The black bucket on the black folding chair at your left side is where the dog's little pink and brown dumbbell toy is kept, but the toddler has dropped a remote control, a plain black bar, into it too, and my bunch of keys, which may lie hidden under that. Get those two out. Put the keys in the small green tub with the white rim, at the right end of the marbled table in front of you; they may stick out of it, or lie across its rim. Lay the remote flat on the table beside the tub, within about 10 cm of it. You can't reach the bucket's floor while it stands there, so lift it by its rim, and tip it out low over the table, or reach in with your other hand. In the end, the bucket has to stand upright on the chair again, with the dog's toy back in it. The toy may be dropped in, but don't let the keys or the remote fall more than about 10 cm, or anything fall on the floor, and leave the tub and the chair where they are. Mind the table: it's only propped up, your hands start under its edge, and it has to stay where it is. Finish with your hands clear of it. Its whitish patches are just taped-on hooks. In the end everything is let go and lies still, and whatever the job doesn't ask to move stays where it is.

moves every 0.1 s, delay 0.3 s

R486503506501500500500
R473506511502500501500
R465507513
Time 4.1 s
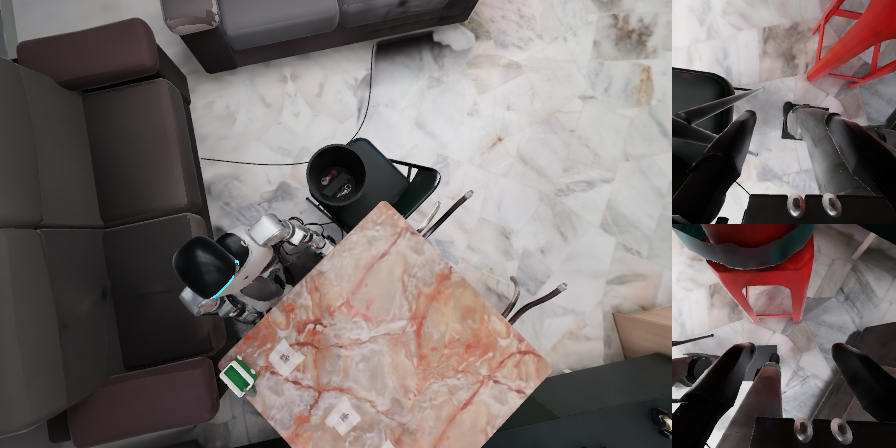C585 R429852167534584459426497433075e402771202 L492861247529591470436495423076e463773265

R465503509501499500500
R461502509501499500500
R460500509502499500500
R462495506
R461492505500499499500
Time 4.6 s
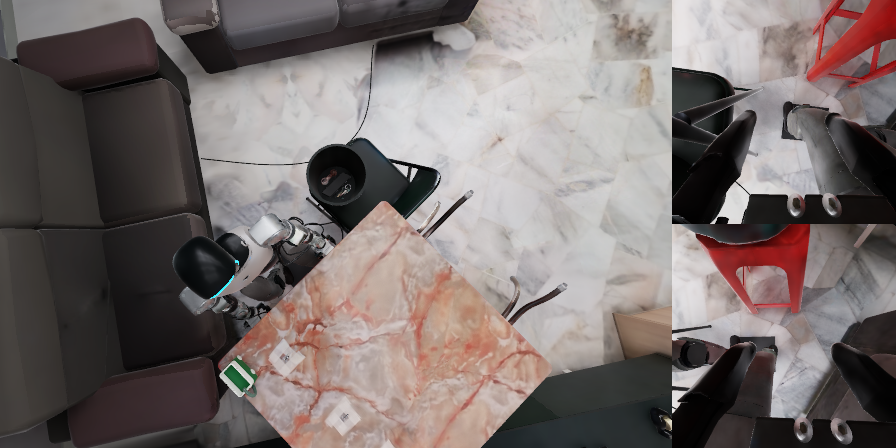C585 R416855173533586462427498432075e395772206 L492861247529591470436495423076e463773265

R462489503500499498500
R458479501499497496500
R454469500498496494500
R460454494495495492500
R471445488494494489500
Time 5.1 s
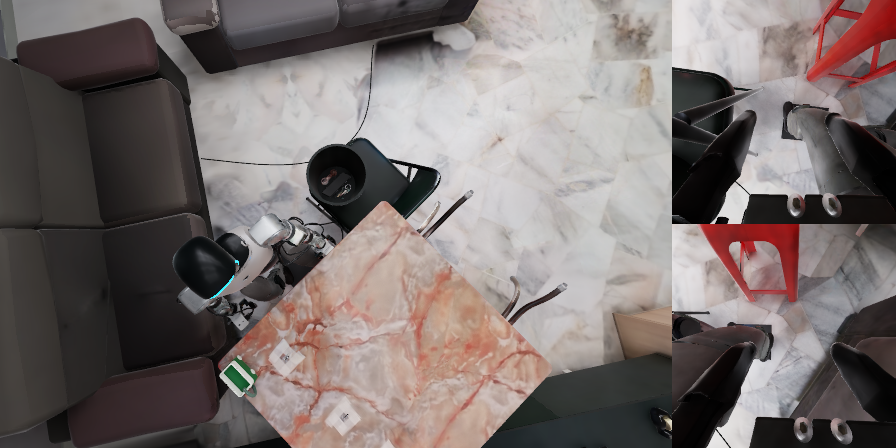C585 R399853178535587465430500429075e383770212 L492861247529591470436495423076e463773265

R484437484492494488500
R490434481492494488500
R497432482492495488500
R500431481491495489500
R505430483491495489500
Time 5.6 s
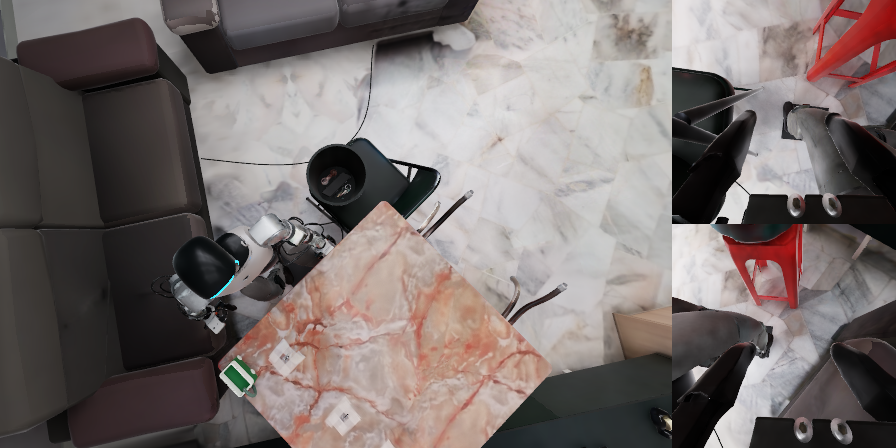C585 R385834177548580465438504422075e366761221 L492861247529591470436495423076e463773265

R507430483491495490500
R509430484491495490500
R511430485491495490500
R513430487491495491500
R514430488491495491500
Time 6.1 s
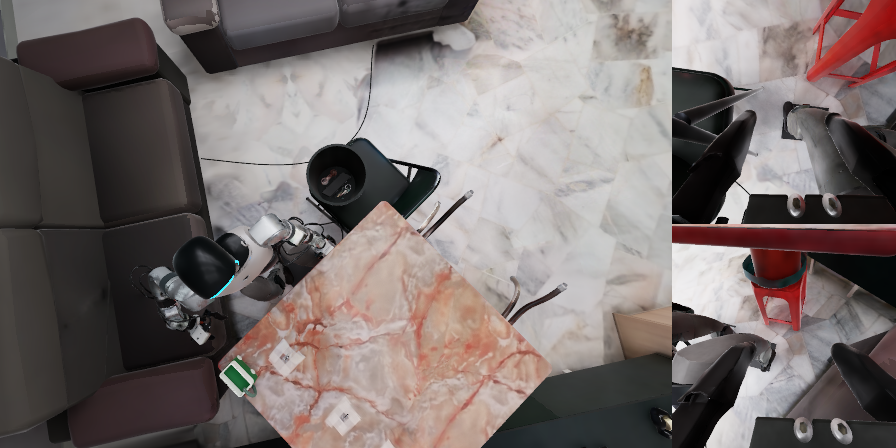C585 R386807173563568463446505416075e357749227 L492861247529591470436495423076e463773265

R516430490491495492500
R517431491491494492500
R511452494494496495500
R505474495496499497500
R499490497
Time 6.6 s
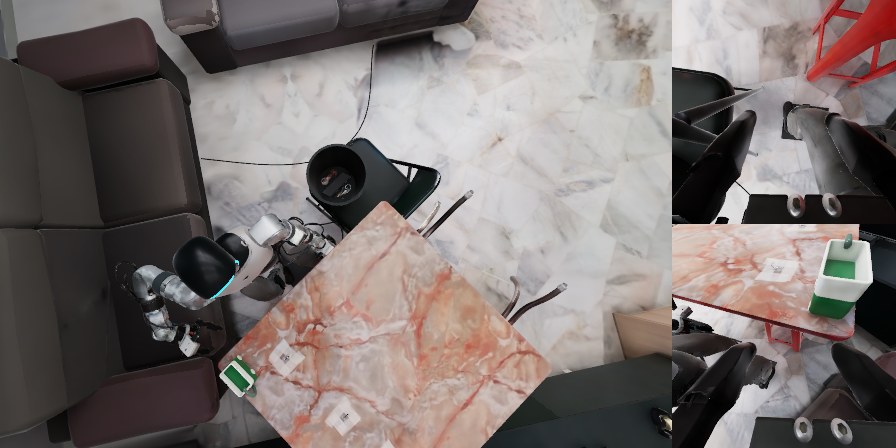C585 R393779169574555463454502411075e353739229 L492861247529591470436495423076e463773265

R497494497
R496495497
R496495497
R497496498
R498498499
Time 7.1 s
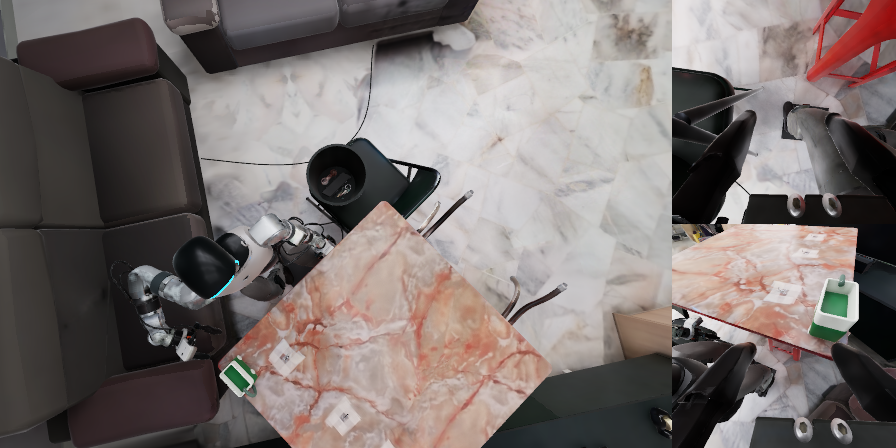C585 R396771168578551463457501410075e352735229 L492861247529591470436495423076e463773265

hold
hold
hold
L501499501499500499500e499500502
L504496505496499496500e495502508
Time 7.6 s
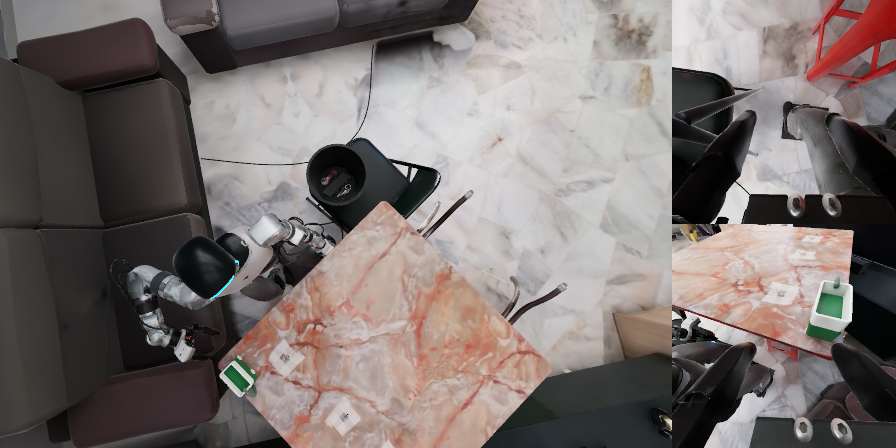C585 R395770168577551462456500410075e352735229 L491861247529591470436495423076e463773266

L510491511493498491500e489503517
L517482516489499485500e483503525
L521471519486500480500e478501531
L522458524485502476500e473498536
L521445529486505471500e469494541
L518432527487509469500e469488541
L510423523488513468500e469483539
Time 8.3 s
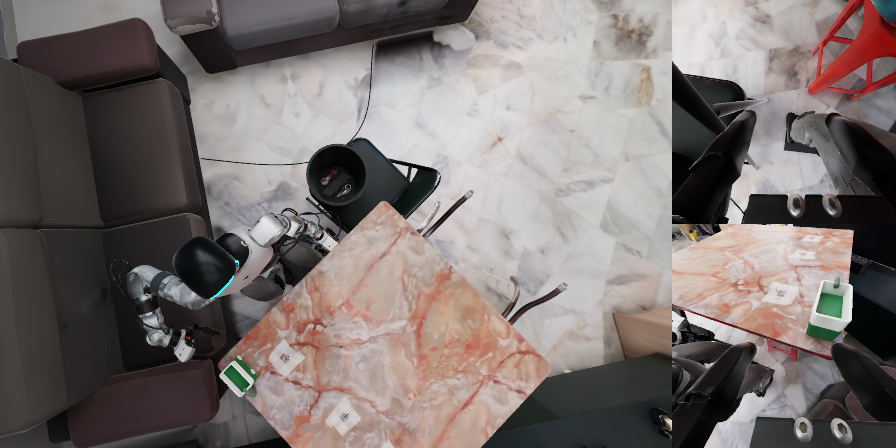C585 R395770168577551462456500410075e352735229 L494855255543581460437495423076e457773274

L501418519490516469500e469479536
L495418516492517470500e472477532
L488423511495517473500e475475527
L485432507497516476500e479476522
L486445504498513481500e484480517
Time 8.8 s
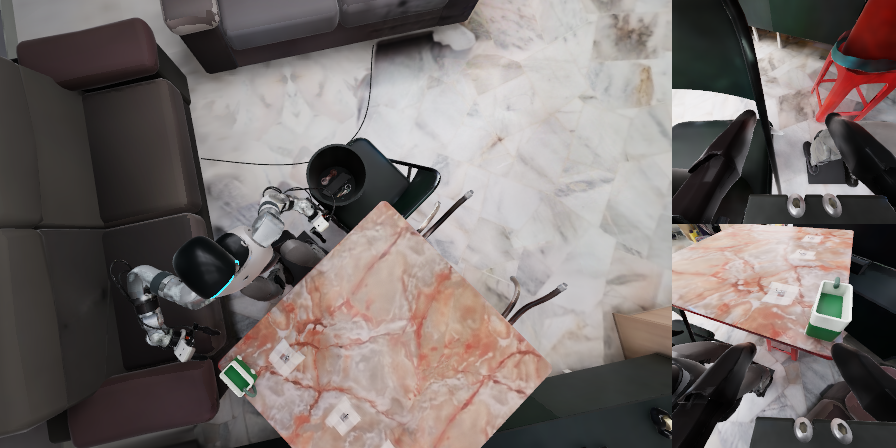C585 R395770168577551462456500410075e352735229 L495828268561552440426511434076e443768292

L492463503499509487500e491487510
L497480504500504493500e496493505
L501491505500501497500
L501496506
L501498507
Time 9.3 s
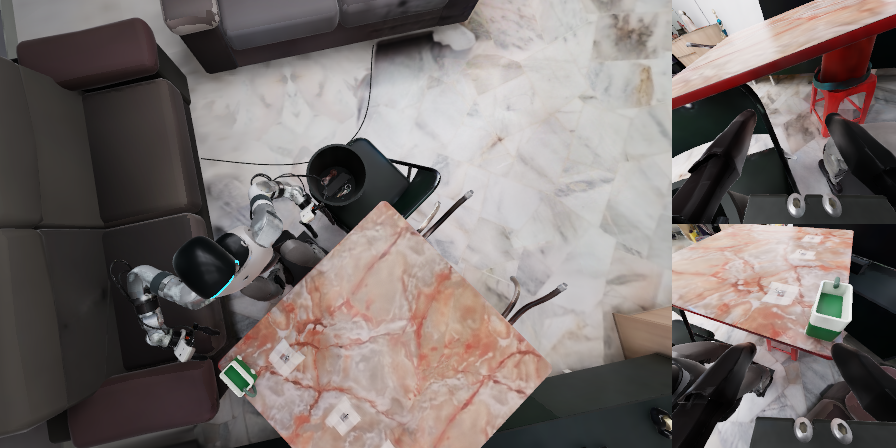C585 R395770168577551462456500410075e352735229 L489806269558532425419529449076e435760300

L500499506
L500499506
L500498505
L501499504
L501499502
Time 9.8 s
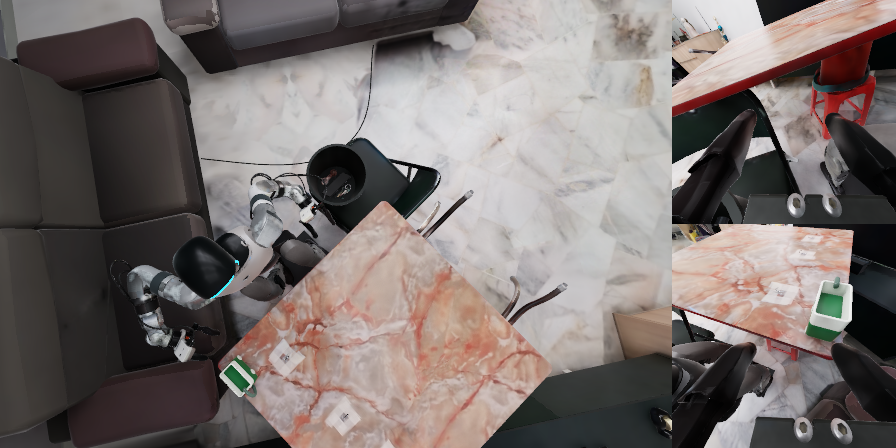C585 R395770168577551462456500410075e352735229 L489805269558531425419530449076e435760300

L501500501
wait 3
L499500499501502500500e500499501
L498500494504507499500e504499503
L497500488507515497500e509498505
L494502482511524495500e515497507
L490504481514531494500e521497508
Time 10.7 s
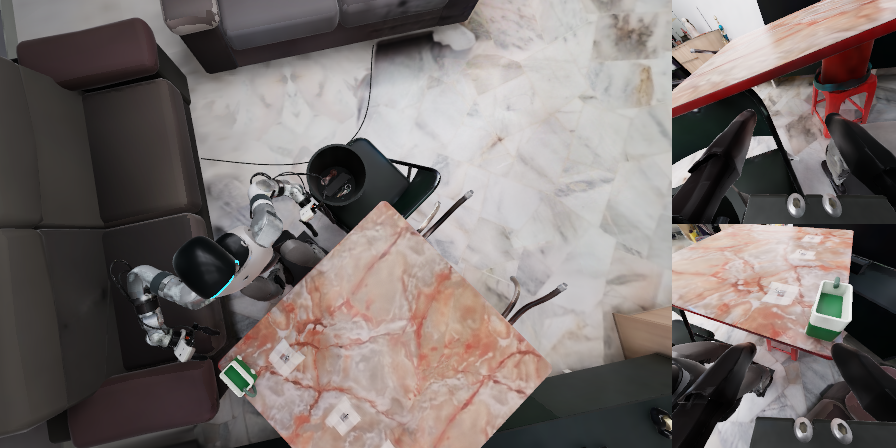C585 R395770168577551462456500410075e352735229 L489804270558531425419531450076e435759301

L486506482518538492500e524495509
L484510488522542491500e527493509
L484514497526544490500e530491509
L486517509530545489500e531488508
L492517521532546488500e532487506
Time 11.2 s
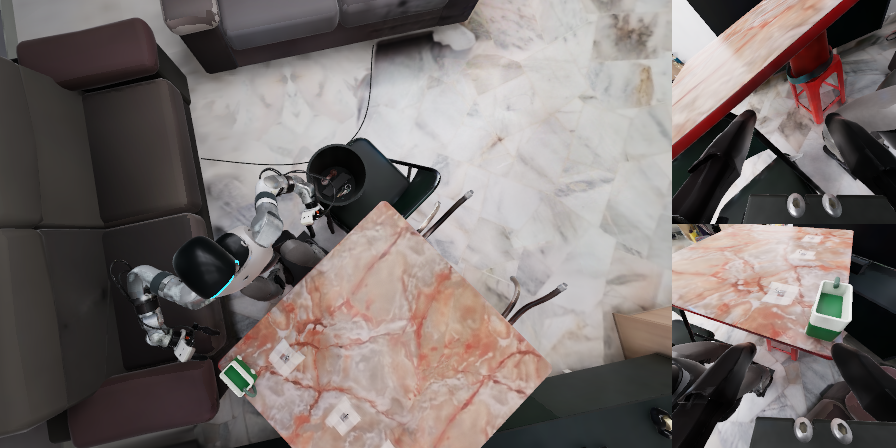C585 R395770168577551462456500410075e352735229 L486806264528545415410544494076e443757304

L501516532534545487500e533485504
L511513542536542486500e532484502
L520508550537538485500e529482501
L529501552536534485500e526482499
L536494550534530485500e525483498
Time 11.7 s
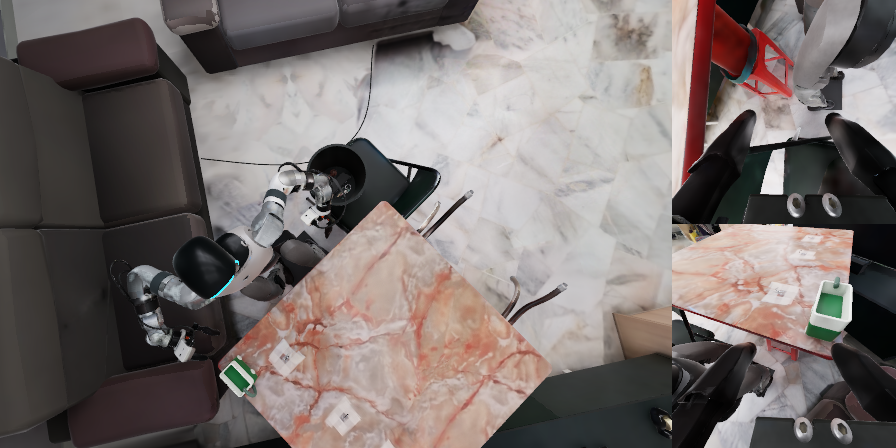C585 R395770168577551462456500410075e352735229 L483812272487580441440542569076e457751307

L539489545530525486500e521485497
L537486538525520488500e517487496
L531486529520515490500e513490497
L522489518513509493500e508493498
L513494508506505496500e504497499
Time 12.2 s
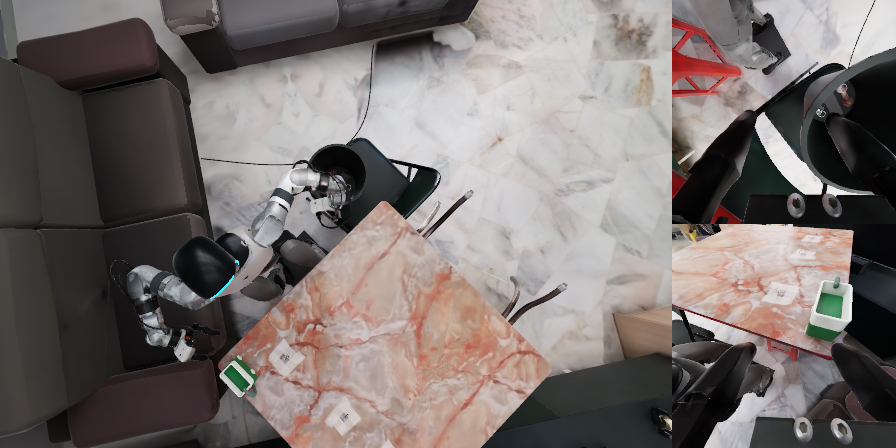C585 R395770168577551462456500410075e352735229 L495811293490599494486505599076e467744307

L508496502502502497500
L506497500
L506497499
L505498499
L506498499
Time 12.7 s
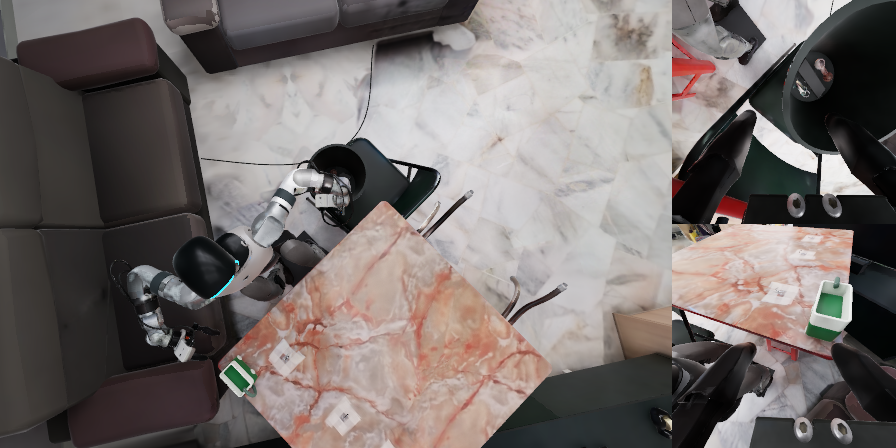C585 R395770168577551462456500410075e352735229 L501808299496599509497491600076e470741306

L504499499
L502499500
hold
hold
hold
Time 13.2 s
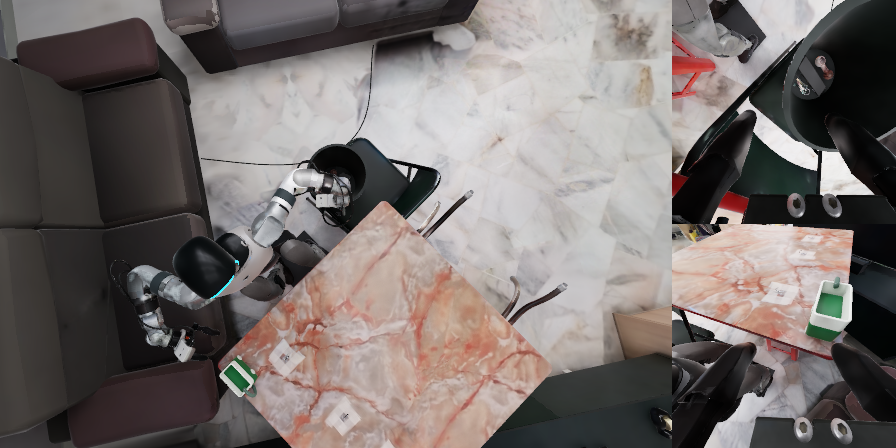C585 R395770168577551462456500410075e352735229 L502808299497600509497491600076e470741306

hold
L500503500e501502499
L501511502500497500500e501506497
L500522504500495500500e502511495
L497534507500493501500e502516492
L495540509501494501500e502520490
L494543509503497501500e503521487
L493541508504501501500e503520486
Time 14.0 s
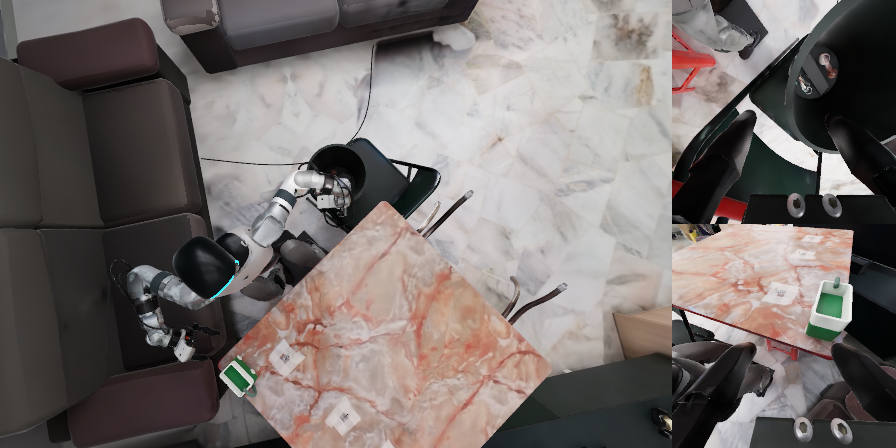C585 R395770168577551462456500410075e352735229 L503812299499600508494492599076e471744305

L493537506504504501500e503517487
L492529505503505501500e502514489
L493519505503504501500e501509493
L494510504502503501500e500504497
L497505502
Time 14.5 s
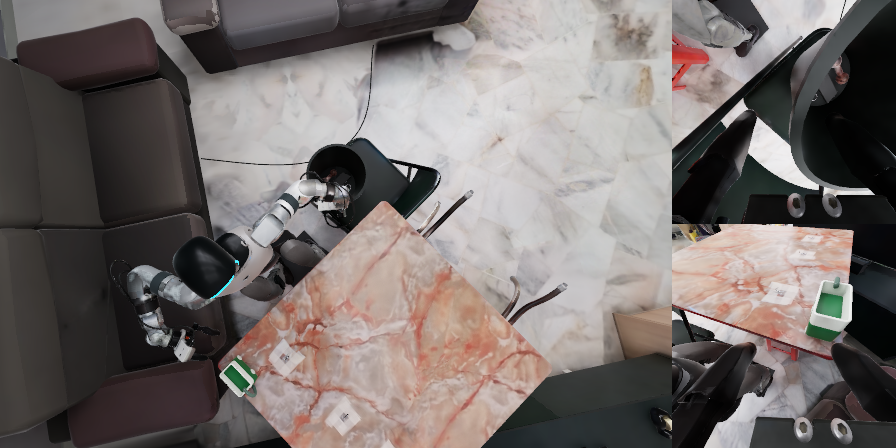C585 R395770168577551462456500410075e352735229 L502828299499600508491492599076e473752299

L497503501
L497502502
L497501501
L497501501
L498501501
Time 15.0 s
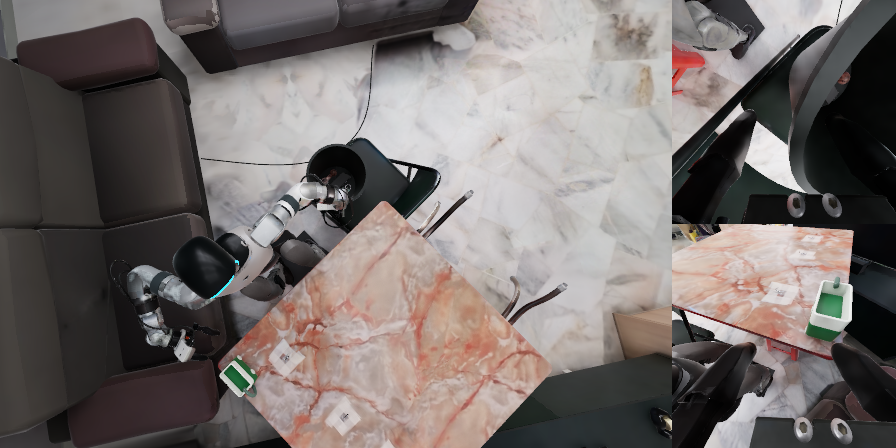C585 R395770168577551462456500410075e352735229 L502832300499600510494490599076e473754298

L498501501
hold
hold
hold
L500500500500500500460
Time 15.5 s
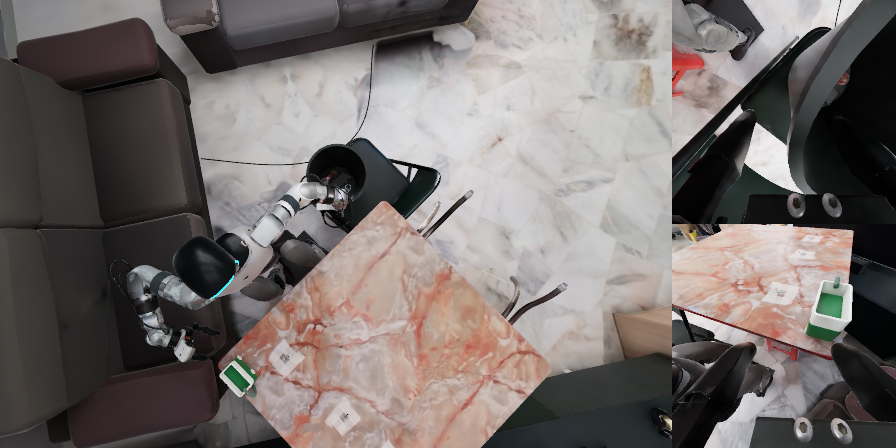C585 R395770168577551462456500410075e352735229 L501832300499599510495490599076e473754298

L500500500500500500460
L500500500500500500460
L500500500500500500460
L500500500500500500469
L500500500500500500484
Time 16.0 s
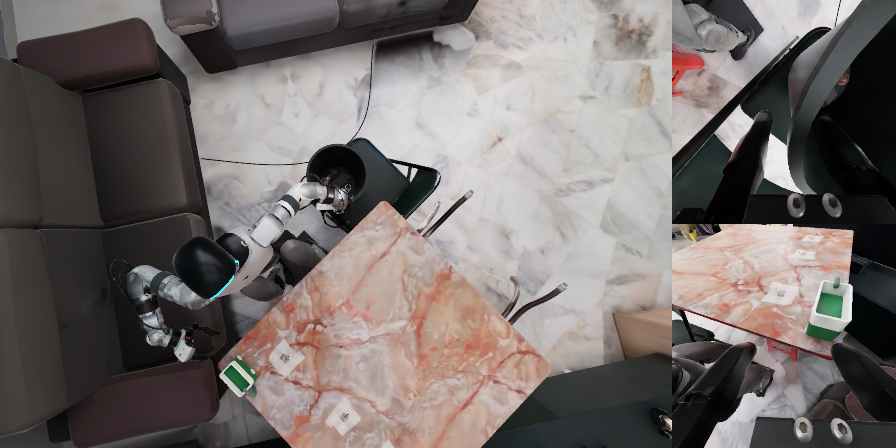C585 R395770168577551462456500410075e352735229 L501832300499599510495490599037e473754298

L500500500500500500484
L500500500500500500484
L500494500501499500490
L500488500503498500490
L501482499503498500490
L502480499504498500490
L503481499503499500490
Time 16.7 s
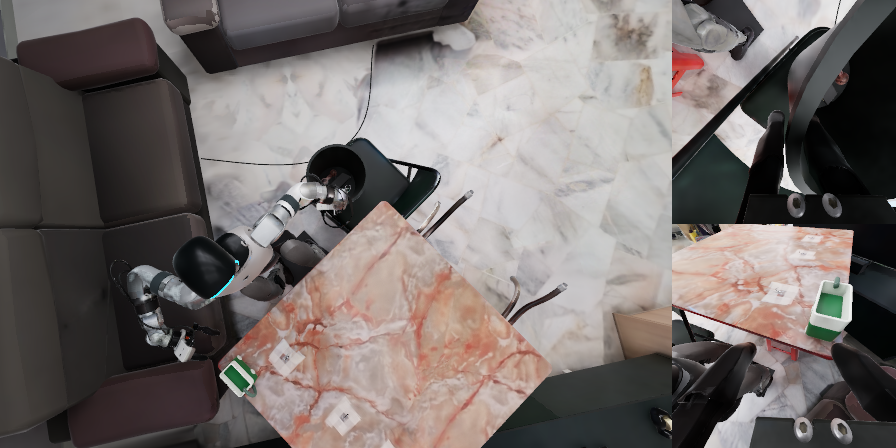C585 R395770168577551462456500410075e352735229 L501831300499599511494489599017e473753298

L505481499503499500490
L505480501504499499490
L504479502505498499490
L505478502505499499490
L505480503505499499490
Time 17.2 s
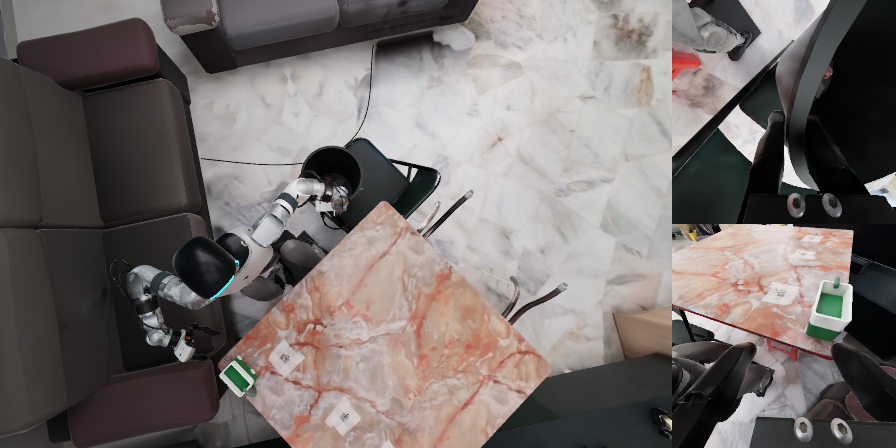C585 R395770168577551462456500410075e352735229 L500825299497599515492485599016e471752301

L505486504504500499490
L505491503503500499490
L505494503
L505495505503501499490
L505495505503501498490
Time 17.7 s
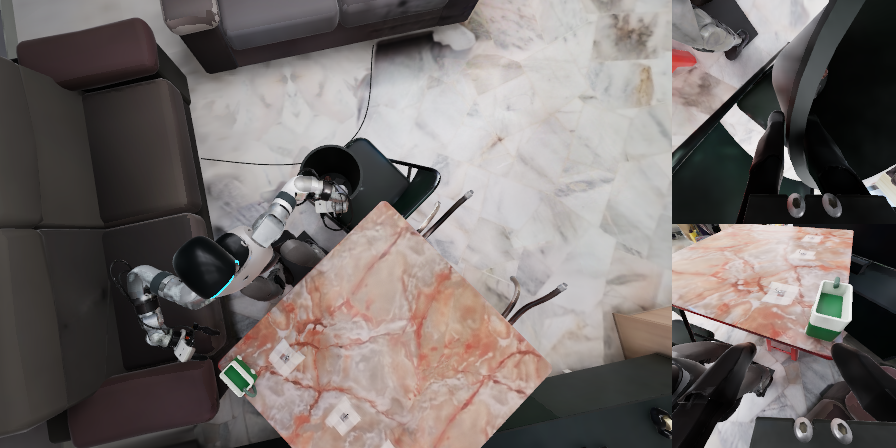C585 R395770168577551462456500410075e352735229 L500819299496598518489482598016e470750302

L505495505503501498490
L505496504
L503498503
L501499502
hold
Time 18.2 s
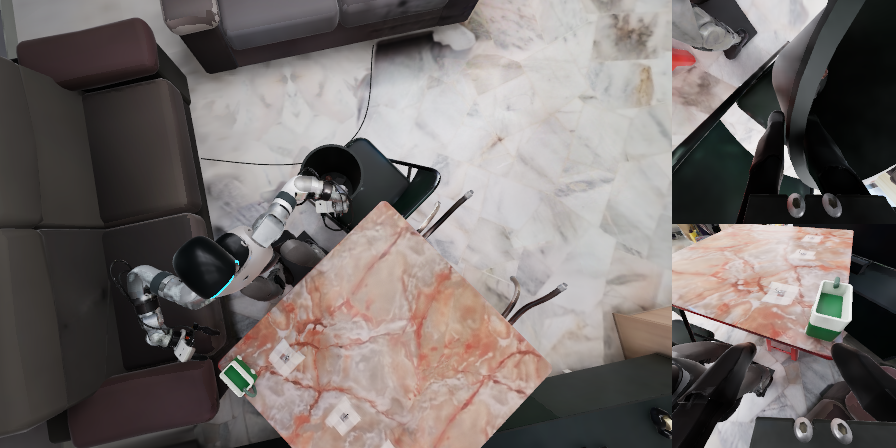C585 R395770168577551462456500410075e352735229 L501818299497598519490481598016e470750302

hold
hold
hold
hold
hold
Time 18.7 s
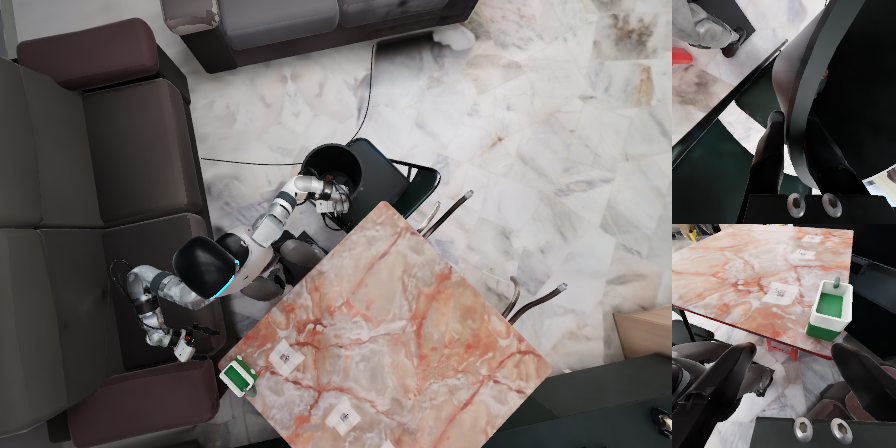C585 R395770168577551462456499410075e352735229 L501818300497598520490480597016e470750303

L500499501500499500490e500499500
L500497504499497500490e499498501
L501495507498493499490e498497503
L502492511498489498490e497496504
L504488514497485497490e497494505
L506484517496482496490e496492506
L508480520495479495490e496490507
L509476521494477493490e495489508
L511471523492475491490e493488509
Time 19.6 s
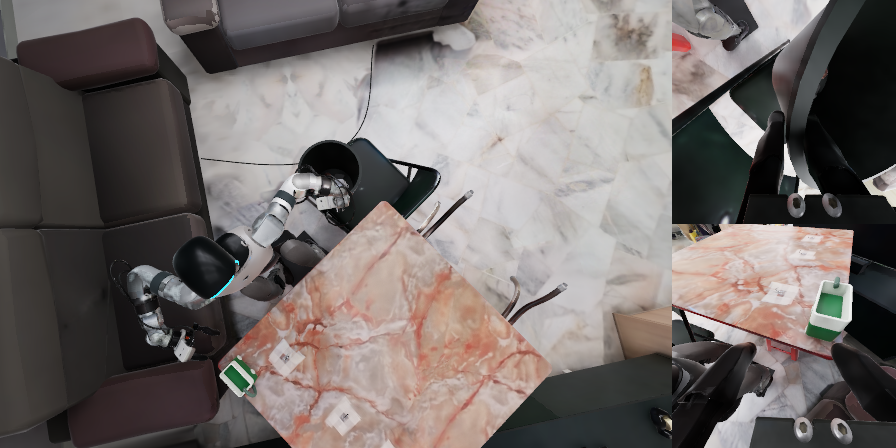C585 R395770168577551462456499410075e352735229 L502815304497598518476482596016e468748304

L514467523491474489490e493486509
L517461523489473486490e494485508
L519457522488474484490e493483509
L520452521487474481490e492483508
L523446520486476479490e493481507
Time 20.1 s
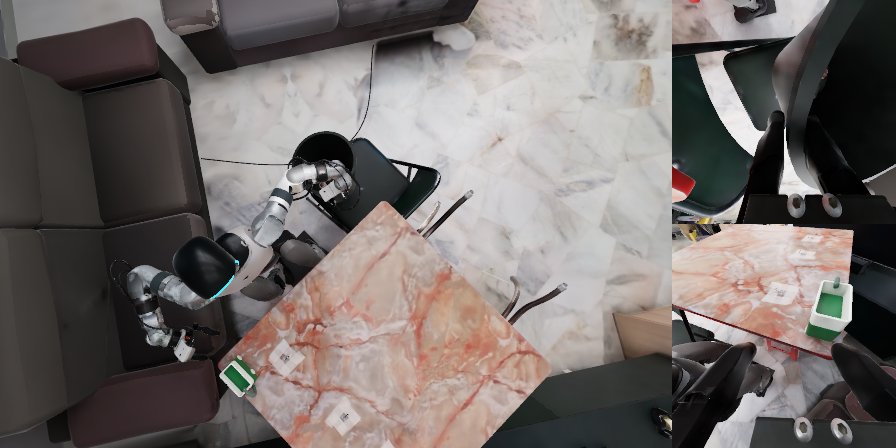C585 R395770168577551462456499410075e352735229 L505803315503599511444493583016e466743308

L524441519485477476490e493481506
L525436517484479473490e494480505
L523432515483481472490e492481505
L524427512483484469490e494480504
L524423509483487467490e495481503
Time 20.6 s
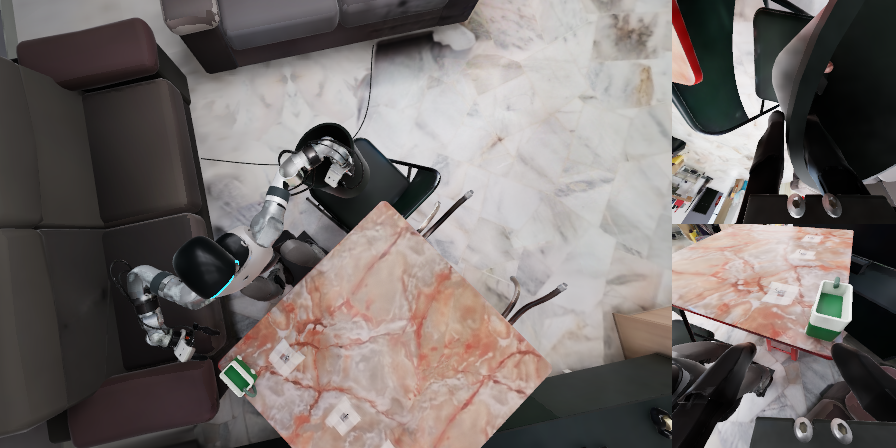C585 R395770168577551462456499410075e352735229 L512782327525597502420519557016e463734311

L521422507484489467490e494482502
L518421505485491467490e495482501
L514421503485494466490e494484501
L510423501485495466490e495485500
L507426499486497468490e495486500
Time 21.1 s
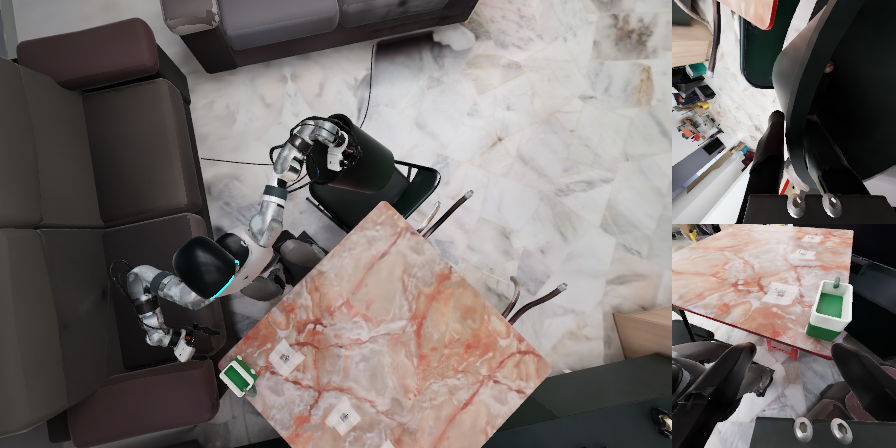C585 R395770168577551462456499410075e352735229 L518754334557582495423555533016e461726313

L503431499488498470490e495488500
L504430496488500469490e498486498
L501437496489501471490e498488498
L498447498491501476490e499488498
L497455500492500479490e498490498
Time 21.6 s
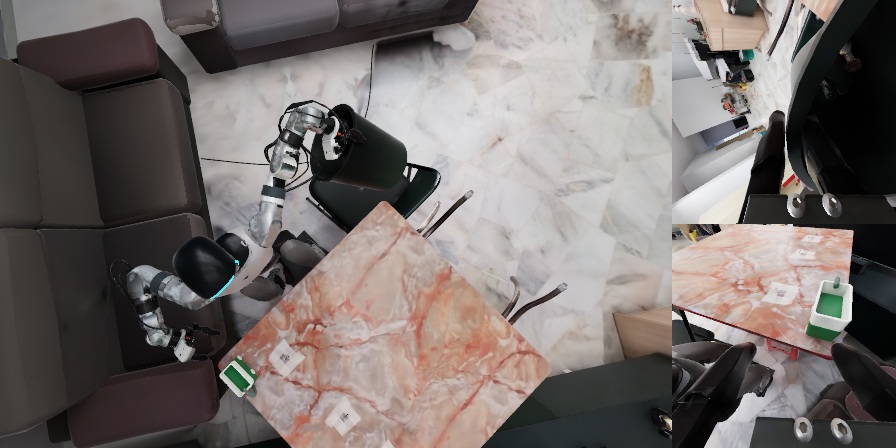C585 R395770168577551462456499410075e352735229 L520728335581557489445582519015e459720313

L497460499493501480490e498492499
L497468500495500483490e497495500
L498476501496500487490e498496500
L499481501497500490490e498496500
L499484502497499491490
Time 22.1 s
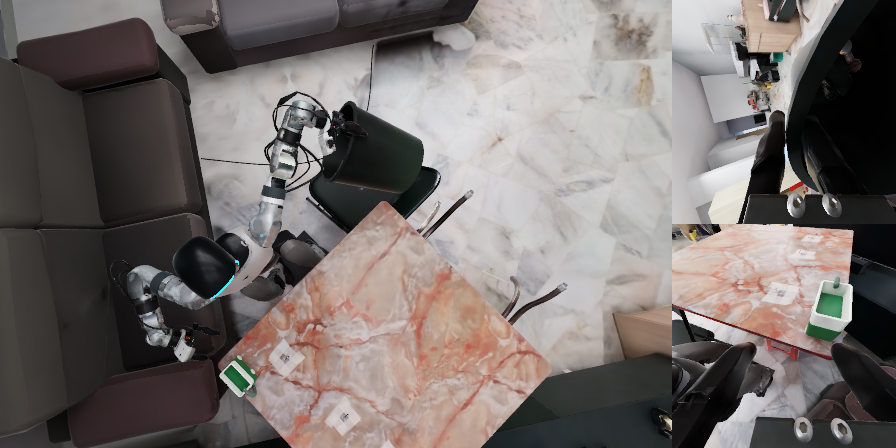C585 R395770168577551462456499410075e352735229 L520714334591539484463592511015e459717312

L498485503498499491490
L498484502498499491490
L499484502498500490490
L500485501498500491490
L500489500498500493490
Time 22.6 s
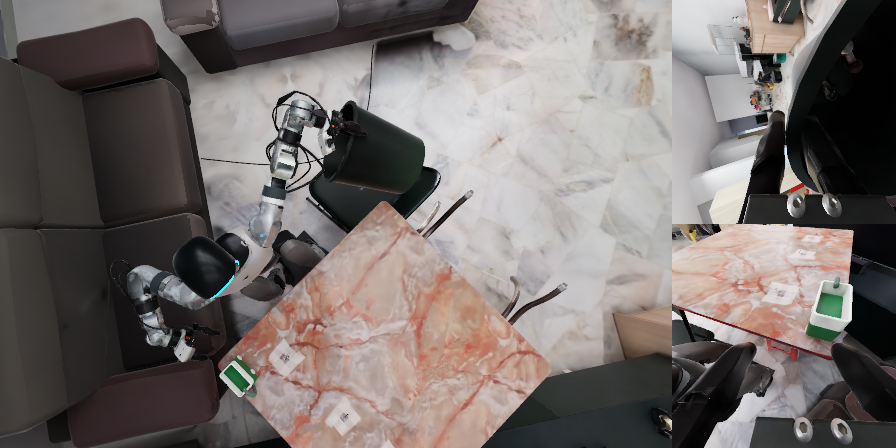C585 R395770168577551462456499410075e352735229 L519713334592537484464593511015e460716312

L500494500499500497490
hold
hold
hold
hold
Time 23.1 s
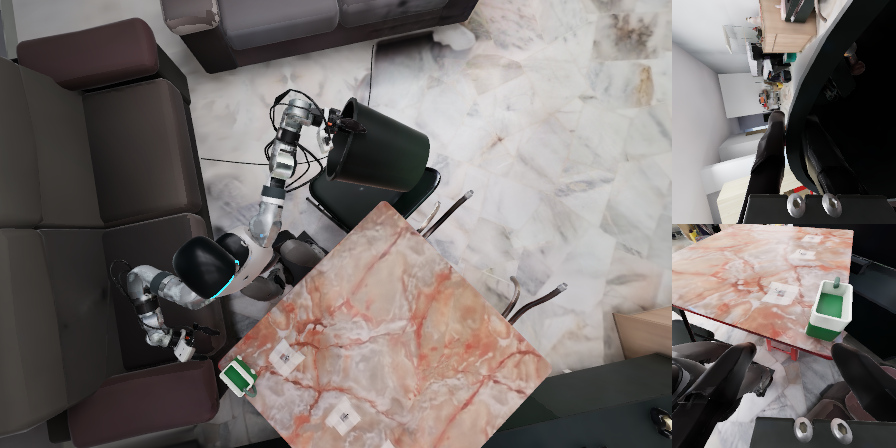C585 R395770168577551462456499410075e352735229 L519709334594529483472596509015e459716312

hold
L501501499e501500500
L503502497500501500490e502501500
L506503493499503500490e503503500
L510505489498504501490e505504499
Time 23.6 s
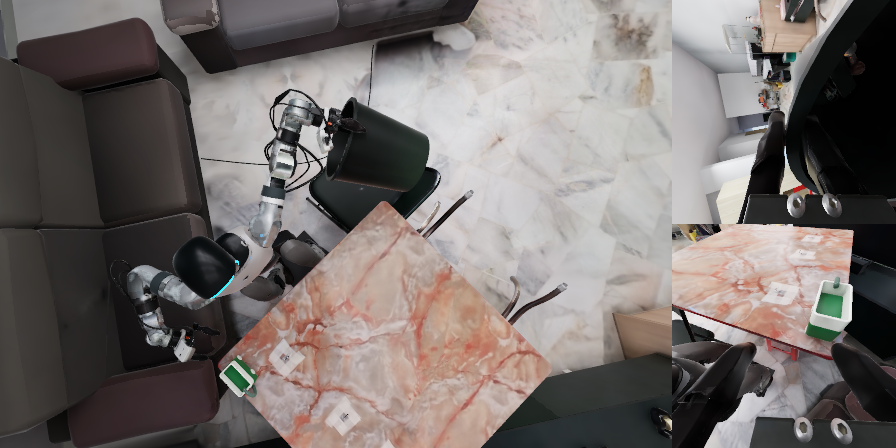C585 R395770168577551462456499410075e352735229 L519709334594529483472596508015e459716312

L514507485498506501490e507506499
L518507479497508501490e509508498
L521506474497509500490e511509498
L523504468497511500490e512512497
L524504463497512500490e514512496
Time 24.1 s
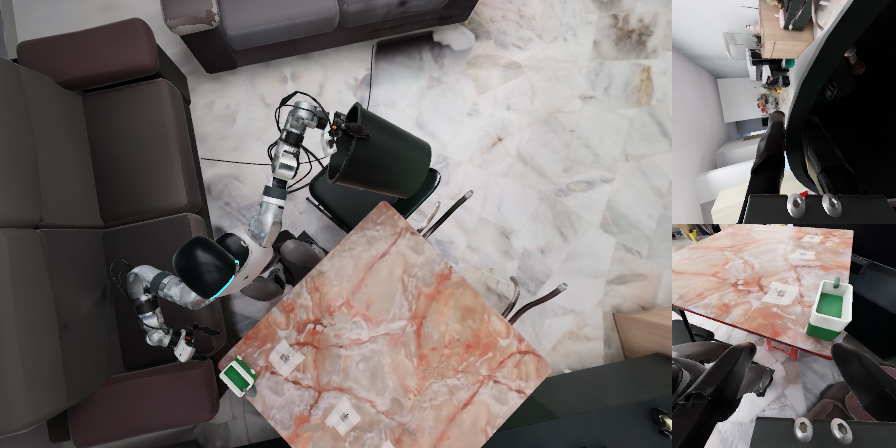C585 R395770168577551462456499410075e352735229 L523711330593530478471595508015e461718312

L526503456497514500490e516511494
L525502450498515501490e516510493
L524499443498517501490e518507491
L521494437498519499490e519506490
L518489431498520498490e520504488
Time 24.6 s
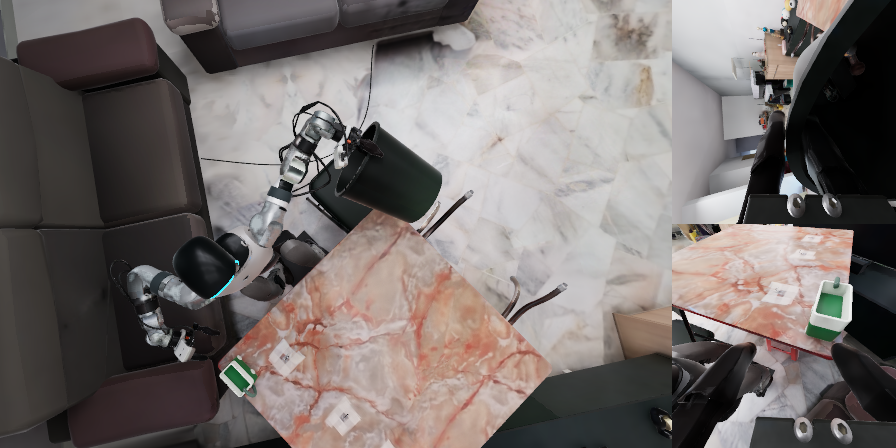C585 R395770168577551462456499410075e352735229 L532713315587528460473596508015e467722310

L513486427499520497490e519502487
L507485425501521498490e518500487
L501483423502521497490e518497486
L494480423502521497490e517494485
L488480425502520496490e514493486
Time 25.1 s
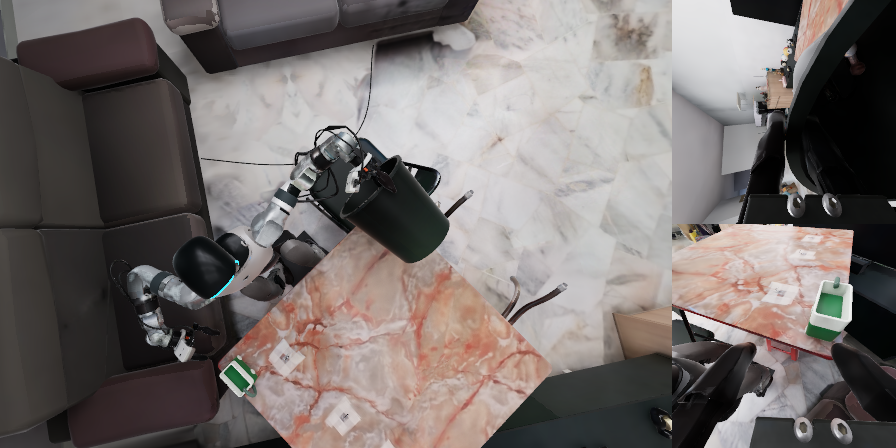C585 R395770168577551462456499410075e352735229 L540711289573527438476596514015e474725305

L482479427504520496490e513489486
L477480431505518496490e511488486
L473482437506517496490e509487487
L470486444506514496490e506487489
L469490451507512496490e504485491
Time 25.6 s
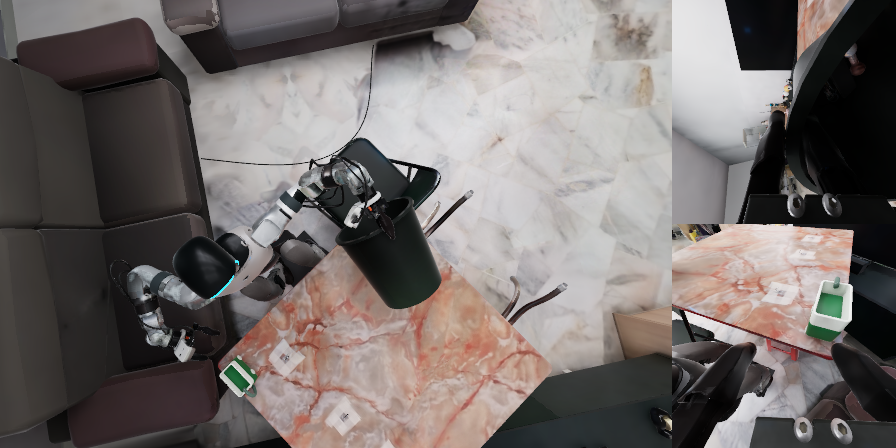C585 R395770168577551462456499410075e352735229 L536705256552529419486596525015e481723300

L470493457507510497490e502485493
L470492464507509496490e500484493
L473493470506506497490e499486495
L476498477506504497490e497488497
L480502483506501498490e496490499
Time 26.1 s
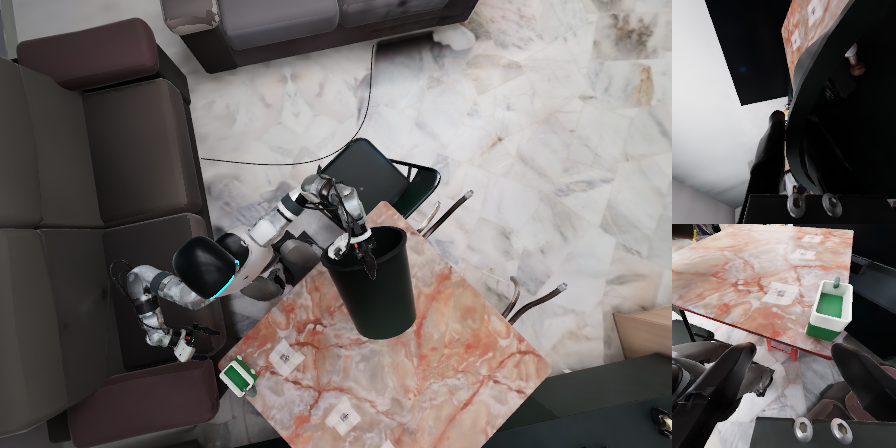C585 R395770168577551462456499410075e352735229 L522703233533538414496592539015e483717296

L483502488505500498490e496491500
L484497491504499497490e494490501
L487495495502498496490e492490502
L490496498502497497490e491490504
L495500501502496498490e490490505
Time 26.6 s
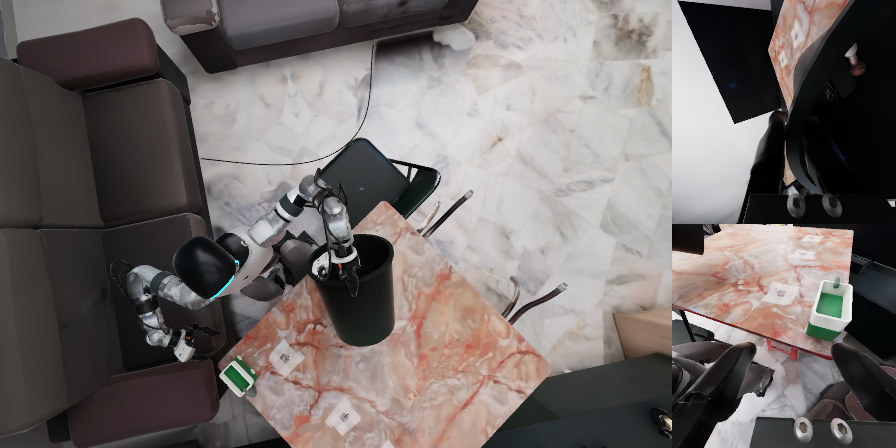C585 R395770168577551462456499410075e352735229 L511707223525549417499586551015e482712295

L498500503502495498490e487488506
L499497504501495498490e486487507
L498485504498496494490e483485508
L498474503494497491490e482484508
L499473502493497491490e482483508
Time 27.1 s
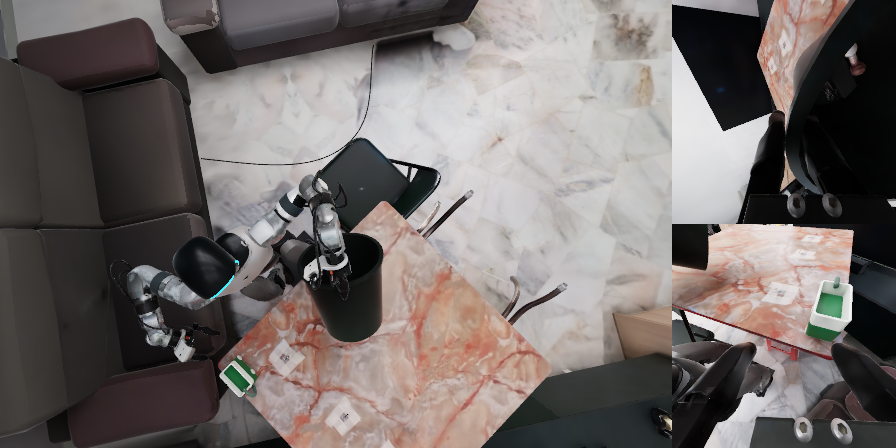C585 R395770168577551462456499410075e352735229 L505715221523559422494581559015e482712295

L501474504493497491490e482483508
L502470504492498491490e483484508
L503467503491498490490e483484507
L502466503492499489490e484484506
L502466503492499489490e484485506
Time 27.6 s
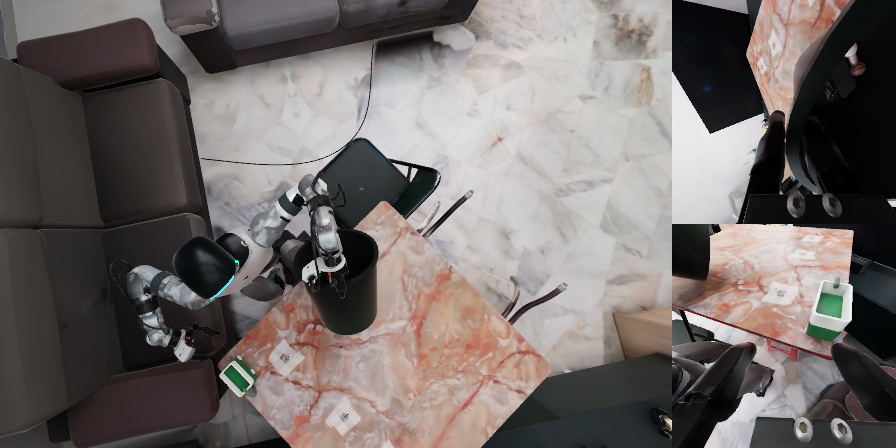C585 R395770168577551462456499410075e352735229 L504718221523563425490578562015e481712295

L499466502492500489490e485486505
L498468502492500489490e486488505
L501476501493499493490e486488505
L502486502496499496490e487488504
L500491501498500498490e488489503
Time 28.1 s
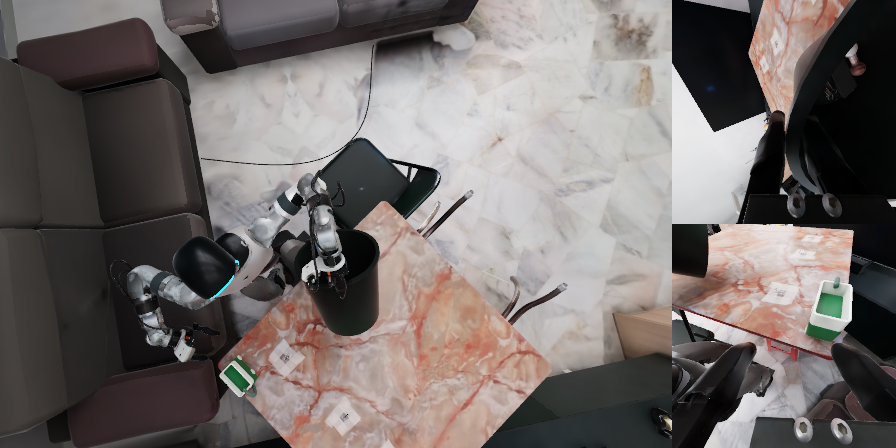C585 R395770168577551462456499410075e352735229 L504715221525560424493579560016e481711295

L500493501e487489504
L499493500e488489503
L498493500e487489503
L498493500e488489503
L498493500e488489503
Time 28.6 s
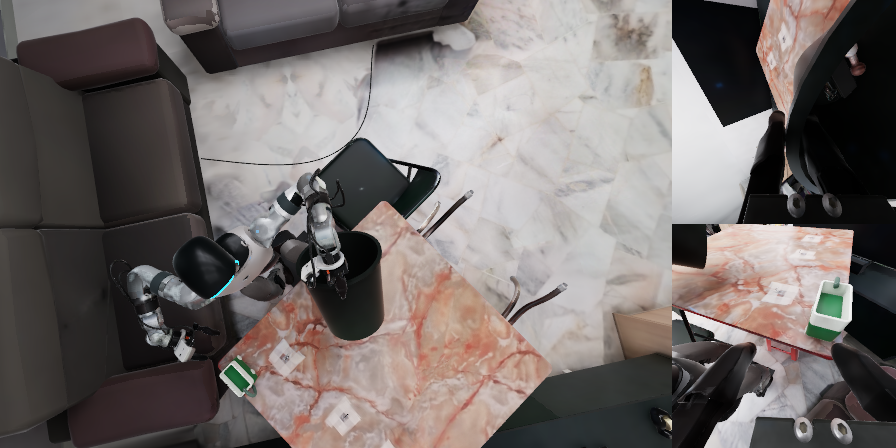C585 R395770168577551462456499410075e352735229 L505712221528557422495582558016e481711296

L498493500e488489503
L498492499498501498490e488489503
L497492499498501498490e488489503
L497492499498500498490e488489503
L498493500498500498490e487489504
L497493500498501498490e487489504
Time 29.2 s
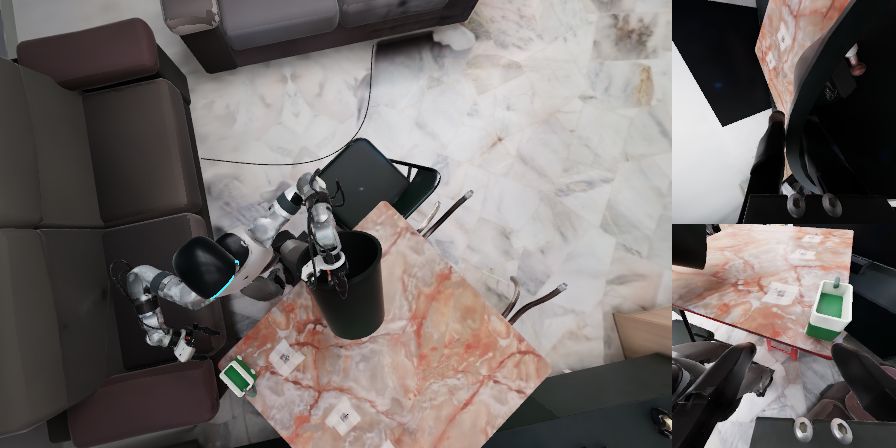C585 R395770168577551462456499410075e352735229 L505712221527557422495581558016e480711296

L497492499498501497490e487489504
L497492499498501497490e488489503
L498492499498501498490e488489503
L499493500e499500501
L499492501497500498490e499499501
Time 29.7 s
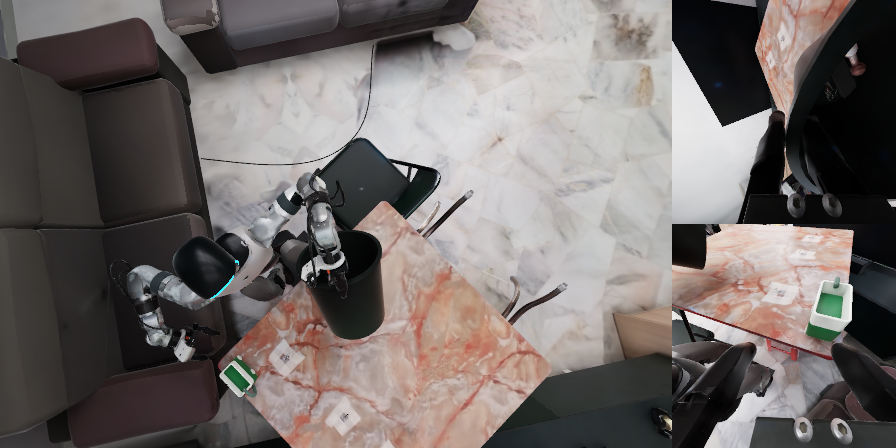C585 R395770168577551462456499410075e352735229 L505712221528557423495581558016e480711296

L500492501497499498490e498499502
L502494502497498499490e498499502
L504501502e499500501
L507503504500497502490e498500502
L510505505499496504490e498501503
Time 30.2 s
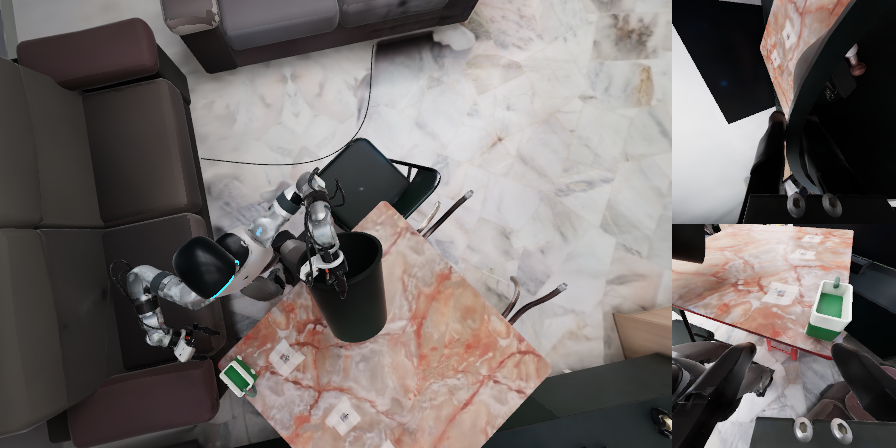C585 R395770168577551462456499410075e352735229 L505709222530553421497583555016e480711296

L512505507498495504490e497501504
L516510507499493507490e497502504
L525530508504491513490e498503503
L531545509508489517490e498504504
L533544511506489517490e497505505
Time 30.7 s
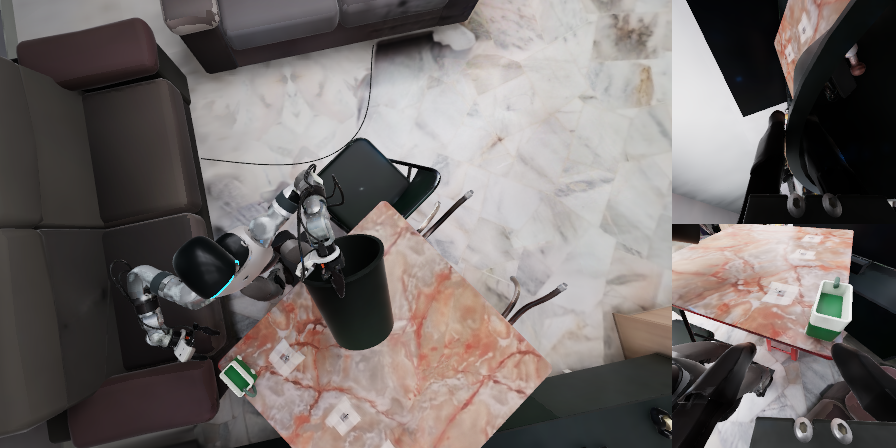C585 R395770168577551462456499410075e352735229 L504698224535540415504590544016e479711298

L535542511503489518490e497506505
L537543512502488519490e498507505
L538546513502488520490e498508505
L539546514501488521490e498510505
L540548515500489522490e499511505
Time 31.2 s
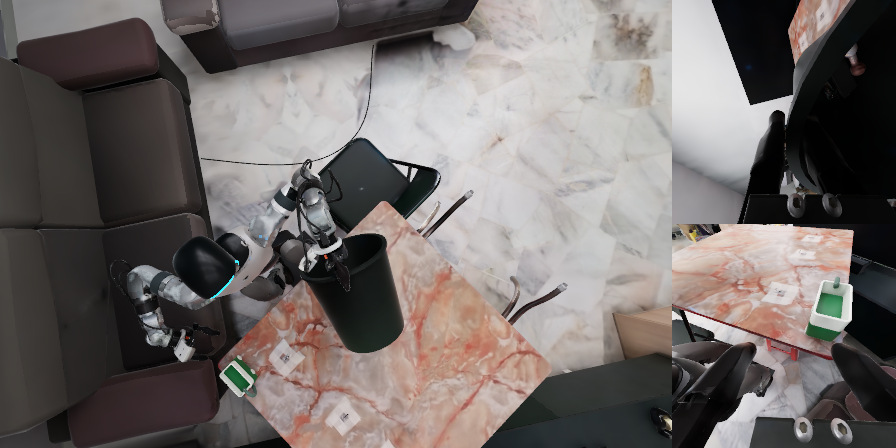C585 R395770168577551462456499410075e352735229 L508694229541533415500593536016e476712301

L539550515498490523490e499513505
L540552514497490523490e500514505
L540555512496491524490e501515504
L539557508496493525490e503516502
L538560506495494526490e504517501
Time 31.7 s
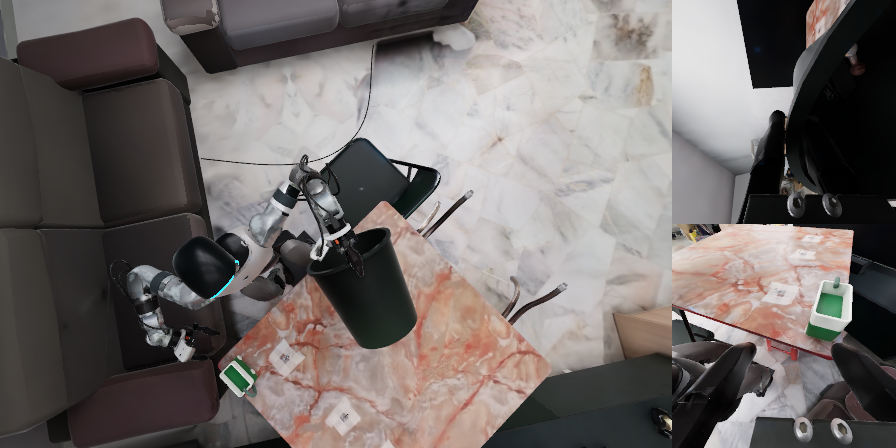C585 R395770168577551462456499410075e352735229 L516692238549523416489597520016e474716304

L537563503494496527490e505519499
L536566498494497527490e506520498
L533569492494499528490e507520496
L530571485494502528490e509521494
L527573478494504528490e510521491
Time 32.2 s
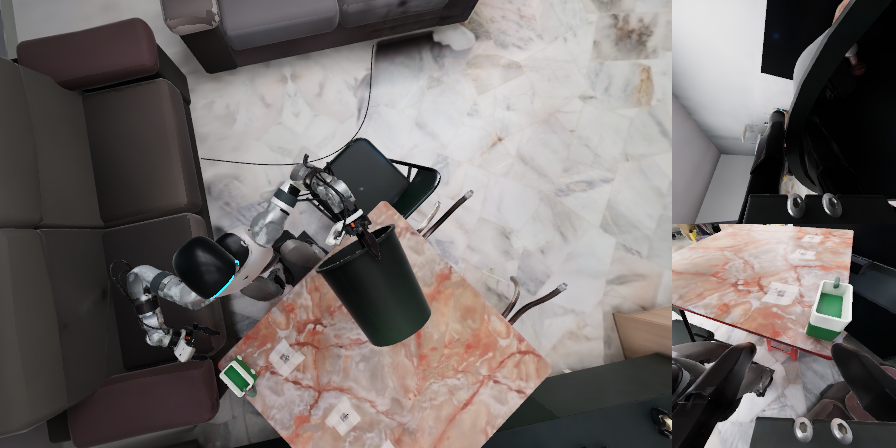C585 R395770168577551462456499410075e352735229 L526694247554510417474596495016e474724305

L524573469495507527490e512521489
L520574460496509526490e513519486
L514574451497512526490e514518484
L509573443499514525490e515517481
L501570434500516524490e516515478
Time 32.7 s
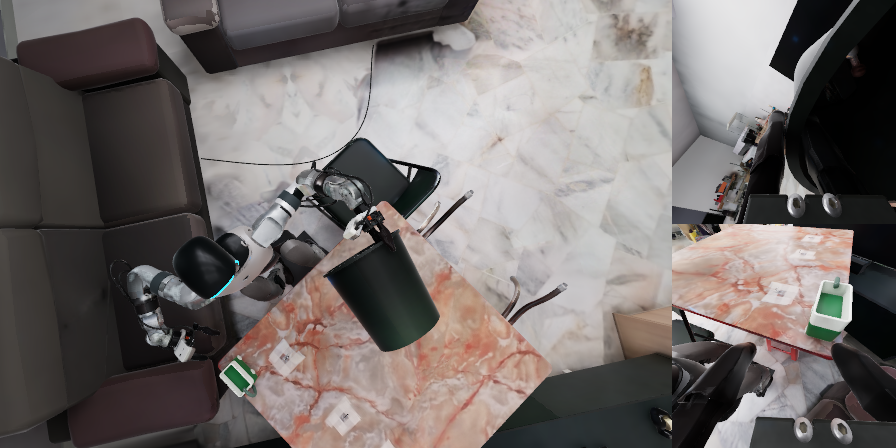C585 R395770168577551462456499410075e352735229 L536703249555499416456585470016e478734303

L494567426502519522490e517513476
L487564419504520520490e517510474
L480563413507523519490e517507472
L471555411507523515490e517505470
L463551408509525513490e516502468
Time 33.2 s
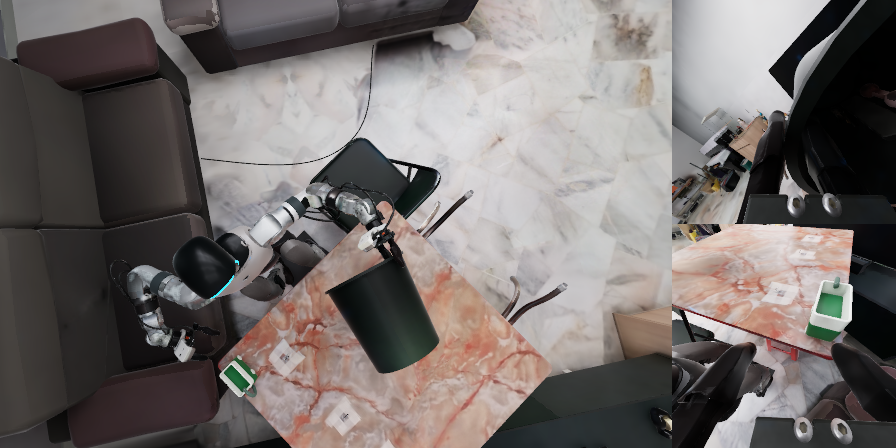C585 R395770168577551462456499410075e352735229 L543712236547491412437566459016e484742294

L455551407512526511490e515499468
L448548408513526508490e514495467
L442544411515526505490e513492467
L436542414516526502490e511488466
L431542419518525499490e510485466
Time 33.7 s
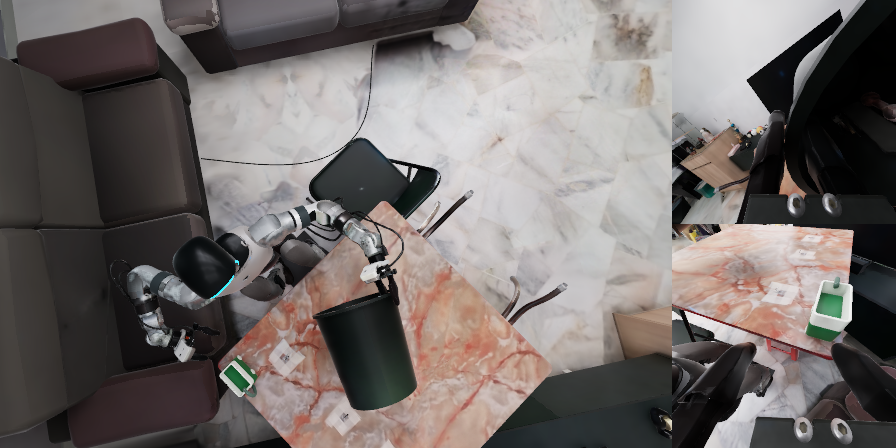C585 R395770168577551462456499410075e352735229 L538717209529489405421554469016e491743280

L429542425519524495490e507483468
L429543432521522493490e505481468
L430544439522521490490e503478469
L432545447522518488490e501477472
L436547454522516485490e499475474
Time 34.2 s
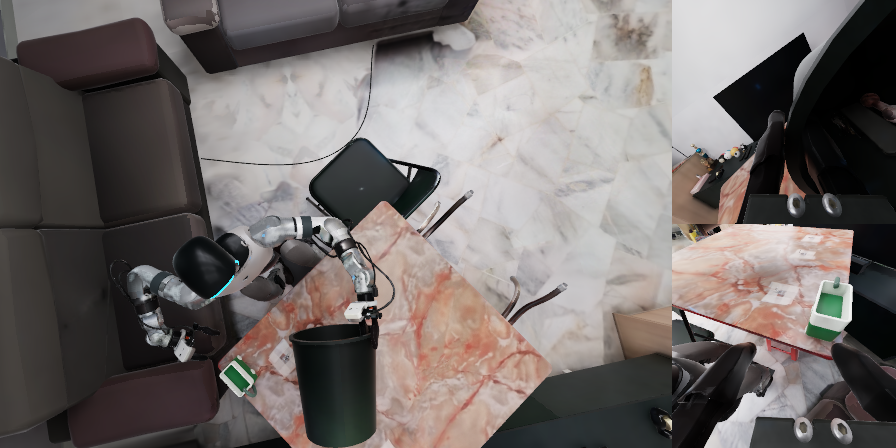C585 R395770168577551462456499410075e352735229 L520715181506492400418556491016e495738266

L442548460522514483490e497474476
L449550466522512481490e495473477
L457550472521509480490e494473480
L465550477521506478490e493473483
L473549482520504477490e491473485
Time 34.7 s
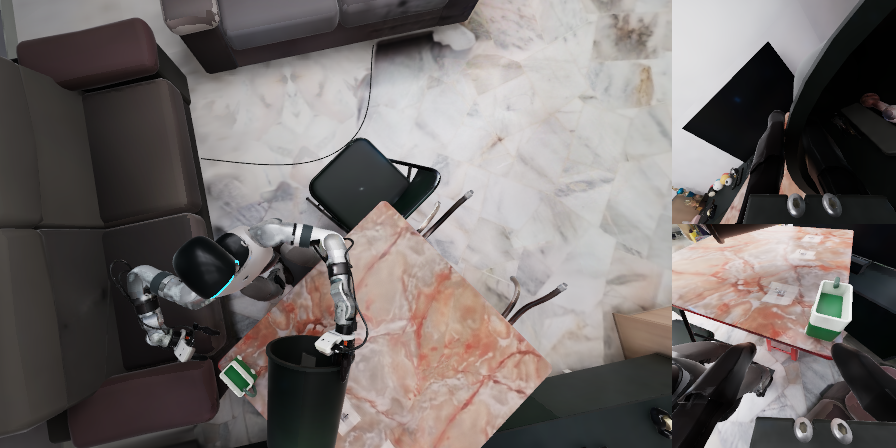C585 R395770168577551462456499410075e352735229 L499713162488504401428569511016e495727254

L482548486519501477490e490474487
L494548489518498476490e490475490
L503546492517496476490e489476491
L509543494516495476490e489477493
L517540497515493476490e489478495
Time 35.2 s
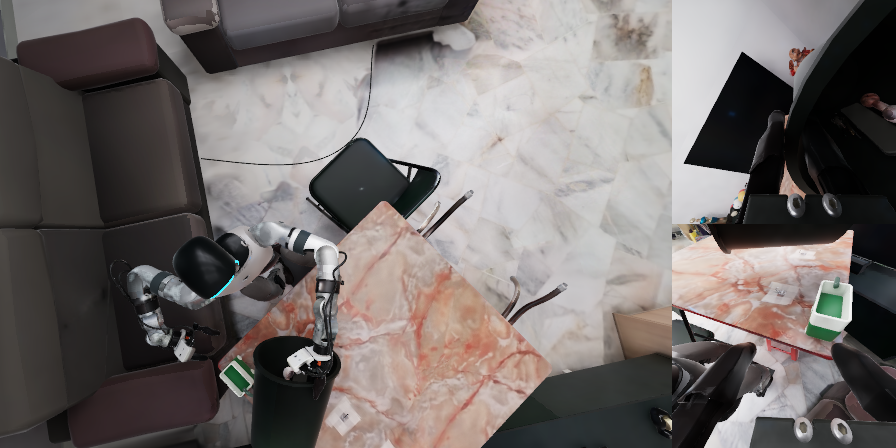C585 R395770168577551462456499410075e352735229 L483713153483517403449583524016e492716246

L522537499514492477490e489480497
L528534501513490477490e489481498
L534532502512489478490e490483499
L538530503511488479490e491485500
L542528504510487480490e492487501
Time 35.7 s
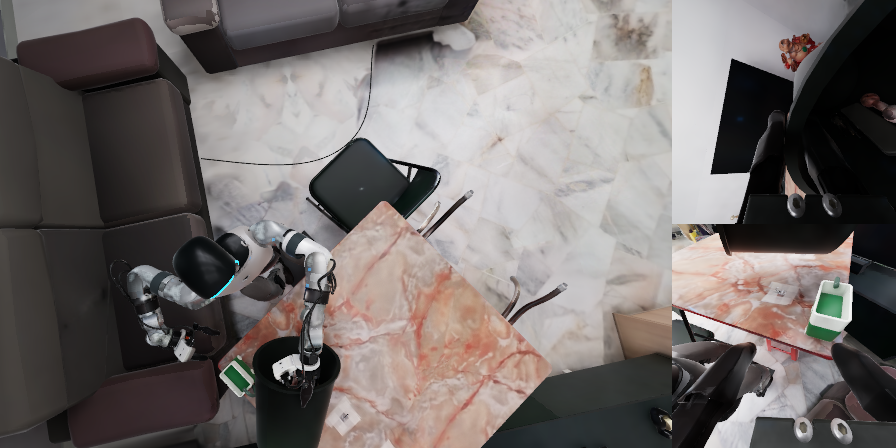C585 R395770168577551462456499410075e352735229 L476713149488525404471592528016e487706242

L544526505510487481490e493488502
L545524506509487483490e494490502
L547524506509487484490e495492503
L547525507509487486490e497494503
L545525507508488488490e498495503
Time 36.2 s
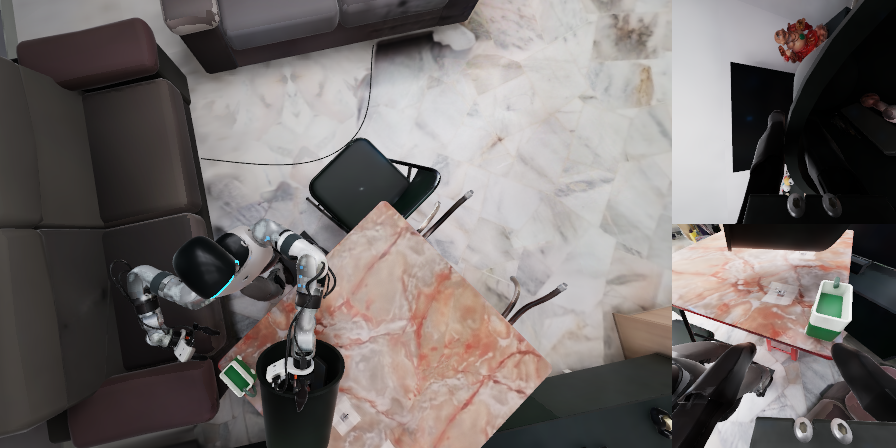C585 R395770168577551462456499410075e352735229 L475711148495528404486595528016e482701241

L546525508508488490490e500497504
L546526508508488490490
L545526508508488490490
L545526508508488491490
L545526508508488491490
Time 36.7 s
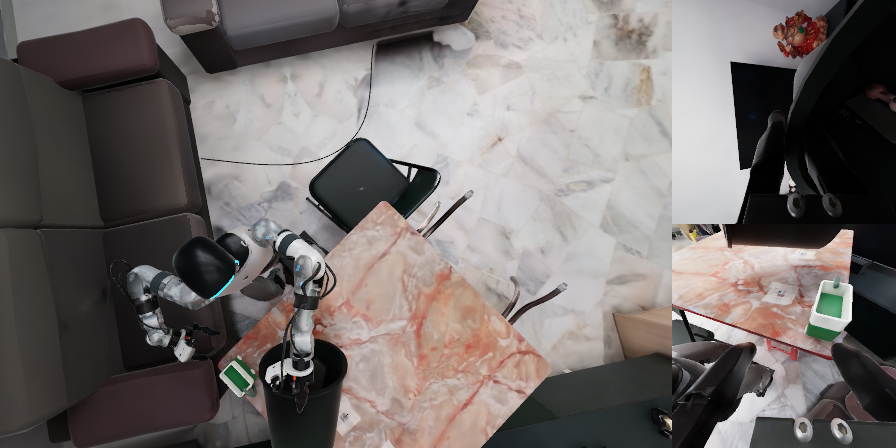C585 R395770168577551462456499410075e352735229 L476711148498528404491596528016e481699241

L543527507508488491490
L538527506508490493490
L532525505508491494490
L525522505507494495490
L519519504506495496490
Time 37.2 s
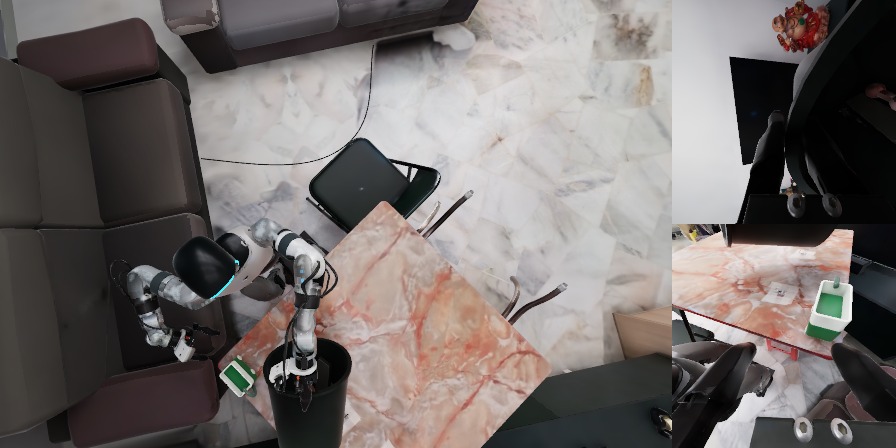C585 R395770168577551462456499410075e352735229 L480711149502529404493596528016e481698241

L514516503505496497490
L508511502504498498490
L504506501
L500503500
hold
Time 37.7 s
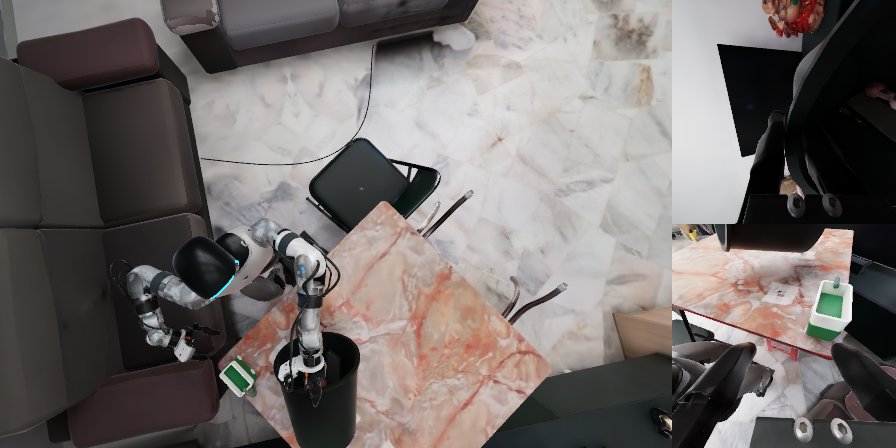C585 R395770168577551462456499410075e352735229 L486716150509533406495594533016e481698241

hold
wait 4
Le509512500
Le517525499
L499498500e519535497
L497491500e515536494
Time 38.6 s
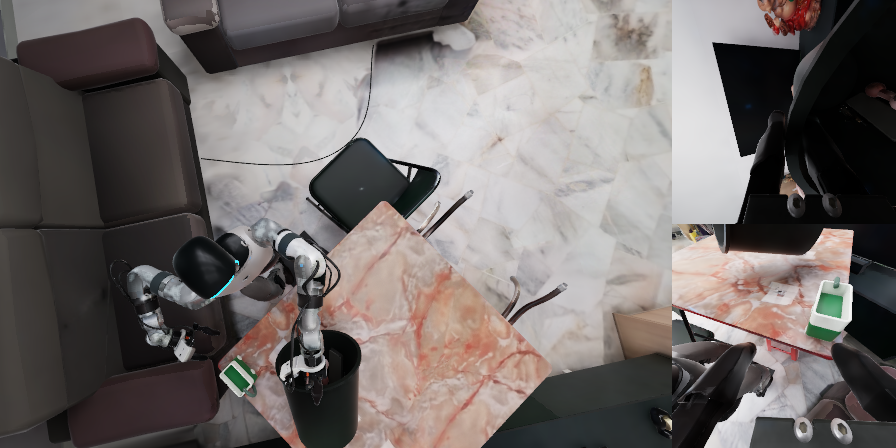C585 R395770168577551462456499410075e352735229 L487717150510535407496594535016e482700241

L497487500496500499490e511539492
L501491501497499500490e507540490
L507496503498497501490
L512498504499496501490
L512500504499496502490
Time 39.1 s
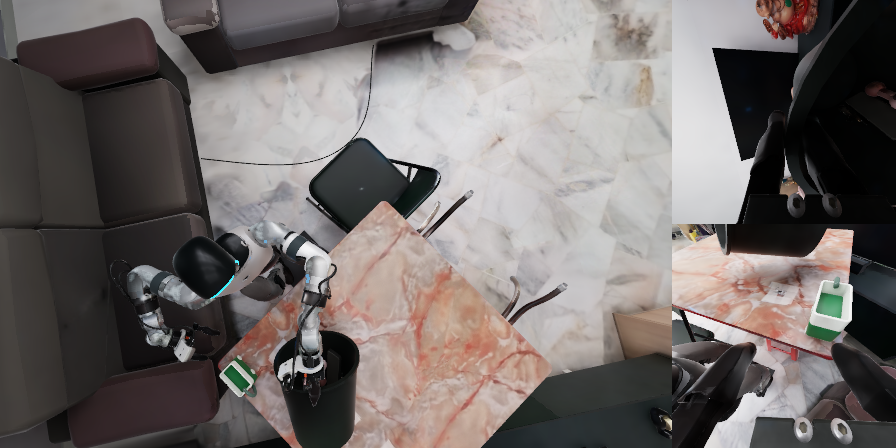C585 R395770168577551462456499410075e352735229 L484717149507535407498594535016e487711239

L507506502501498502490
L502508501
L500502501
L499498500
L498499500
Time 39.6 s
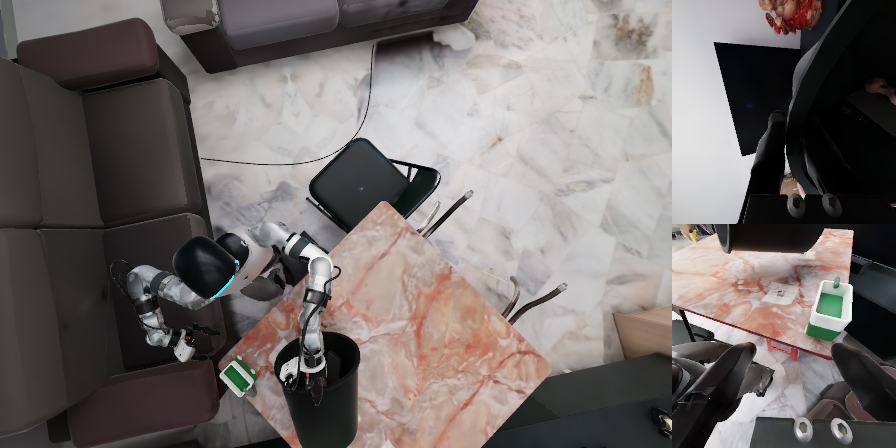C585 R395770168577551462456499410075e352735229 L487717150510535407496594534015e488717238

hold
L499502500
hold
hold
hold
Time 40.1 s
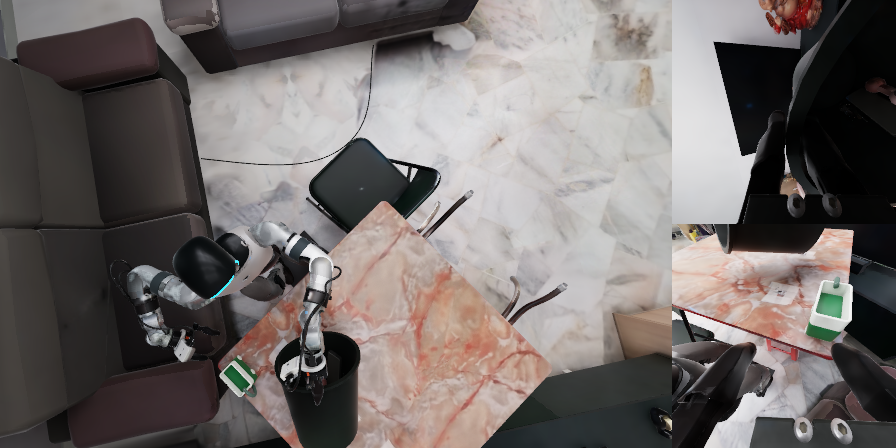C585 R395770168577551462456499410075e352735229 L487717150510534407496594534015e488718238

L497505503498501500490
L495509506496501500490
L492510508494502500490
L492508508492502499490
L492505508492502499490
L492504510491502499490
L491502512490502499490
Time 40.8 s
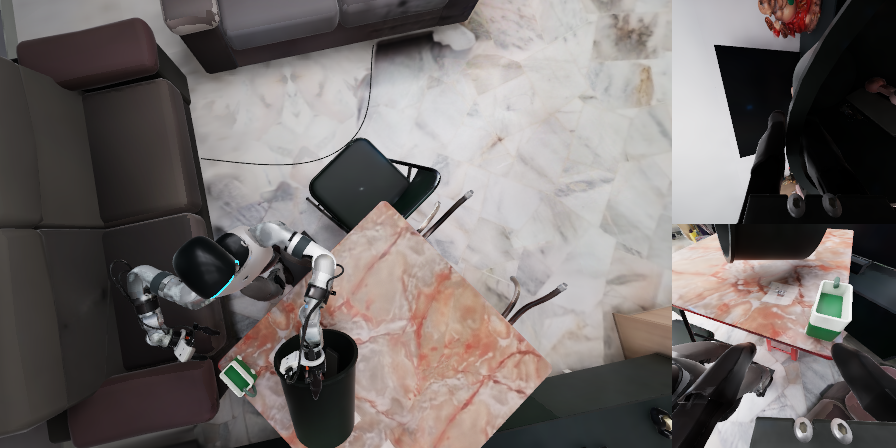C585 R395770168577551462456499410075e352735229 L486721152508532406496595531015e490722240

L491501513489503499490
L491499513489503498490
L491498512488503498490
L491498513488503498490
L492497514488503499490
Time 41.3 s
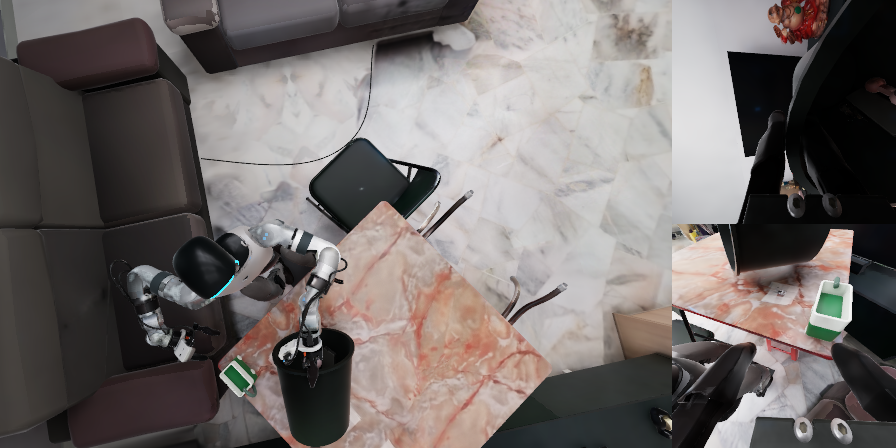C585 R395770168577551462456499410075e352735229 L483726157505522403497598522015e493729246

L492496515488504499490
L492495515487504499490
L492494514487504499490
L490493515487504499490
L490492516487504499490
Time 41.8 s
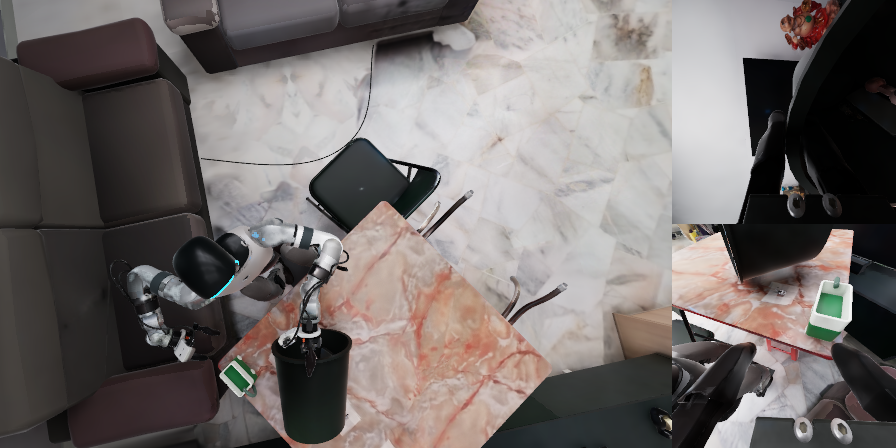C585 R395770168577551462456499410075e352735229 L481729163502509400498600509015e494736252

L492492517487504499490
L492492517487504499490
L492491515488504499490
L492492513489504500490
L492492512490504500490
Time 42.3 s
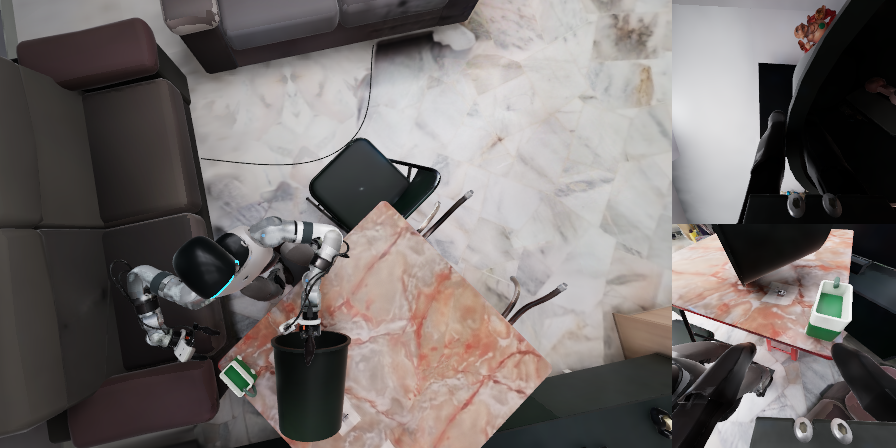C585 R395770168577551462456499410075e352735229 L479730169499496400498600496015e495740260

L493493512490503500490
L494493511491503500490
L494493511491503501490
L493493511491503501490
L493494511491503501490
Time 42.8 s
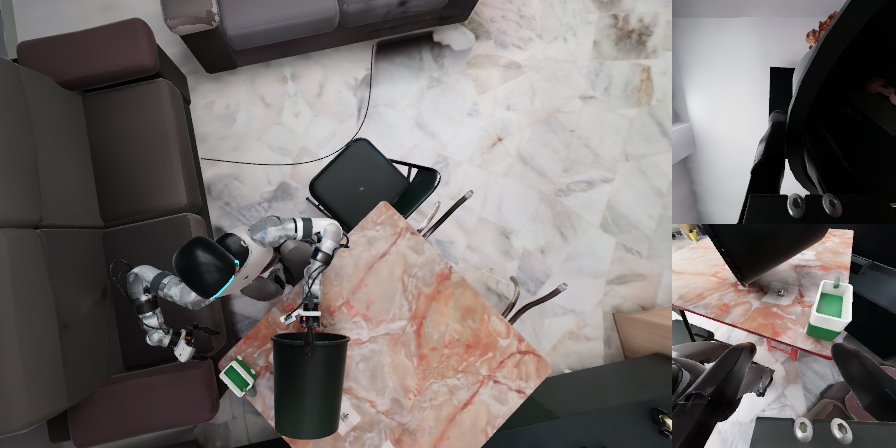C585 R395770168577551462456499410075e352735229 L479730174496485401498599485015e494743265

L493494511491503500490
L494495511491503500490
L494495511491503501490
L494496511491503501490
L494496511491503502490
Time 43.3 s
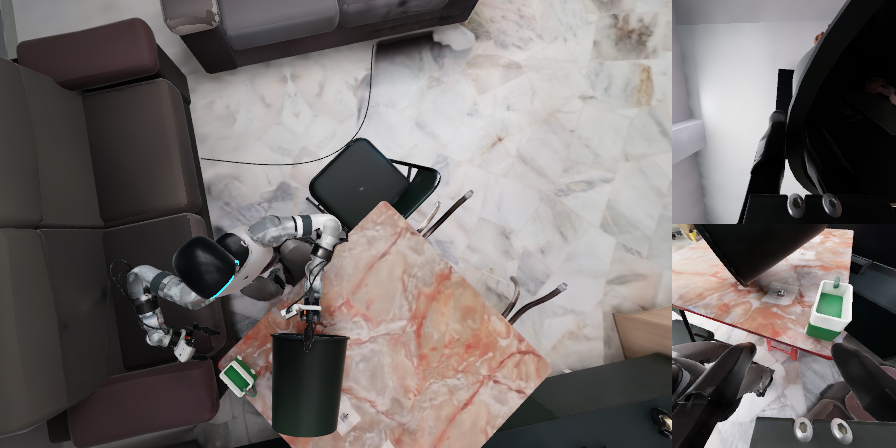C585 R395770168577551462456499410075e352735229 L478730178495477403498597477015e493745269

L495497511491502501490
L495498510492502502490
L495499510492502502490
L495500510492503502490
L495501509492503502490
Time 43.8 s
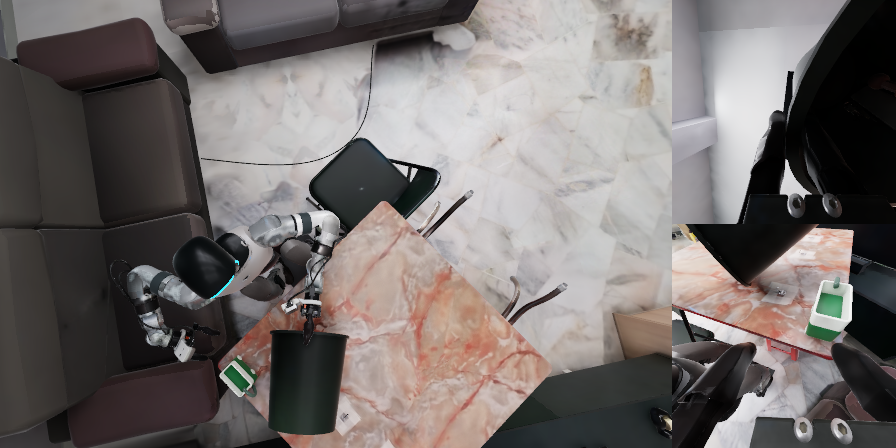C585 R395770168577551462456499410075e352735229 L478730182493468406498595468015e492746272

L495502509493502502490
L494503508493502502490
L493504507493503503490
L493505506494503503490
L493505506494502503490
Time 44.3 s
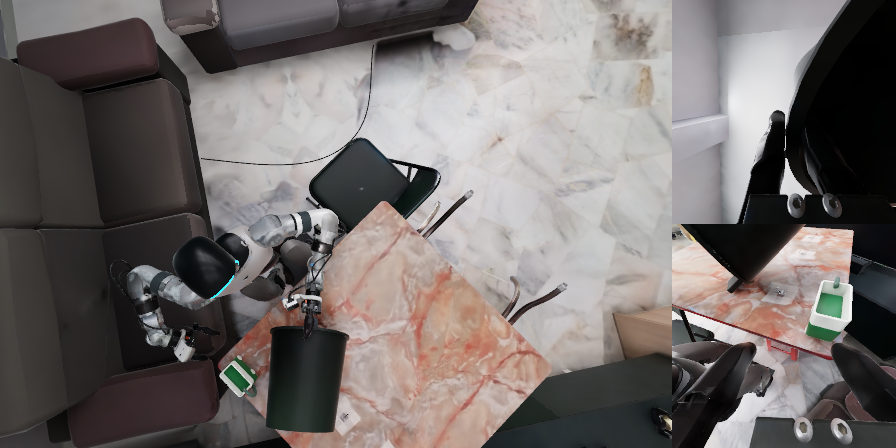C585 R395770168577551462456499410075e352735229 L478730185492459409497591459015e491748273

L493506505494502503490
L494507504494502503490
L494507503494502503490
L494508502495502503490
L493508502495503504490
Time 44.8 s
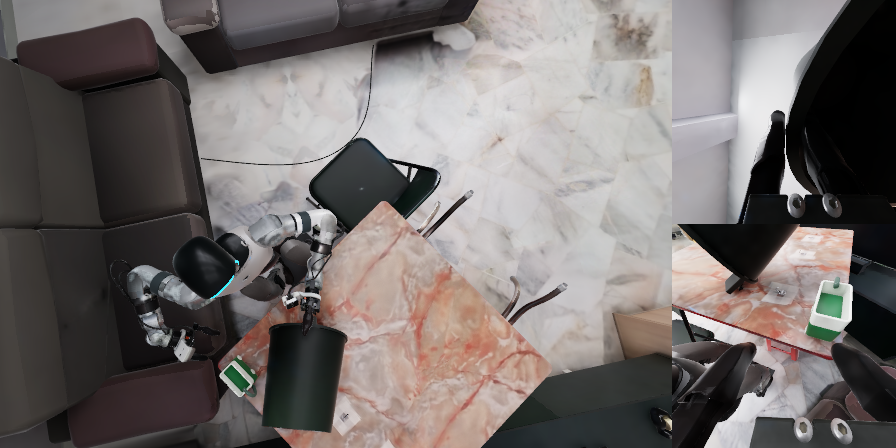C585 R395770168577551462456499410075e352735229 L476731187491450414497587450015e490751273

L493508502495503504490
L492509500493503504490
L491510498491503504490
L493509498493503503490
L492508497494503503490
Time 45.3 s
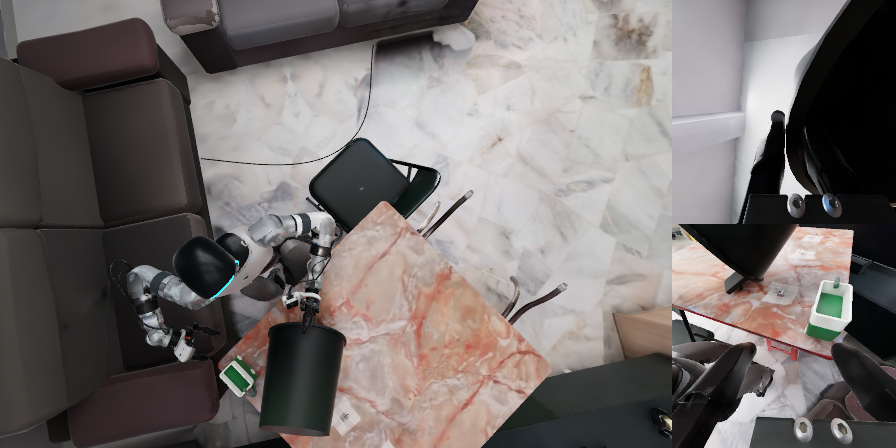C585 R395770168577551462456499410075e352735229 L476733187491443419496582443015e488754271

L492507496495503503490
L492507495495502504490
L492507496495503503490
L493507496496502503490
L493506496496502503490
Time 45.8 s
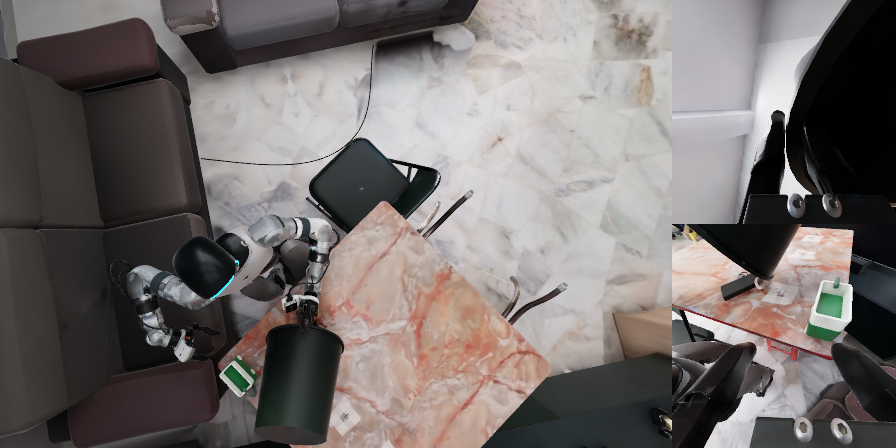C585 R395770168577551462456499410075e352735229 L474735185491434426494575434015e486758266

L492506496497503503490
L492506496497503503490
L492506496497503502490
L493505497497502503490
L493505497497502503490
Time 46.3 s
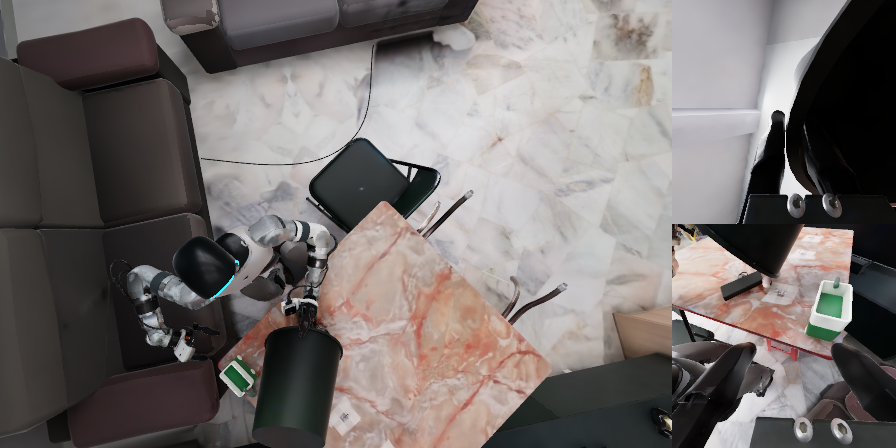C585 R395770168577551462456499410075e352735229 L473737184491428431493570429015e484760261

L493504497497502503490
L492504496497503503490
L492504495497503503490
L492505495497503503490
L492505495498502502490
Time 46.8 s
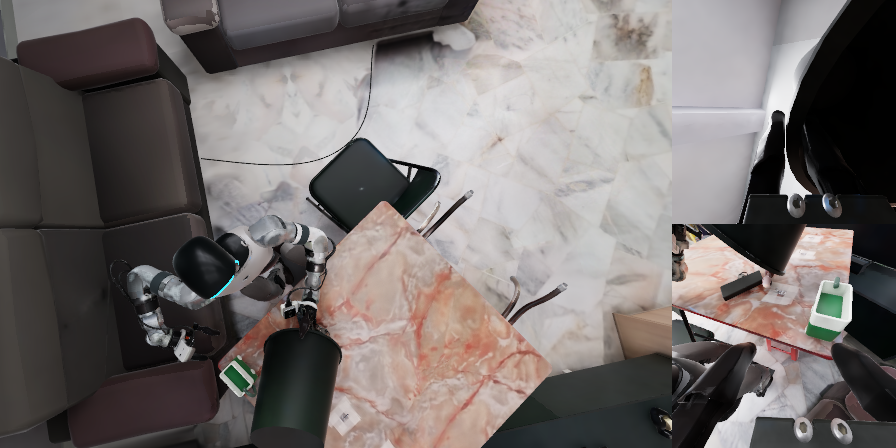C585 R395770168577551462456499410075e352735229 L473737182491424435493565425015e482761257

L493505497499502502490
L493504498500503502490
L493503499500503503490
L493502499500503503490
L493502500500503503490
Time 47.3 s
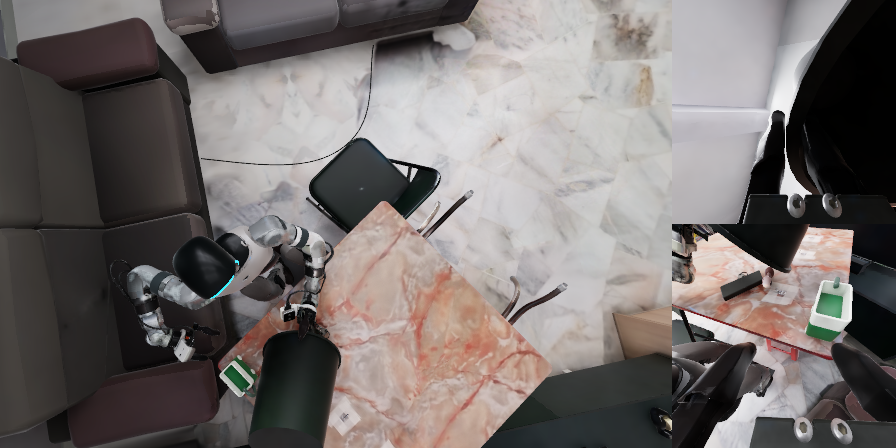C585 R395770168577551462456499410075e352735229 L472738180492421439493562422015e480761253

L494502500501503502490
L494502500501502502490
L496500500
L499501499
L500502499
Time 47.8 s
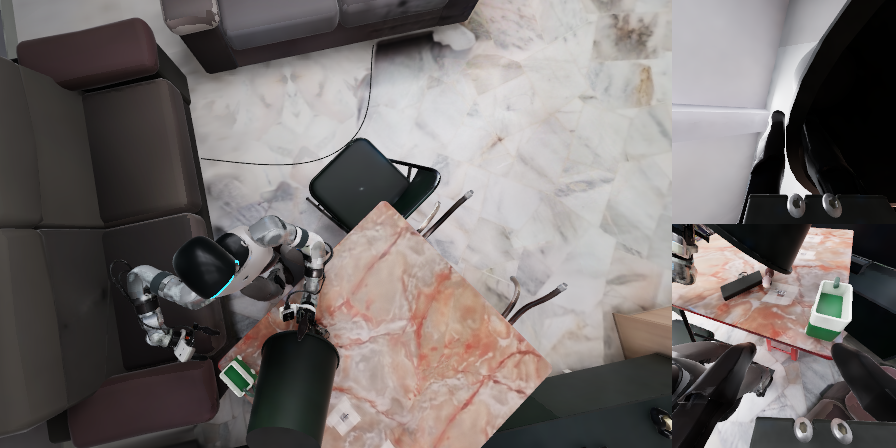C585 R395770168577551462456499410075e352735229 L471738180491421439491561422015e480761253

L501502499
hold
hold
hold
hold
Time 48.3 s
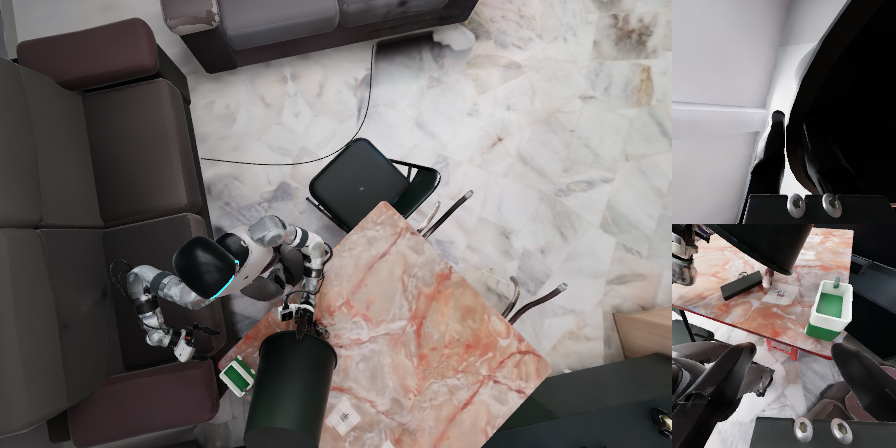C585 R395770168577551462456499410075e352735229 L470738180491421439489562422015e480762253

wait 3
R500500500500499500485 L500494499
R500500500500500500485 L499488498
R500500500500500500491 L499482498501500500490
L500478498
L499477498
L499478497
L499478498499501499490
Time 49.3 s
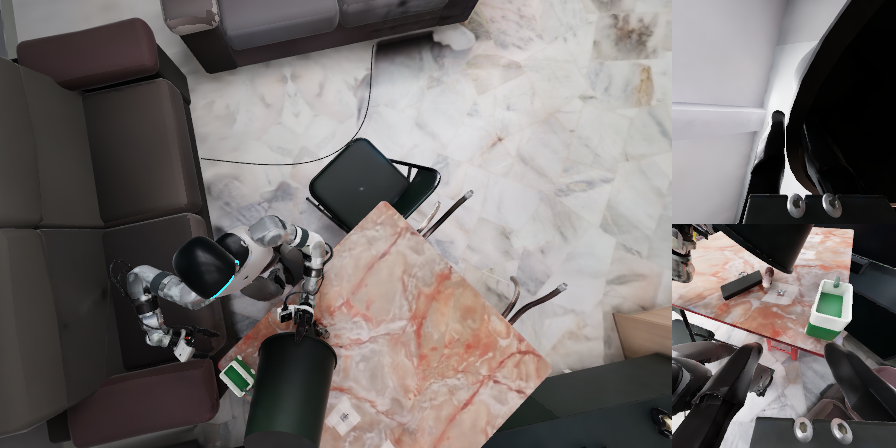C585 R395770168577551462456500410061e352735229 L470736179492423437490564424015e480761253

L500479498
L501479499502500499490
L502478500504498499490
L502477501504498499490
L502475501504498499490
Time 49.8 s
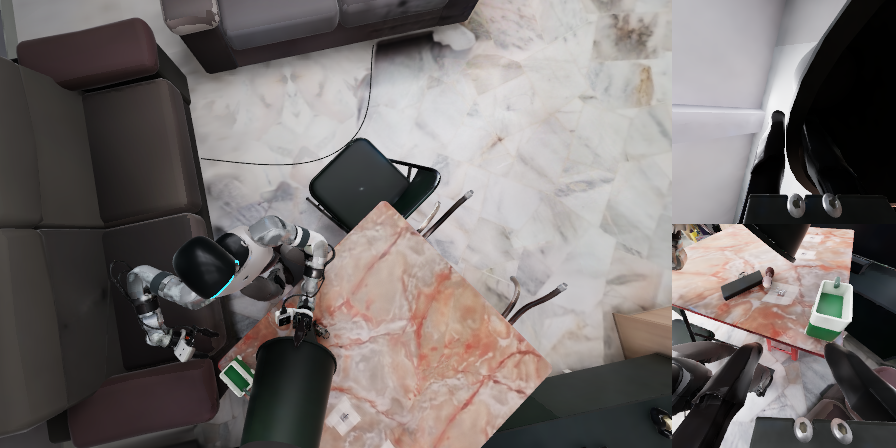C585 R395770168577551462456500410061e352735229 L470729178491424436489565425015e482759253

L501475501503499499490
L500475502504499499490
L502480502502498499490
L502480503504498498490
L505479502505497498490
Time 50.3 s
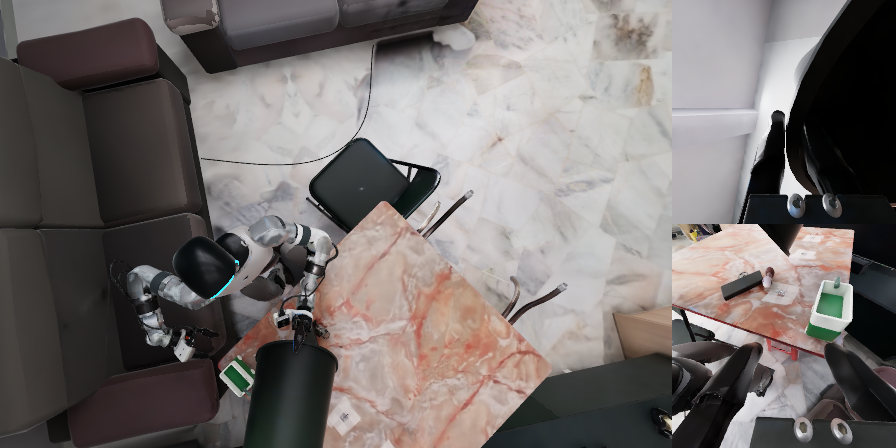C585 R395770168577551462456500410061e352735229 L470723177492431428491572431015e486757256

L505476503507497498490
L505475503507496499490
L504479504505497498490
L506481503506496498490
L508481502508495498490
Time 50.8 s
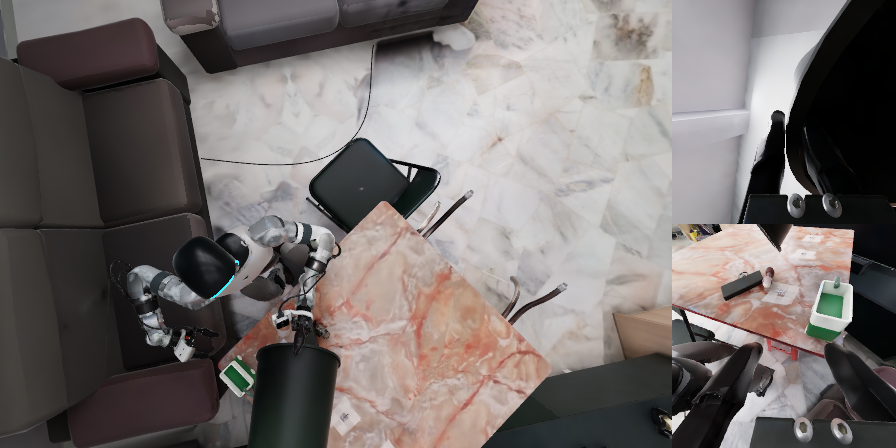C585 R395770168577551462456500410061e352735229 L472717177494440420494580440015e488753258

L511479502511493498490
R506499498 L510481503508494499490
R511499496500499500500 L509485503505495499490
R516499494 L508488503503495499490
R517499494500498499500 L508488503503495498490
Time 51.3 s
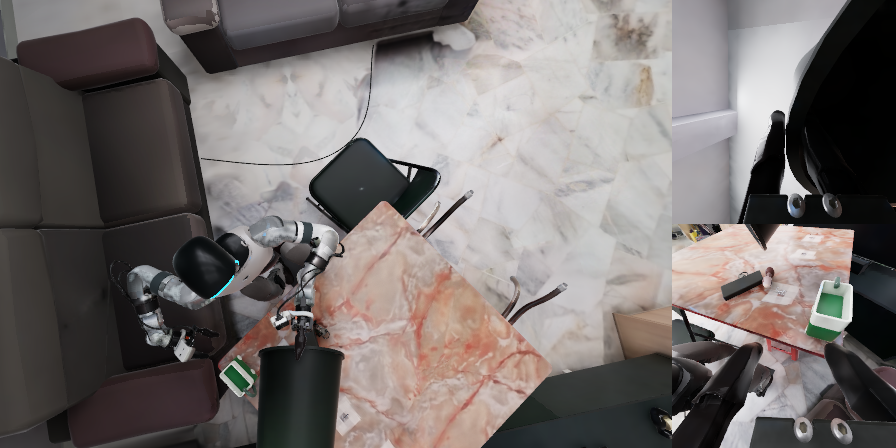C585 R395770168577551462456499410061e352735229 L474712176498454411497589454015e492748259

R517500495 L509488503502495498490
R517500495500498498500 L510487503502495498490
R517500496 L509488503502495498490
R512500497 L507488503501496498490
R512500498 L508489503500496498490
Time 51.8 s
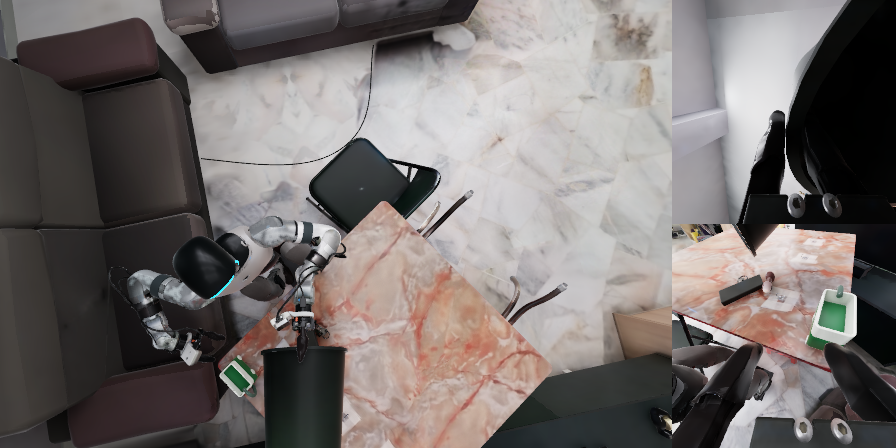C585 R401770165578550462457498410061e351736225 L476710176503464407498593463015e493745259

R514499497501498500500 L510489503501495498490
R518499496 L512488503502494498490
R518500496 L512488503502494498490
R518500496500499499500 L512488502502495498490
R518500497 L512488502502495498490
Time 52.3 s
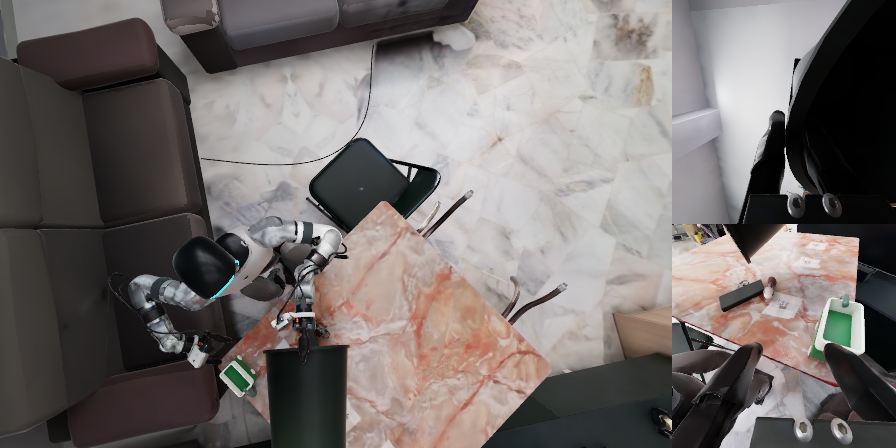C585 R407769163579549464459499409061e351738221 L478710176506471405499596471015e494742259

R518500497500498499500 L513488502502494498490
R512501499 L512488503500494498490
R512502498 L513489503500494498490
R514502498501499501500 L513489502501495498490
R518501497 L514489502502495498490
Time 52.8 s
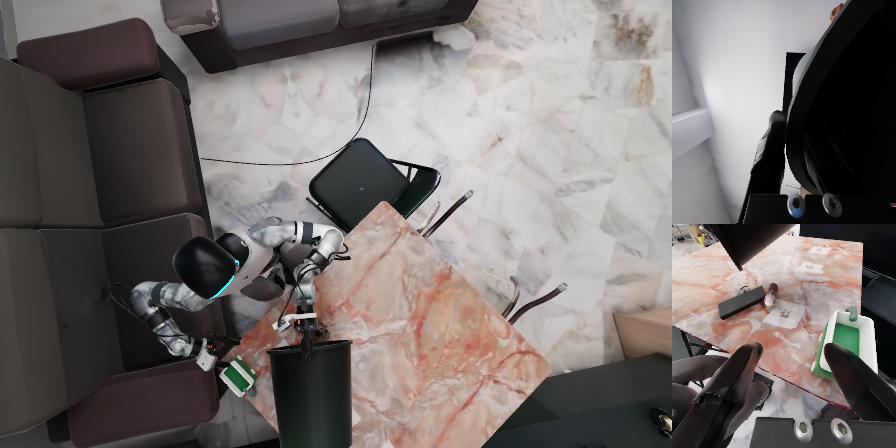C585 R414769161580548464460498408061e352740215 L481709176510479403500598479015e495738259

R518502498502498501500 L516489501502494499490
R518502498 L517489501502493499490
R517503498 L517489501502493499490
R517503497 L518488501502493499490
R512503499 L516489502500494499490
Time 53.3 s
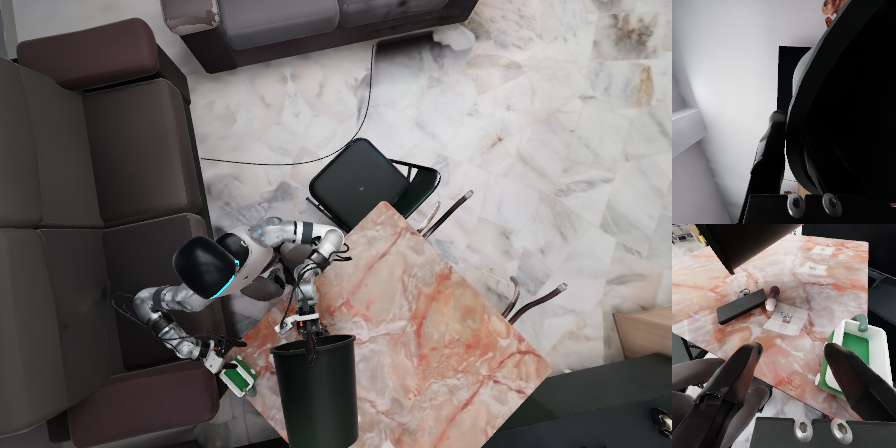C585 R420770160580549466461499408061e353741210 L483710175513486402500599486015e496736258

R512503499501499502500 L516489502500495499490
R513504498501499503500 L517488502500494498490
R517503498501498503500 L519489501502494498490
R517505498502499503500 L519489501502494499490
R516506498502499503500 L519490500503494499490
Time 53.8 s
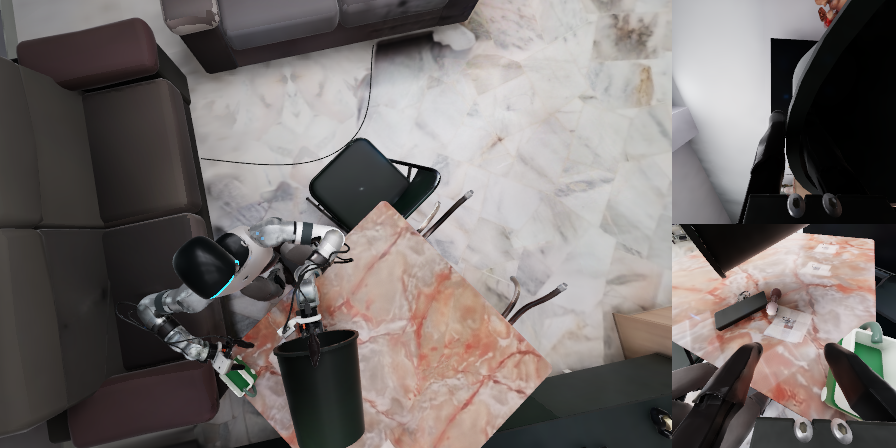C585 R426771158580550466461500408061e355743204 L487710175517494402499600493015e496733258

R516506498502499503500 L519490500502494499490
R516506497502499503500 L519488501502494499490
R510504498 L516489502500495499490
R510505498502500503500 L517490502501495499490
R512504498501500504500 L518490501501494499490
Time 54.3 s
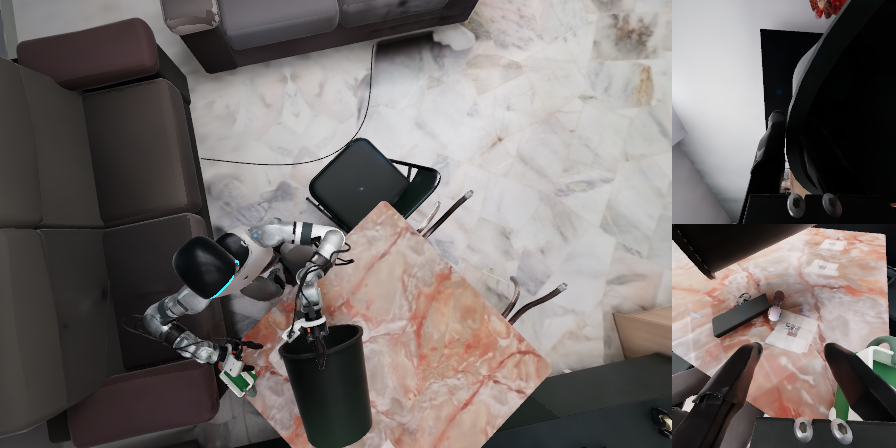C585 R434772157579553469463500407061e360745197 L491710174521502402498600501015e496730257

R517504497501499504500 L520490501502494499490
R516506498502499505500 L521491501502494499490
R515507498502500505500 L520493500503494499490
R515506498502500505500 L520492500504494500490
R515506498502500505500 L521491501503494500490
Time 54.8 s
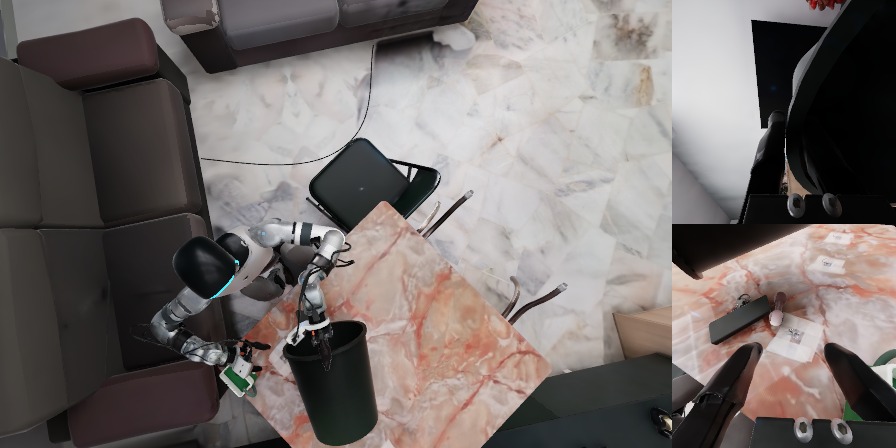C585 R440774157577556470463501407061e364746191 L495711173524508403496600508015e496727257

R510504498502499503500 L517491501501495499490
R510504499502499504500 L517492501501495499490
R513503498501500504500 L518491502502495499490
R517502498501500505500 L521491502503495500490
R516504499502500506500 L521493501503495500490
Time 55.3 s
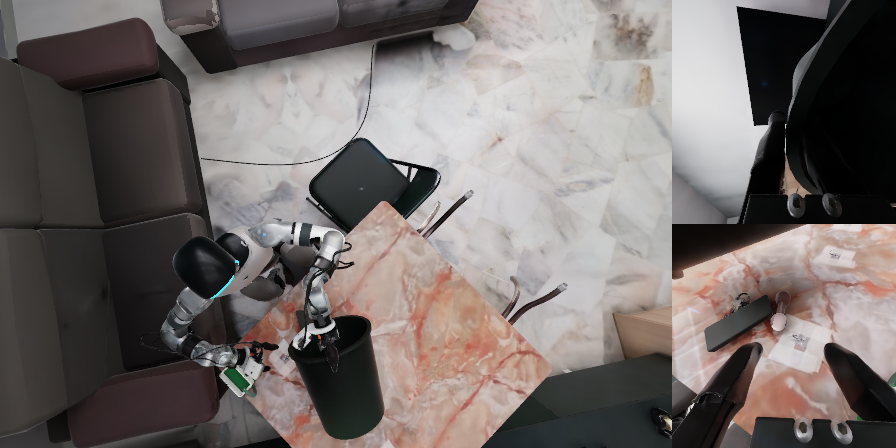C585 R446776156574562472464502407061e371748185 L499712172528517405493599516015e496725256

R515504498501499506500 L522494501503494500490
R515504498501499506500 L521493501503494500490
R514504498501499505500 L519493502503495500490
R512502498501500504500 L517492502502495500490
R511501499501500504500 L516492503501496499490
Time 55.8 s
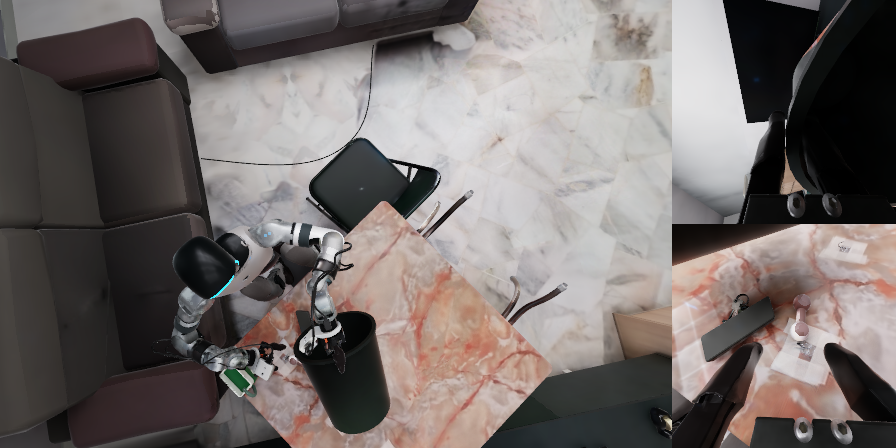C585 R452778156570567474464502407061e380749180 L504713171531525408490597523015e496723255

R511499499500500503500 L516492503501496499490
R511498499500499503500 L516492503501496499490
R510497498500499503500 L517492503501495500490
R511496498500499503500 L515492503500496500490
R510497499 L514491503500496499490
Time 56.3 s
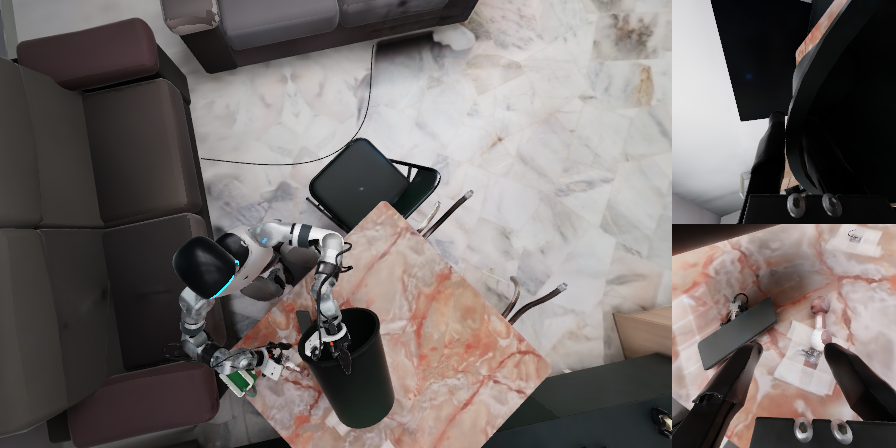C585 R457780156565572476464502407061e387750177 L508715171532531411488595529015e496721254

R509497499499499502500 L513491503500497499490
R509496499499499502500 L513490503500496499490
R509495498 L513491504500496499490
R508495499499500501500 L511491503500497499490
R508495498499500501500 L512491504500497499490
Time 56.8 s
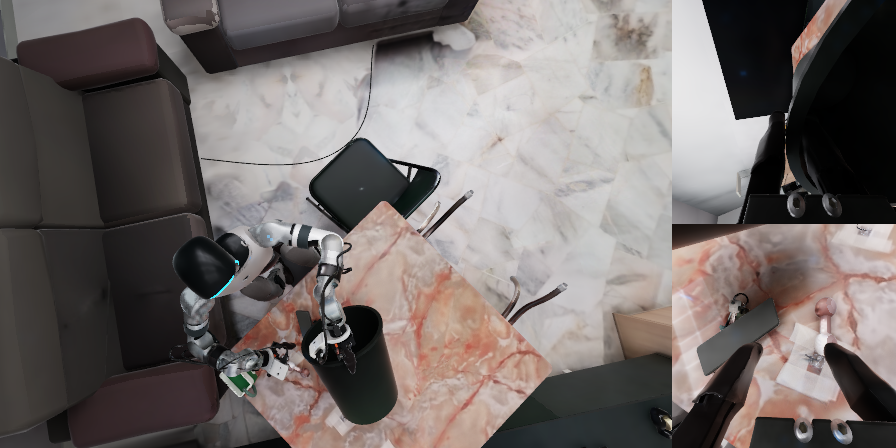C585 R460781156562575477464502407061e392750176 L511716170534535413485594532015e495720253

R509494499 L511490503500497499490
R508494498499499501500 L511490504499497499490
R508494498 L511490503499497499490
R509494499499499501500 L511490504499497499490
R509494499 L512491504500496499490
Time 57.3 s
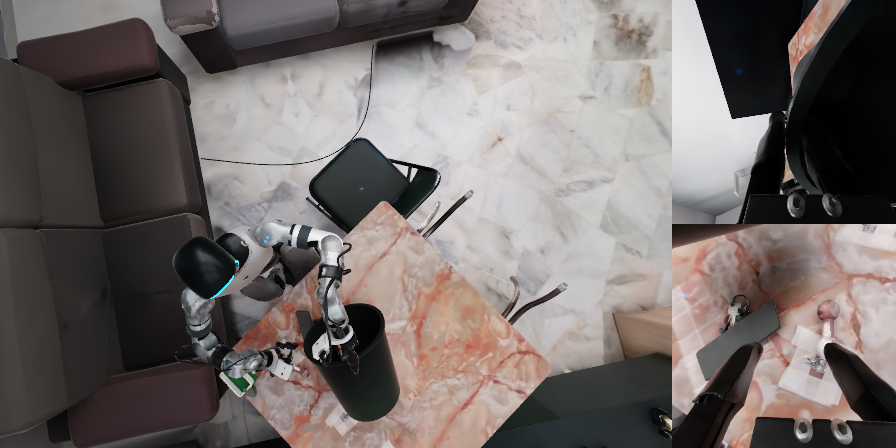C585 R462781156560577478464501407061e395750175 L513716170534538414484592535015e495720253

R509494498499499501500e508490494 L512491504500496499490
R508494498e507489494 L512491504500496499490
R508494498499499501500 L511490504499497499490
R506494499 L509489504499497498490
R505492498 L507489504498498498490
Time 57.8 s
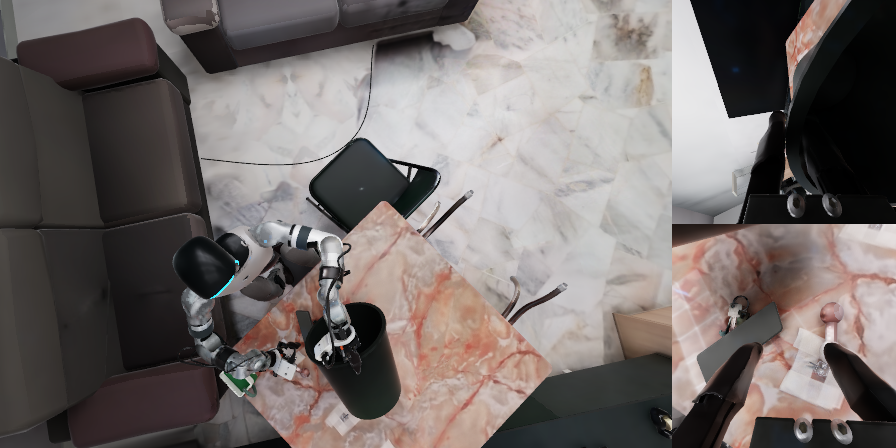C585 R464782156558579479464501407061e398749175 L515717170535540415483591536015e495719252

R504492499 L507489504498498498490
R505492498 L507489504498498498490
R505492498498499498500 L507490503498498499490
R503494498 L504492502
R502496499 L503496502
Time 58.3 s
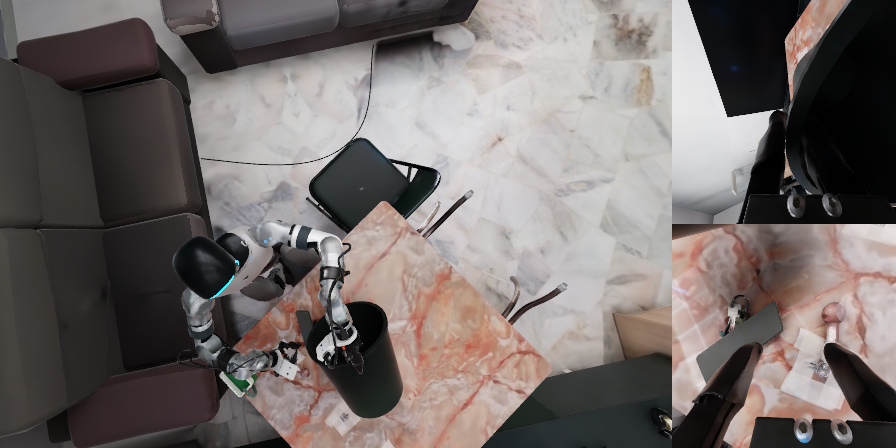C585 R465782156556580479464501407061e399747174 L516717170536541416482591537015e495719252

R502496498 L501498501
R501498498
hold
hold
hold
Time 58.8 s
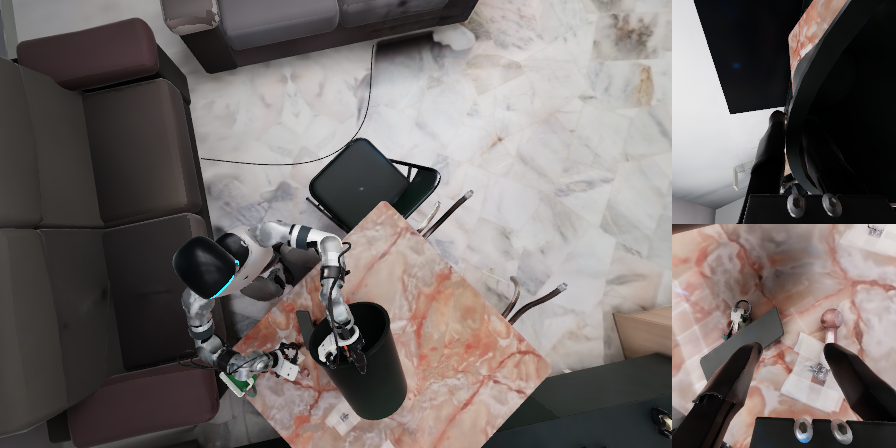C585 R466780156558579479465500406061e399746173 L518715171538539416483592535015e495718252

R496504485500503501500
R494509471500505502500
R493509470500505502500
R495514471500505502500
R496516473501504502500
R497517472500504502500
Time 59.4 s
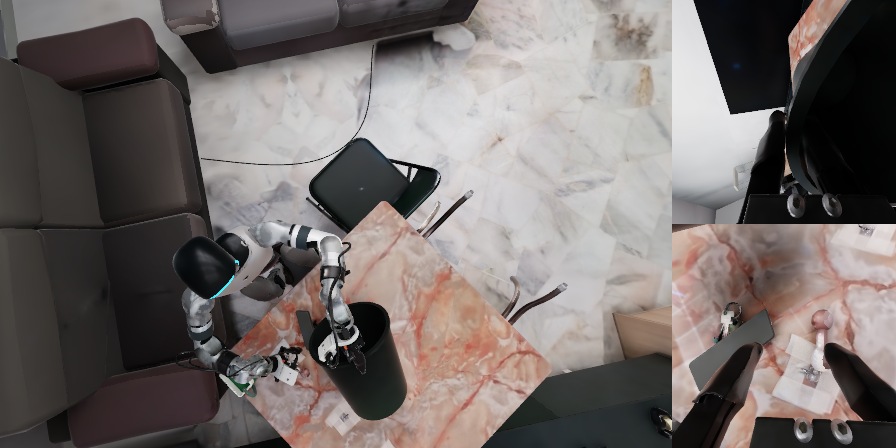C585 R465781151556579477462500407061e400745173 L517714171537539416483592535015e495718252

R497512483500503502500
R500514491
R503514497
R505515497
R504512497
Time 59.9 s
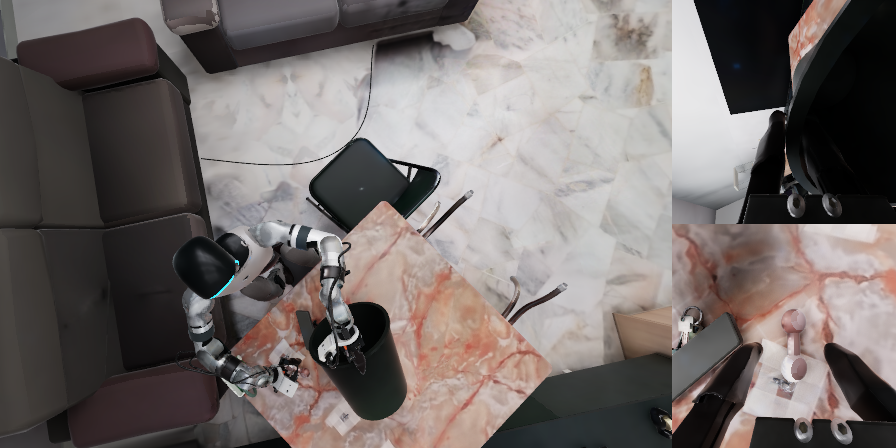C585 R463787141553581475457500410061e402743172 L517714171537539416483592535015e495718252

R503510497
R503508498
R503507498
R503507499
R503507499
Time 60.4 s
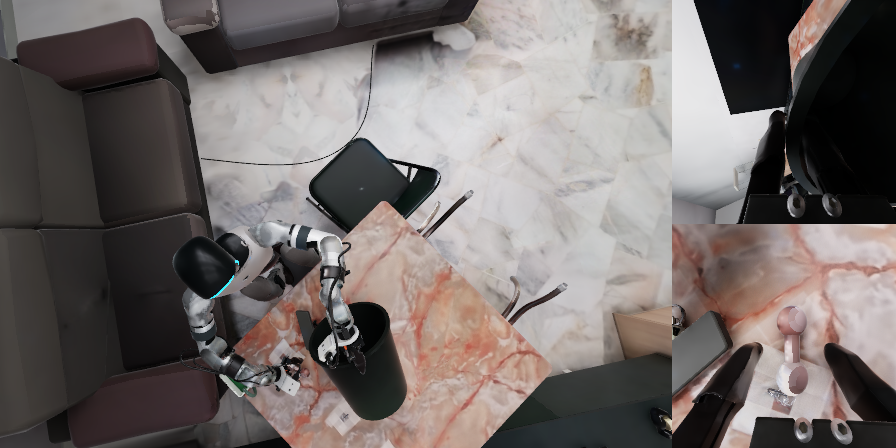C585 R464792139553581474457500410061e404744173 L517714171537539416483592535015e495718252

R503506500
R502503500
R502501500
R502500501
R502500501
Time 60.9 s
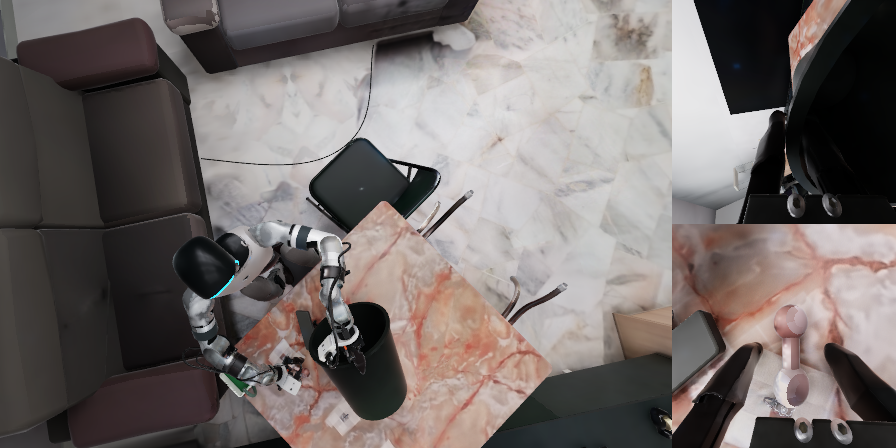C585 R465795139553581474457500410061e406745173 L517714171537539416483592535015e495718252

R502500501
hold
hold
hold
hold
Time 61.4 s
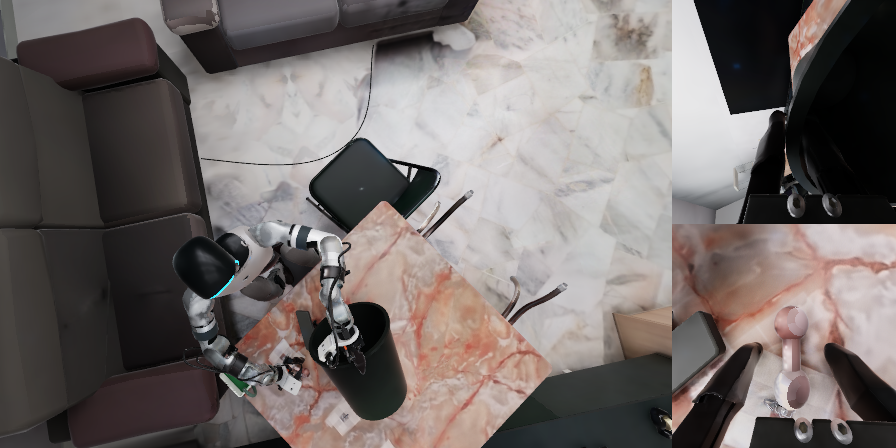C585 R465795139553581474457500410061e406745173 L517714171537539416483592535015e495718252

R500500500500500500460
R500500500500500500460
R500500500500500500460
R500500500500500500472
R499501500500500500484
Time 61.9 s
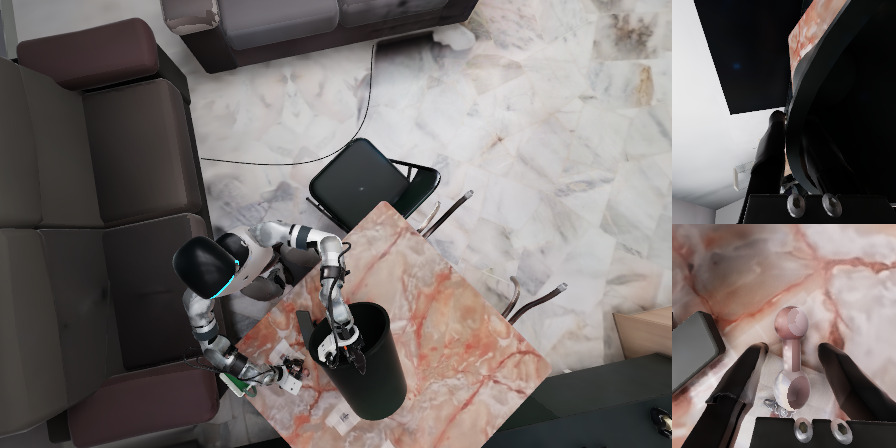C585 R465795139553581474457499410038e406745173 L517714171537539416483592535015e495718252

R499501500500500500484
R499501500500500500484
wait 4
R499482510500499499490
R498463521501498498490
R503461535502494495490
R510470543502490493490
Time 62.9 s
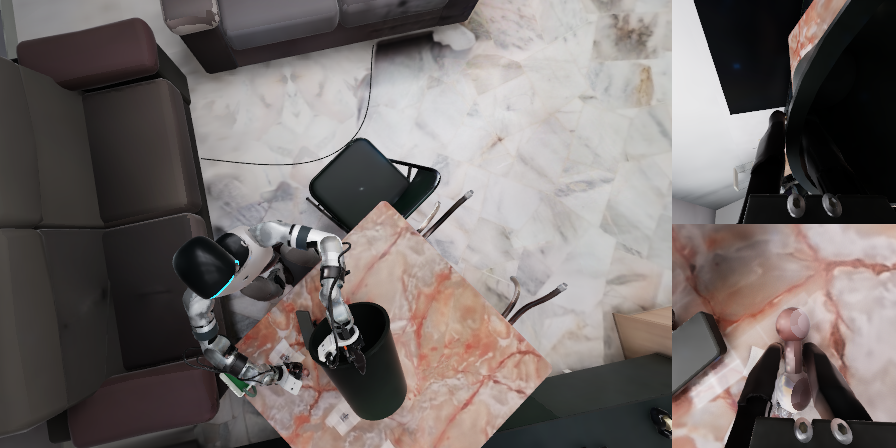C585 R465794139553581474457499410017e405745173 L517714171537539416483592535015e495718252

R511480543502490493490
R510483542501490493490
R509485542501491492490
R509488544501490492490
R509488544501491492490
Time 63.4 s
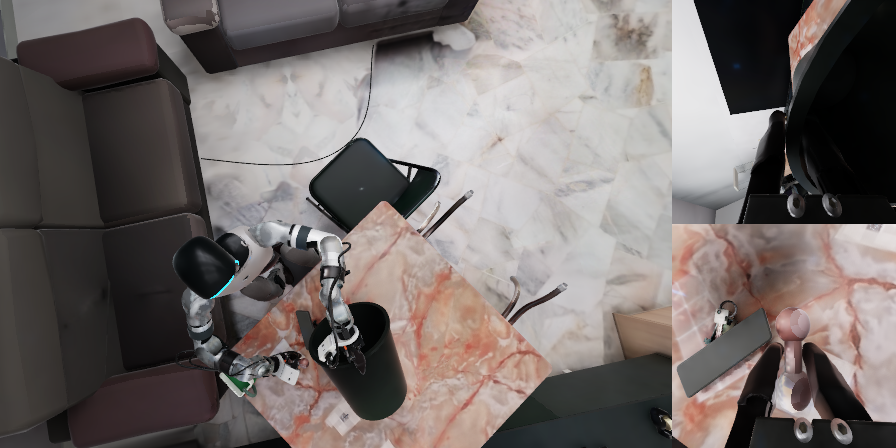C585 R466784153559578480466501406017e399746173 L517714171537539416483592535015e495718252

R508489545500491493490
R507490545501492493490
R506489545501492493490
R506490544501493493490
R506490544501493493490
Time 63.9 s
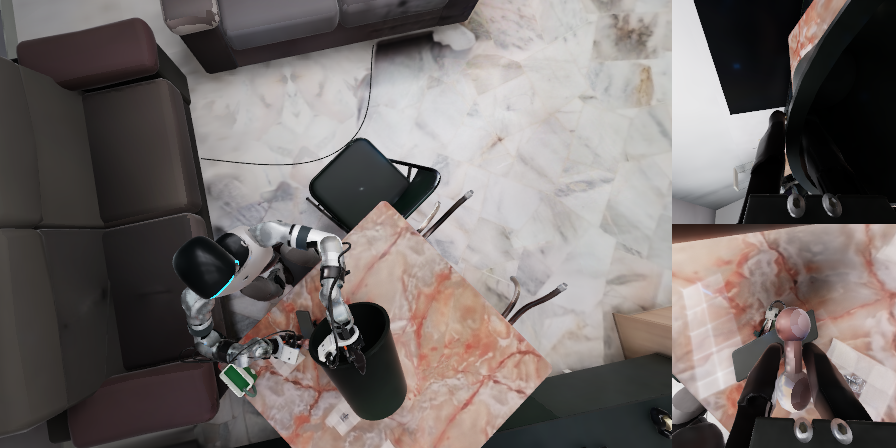C585 R469780170568572488478504402017e397752177 L517714171537539416483592535015e495718252

R507489544500494493490
R508488544500494493490
R509487544500494493490
R515481545499495491490
R522474548498496488490
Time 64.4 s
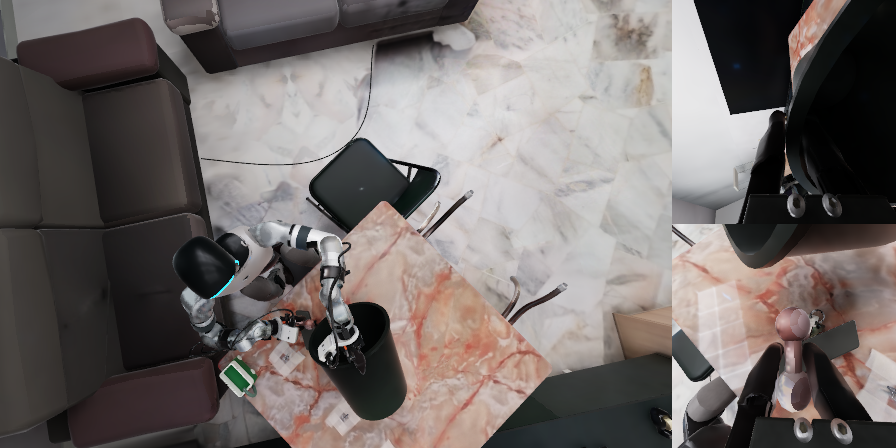C585 R472776188576564493487504401017e399758182 L517714171537539416483592535015e495718252

R532466540496500485490e542509523
R537463530494504485490e545502524
R540465512492510486490
R538469502492513487490
R536475492492516488490
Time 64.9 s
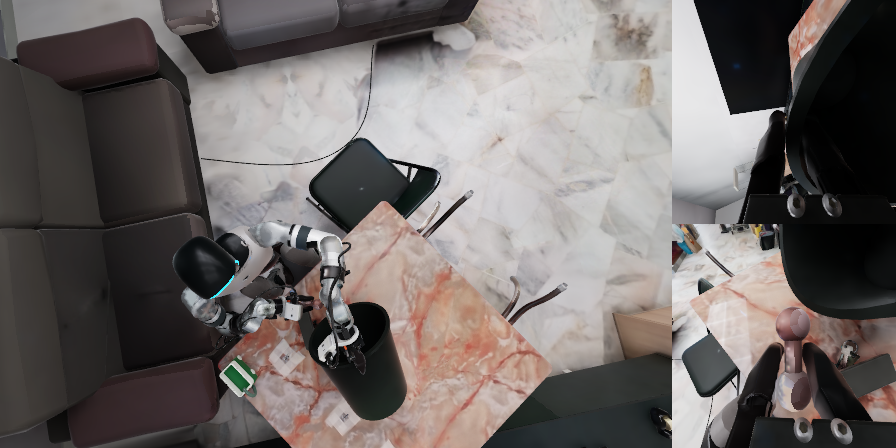C585 R482764206587549494492503400017e411762189 L517714171537539416483592535015e495718252

R535478487492517488490
R523487490495512492490
R522492487496511494490
R526494483497513494490
R524494485497511494490
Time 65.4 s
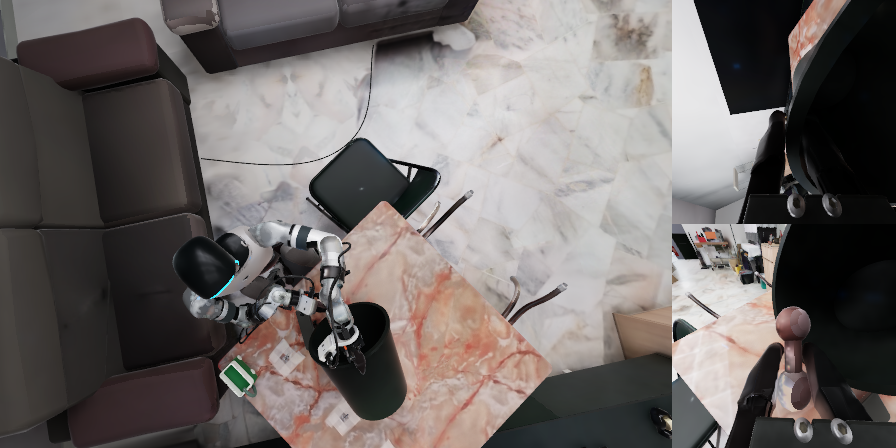C585 R498751204591530471471495404017e425759195 L517714171537539416483592535015e495718252

R523501481499511497490
R523506478501510499490
R525508477503511500490
R518506482503508500490
R514506487503506501490
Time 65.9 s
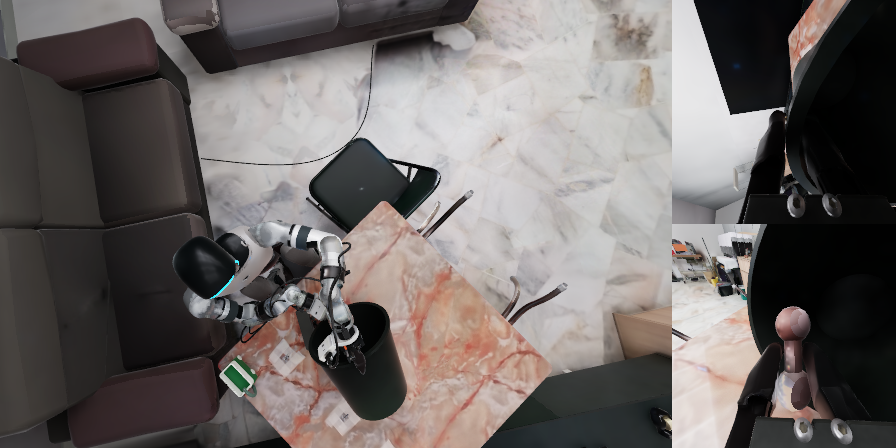C585 R508750196586523455455494411017e430756197 L517714171537539416483592535015e495718252

R511506489504504502490
R511506491504503502490
R509505492503502502490
R508503496503501501490
R507501498502500501490
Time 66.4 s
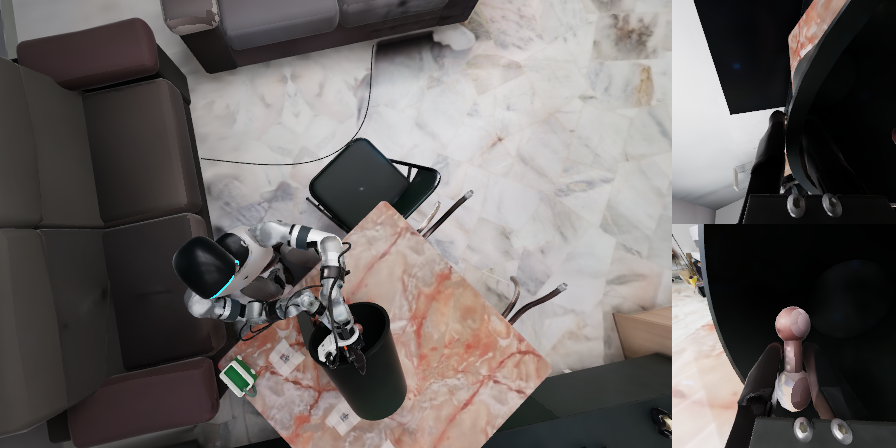C585 R514754187579528446444497417017e434752199 L517714171537539416483592535015e495718252

R507501500502500501490
R507501501
R507501502502500500490
R506500501502500500490
R505498503
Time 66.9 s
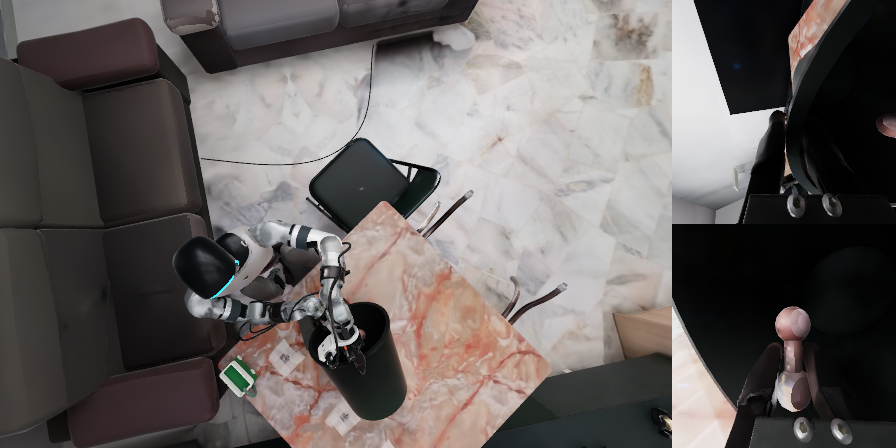C585 R516757183576532444441498419017e436749199 L517714171537539416483592535015e495718252

R504497504
R504496507
R504496508
R503496508
R503496507
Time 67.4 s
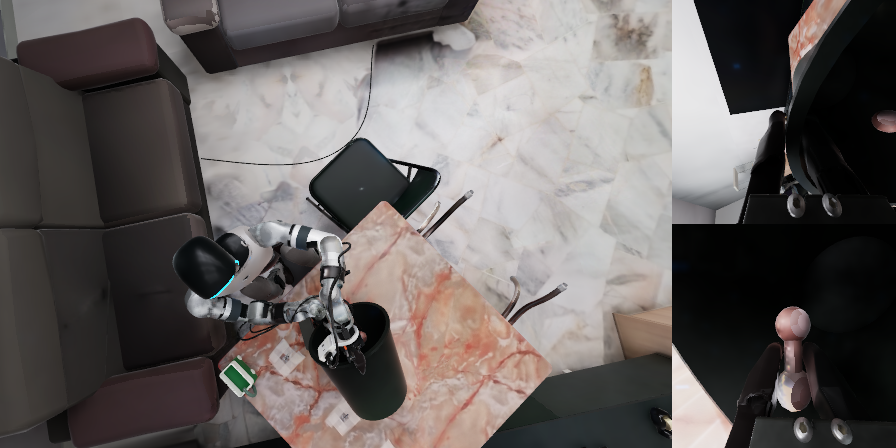C585 R517758181574535443440499420017e437748200 L517714171537539416483592535015e495718252

R503496506
R502497504
R501499502
hold
hold
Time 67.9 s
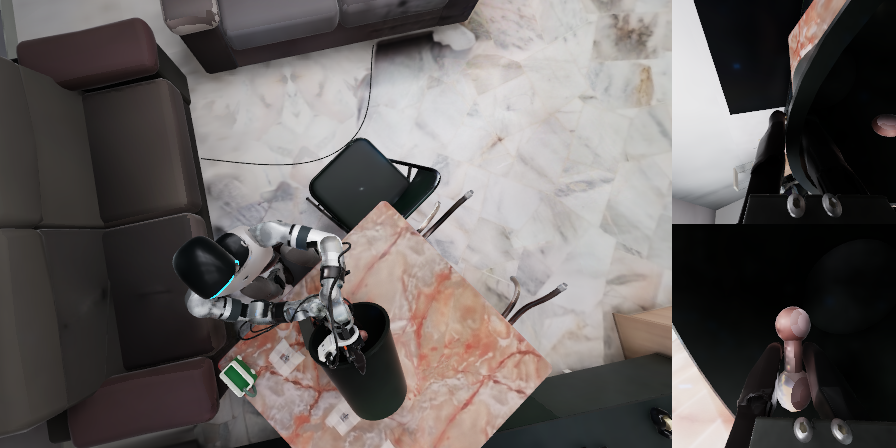C585 R518757183576534444441499419017e438748200 L517714171537539416483592535015e495718252

hold
R500500500500500500540
R500500500500500500540
R500500500500500501540
R500500500500500501528
R499501500500500501514
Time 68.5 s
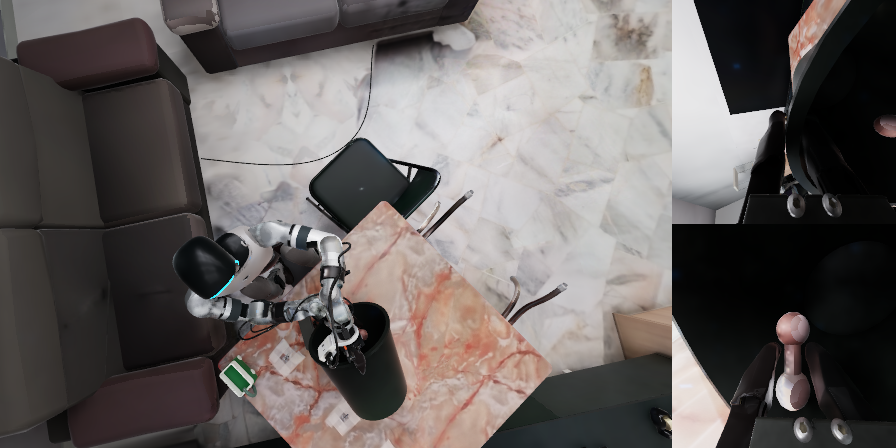C585 R518757183576534444441499419034e438748200 L517715171537539416483592535015e495718252

R499502500501500501506
hold
R499502499
hold
R489495508499499500500
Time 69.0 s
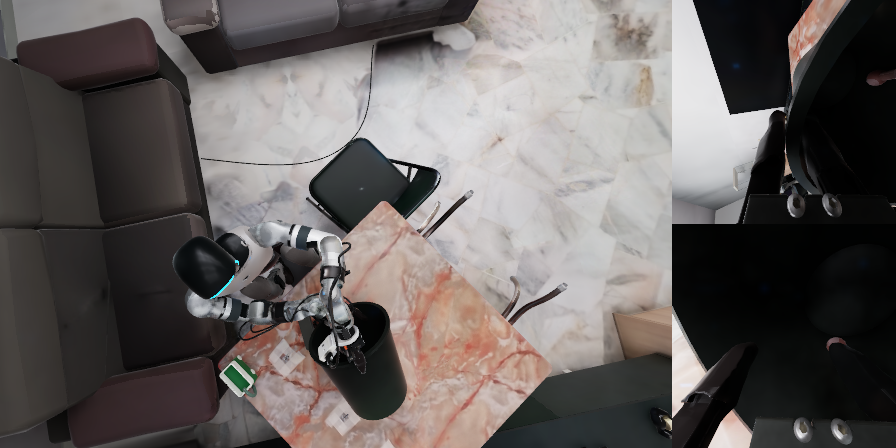C585 R518757183576534445442499419072e438748200 L517715171537540416482592535015e495718252

R478488516
R472482524498496500500
R480488524494490503500
R488498524491484505500
R494507522489482507500
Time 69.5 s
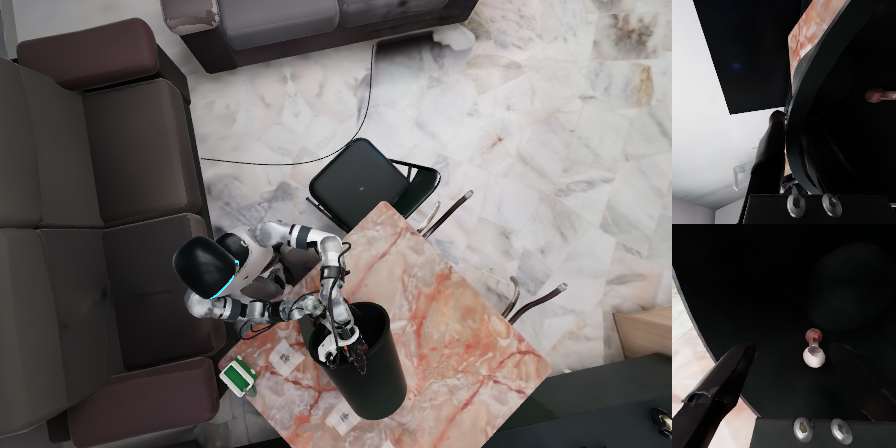C585 R514755186576534445442499419072e436750199 L517715171537540416482592535015e495718252

R496511521489481508500
R496512521489480508500
R495512520489480508500
R494510520489481508500
R494510520489481508500
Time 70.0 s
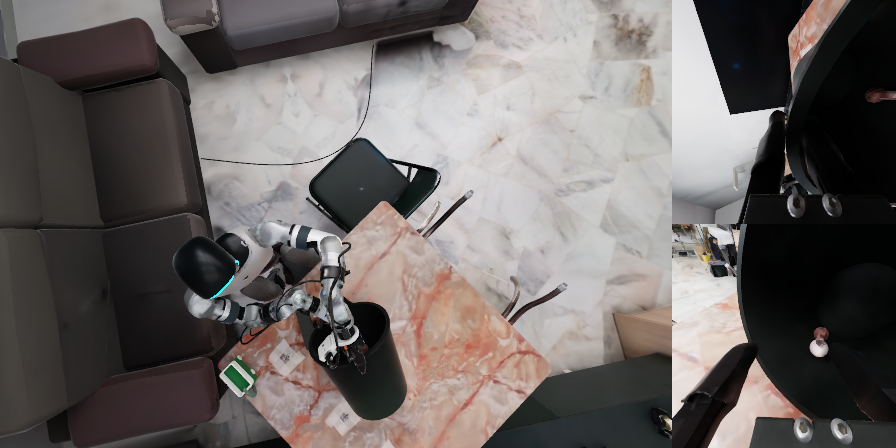C585 R509755195584534458462484409072e432752196 L517715171537539416482592535015e495718252

R493510519489481508500
R491511517489481508500
R490510517490481508500
R489510515490481509500
R488510514490482509500
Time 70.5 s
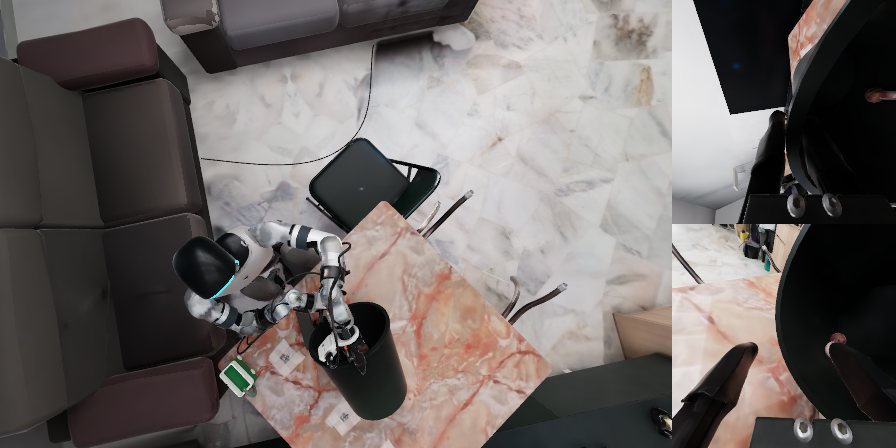C585 R507759204589539478492465407072e430750190 L517715171537539416482592535015e495718252

R488511513490482509500
R487511512490482509500
R486510509489483509500
R485510506489483509500
R485510504489484509500
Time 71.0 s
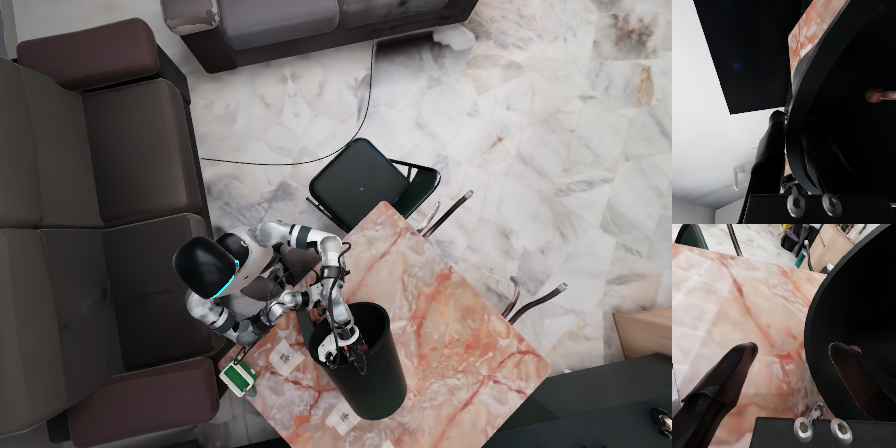C585 R502764211588548497523452415072e429745185 L517715171537539416482592535015e495718252

R485511501489485509500
R485511500489485510500
R484511496489485510500
R484511493489485510500
R483511491490486511500
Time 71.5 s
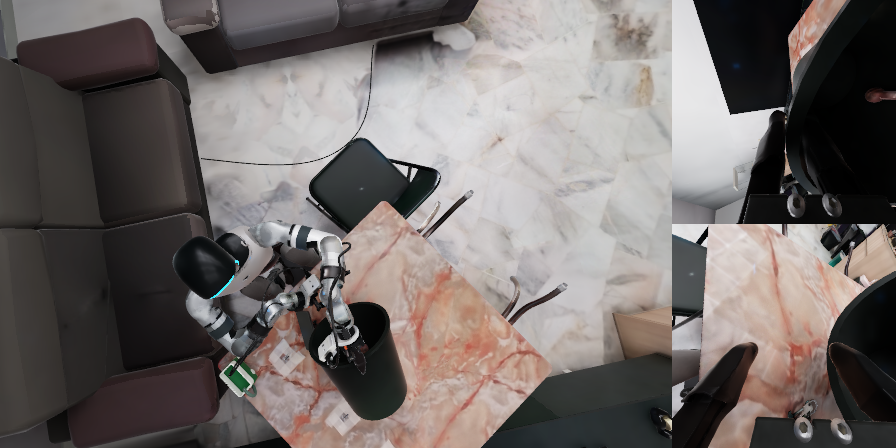C585 R494769215578562510552445435072e429737180 L517715171537539416482592535015e495718252

R483511489489486511500
R483510487489486511500
R483510485489486511500
R482508483489487511500
R482508481488487512500
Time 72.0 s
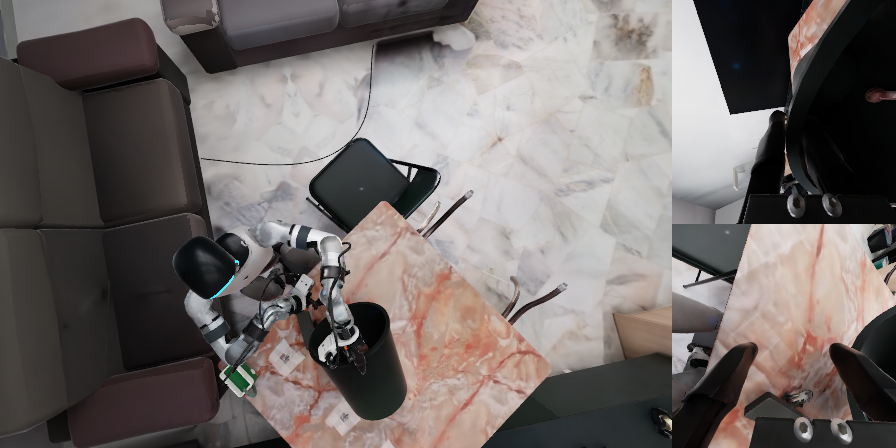C585 R485775213562577516575448459072e427727177 L517715171537539416483592535015e495718252

R481506480488487512500
R481505479488487512500
R481504477489487512500
R481503477489487512500
R480502476488487512500
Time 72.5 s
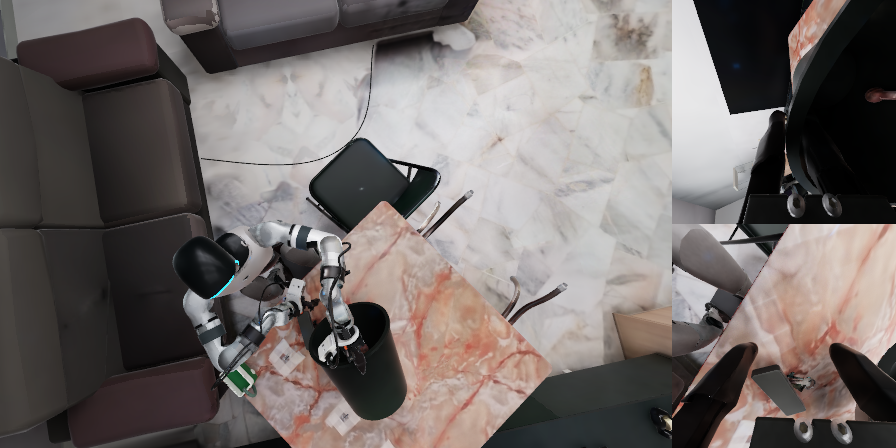C585 R475780207542590513591460486072e425719176 L517715171537539416483592535015e495718252

R481501474488488512500
R482500475489489512500
R485499477490491510500
R489498480491492507500
R495497485494496504500
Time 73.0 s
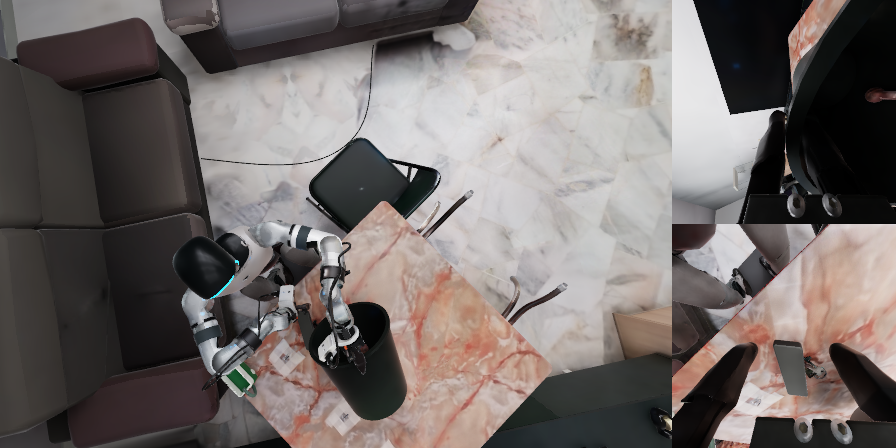C585 R464782199520598505597479512072e424712176 L517715171537539416483592535015e495718252

R497497487496497503500
R498496488496498502500e496500498
R499496487496498502500
R500496488496498501500
R500497490497498501500
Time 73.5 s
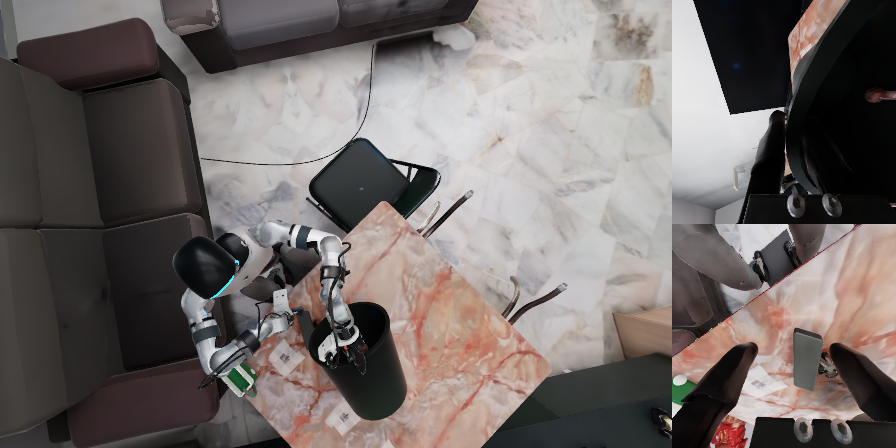C585 R458782194508600497597493525072e423710177 L517715171537539416483592535015e495718252

R500497489496498501500
R499497489496498502500
R501496490497499501500
R503497492
R505497493498502498500
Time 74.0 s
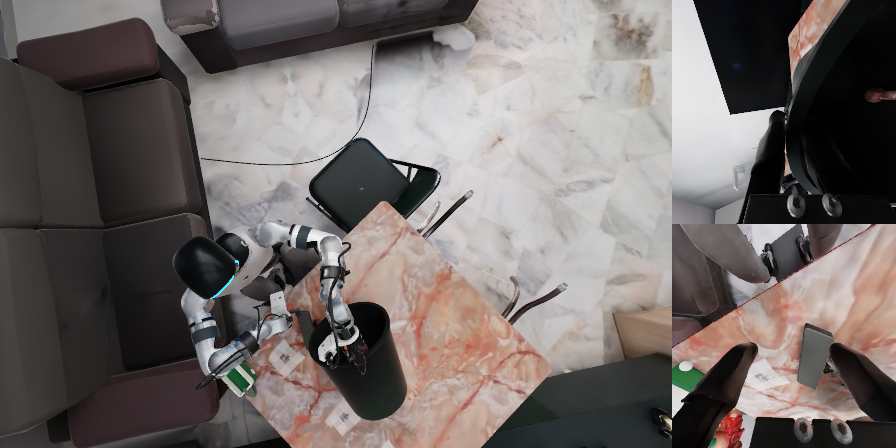C585 R456782192503600493595499531072e422710176 L517715171537539416483592535015e495718252

R506497494498502497500
R506497494498502498500
R506496495499502498500
R505497496
R503498498
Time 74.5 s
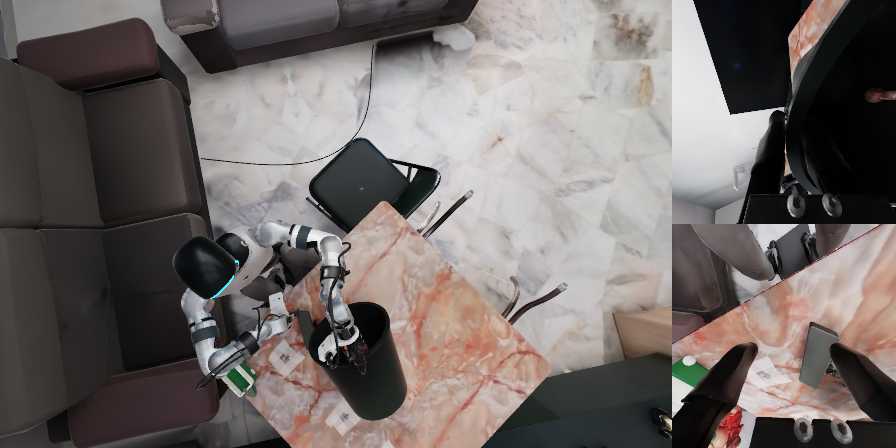C585 R455782191501600492595501532072e422709176 L517715171537539416483592535015e495718252

R502499499
hold
hold
hold
hold
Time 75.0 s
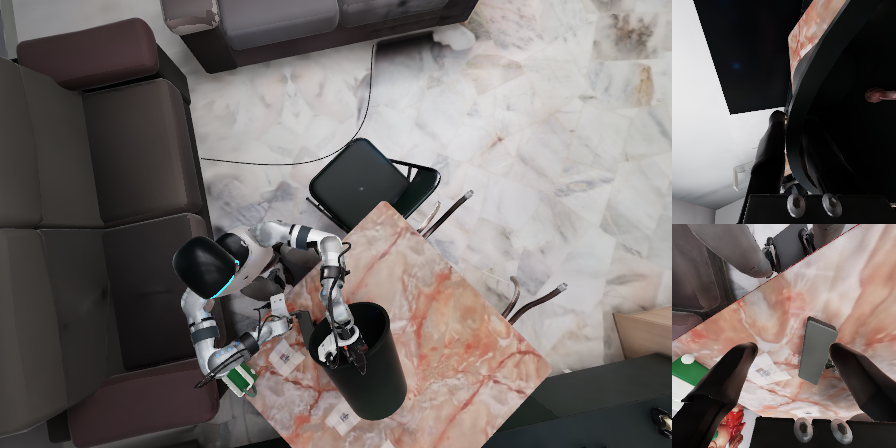C585 R456781189503600491595500531072e422709176 L517715171537539416483592535015e495718252

L501501501e500501501
L502501505499499502490e502503504
L505502512498499504490e503507509
L508502519496499507490e505511515
L511502527496498509490e505514520
L511499533494498509490e505515524
L511495538493498508490e503515528
L510491544493498506490e501514532
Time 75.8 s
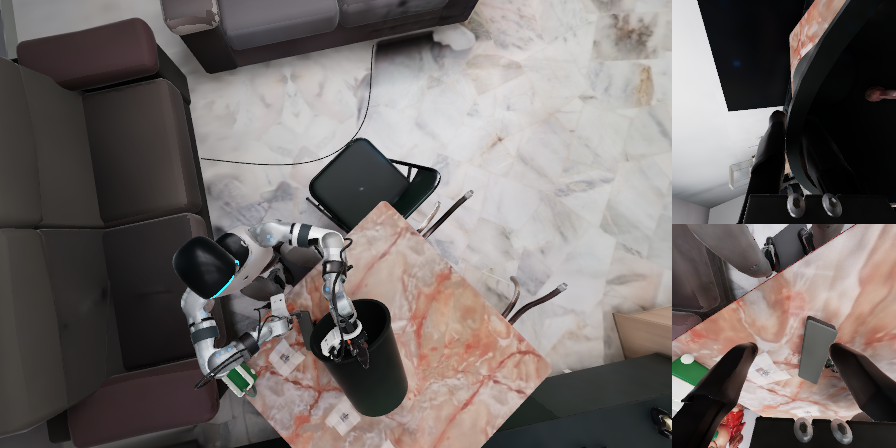C585 R456781189503600491595500531072e422709176 L520715176537539416478592532015e496721256

L508488548494497503490e499512534
L504485550495497500490e496510536
L500483551496496496490e493507536
L494482550498496494490e491503536
L489483547501497491490e489500534
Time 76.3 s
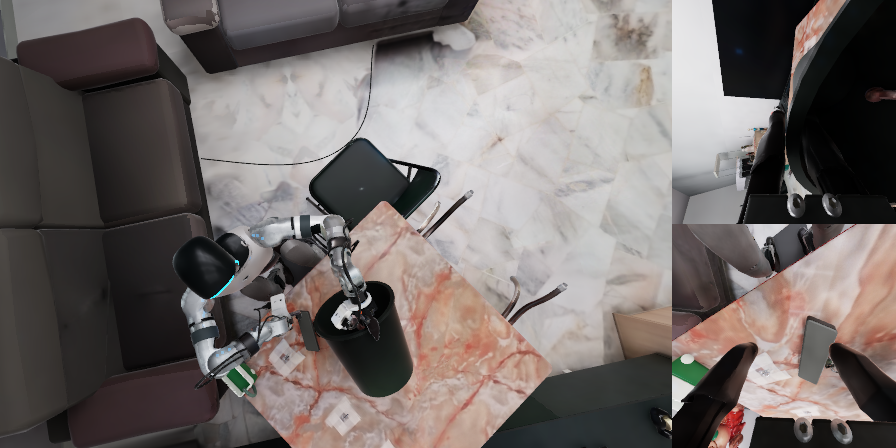C585 R456781189503600491595500531072e422709176 L527714195540536415467592523015e496726269

L485483541503497489490e488496531
L482485535505497488490e487494527
L480487528507498487490e487491523
L480491522509499488490e488490519
L481494516509499490490e489489515
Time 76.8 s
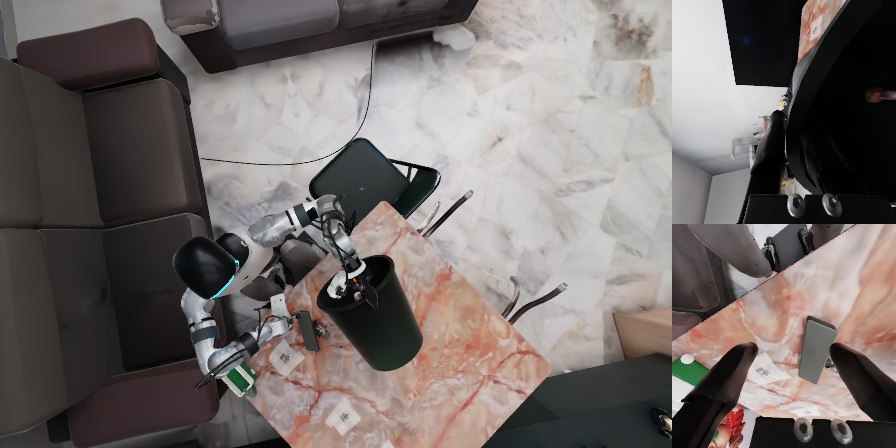C585 R456781189503600491595500531072e422709176 L524707215550531419477595522015e492727284

L484497512508499492490e491490511
L488500508507499494490e493492508
L494503505505499497490e496495505
L499504503503499499490e498497502
L502505501502499502490
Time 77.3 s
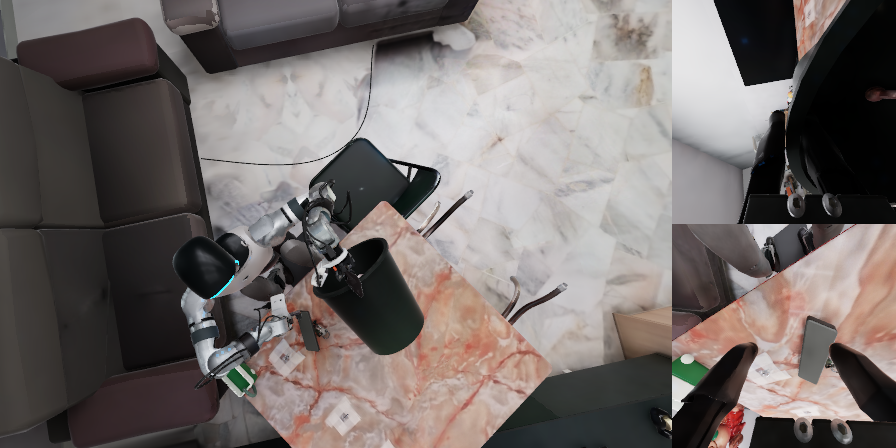C585 R456781189503600491595500531072e422709176 L515703223556530423495594533015e488723292

L504506501502498502490
L505507501502498503490
L506507501502498503490
L506507501502498503490
L505506501501498502490
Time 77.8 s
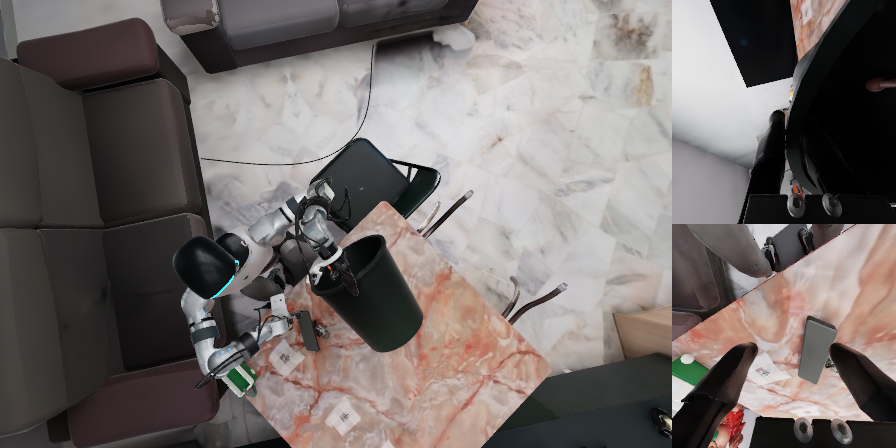C585 R456781189503600491595500531072e422709176 L513702224557530423499594535015e487722293

L503504500
L502502500
hold
hold
hold
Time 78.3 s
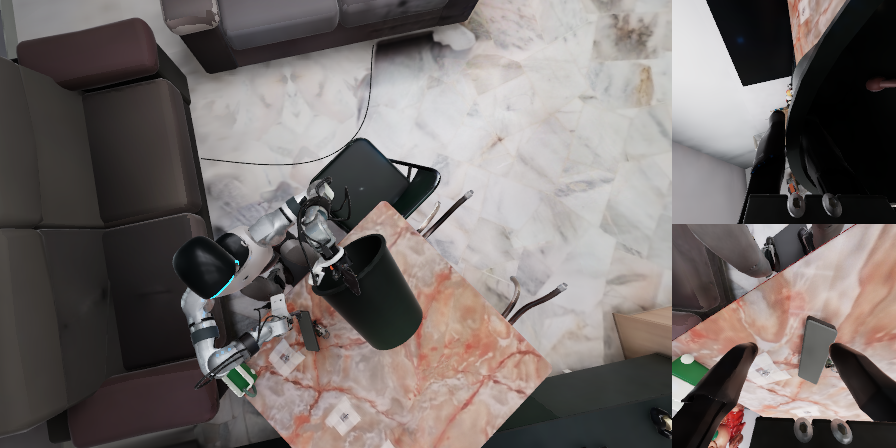C585 R456781189503600491595500531072e422709176 L514704224557532424496593536015e487722293

hold
L501500501e500500500
L505499503499500501490e500501501
L510497507498499502490e499503502
L517494513495497503490e499506502
L522494518494496504490e498508504
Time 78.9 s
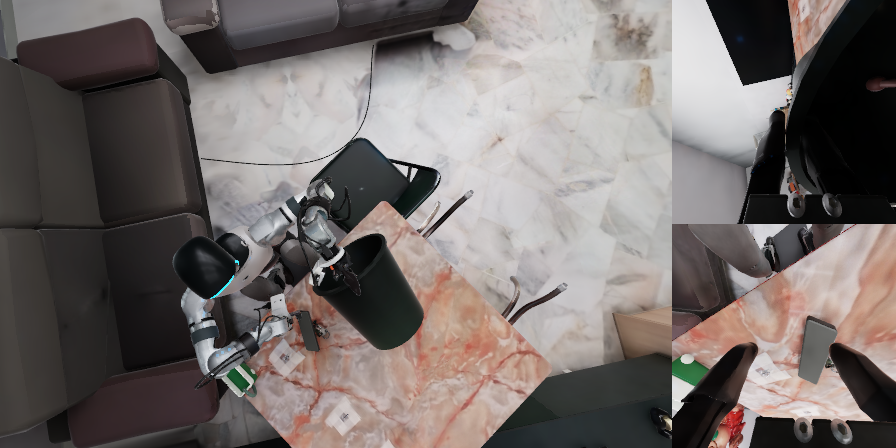C585 R456781189503600491595500531072e422709176 L515704224558532425496593536015e486722293

L528495526493494504490e497510506
L533495534492493504490e495511508
L536497542491491504490e493512509
L537498551490489503490e491512511
L536501560491487503490e489511512
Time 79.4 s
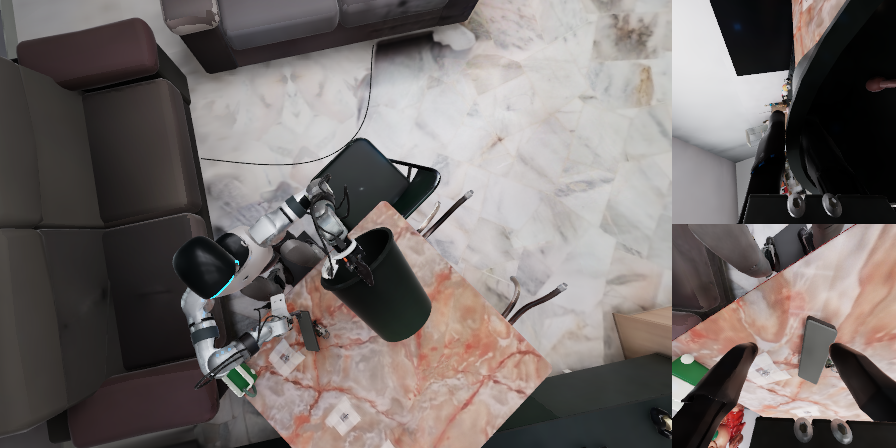C585 R456781189503600491595500531072e422709176 L525705231560533427486594531015e485725295

L533504569491486502490e487510514
L528507577492485502490e484508515
L521509583494484501490e482505516
L511508586495483500490e480502516
L502505588496483498490e478499516
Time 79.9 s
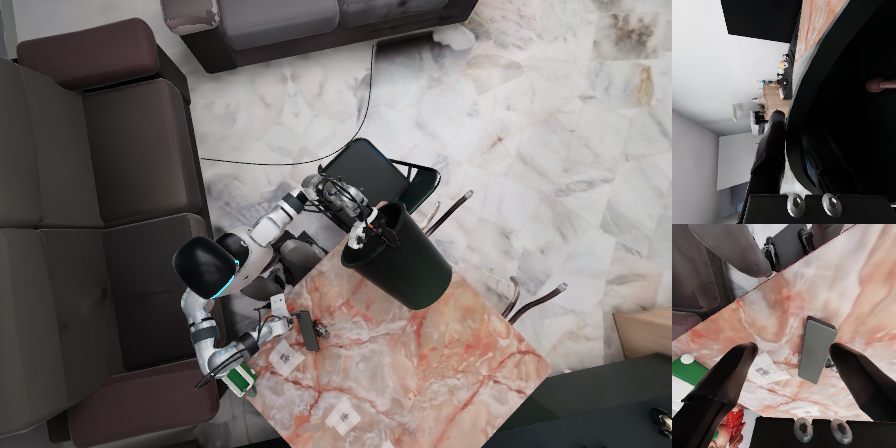C585 R456781189503600491595500531072e422709176 L543711257572532439471595516015e481730300

L492503587497483498490e477496516
L484498582499484497490e477493514
L477494575500485495490e478491513
L473489567502486494490e479489511
L471486558503488494490e480488509
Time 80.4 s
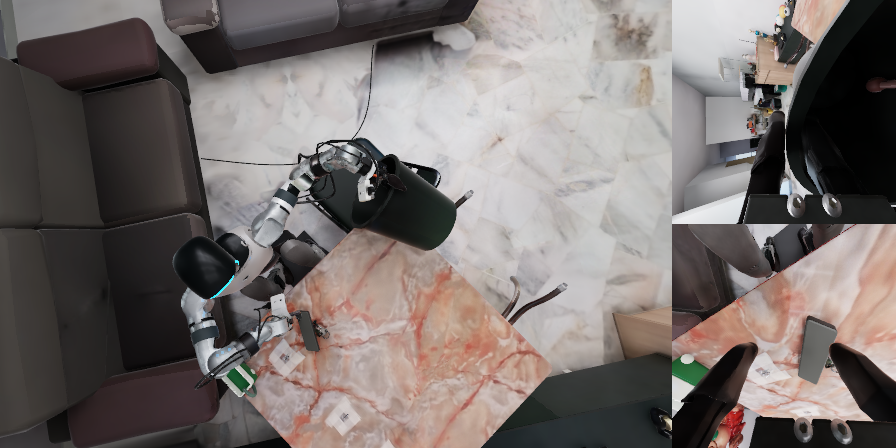C585 R456781189503600491595500531072e422709176 L547720299586535463463593502015e471731308

L471483547504490495490e483486507
L473482537504493494490e485487505
L476482527504495494490e487489504
L482484517503497495490e490491503
L488486507502499496490e494494502
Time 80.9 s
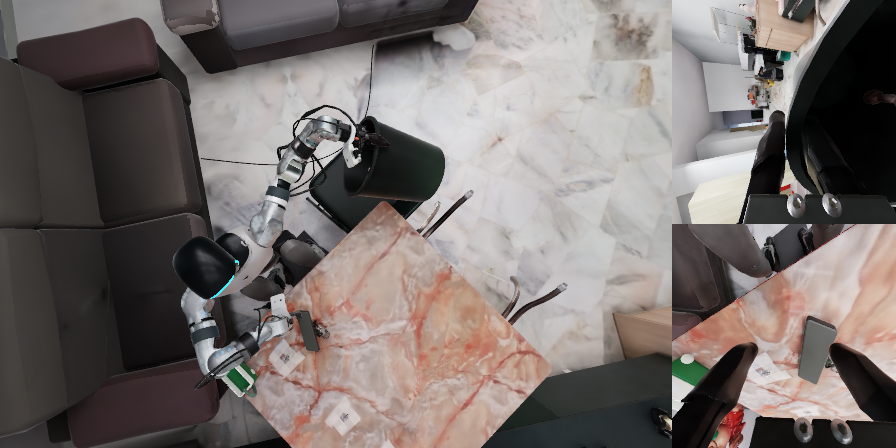C585 R456781189503600491595500531072e422709176 L535719329593534487465594496015e462727312

L495488499502501497490e497495501
L499490495502503498490
L500493494502503499490
L500493493502503498490
L500491492502503497490
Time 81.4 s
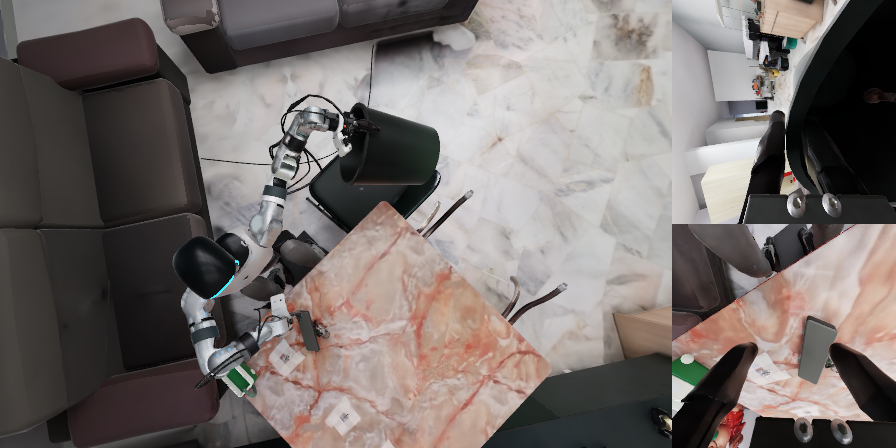C585 R456781189503600491595500531072e422709176 L529716337595531494469595496015e459725313

L501491492502503498490
L501494494
L500497497
hold
hold
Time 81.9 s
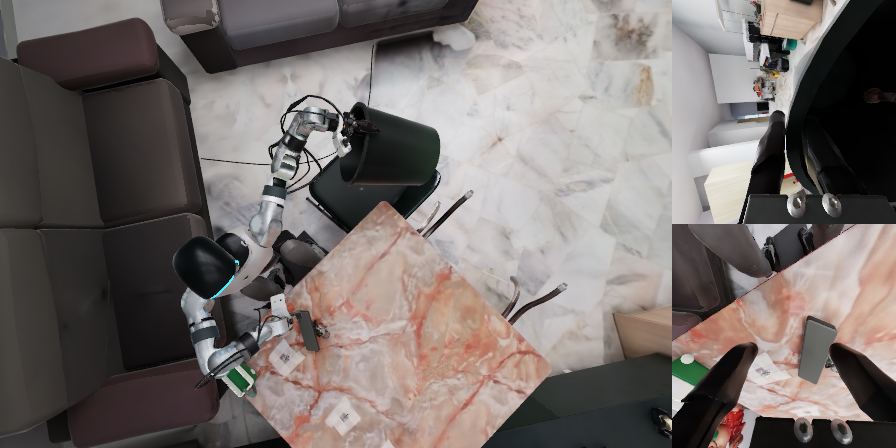C585 R456781189503600491595500531072e422709176 L529715336595530493470595498015e459724313

hold
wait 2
L500503500e500501500
L501510500501500503490e501502500
L503520499503500507490e502504500
L506532499505501511490e503505499
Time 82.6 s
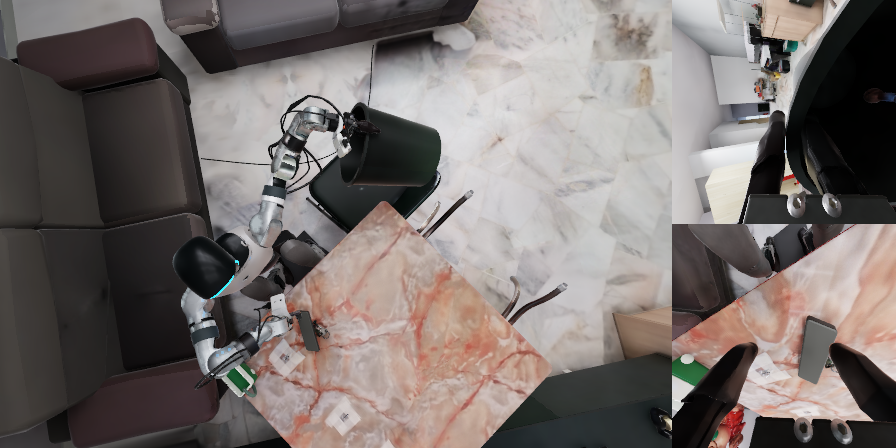C585 R456781189503600491595500531072e422709176 L529714335595529492470596498015e459724313

L507545497507502515490e504508499
L506555496508503518490e505511499
L505563493510504520490e505514499
L502570490512506523490e505515498
L499576486513508526490e506517497
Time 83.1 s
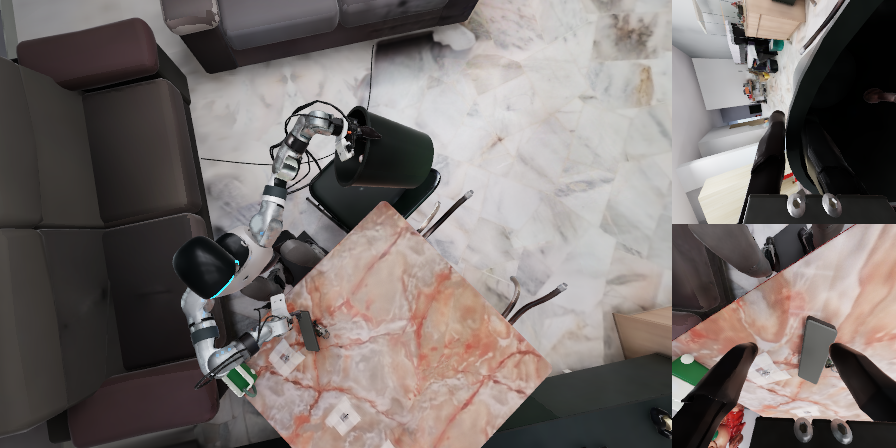C585 R456781189503600491595500531072e422709176 L531726335591542492459591504015e460726313

L496580482515511528490e508517496
L492582479516514529490e509518495
L486583477517516529490e509518494
L481582475517519530490e510518493
L477579474518521530490e511518491
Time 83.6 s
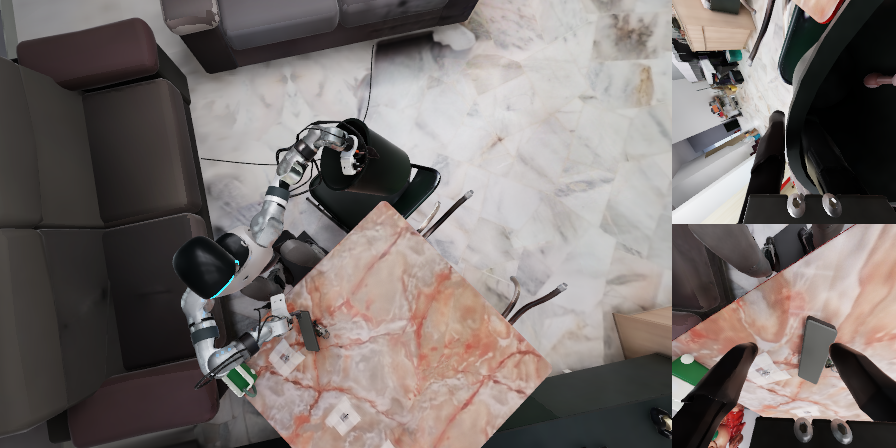C585 R456781189503600491595500531072e422709176 L532755328571570492434571523015e463733312

L474572474519524529490e512516490
L470567476520526528490e511516489
L469560478520528526490e511515489
L468554481521528525490e512514488
L469546486521528523490e511513488
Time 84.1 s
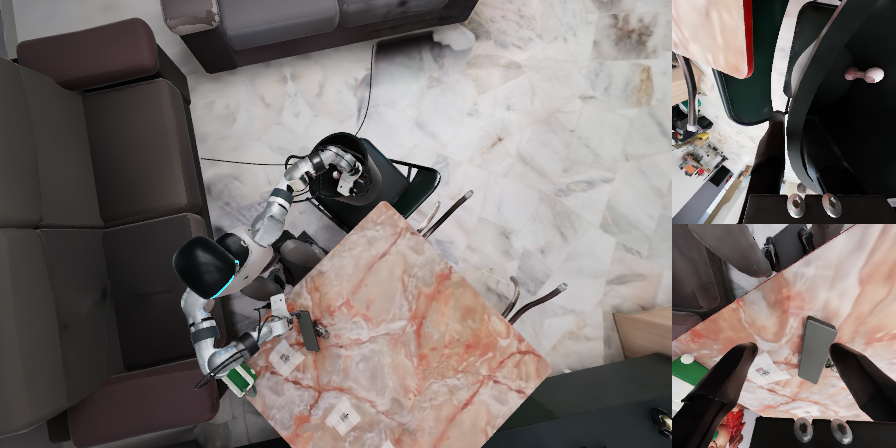C585 R456781189503600491595500531072e422709176 L525788315538592492426536557015e467741308

L471539491521528520490e511511488
L475531496521527518490e511510488
L478525500520526515490e510508488
L482519502519524513490e509507489
L485514506518521511490e508505491
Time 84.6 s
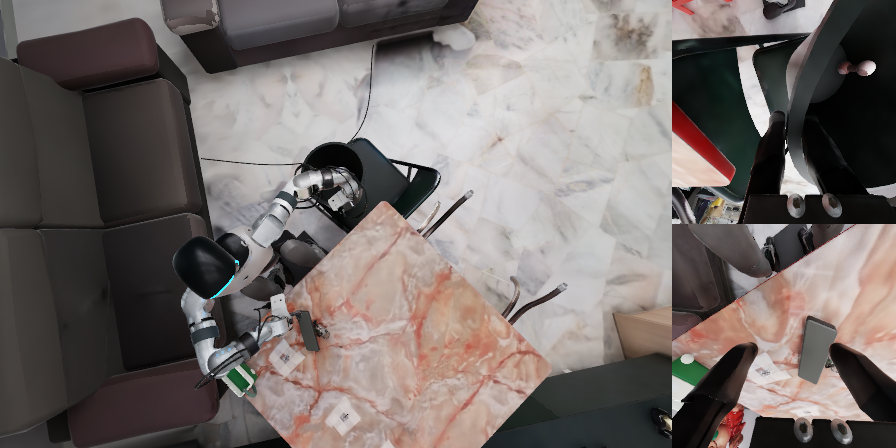C585 R456781189503600491595500531072e422709176 L514808302509600501451503587015e471747303

L490510508516517508490e507504492
L494506510514513506490e506503494
L498502511512509503490e504501495
L499499518512505502490e503499498
L501497515509503501490
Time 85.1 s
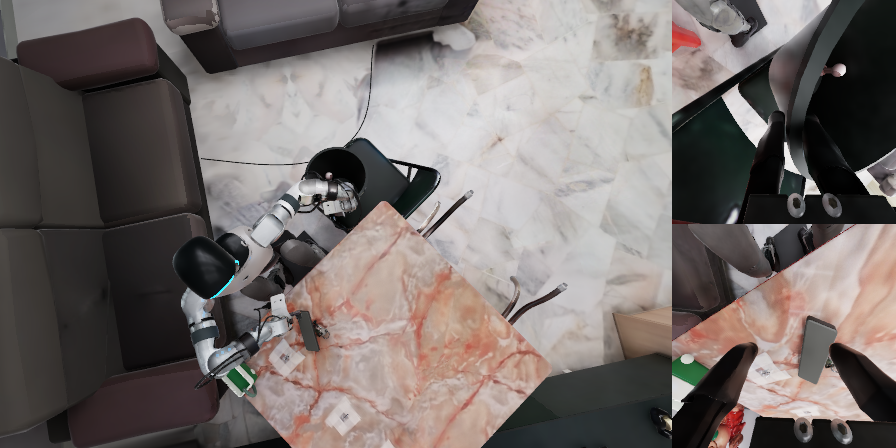C585 R456781189503600491595500531072e422709176 L508816297497599514480486597016e474750299

L503496514508502500490
L503496515509501500490
L504495516509501500490
L503496514508501500490
L501498508504501500490
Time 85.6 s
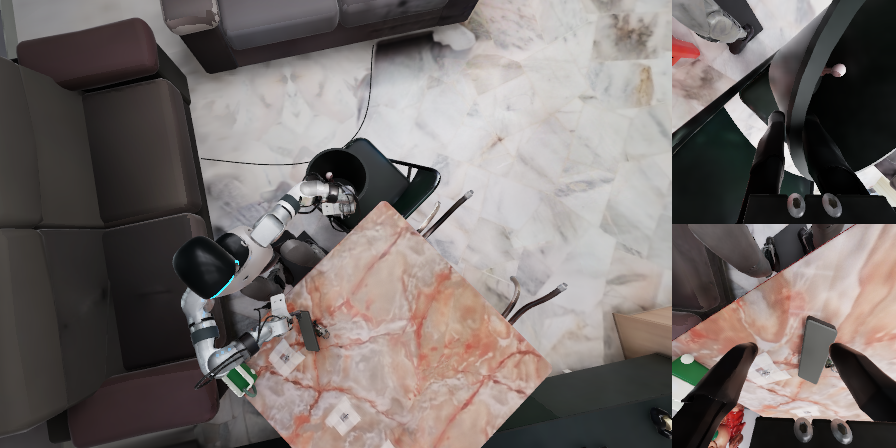C585 R456781189503600491595500531072e422709176 L506818297496598517486483597016e475751298

L500499502
hold
hold
hold
hold
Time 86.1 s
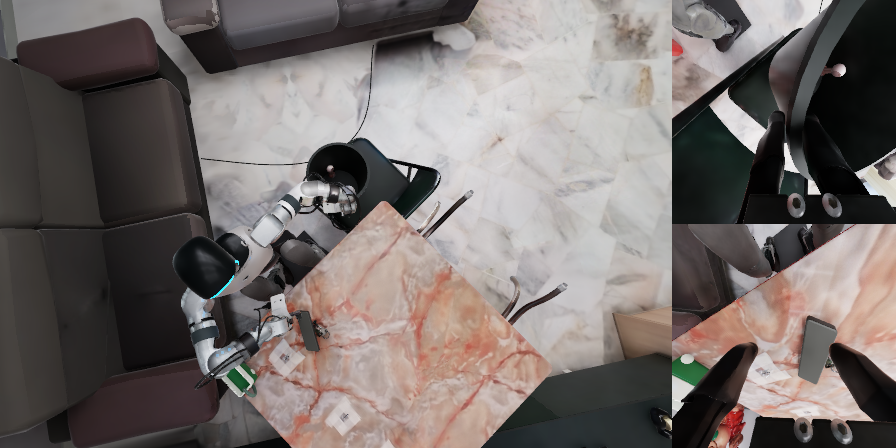C585 R456781189503600491595500531072e422709176 L507817301496597524486476596016e475751298

hold
L500505501
L500510503
L499513505
L498513506
L497513505
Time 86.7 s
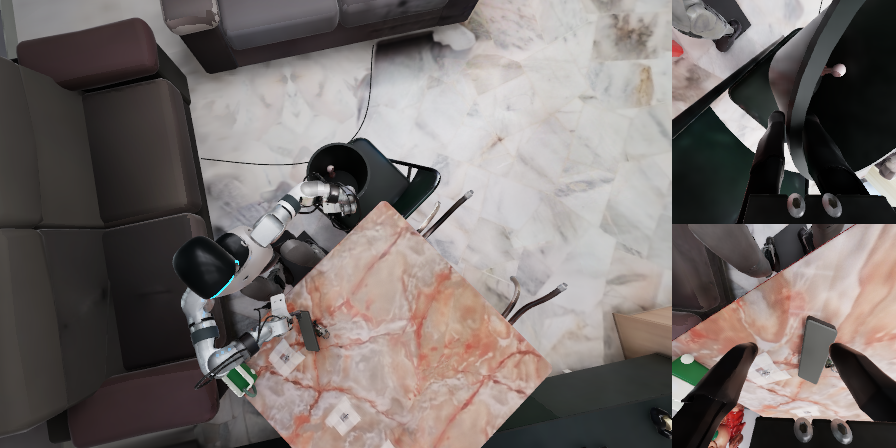C585 R456781189503600491595500531072e422709176 L507817301496597523487476596016e476751298

L498512503
L498510503
L498509504
L498508504
L498508503
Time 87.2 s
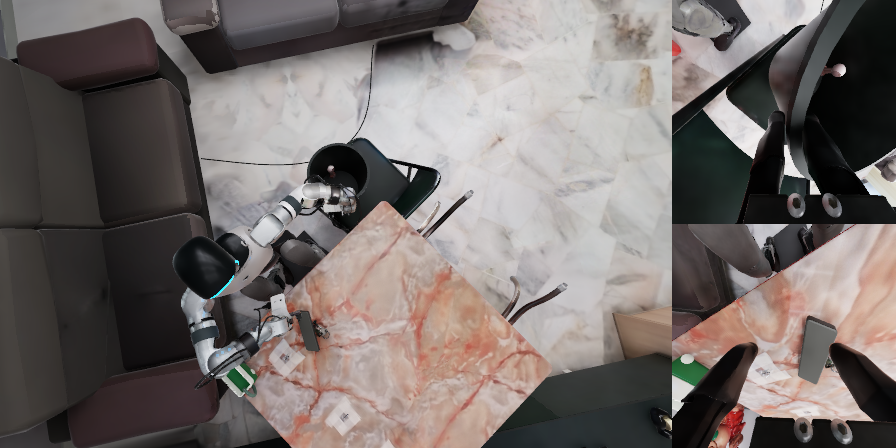C585 R456781189503600491595500531072e422709176 L507822302496597523487476596016e477751296

L498508503
L498508502
L497507502
L497508501
L497508500
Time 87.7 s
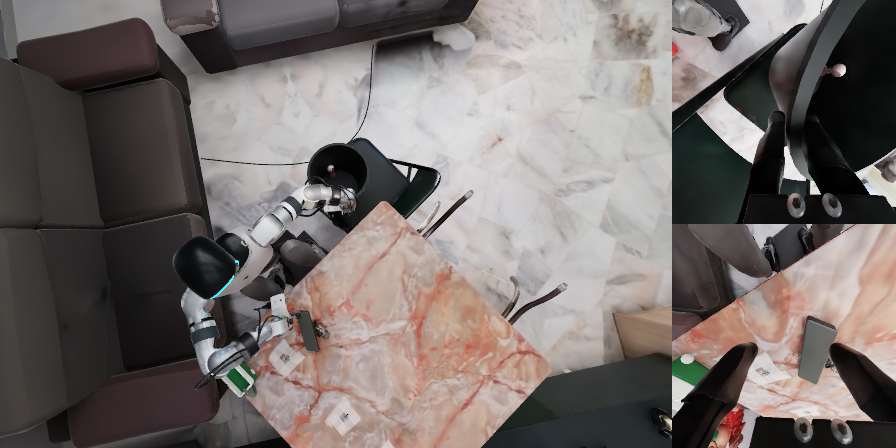C585 R456781189503600491595500531072e422709176 L507824303496597524487476596016e477752295

L496509500
L496509500
L496510499
L496510499
L495510498
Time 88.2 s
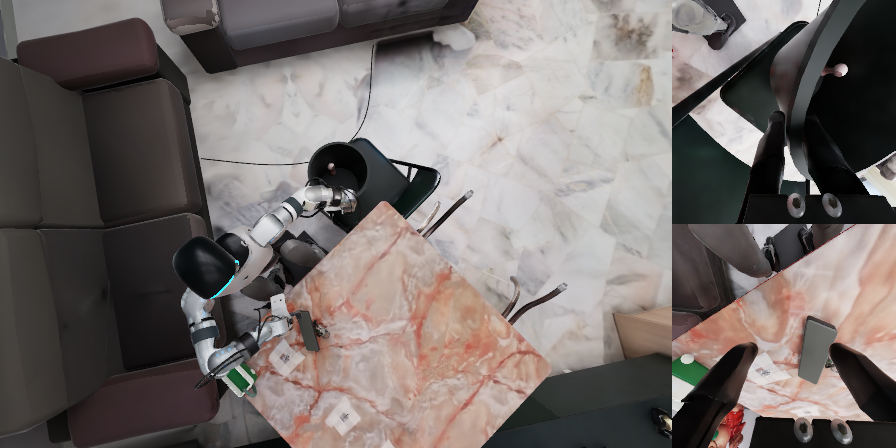C585 R456781189503600491595500531072e422709176 L508826304497597525487475596016e478752294

L495510498
L495508498e503499497
L495507498e503498498
L494506498
L495505497
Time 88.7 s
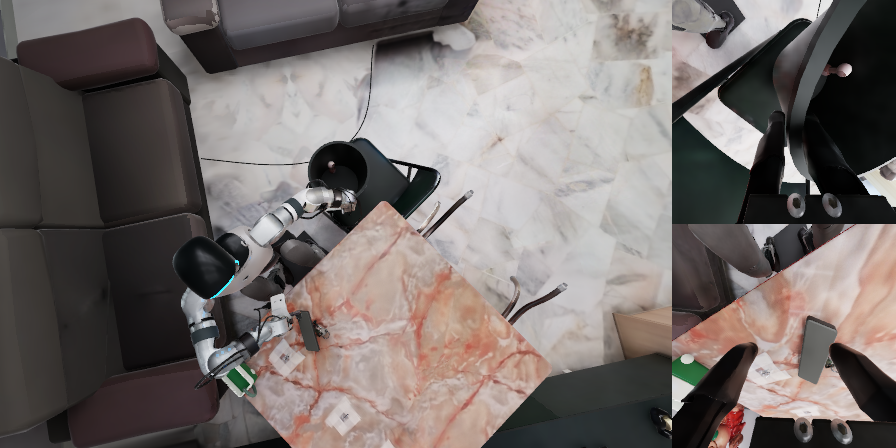C585 R456781189503600491595500531072e422709176 L508827305497597525487474596016e479753293

L495505497498499501490
L495505497
L496504498
L496503498
L496503498
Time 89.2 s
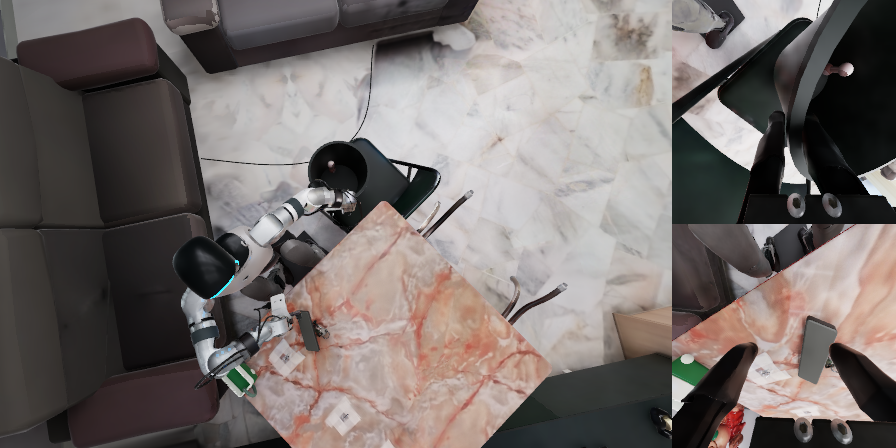C585 R456781189503600491595500531072e422709176 L508828305497597525487475596016e480752292

L497502498
L498501499
hold
hold
L499500499499500501540
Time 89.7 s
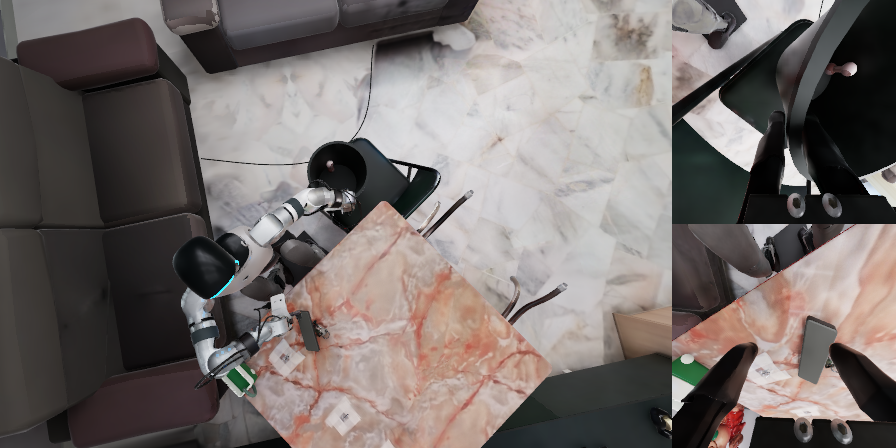C585 R456781189503600491595500531072e422709176 L507829305497597524487476596015e480752292

L499500499499500501540
L501499501500500500538
L505498500500500498517
L505498500
L504499500
L503499500
hold
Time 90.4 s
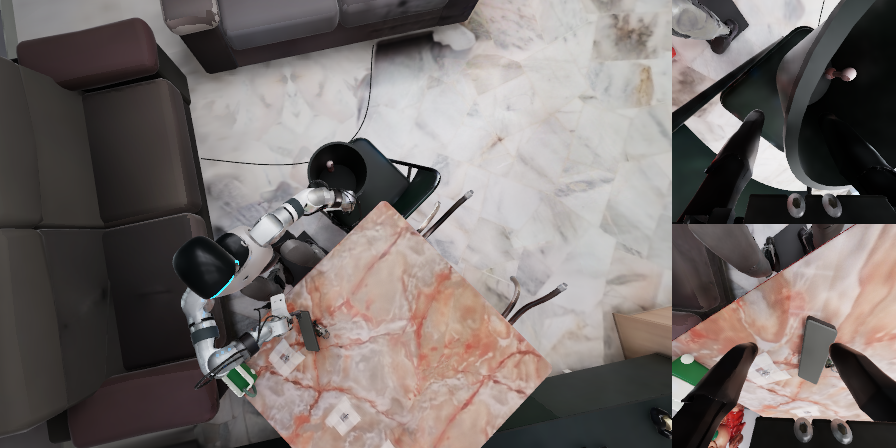C585 R456781189503600491595500531072e422709176 L506829305495597523487476596059e480752292

L501494499499499500500
L501488499497498499500
L501483498496497499500
L501482495494497499500
L502483494494497499500
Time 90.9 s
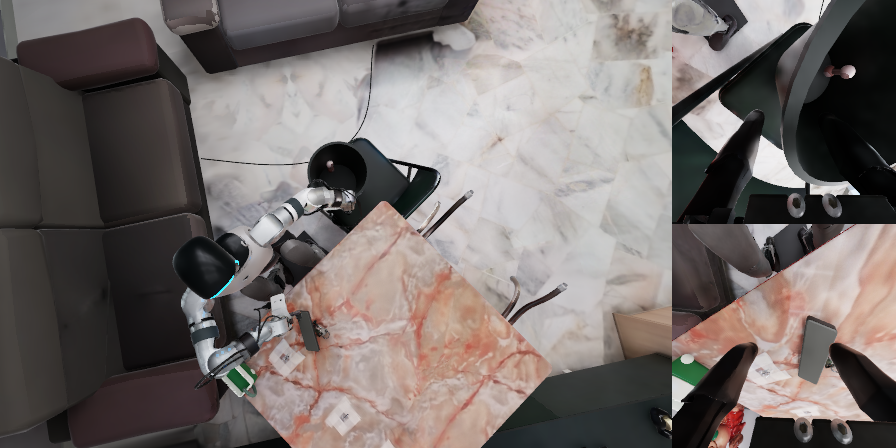C585 R456781189503600491595500531072e422709176 L506828305496597524486476596059e479752293

L501483495494497499500
L501483495494497499500
L502486495495498499500
L502486494495498499500
L501485496495497499500
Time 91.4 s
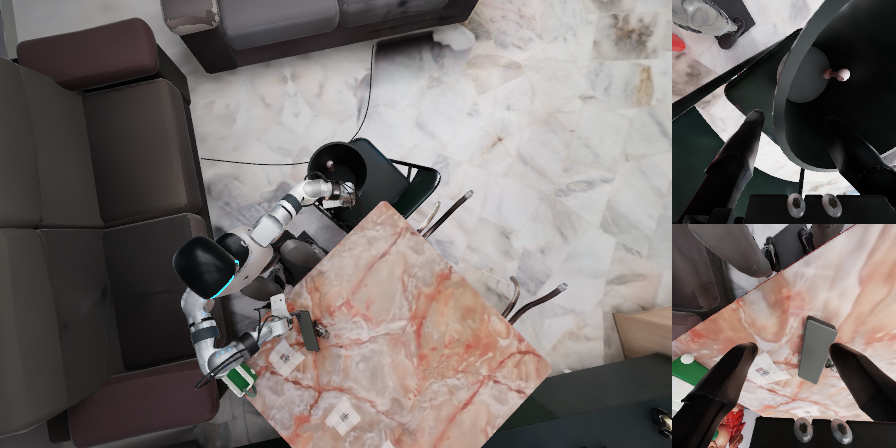C585 R456781189503600491595500531072e422709176 L506821306496598518481481596059e477747298

L501482497494497499500
L502482495494496498500
L502482495494497498500
L502482494494497498500
L503481495494497498500
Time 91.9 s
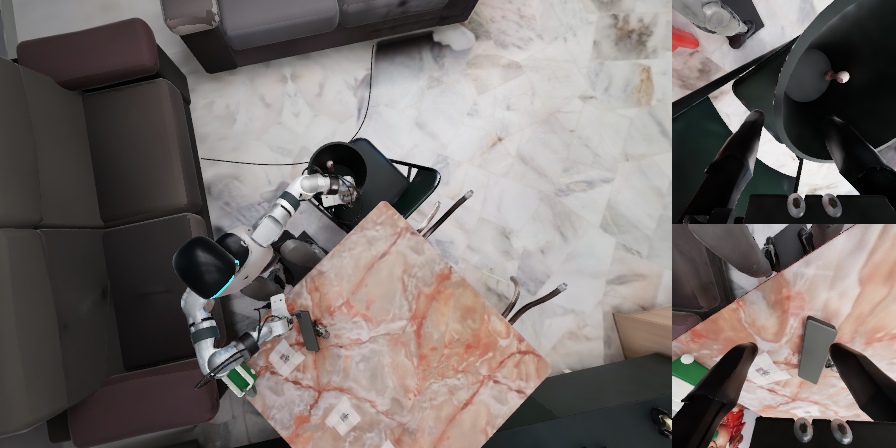C585 R456781189503600491595500531072e422709176 L506814305496599512477487597059e475743302

L503485495495497499500
L502491495496498499500
L501496496
L500498499
L501499498
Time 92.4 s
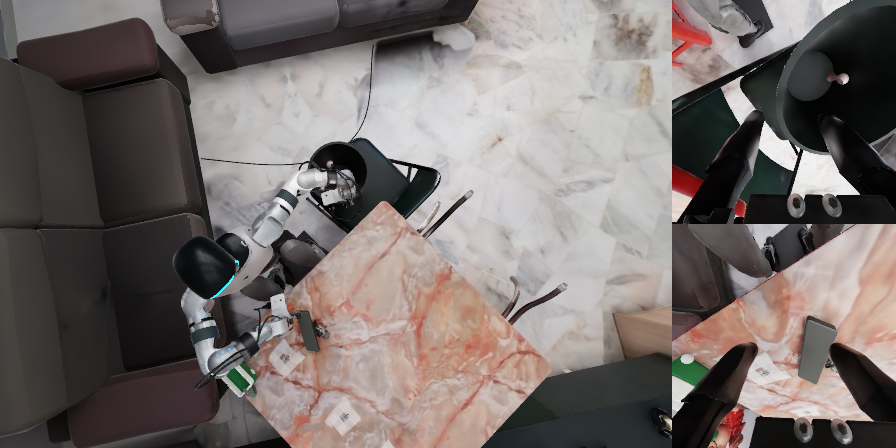C585 R456781189503600491595500531072e422709176 L507808305497600506473493596059e474739304

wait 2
R512504492500500495500
R524508483501501491500
R525508481500501491500
R525510481500500491500
R524511482499499492500
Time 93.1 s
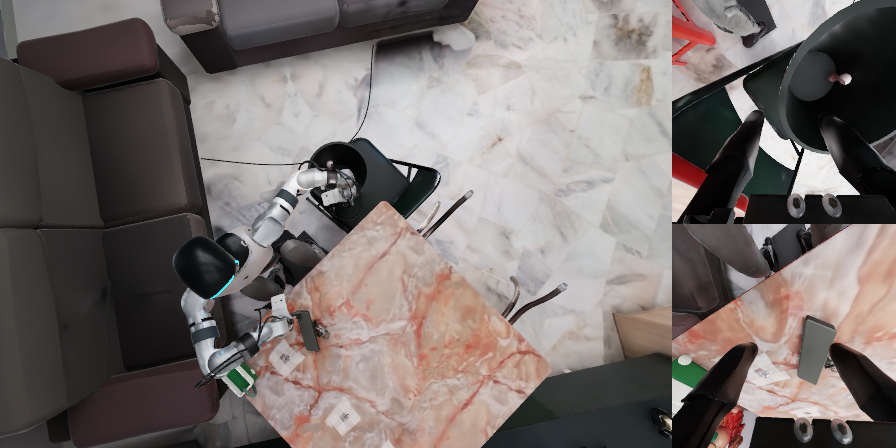C585 R458782188505600492595497530072e422710176 L507807304498600505473495596059e474739305

R524512482500500492500
R516506488499500494500
R510508493499500496500
R506511497
R505514496
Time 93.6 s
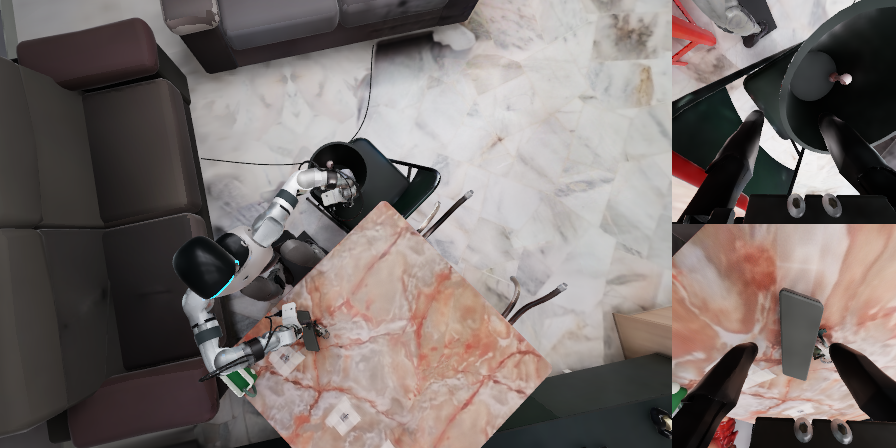C585 R468787181517598493595486528072e423716175 L507807304498600505473495596059e474739305

R505511496
R504508497
R504507497
R503507498
R503507498
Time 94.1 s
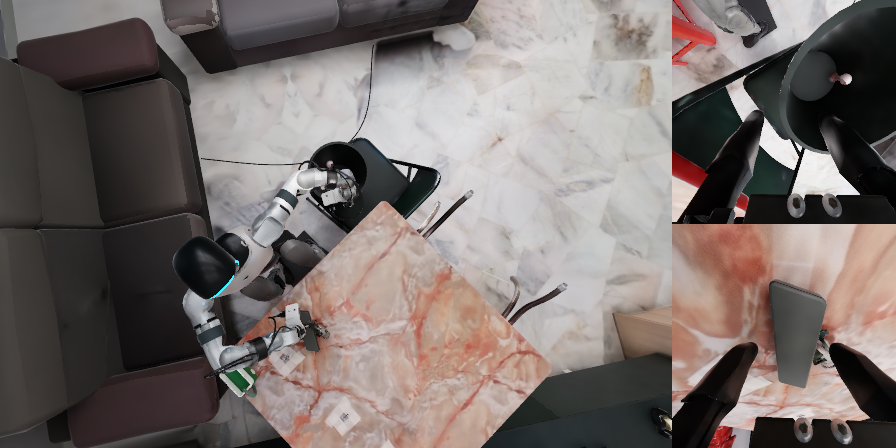C585 R470792180519598493595484528072e425720175 L507807304498600505473495596059e474739305

R503506498499499499500
R503504498
R502502498
hold
hold
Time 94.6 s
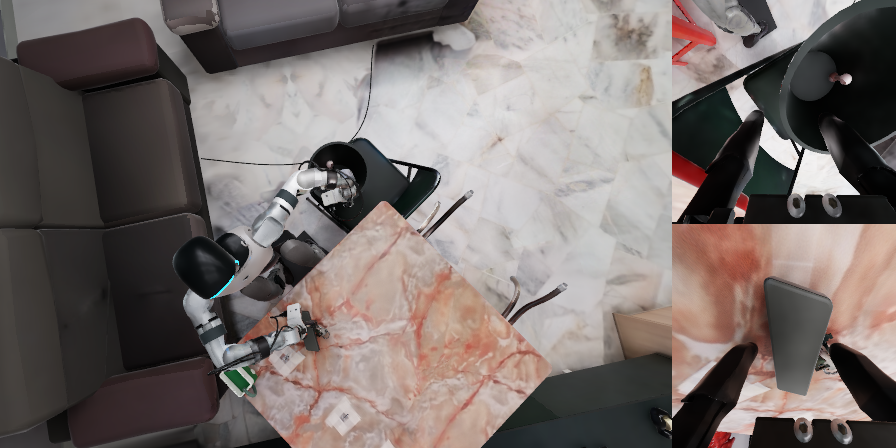C585 R471795179520598493594483528072e426722176 L507807304498600505473495596059e474739305

hold
hold
R501500500500500499460
R501500500500500499460
R500500500500500500460
R499500500500500500460
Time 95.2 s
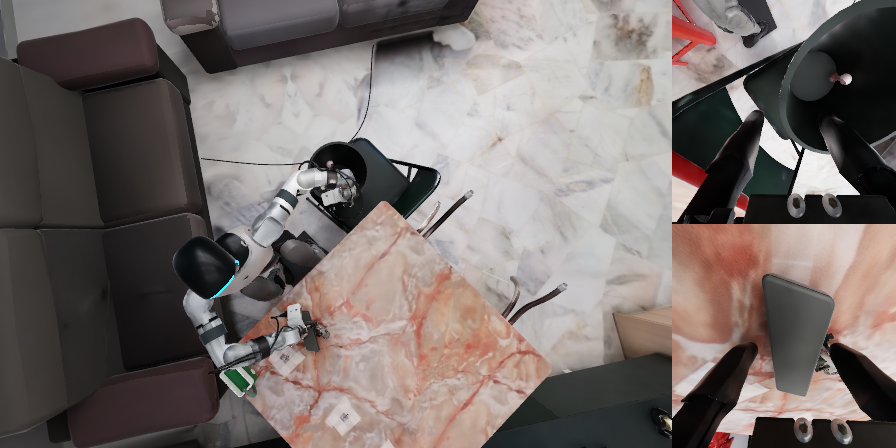C585 R471796179520598493594483529066e426722176 L507807304498600505473495596059e474739305

R499500500500500500460
R500500500500500500460
hold
hold
hold
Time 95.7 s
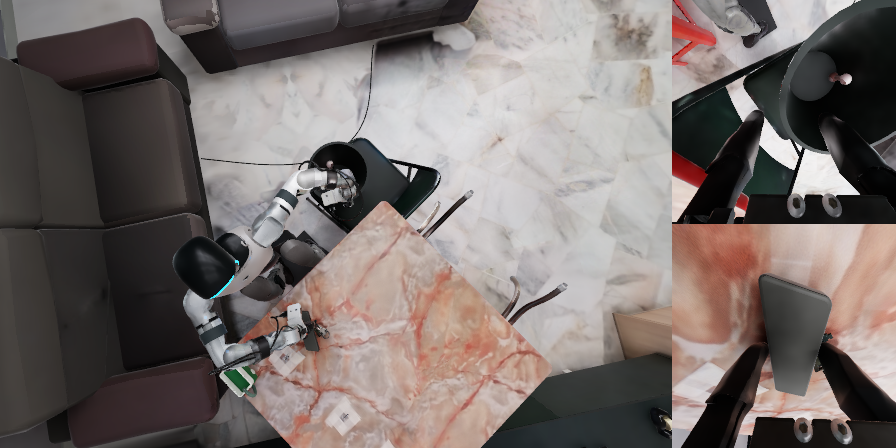C585 R471796179521598493594482529048e425722176 L507807304498600505473495596059e474739305

hold
R499477499
R498455498
R488458492500498501490
R478476487501495503490
R472490482501494505490
R471496479499493504490
R470499478498494504490
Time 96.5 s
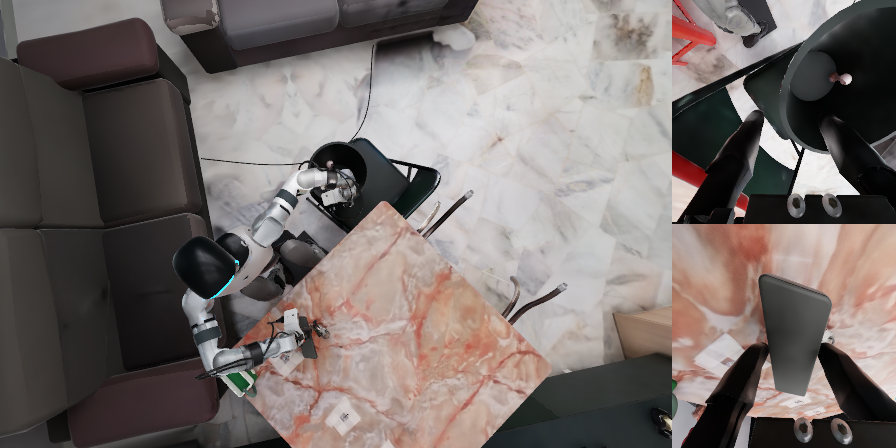C585 R469784176520598492594483529048e421715174 L507807304498600505473495596059e474739305

R468502476497494504490
R479502485499495503490
R478502486499495503490
R474502483499495503490
R465502477498495504490
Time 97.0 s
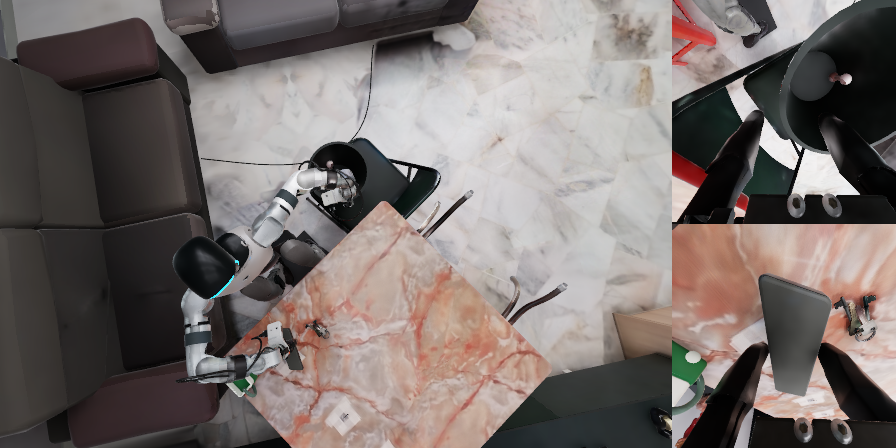C585 R455783166514599491593490536048e411712171 L507807304498600505473495596059e474739305

R477502486499496503490e483503497
R476504486499496503490e484505498
R474505485499496503490
R471503480497496503490
R478504487498497502490
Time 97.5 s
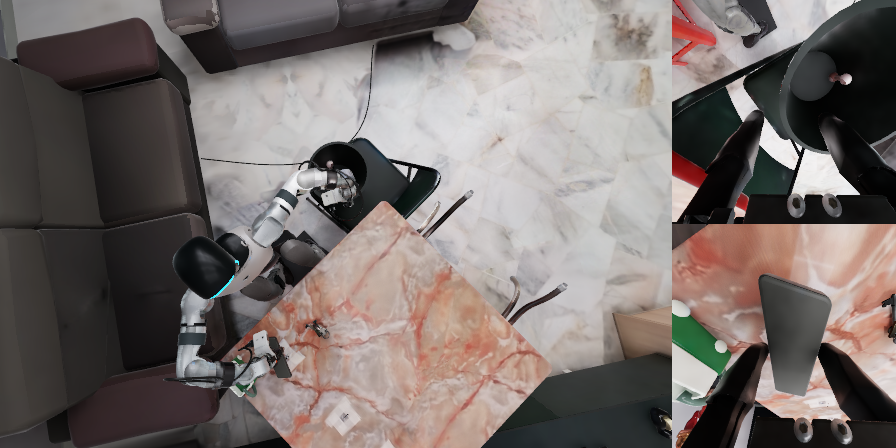C585 R444785159509599491591495541048e404712170 L507807304498600505473495596059e474739305

R487511493
R494517497
R497519498
R498516497499499500490
R499513498
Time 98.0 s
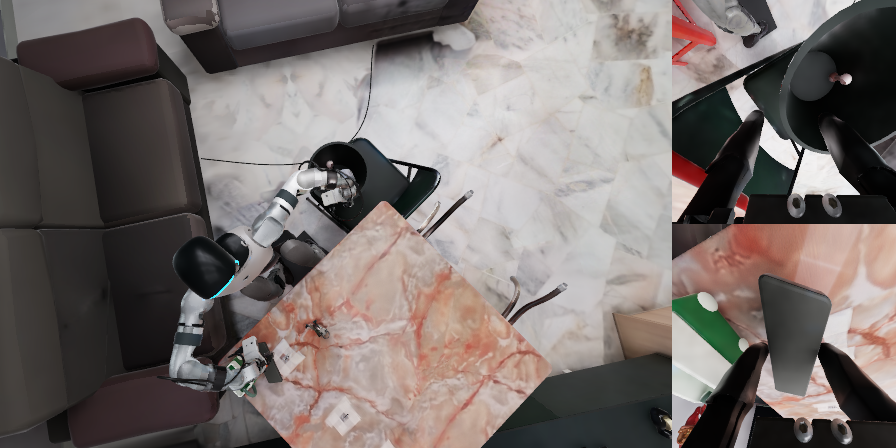C585 R435787153507599489589499545048e399714170 L507807304498600505473495596059e474739305

R499510498
R500508498
R499508498
R499508499
R499508499
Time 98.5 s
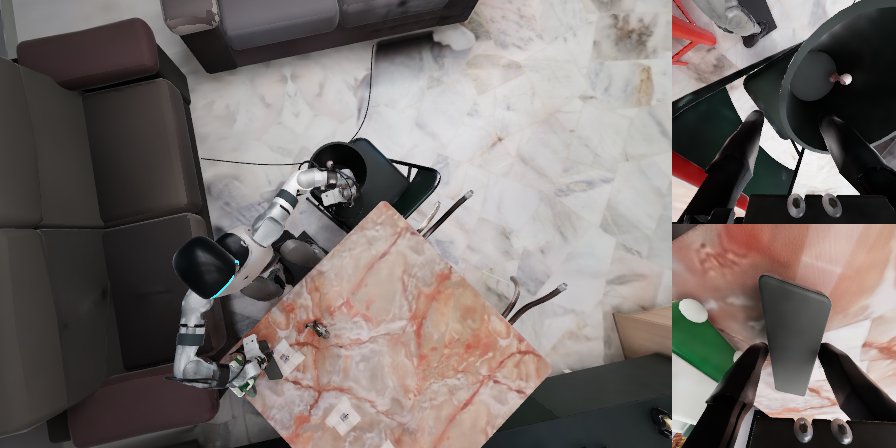C585 R434793153507599489589499546048e400717169 L507807304498600505473495596059e474739305

R500507499
R500504499
hold
hold
hold
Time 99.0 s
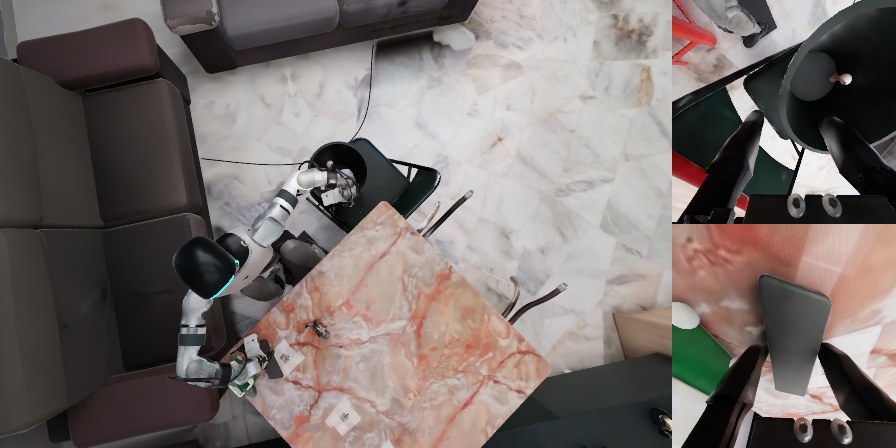C585 R434796153507599489589499546048e401719169 L507807304498600505473495596059e474739305

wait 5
R499501501500500501520
R499501501500500501520
R499501501500500501518
hold
hold
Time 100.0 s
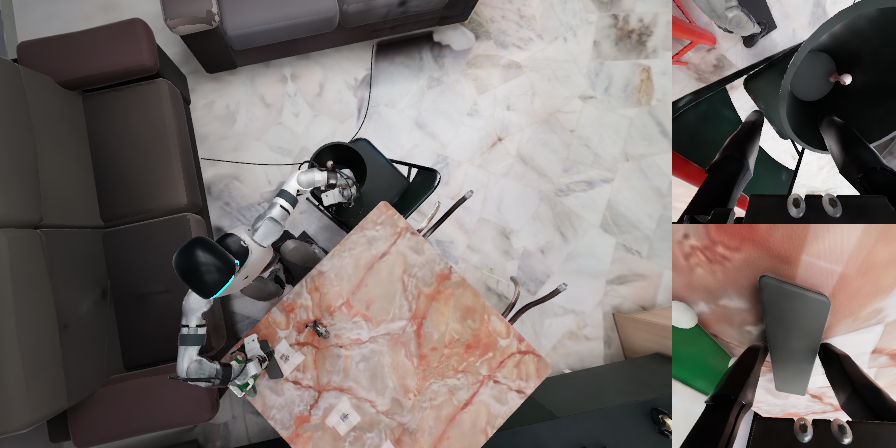C585 R434797152507599489589499546057e401719169 L507807304498600505473495596059e474739305

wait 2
R502477501
R503455502
R518458508500496497500
R530476515500492497500
R536488515498490497500
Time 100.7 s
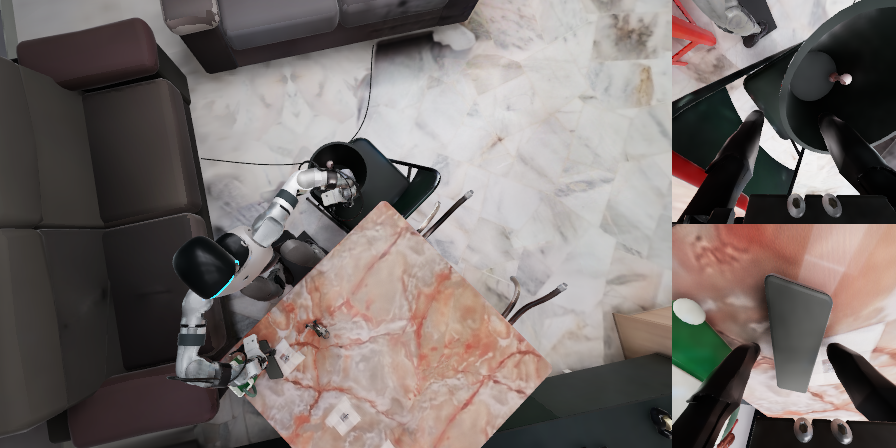C585 R433793152506599487589501546067e401717169 L507807304498600505473495596059e474739305

R539490513497491496500
R541493513496491495500
R543496514496490494500
R543495514495491494500
R543494513494490494500
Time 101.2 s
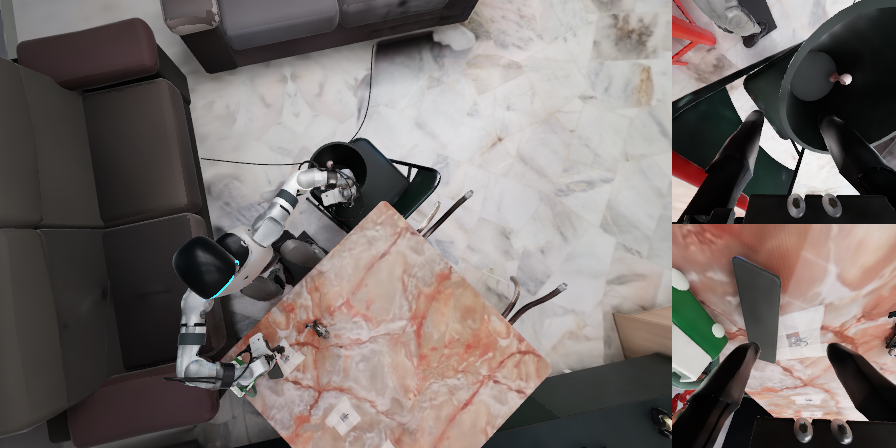C585 R445784157510598486582500557067e405713170 L507807304498600505473495596059e474739305

R542493513494491493500e522507505
R541493514494491493500e521507506
R542493516494491493500
R539494516494491494500
R527494509495494495500
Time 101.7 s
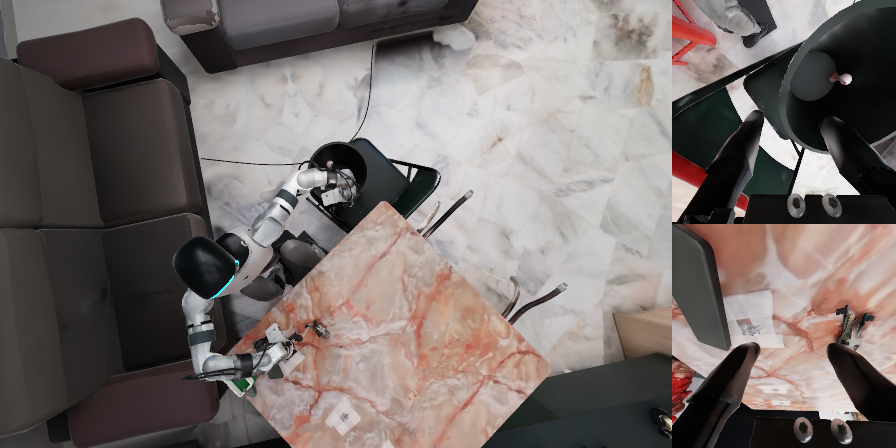C585 R462784165519597483572498569067e416715172 L507807304498600505473495596059e474739305

R523493507495496495500
R521492507496496495500
R522493509496495495500
R519493506496496495500
R516493505497497496500
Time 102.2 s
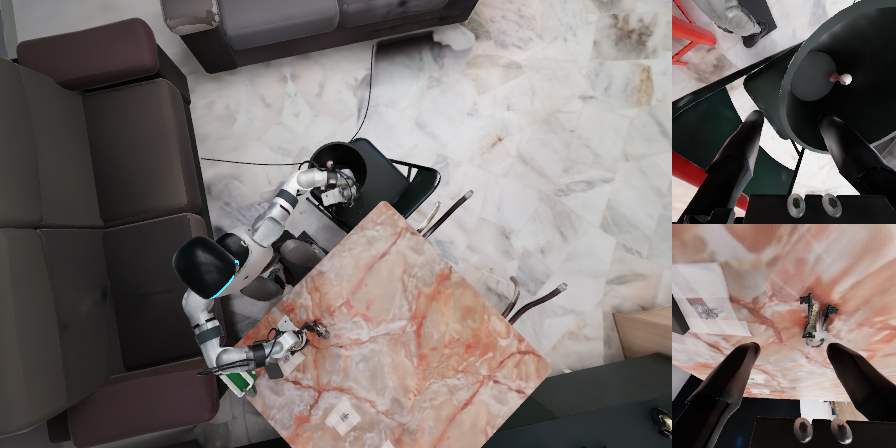C585 R474784172526594479564499577067e424717175 L507807304498600505473495596059e474739305

R514493503498498496500
R513493503498498497500
R512494503498498497500
R511494503498498497500
R510494502498498497500
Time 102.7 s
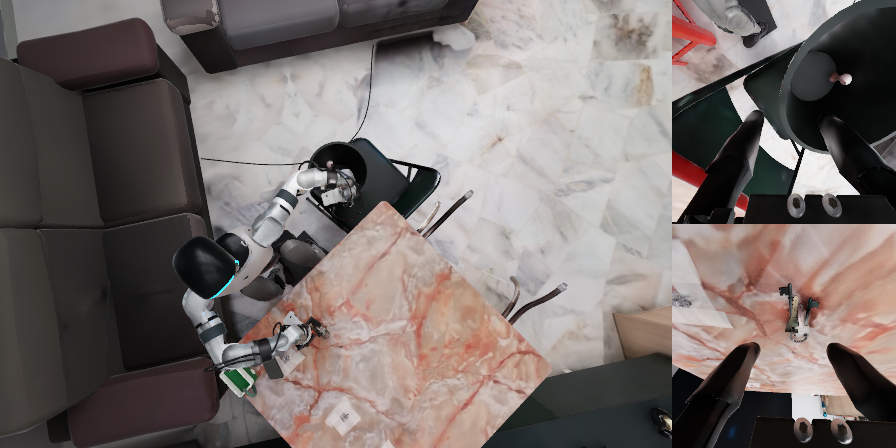C585 R480784175530593478560500580067e428718178 L507807304498600505473495596059e474739305

R510493502498498497500
R508493501498499497500
R506494499
R505494499
R505494499
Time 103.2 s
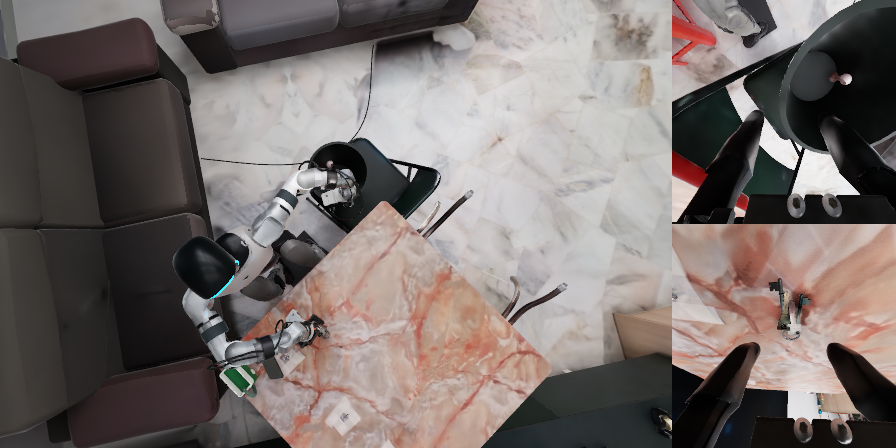C585 R482784177532592477558500581067e429718179 L507807304498600505473495596059e474739305

R504495499
R503496499
R502498500
R501498499
hold
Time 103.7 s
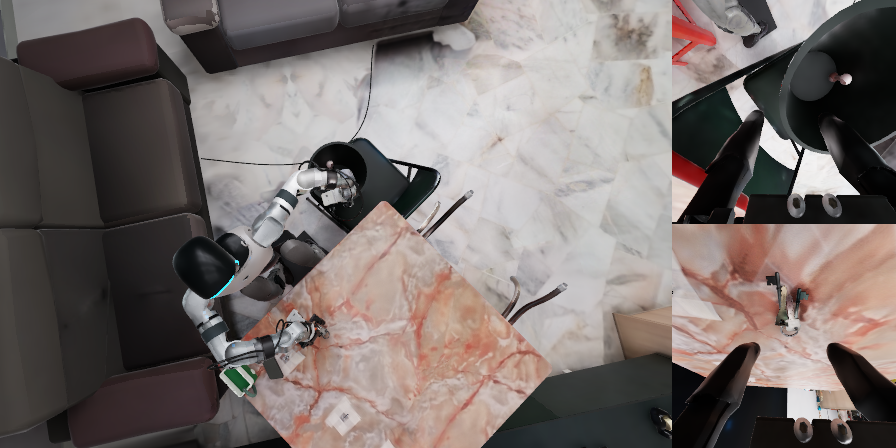C585 R483783177533591476558500581067e430718179 L507807304498600505473495596059e474739305

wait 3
R503512497
R505521494
R504527492500501501500
R501518493
R500516495
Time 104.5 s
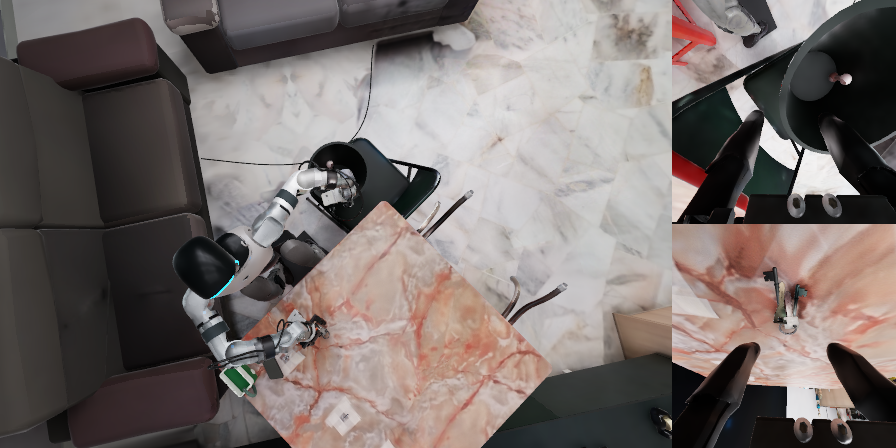C585 R485784177534591476558499582067e430718180 L507807304498600505473495596059e474739305

R500516497
R499518498
R499514498
R499512498
R499512499
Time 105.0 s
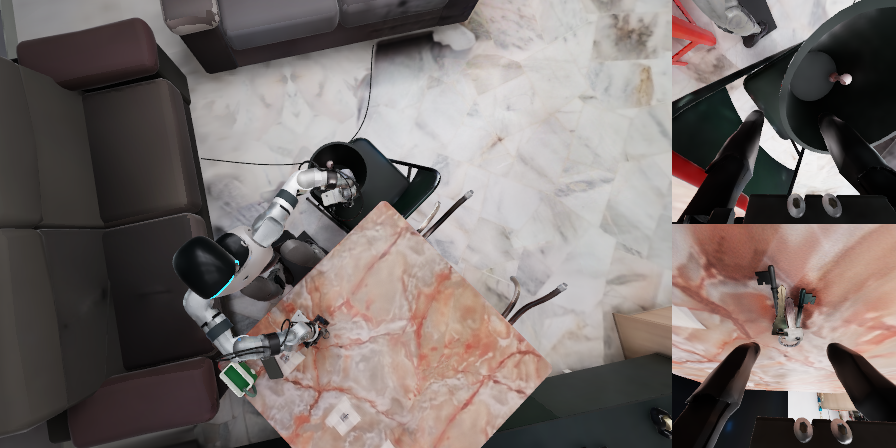C585 R486791174534591476559499581067e433724181 L507807304498600505473495596059e474739305

R498512499
R498512499
R498511499
R498509500
R497506500
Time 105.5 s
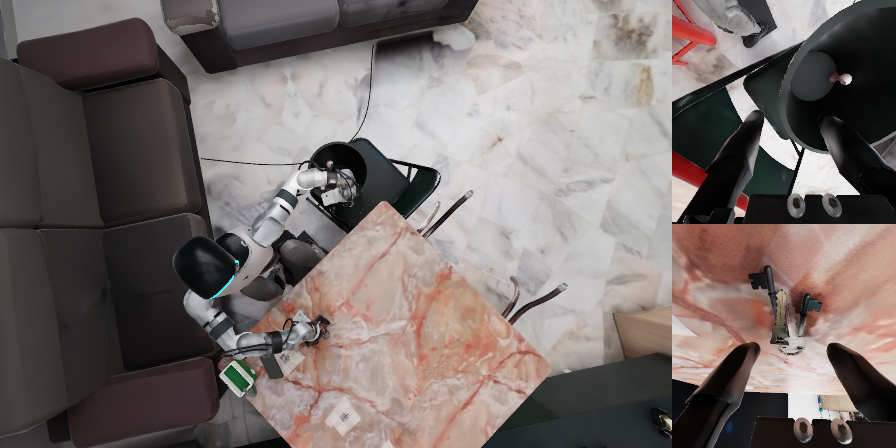C585 R487794174534591476559499581067e434727183 L507807304498600505473495596059e474739305

R497505501
R497505501
R497505501
R496505501
R497503500
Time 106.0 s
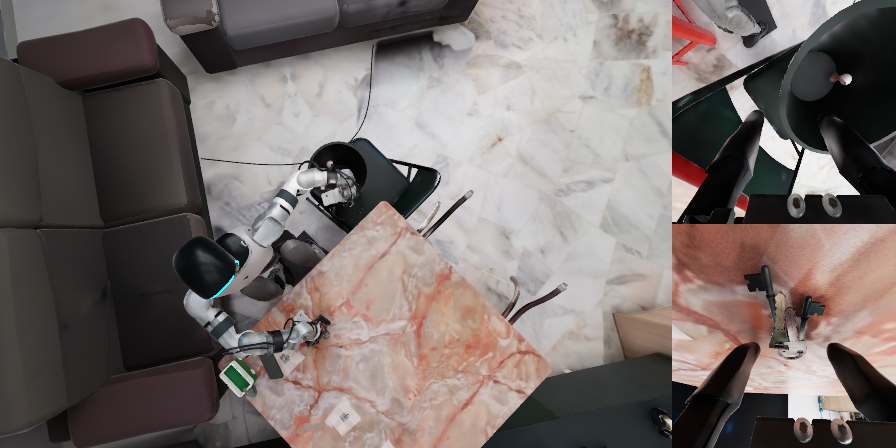C585 R488796173534591476559499581067e434728183 L507807304498600505473495596059e474739305

R498502501
hold
hold
hold
hold
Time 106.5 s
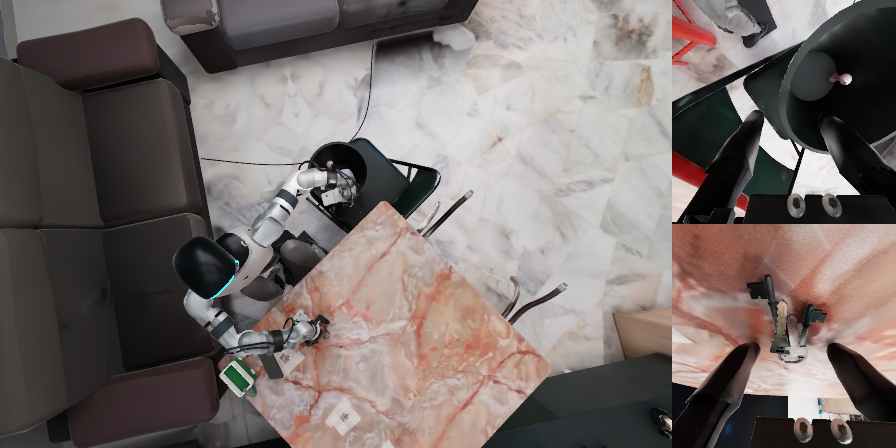C585 R487797174533591476558500581067e434728183 L507807304498600505473495596059e474739305

R502501498500501500460
R504502497500501500460
R504502497500500500460
R502502499501500500461
R499502500501500500462
R499502501500500500462
R499502501
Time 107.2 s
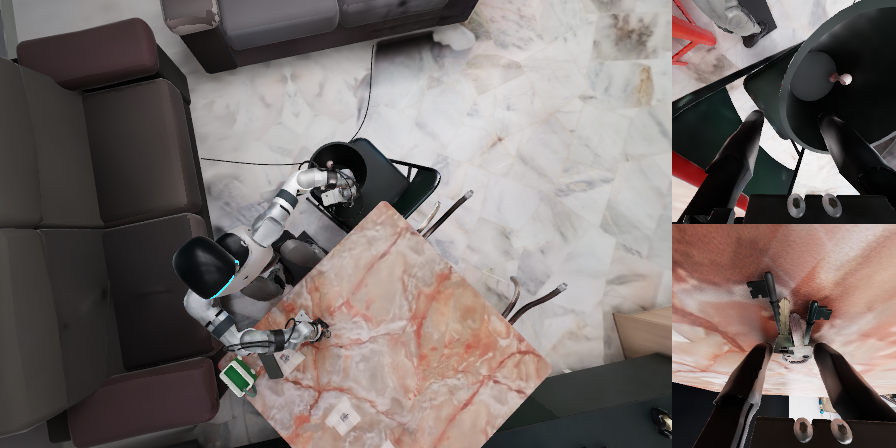C585 R488797173534591476559500581040e435729184 L507807304498600505473495596059e474739305

R499502501
R499502501
R499502501
R499502501
R499502501
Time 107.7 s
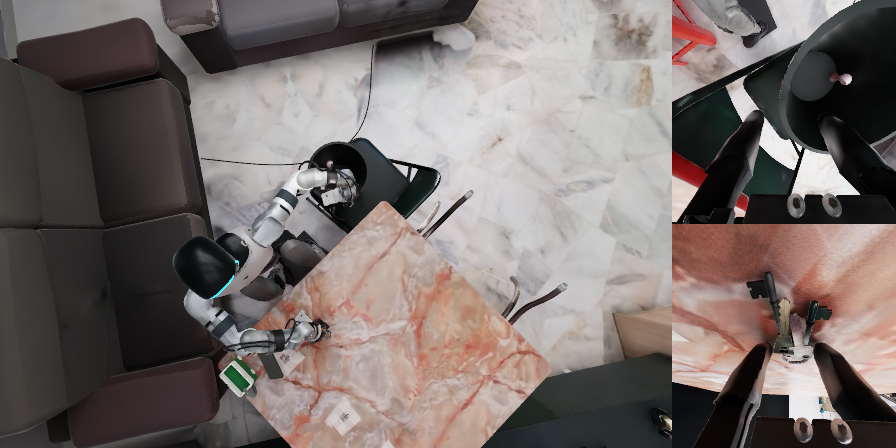C585 R488797173534591476559499581040e435728184 L507807304498600505473495596059e474739305

R499502501
R499502501
R499501501
R499502501
R499502501
R499502501
R498480500
R497458499
R491454492503498501490
R487463486505497501490
R482475481505497502490
R480479479505497502490
R477483476504497502490
R474484472503497502490
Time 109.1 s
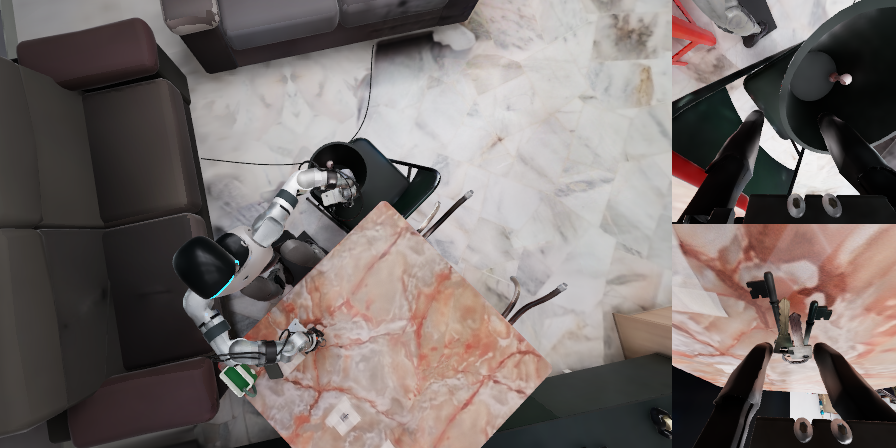C585 R483785167531592478558500581040e430720179 L507807304498600505473495596059e474739305

R473483473502498501490
R471483474502498501490
R471483475502498502490
R470484477502498502490
R469483477502499502490
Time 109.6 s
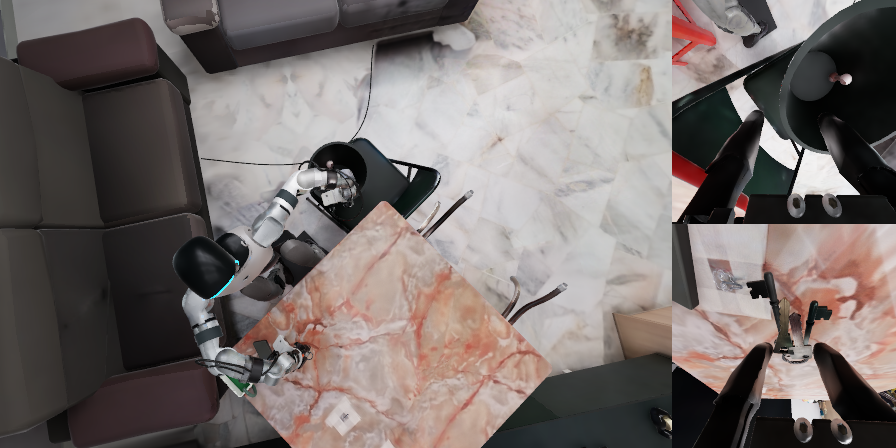C585 R470781157527595486556496583040e422716175 L507807304498600505473495596059e474739305

R468482477502500502490
R468482480502500503490
R466482480501501503490
R465483480501502504490
R464484482501502504490
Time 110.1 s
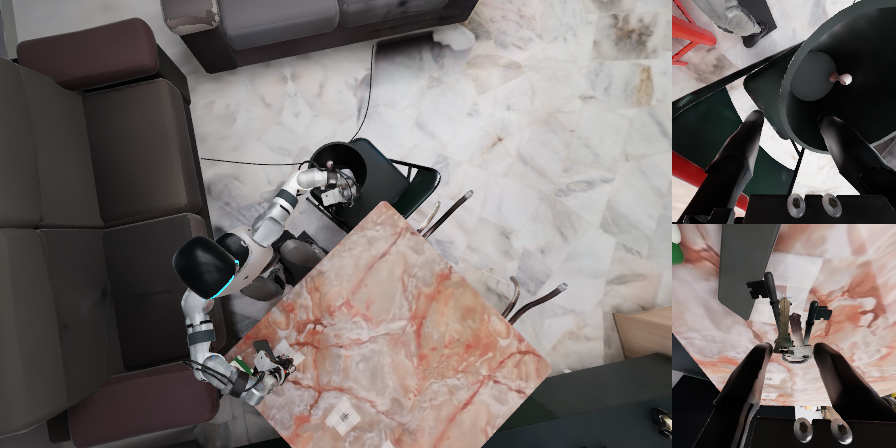C585 R456776149523597493555493583040e415712172 L507807304498600505473495596059e474739305

R462485483501503505490
R461485483501504505490
R461487486502505506490
R459487486502506507490
R458488487502506508490
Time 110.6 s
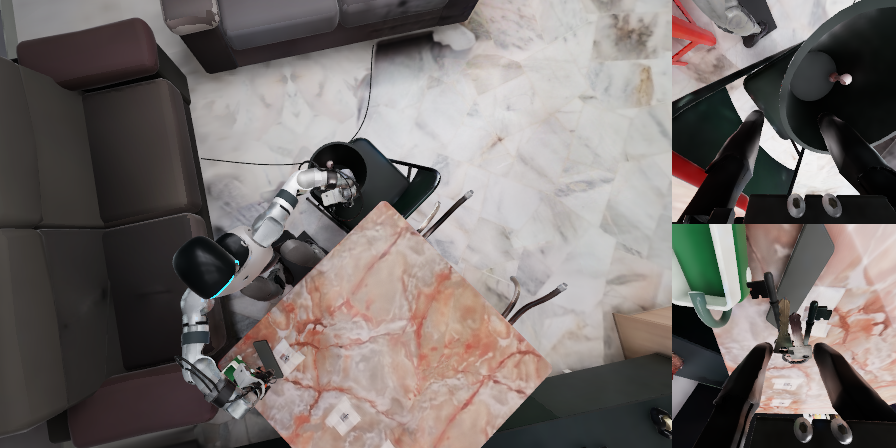C585 R440771142516599497558493581040e409709172 L507807304498600505473495596059e474739305

R457491489502507509490
R457493491502508510490
R460494493502508510490
R473494494501506507490
R483504494500504504490
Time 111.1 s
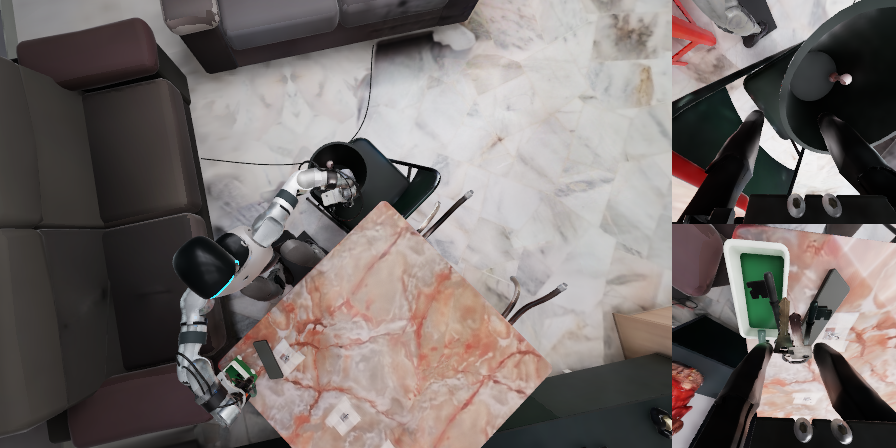C585 R422769139504600503565495576040e407708172 L507807304498600505473495596059e474739305

R491512496499502502490
R496515496
R502512498
R501510497
R502507498
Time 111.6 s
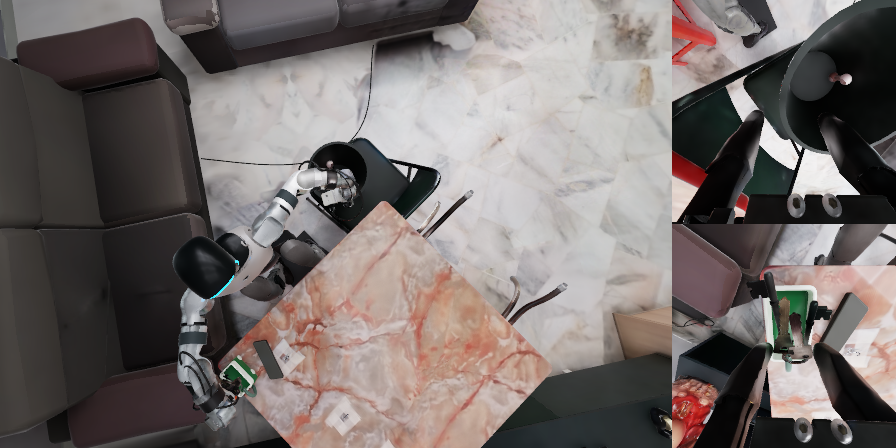C585 R412771137495600506570499571040e406710171 L507807304498600505473495596059e474739305

R501506497499501500490
R501505497
R500504497
R500504497
R500503497
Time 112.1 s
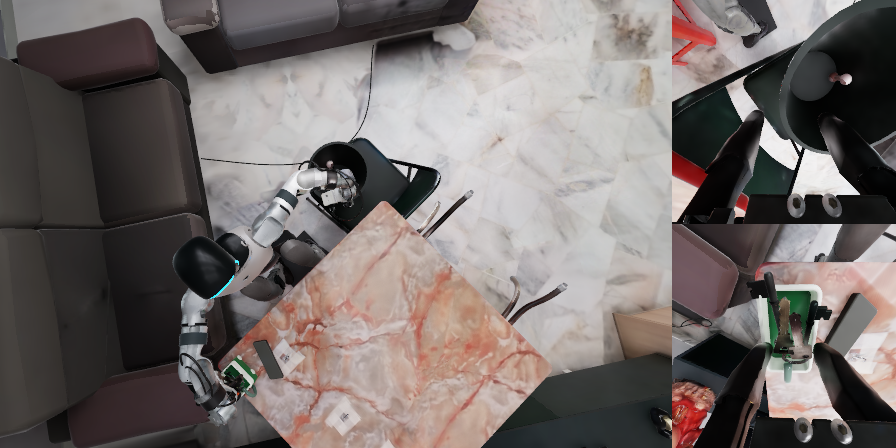C585 R412776138495600506570499571040e406713170 L507807304498600505473495596059e474739305

R500501497
R501499498
R501498498
R501498498
R501498498
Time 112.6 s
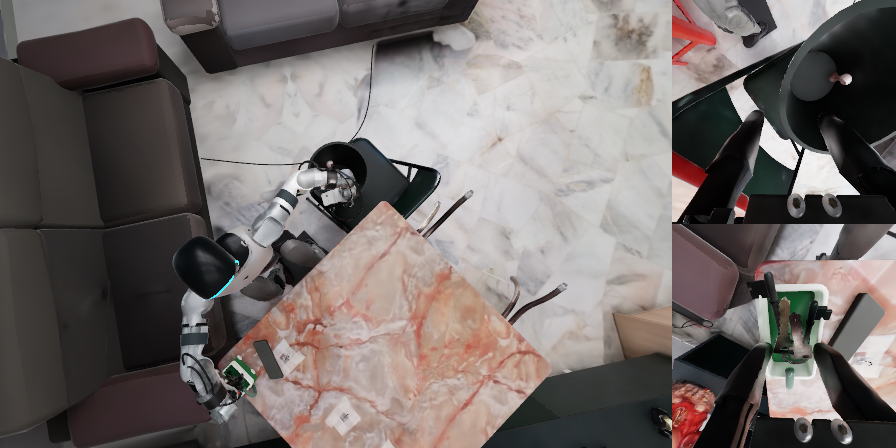C585 R412778137495600506571500571040e406714170 L507807304498600505473495596059e474739305

R501498498
R501498498
R500498498
R500498499
hold
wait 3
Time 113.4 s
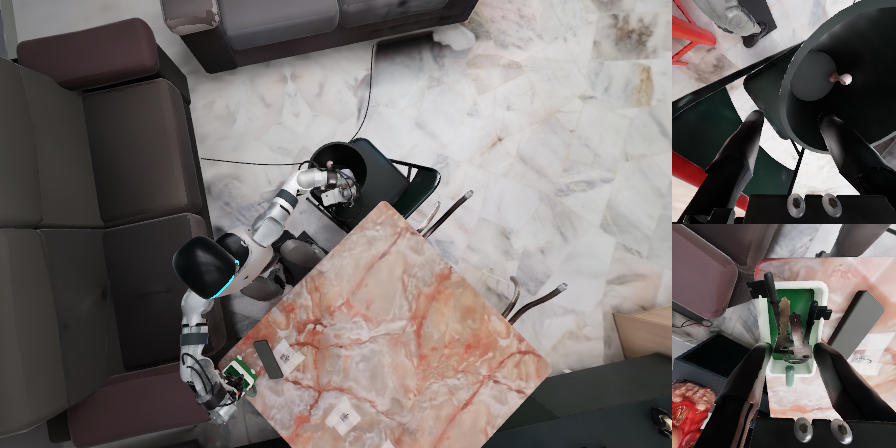C585 R412778137496600505571499571040e406714170 L507807304498600505473495596059e474739305

R500500500500500500522
R500500500500500500522
R500500500500500500519
hold
hold
hold
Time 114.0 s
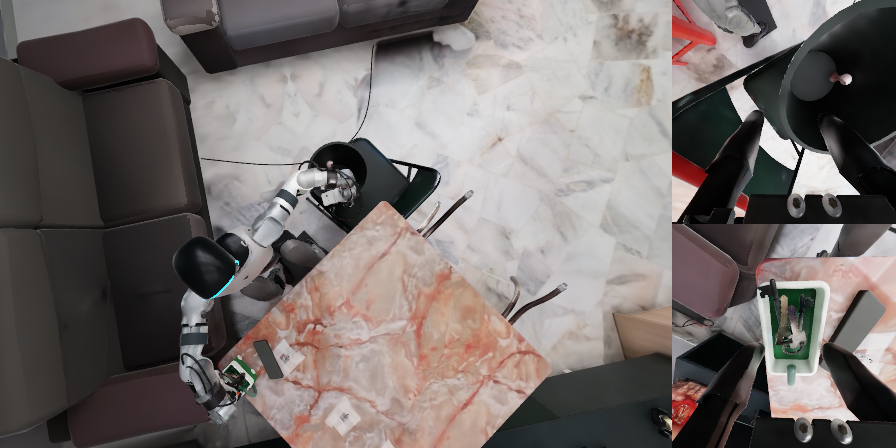C585 R412778137496600504571500570059e406714170 L507807304498600505473495596059e474739305

hold
R500478501
R501456501500498500500
R497465511500491500500
R494490523500484500500
R498508536501481499500
R510510543501479498500
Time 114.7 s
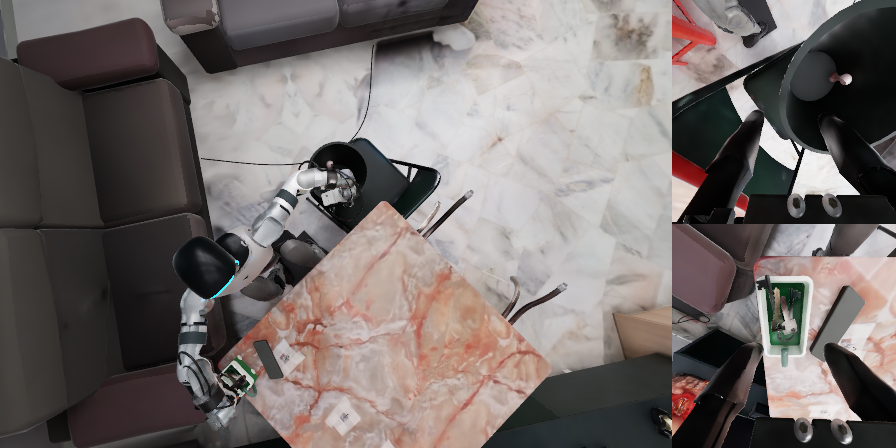C585 R414769137499600504569498572060e404709171 L507807304498600505473495596059e474739305

R510508540500482498500
R508504541500484499500
R506501542499485499500
R505499543499485499500
R504499533500489499500
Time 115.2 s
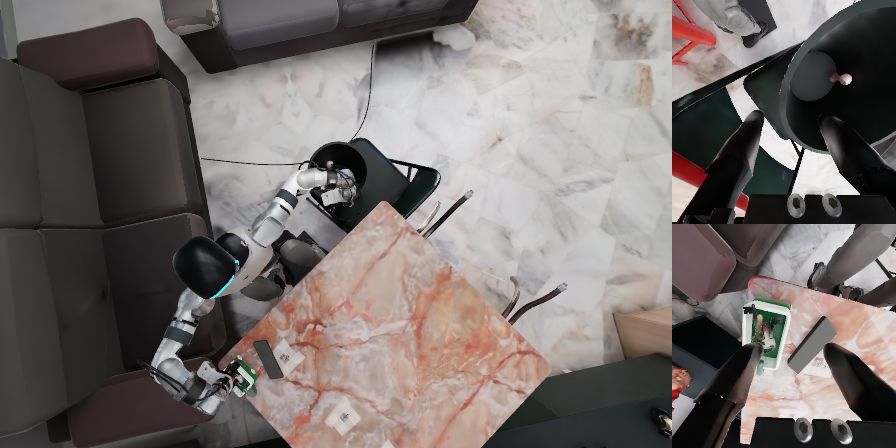C585 R412769151499600503551498586060e391703175 L507807304498600505473495596059e474739305

R502498527501491500500
R500498523500492501500
R499497523500493501500
R499498520501494500500
R499498517501495500500
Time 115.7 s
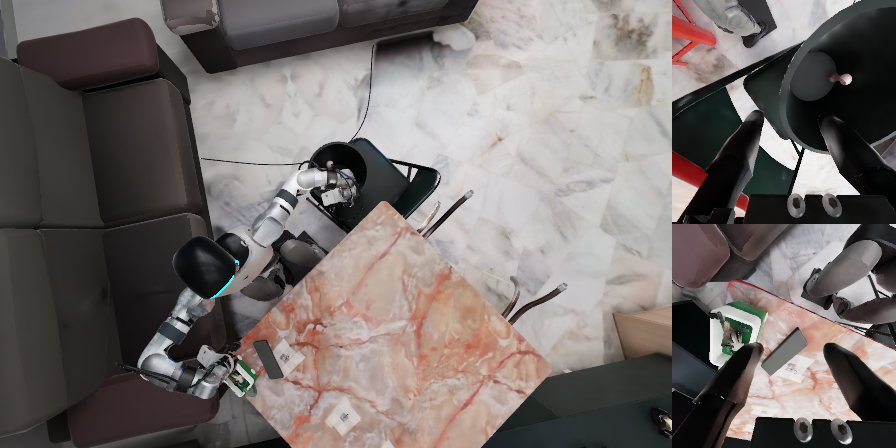C585 R413769164500600501537499593060e383703178 L507807304498600505473495596059e474739305

R499498513501496500500
R500498512500496501500
R499499510500497501500
R499499511501497500500
R500499510501497500500
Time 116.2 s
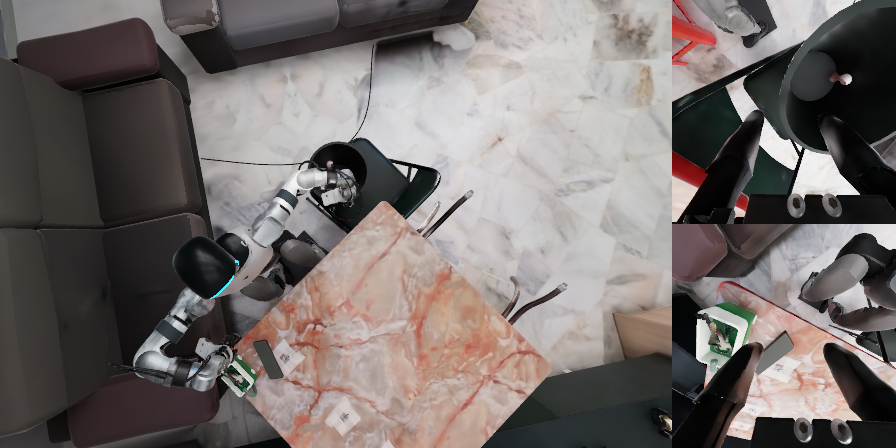C585 R413768170500600500530500595060e380703179 L507807304498600505473495596059e474739305

R500499508500497500500
R500499506
R501500504
R501500503
R501500502
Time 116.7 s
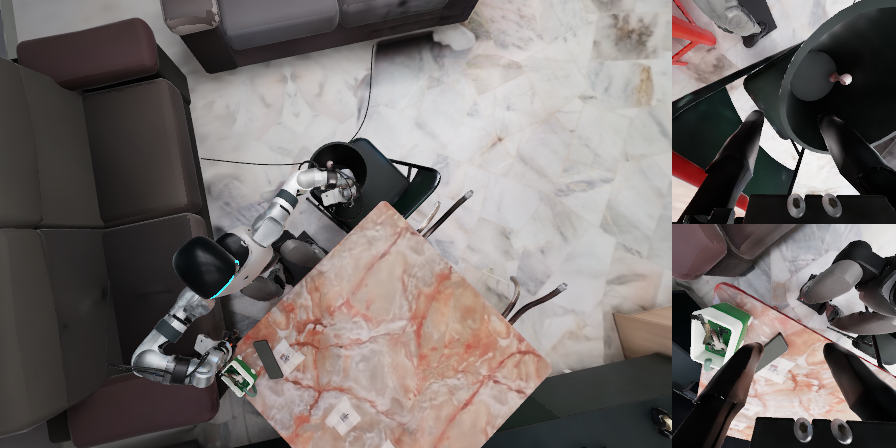C585 R412767174500600500527500596060e379703180 L507807304498600505473495596059e474739305

hold
hold
hold
hold
hold
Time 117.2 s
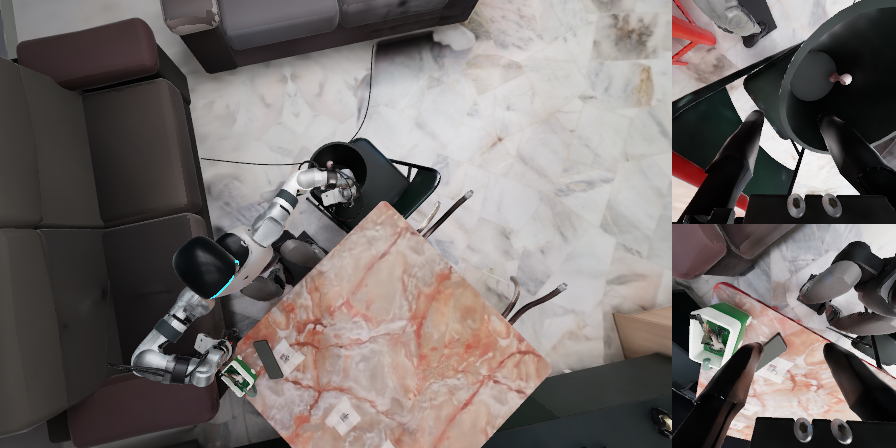C585 R412767174500600500527500596060e379703180 L507807304498600505473495596059e474739305

hold
hold
hold
hold
hold
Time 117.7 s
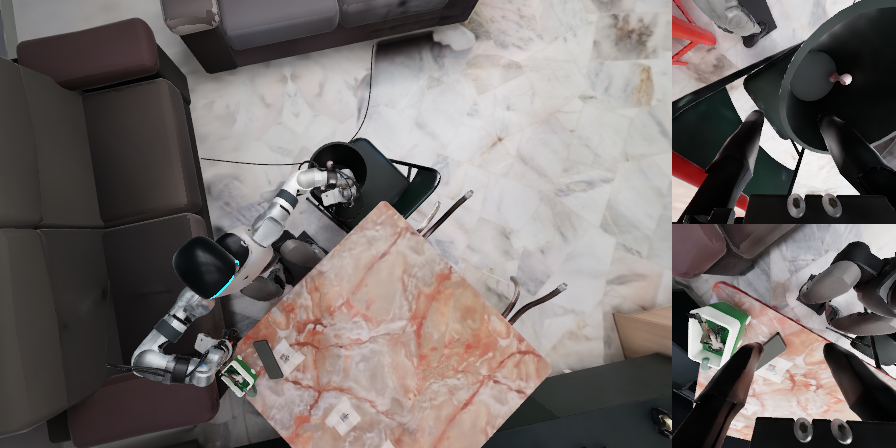C585 R412767174500600500526500597060e379703180 L507807304498600505473495596059e474739305

hold
hold
hold
hold
hold
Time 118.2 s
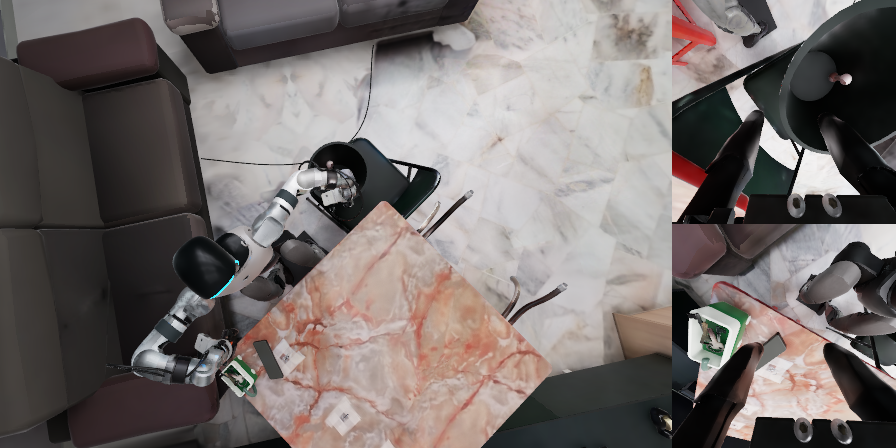C585 R412767174500600500526500597060e379703180 L507807304498600505473495596059e474739305

hold
hold
hold
hold
hold
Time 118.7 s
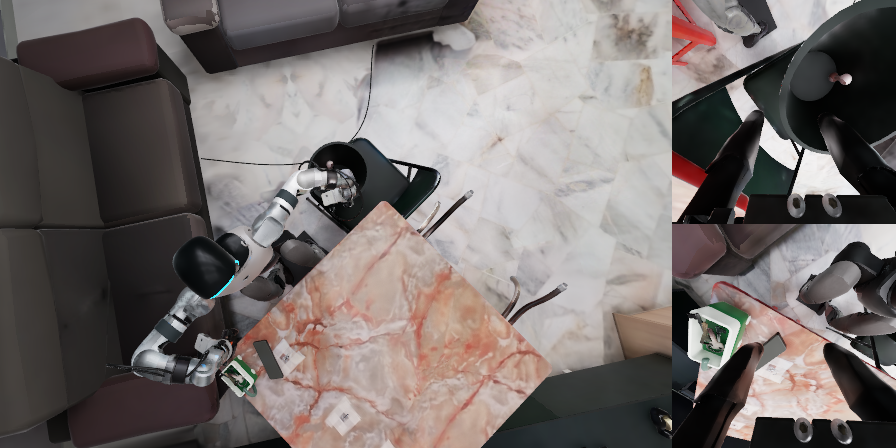C585 R412767174500600500526500597060e379703180 L507807304498600505473495596059e474739305

done
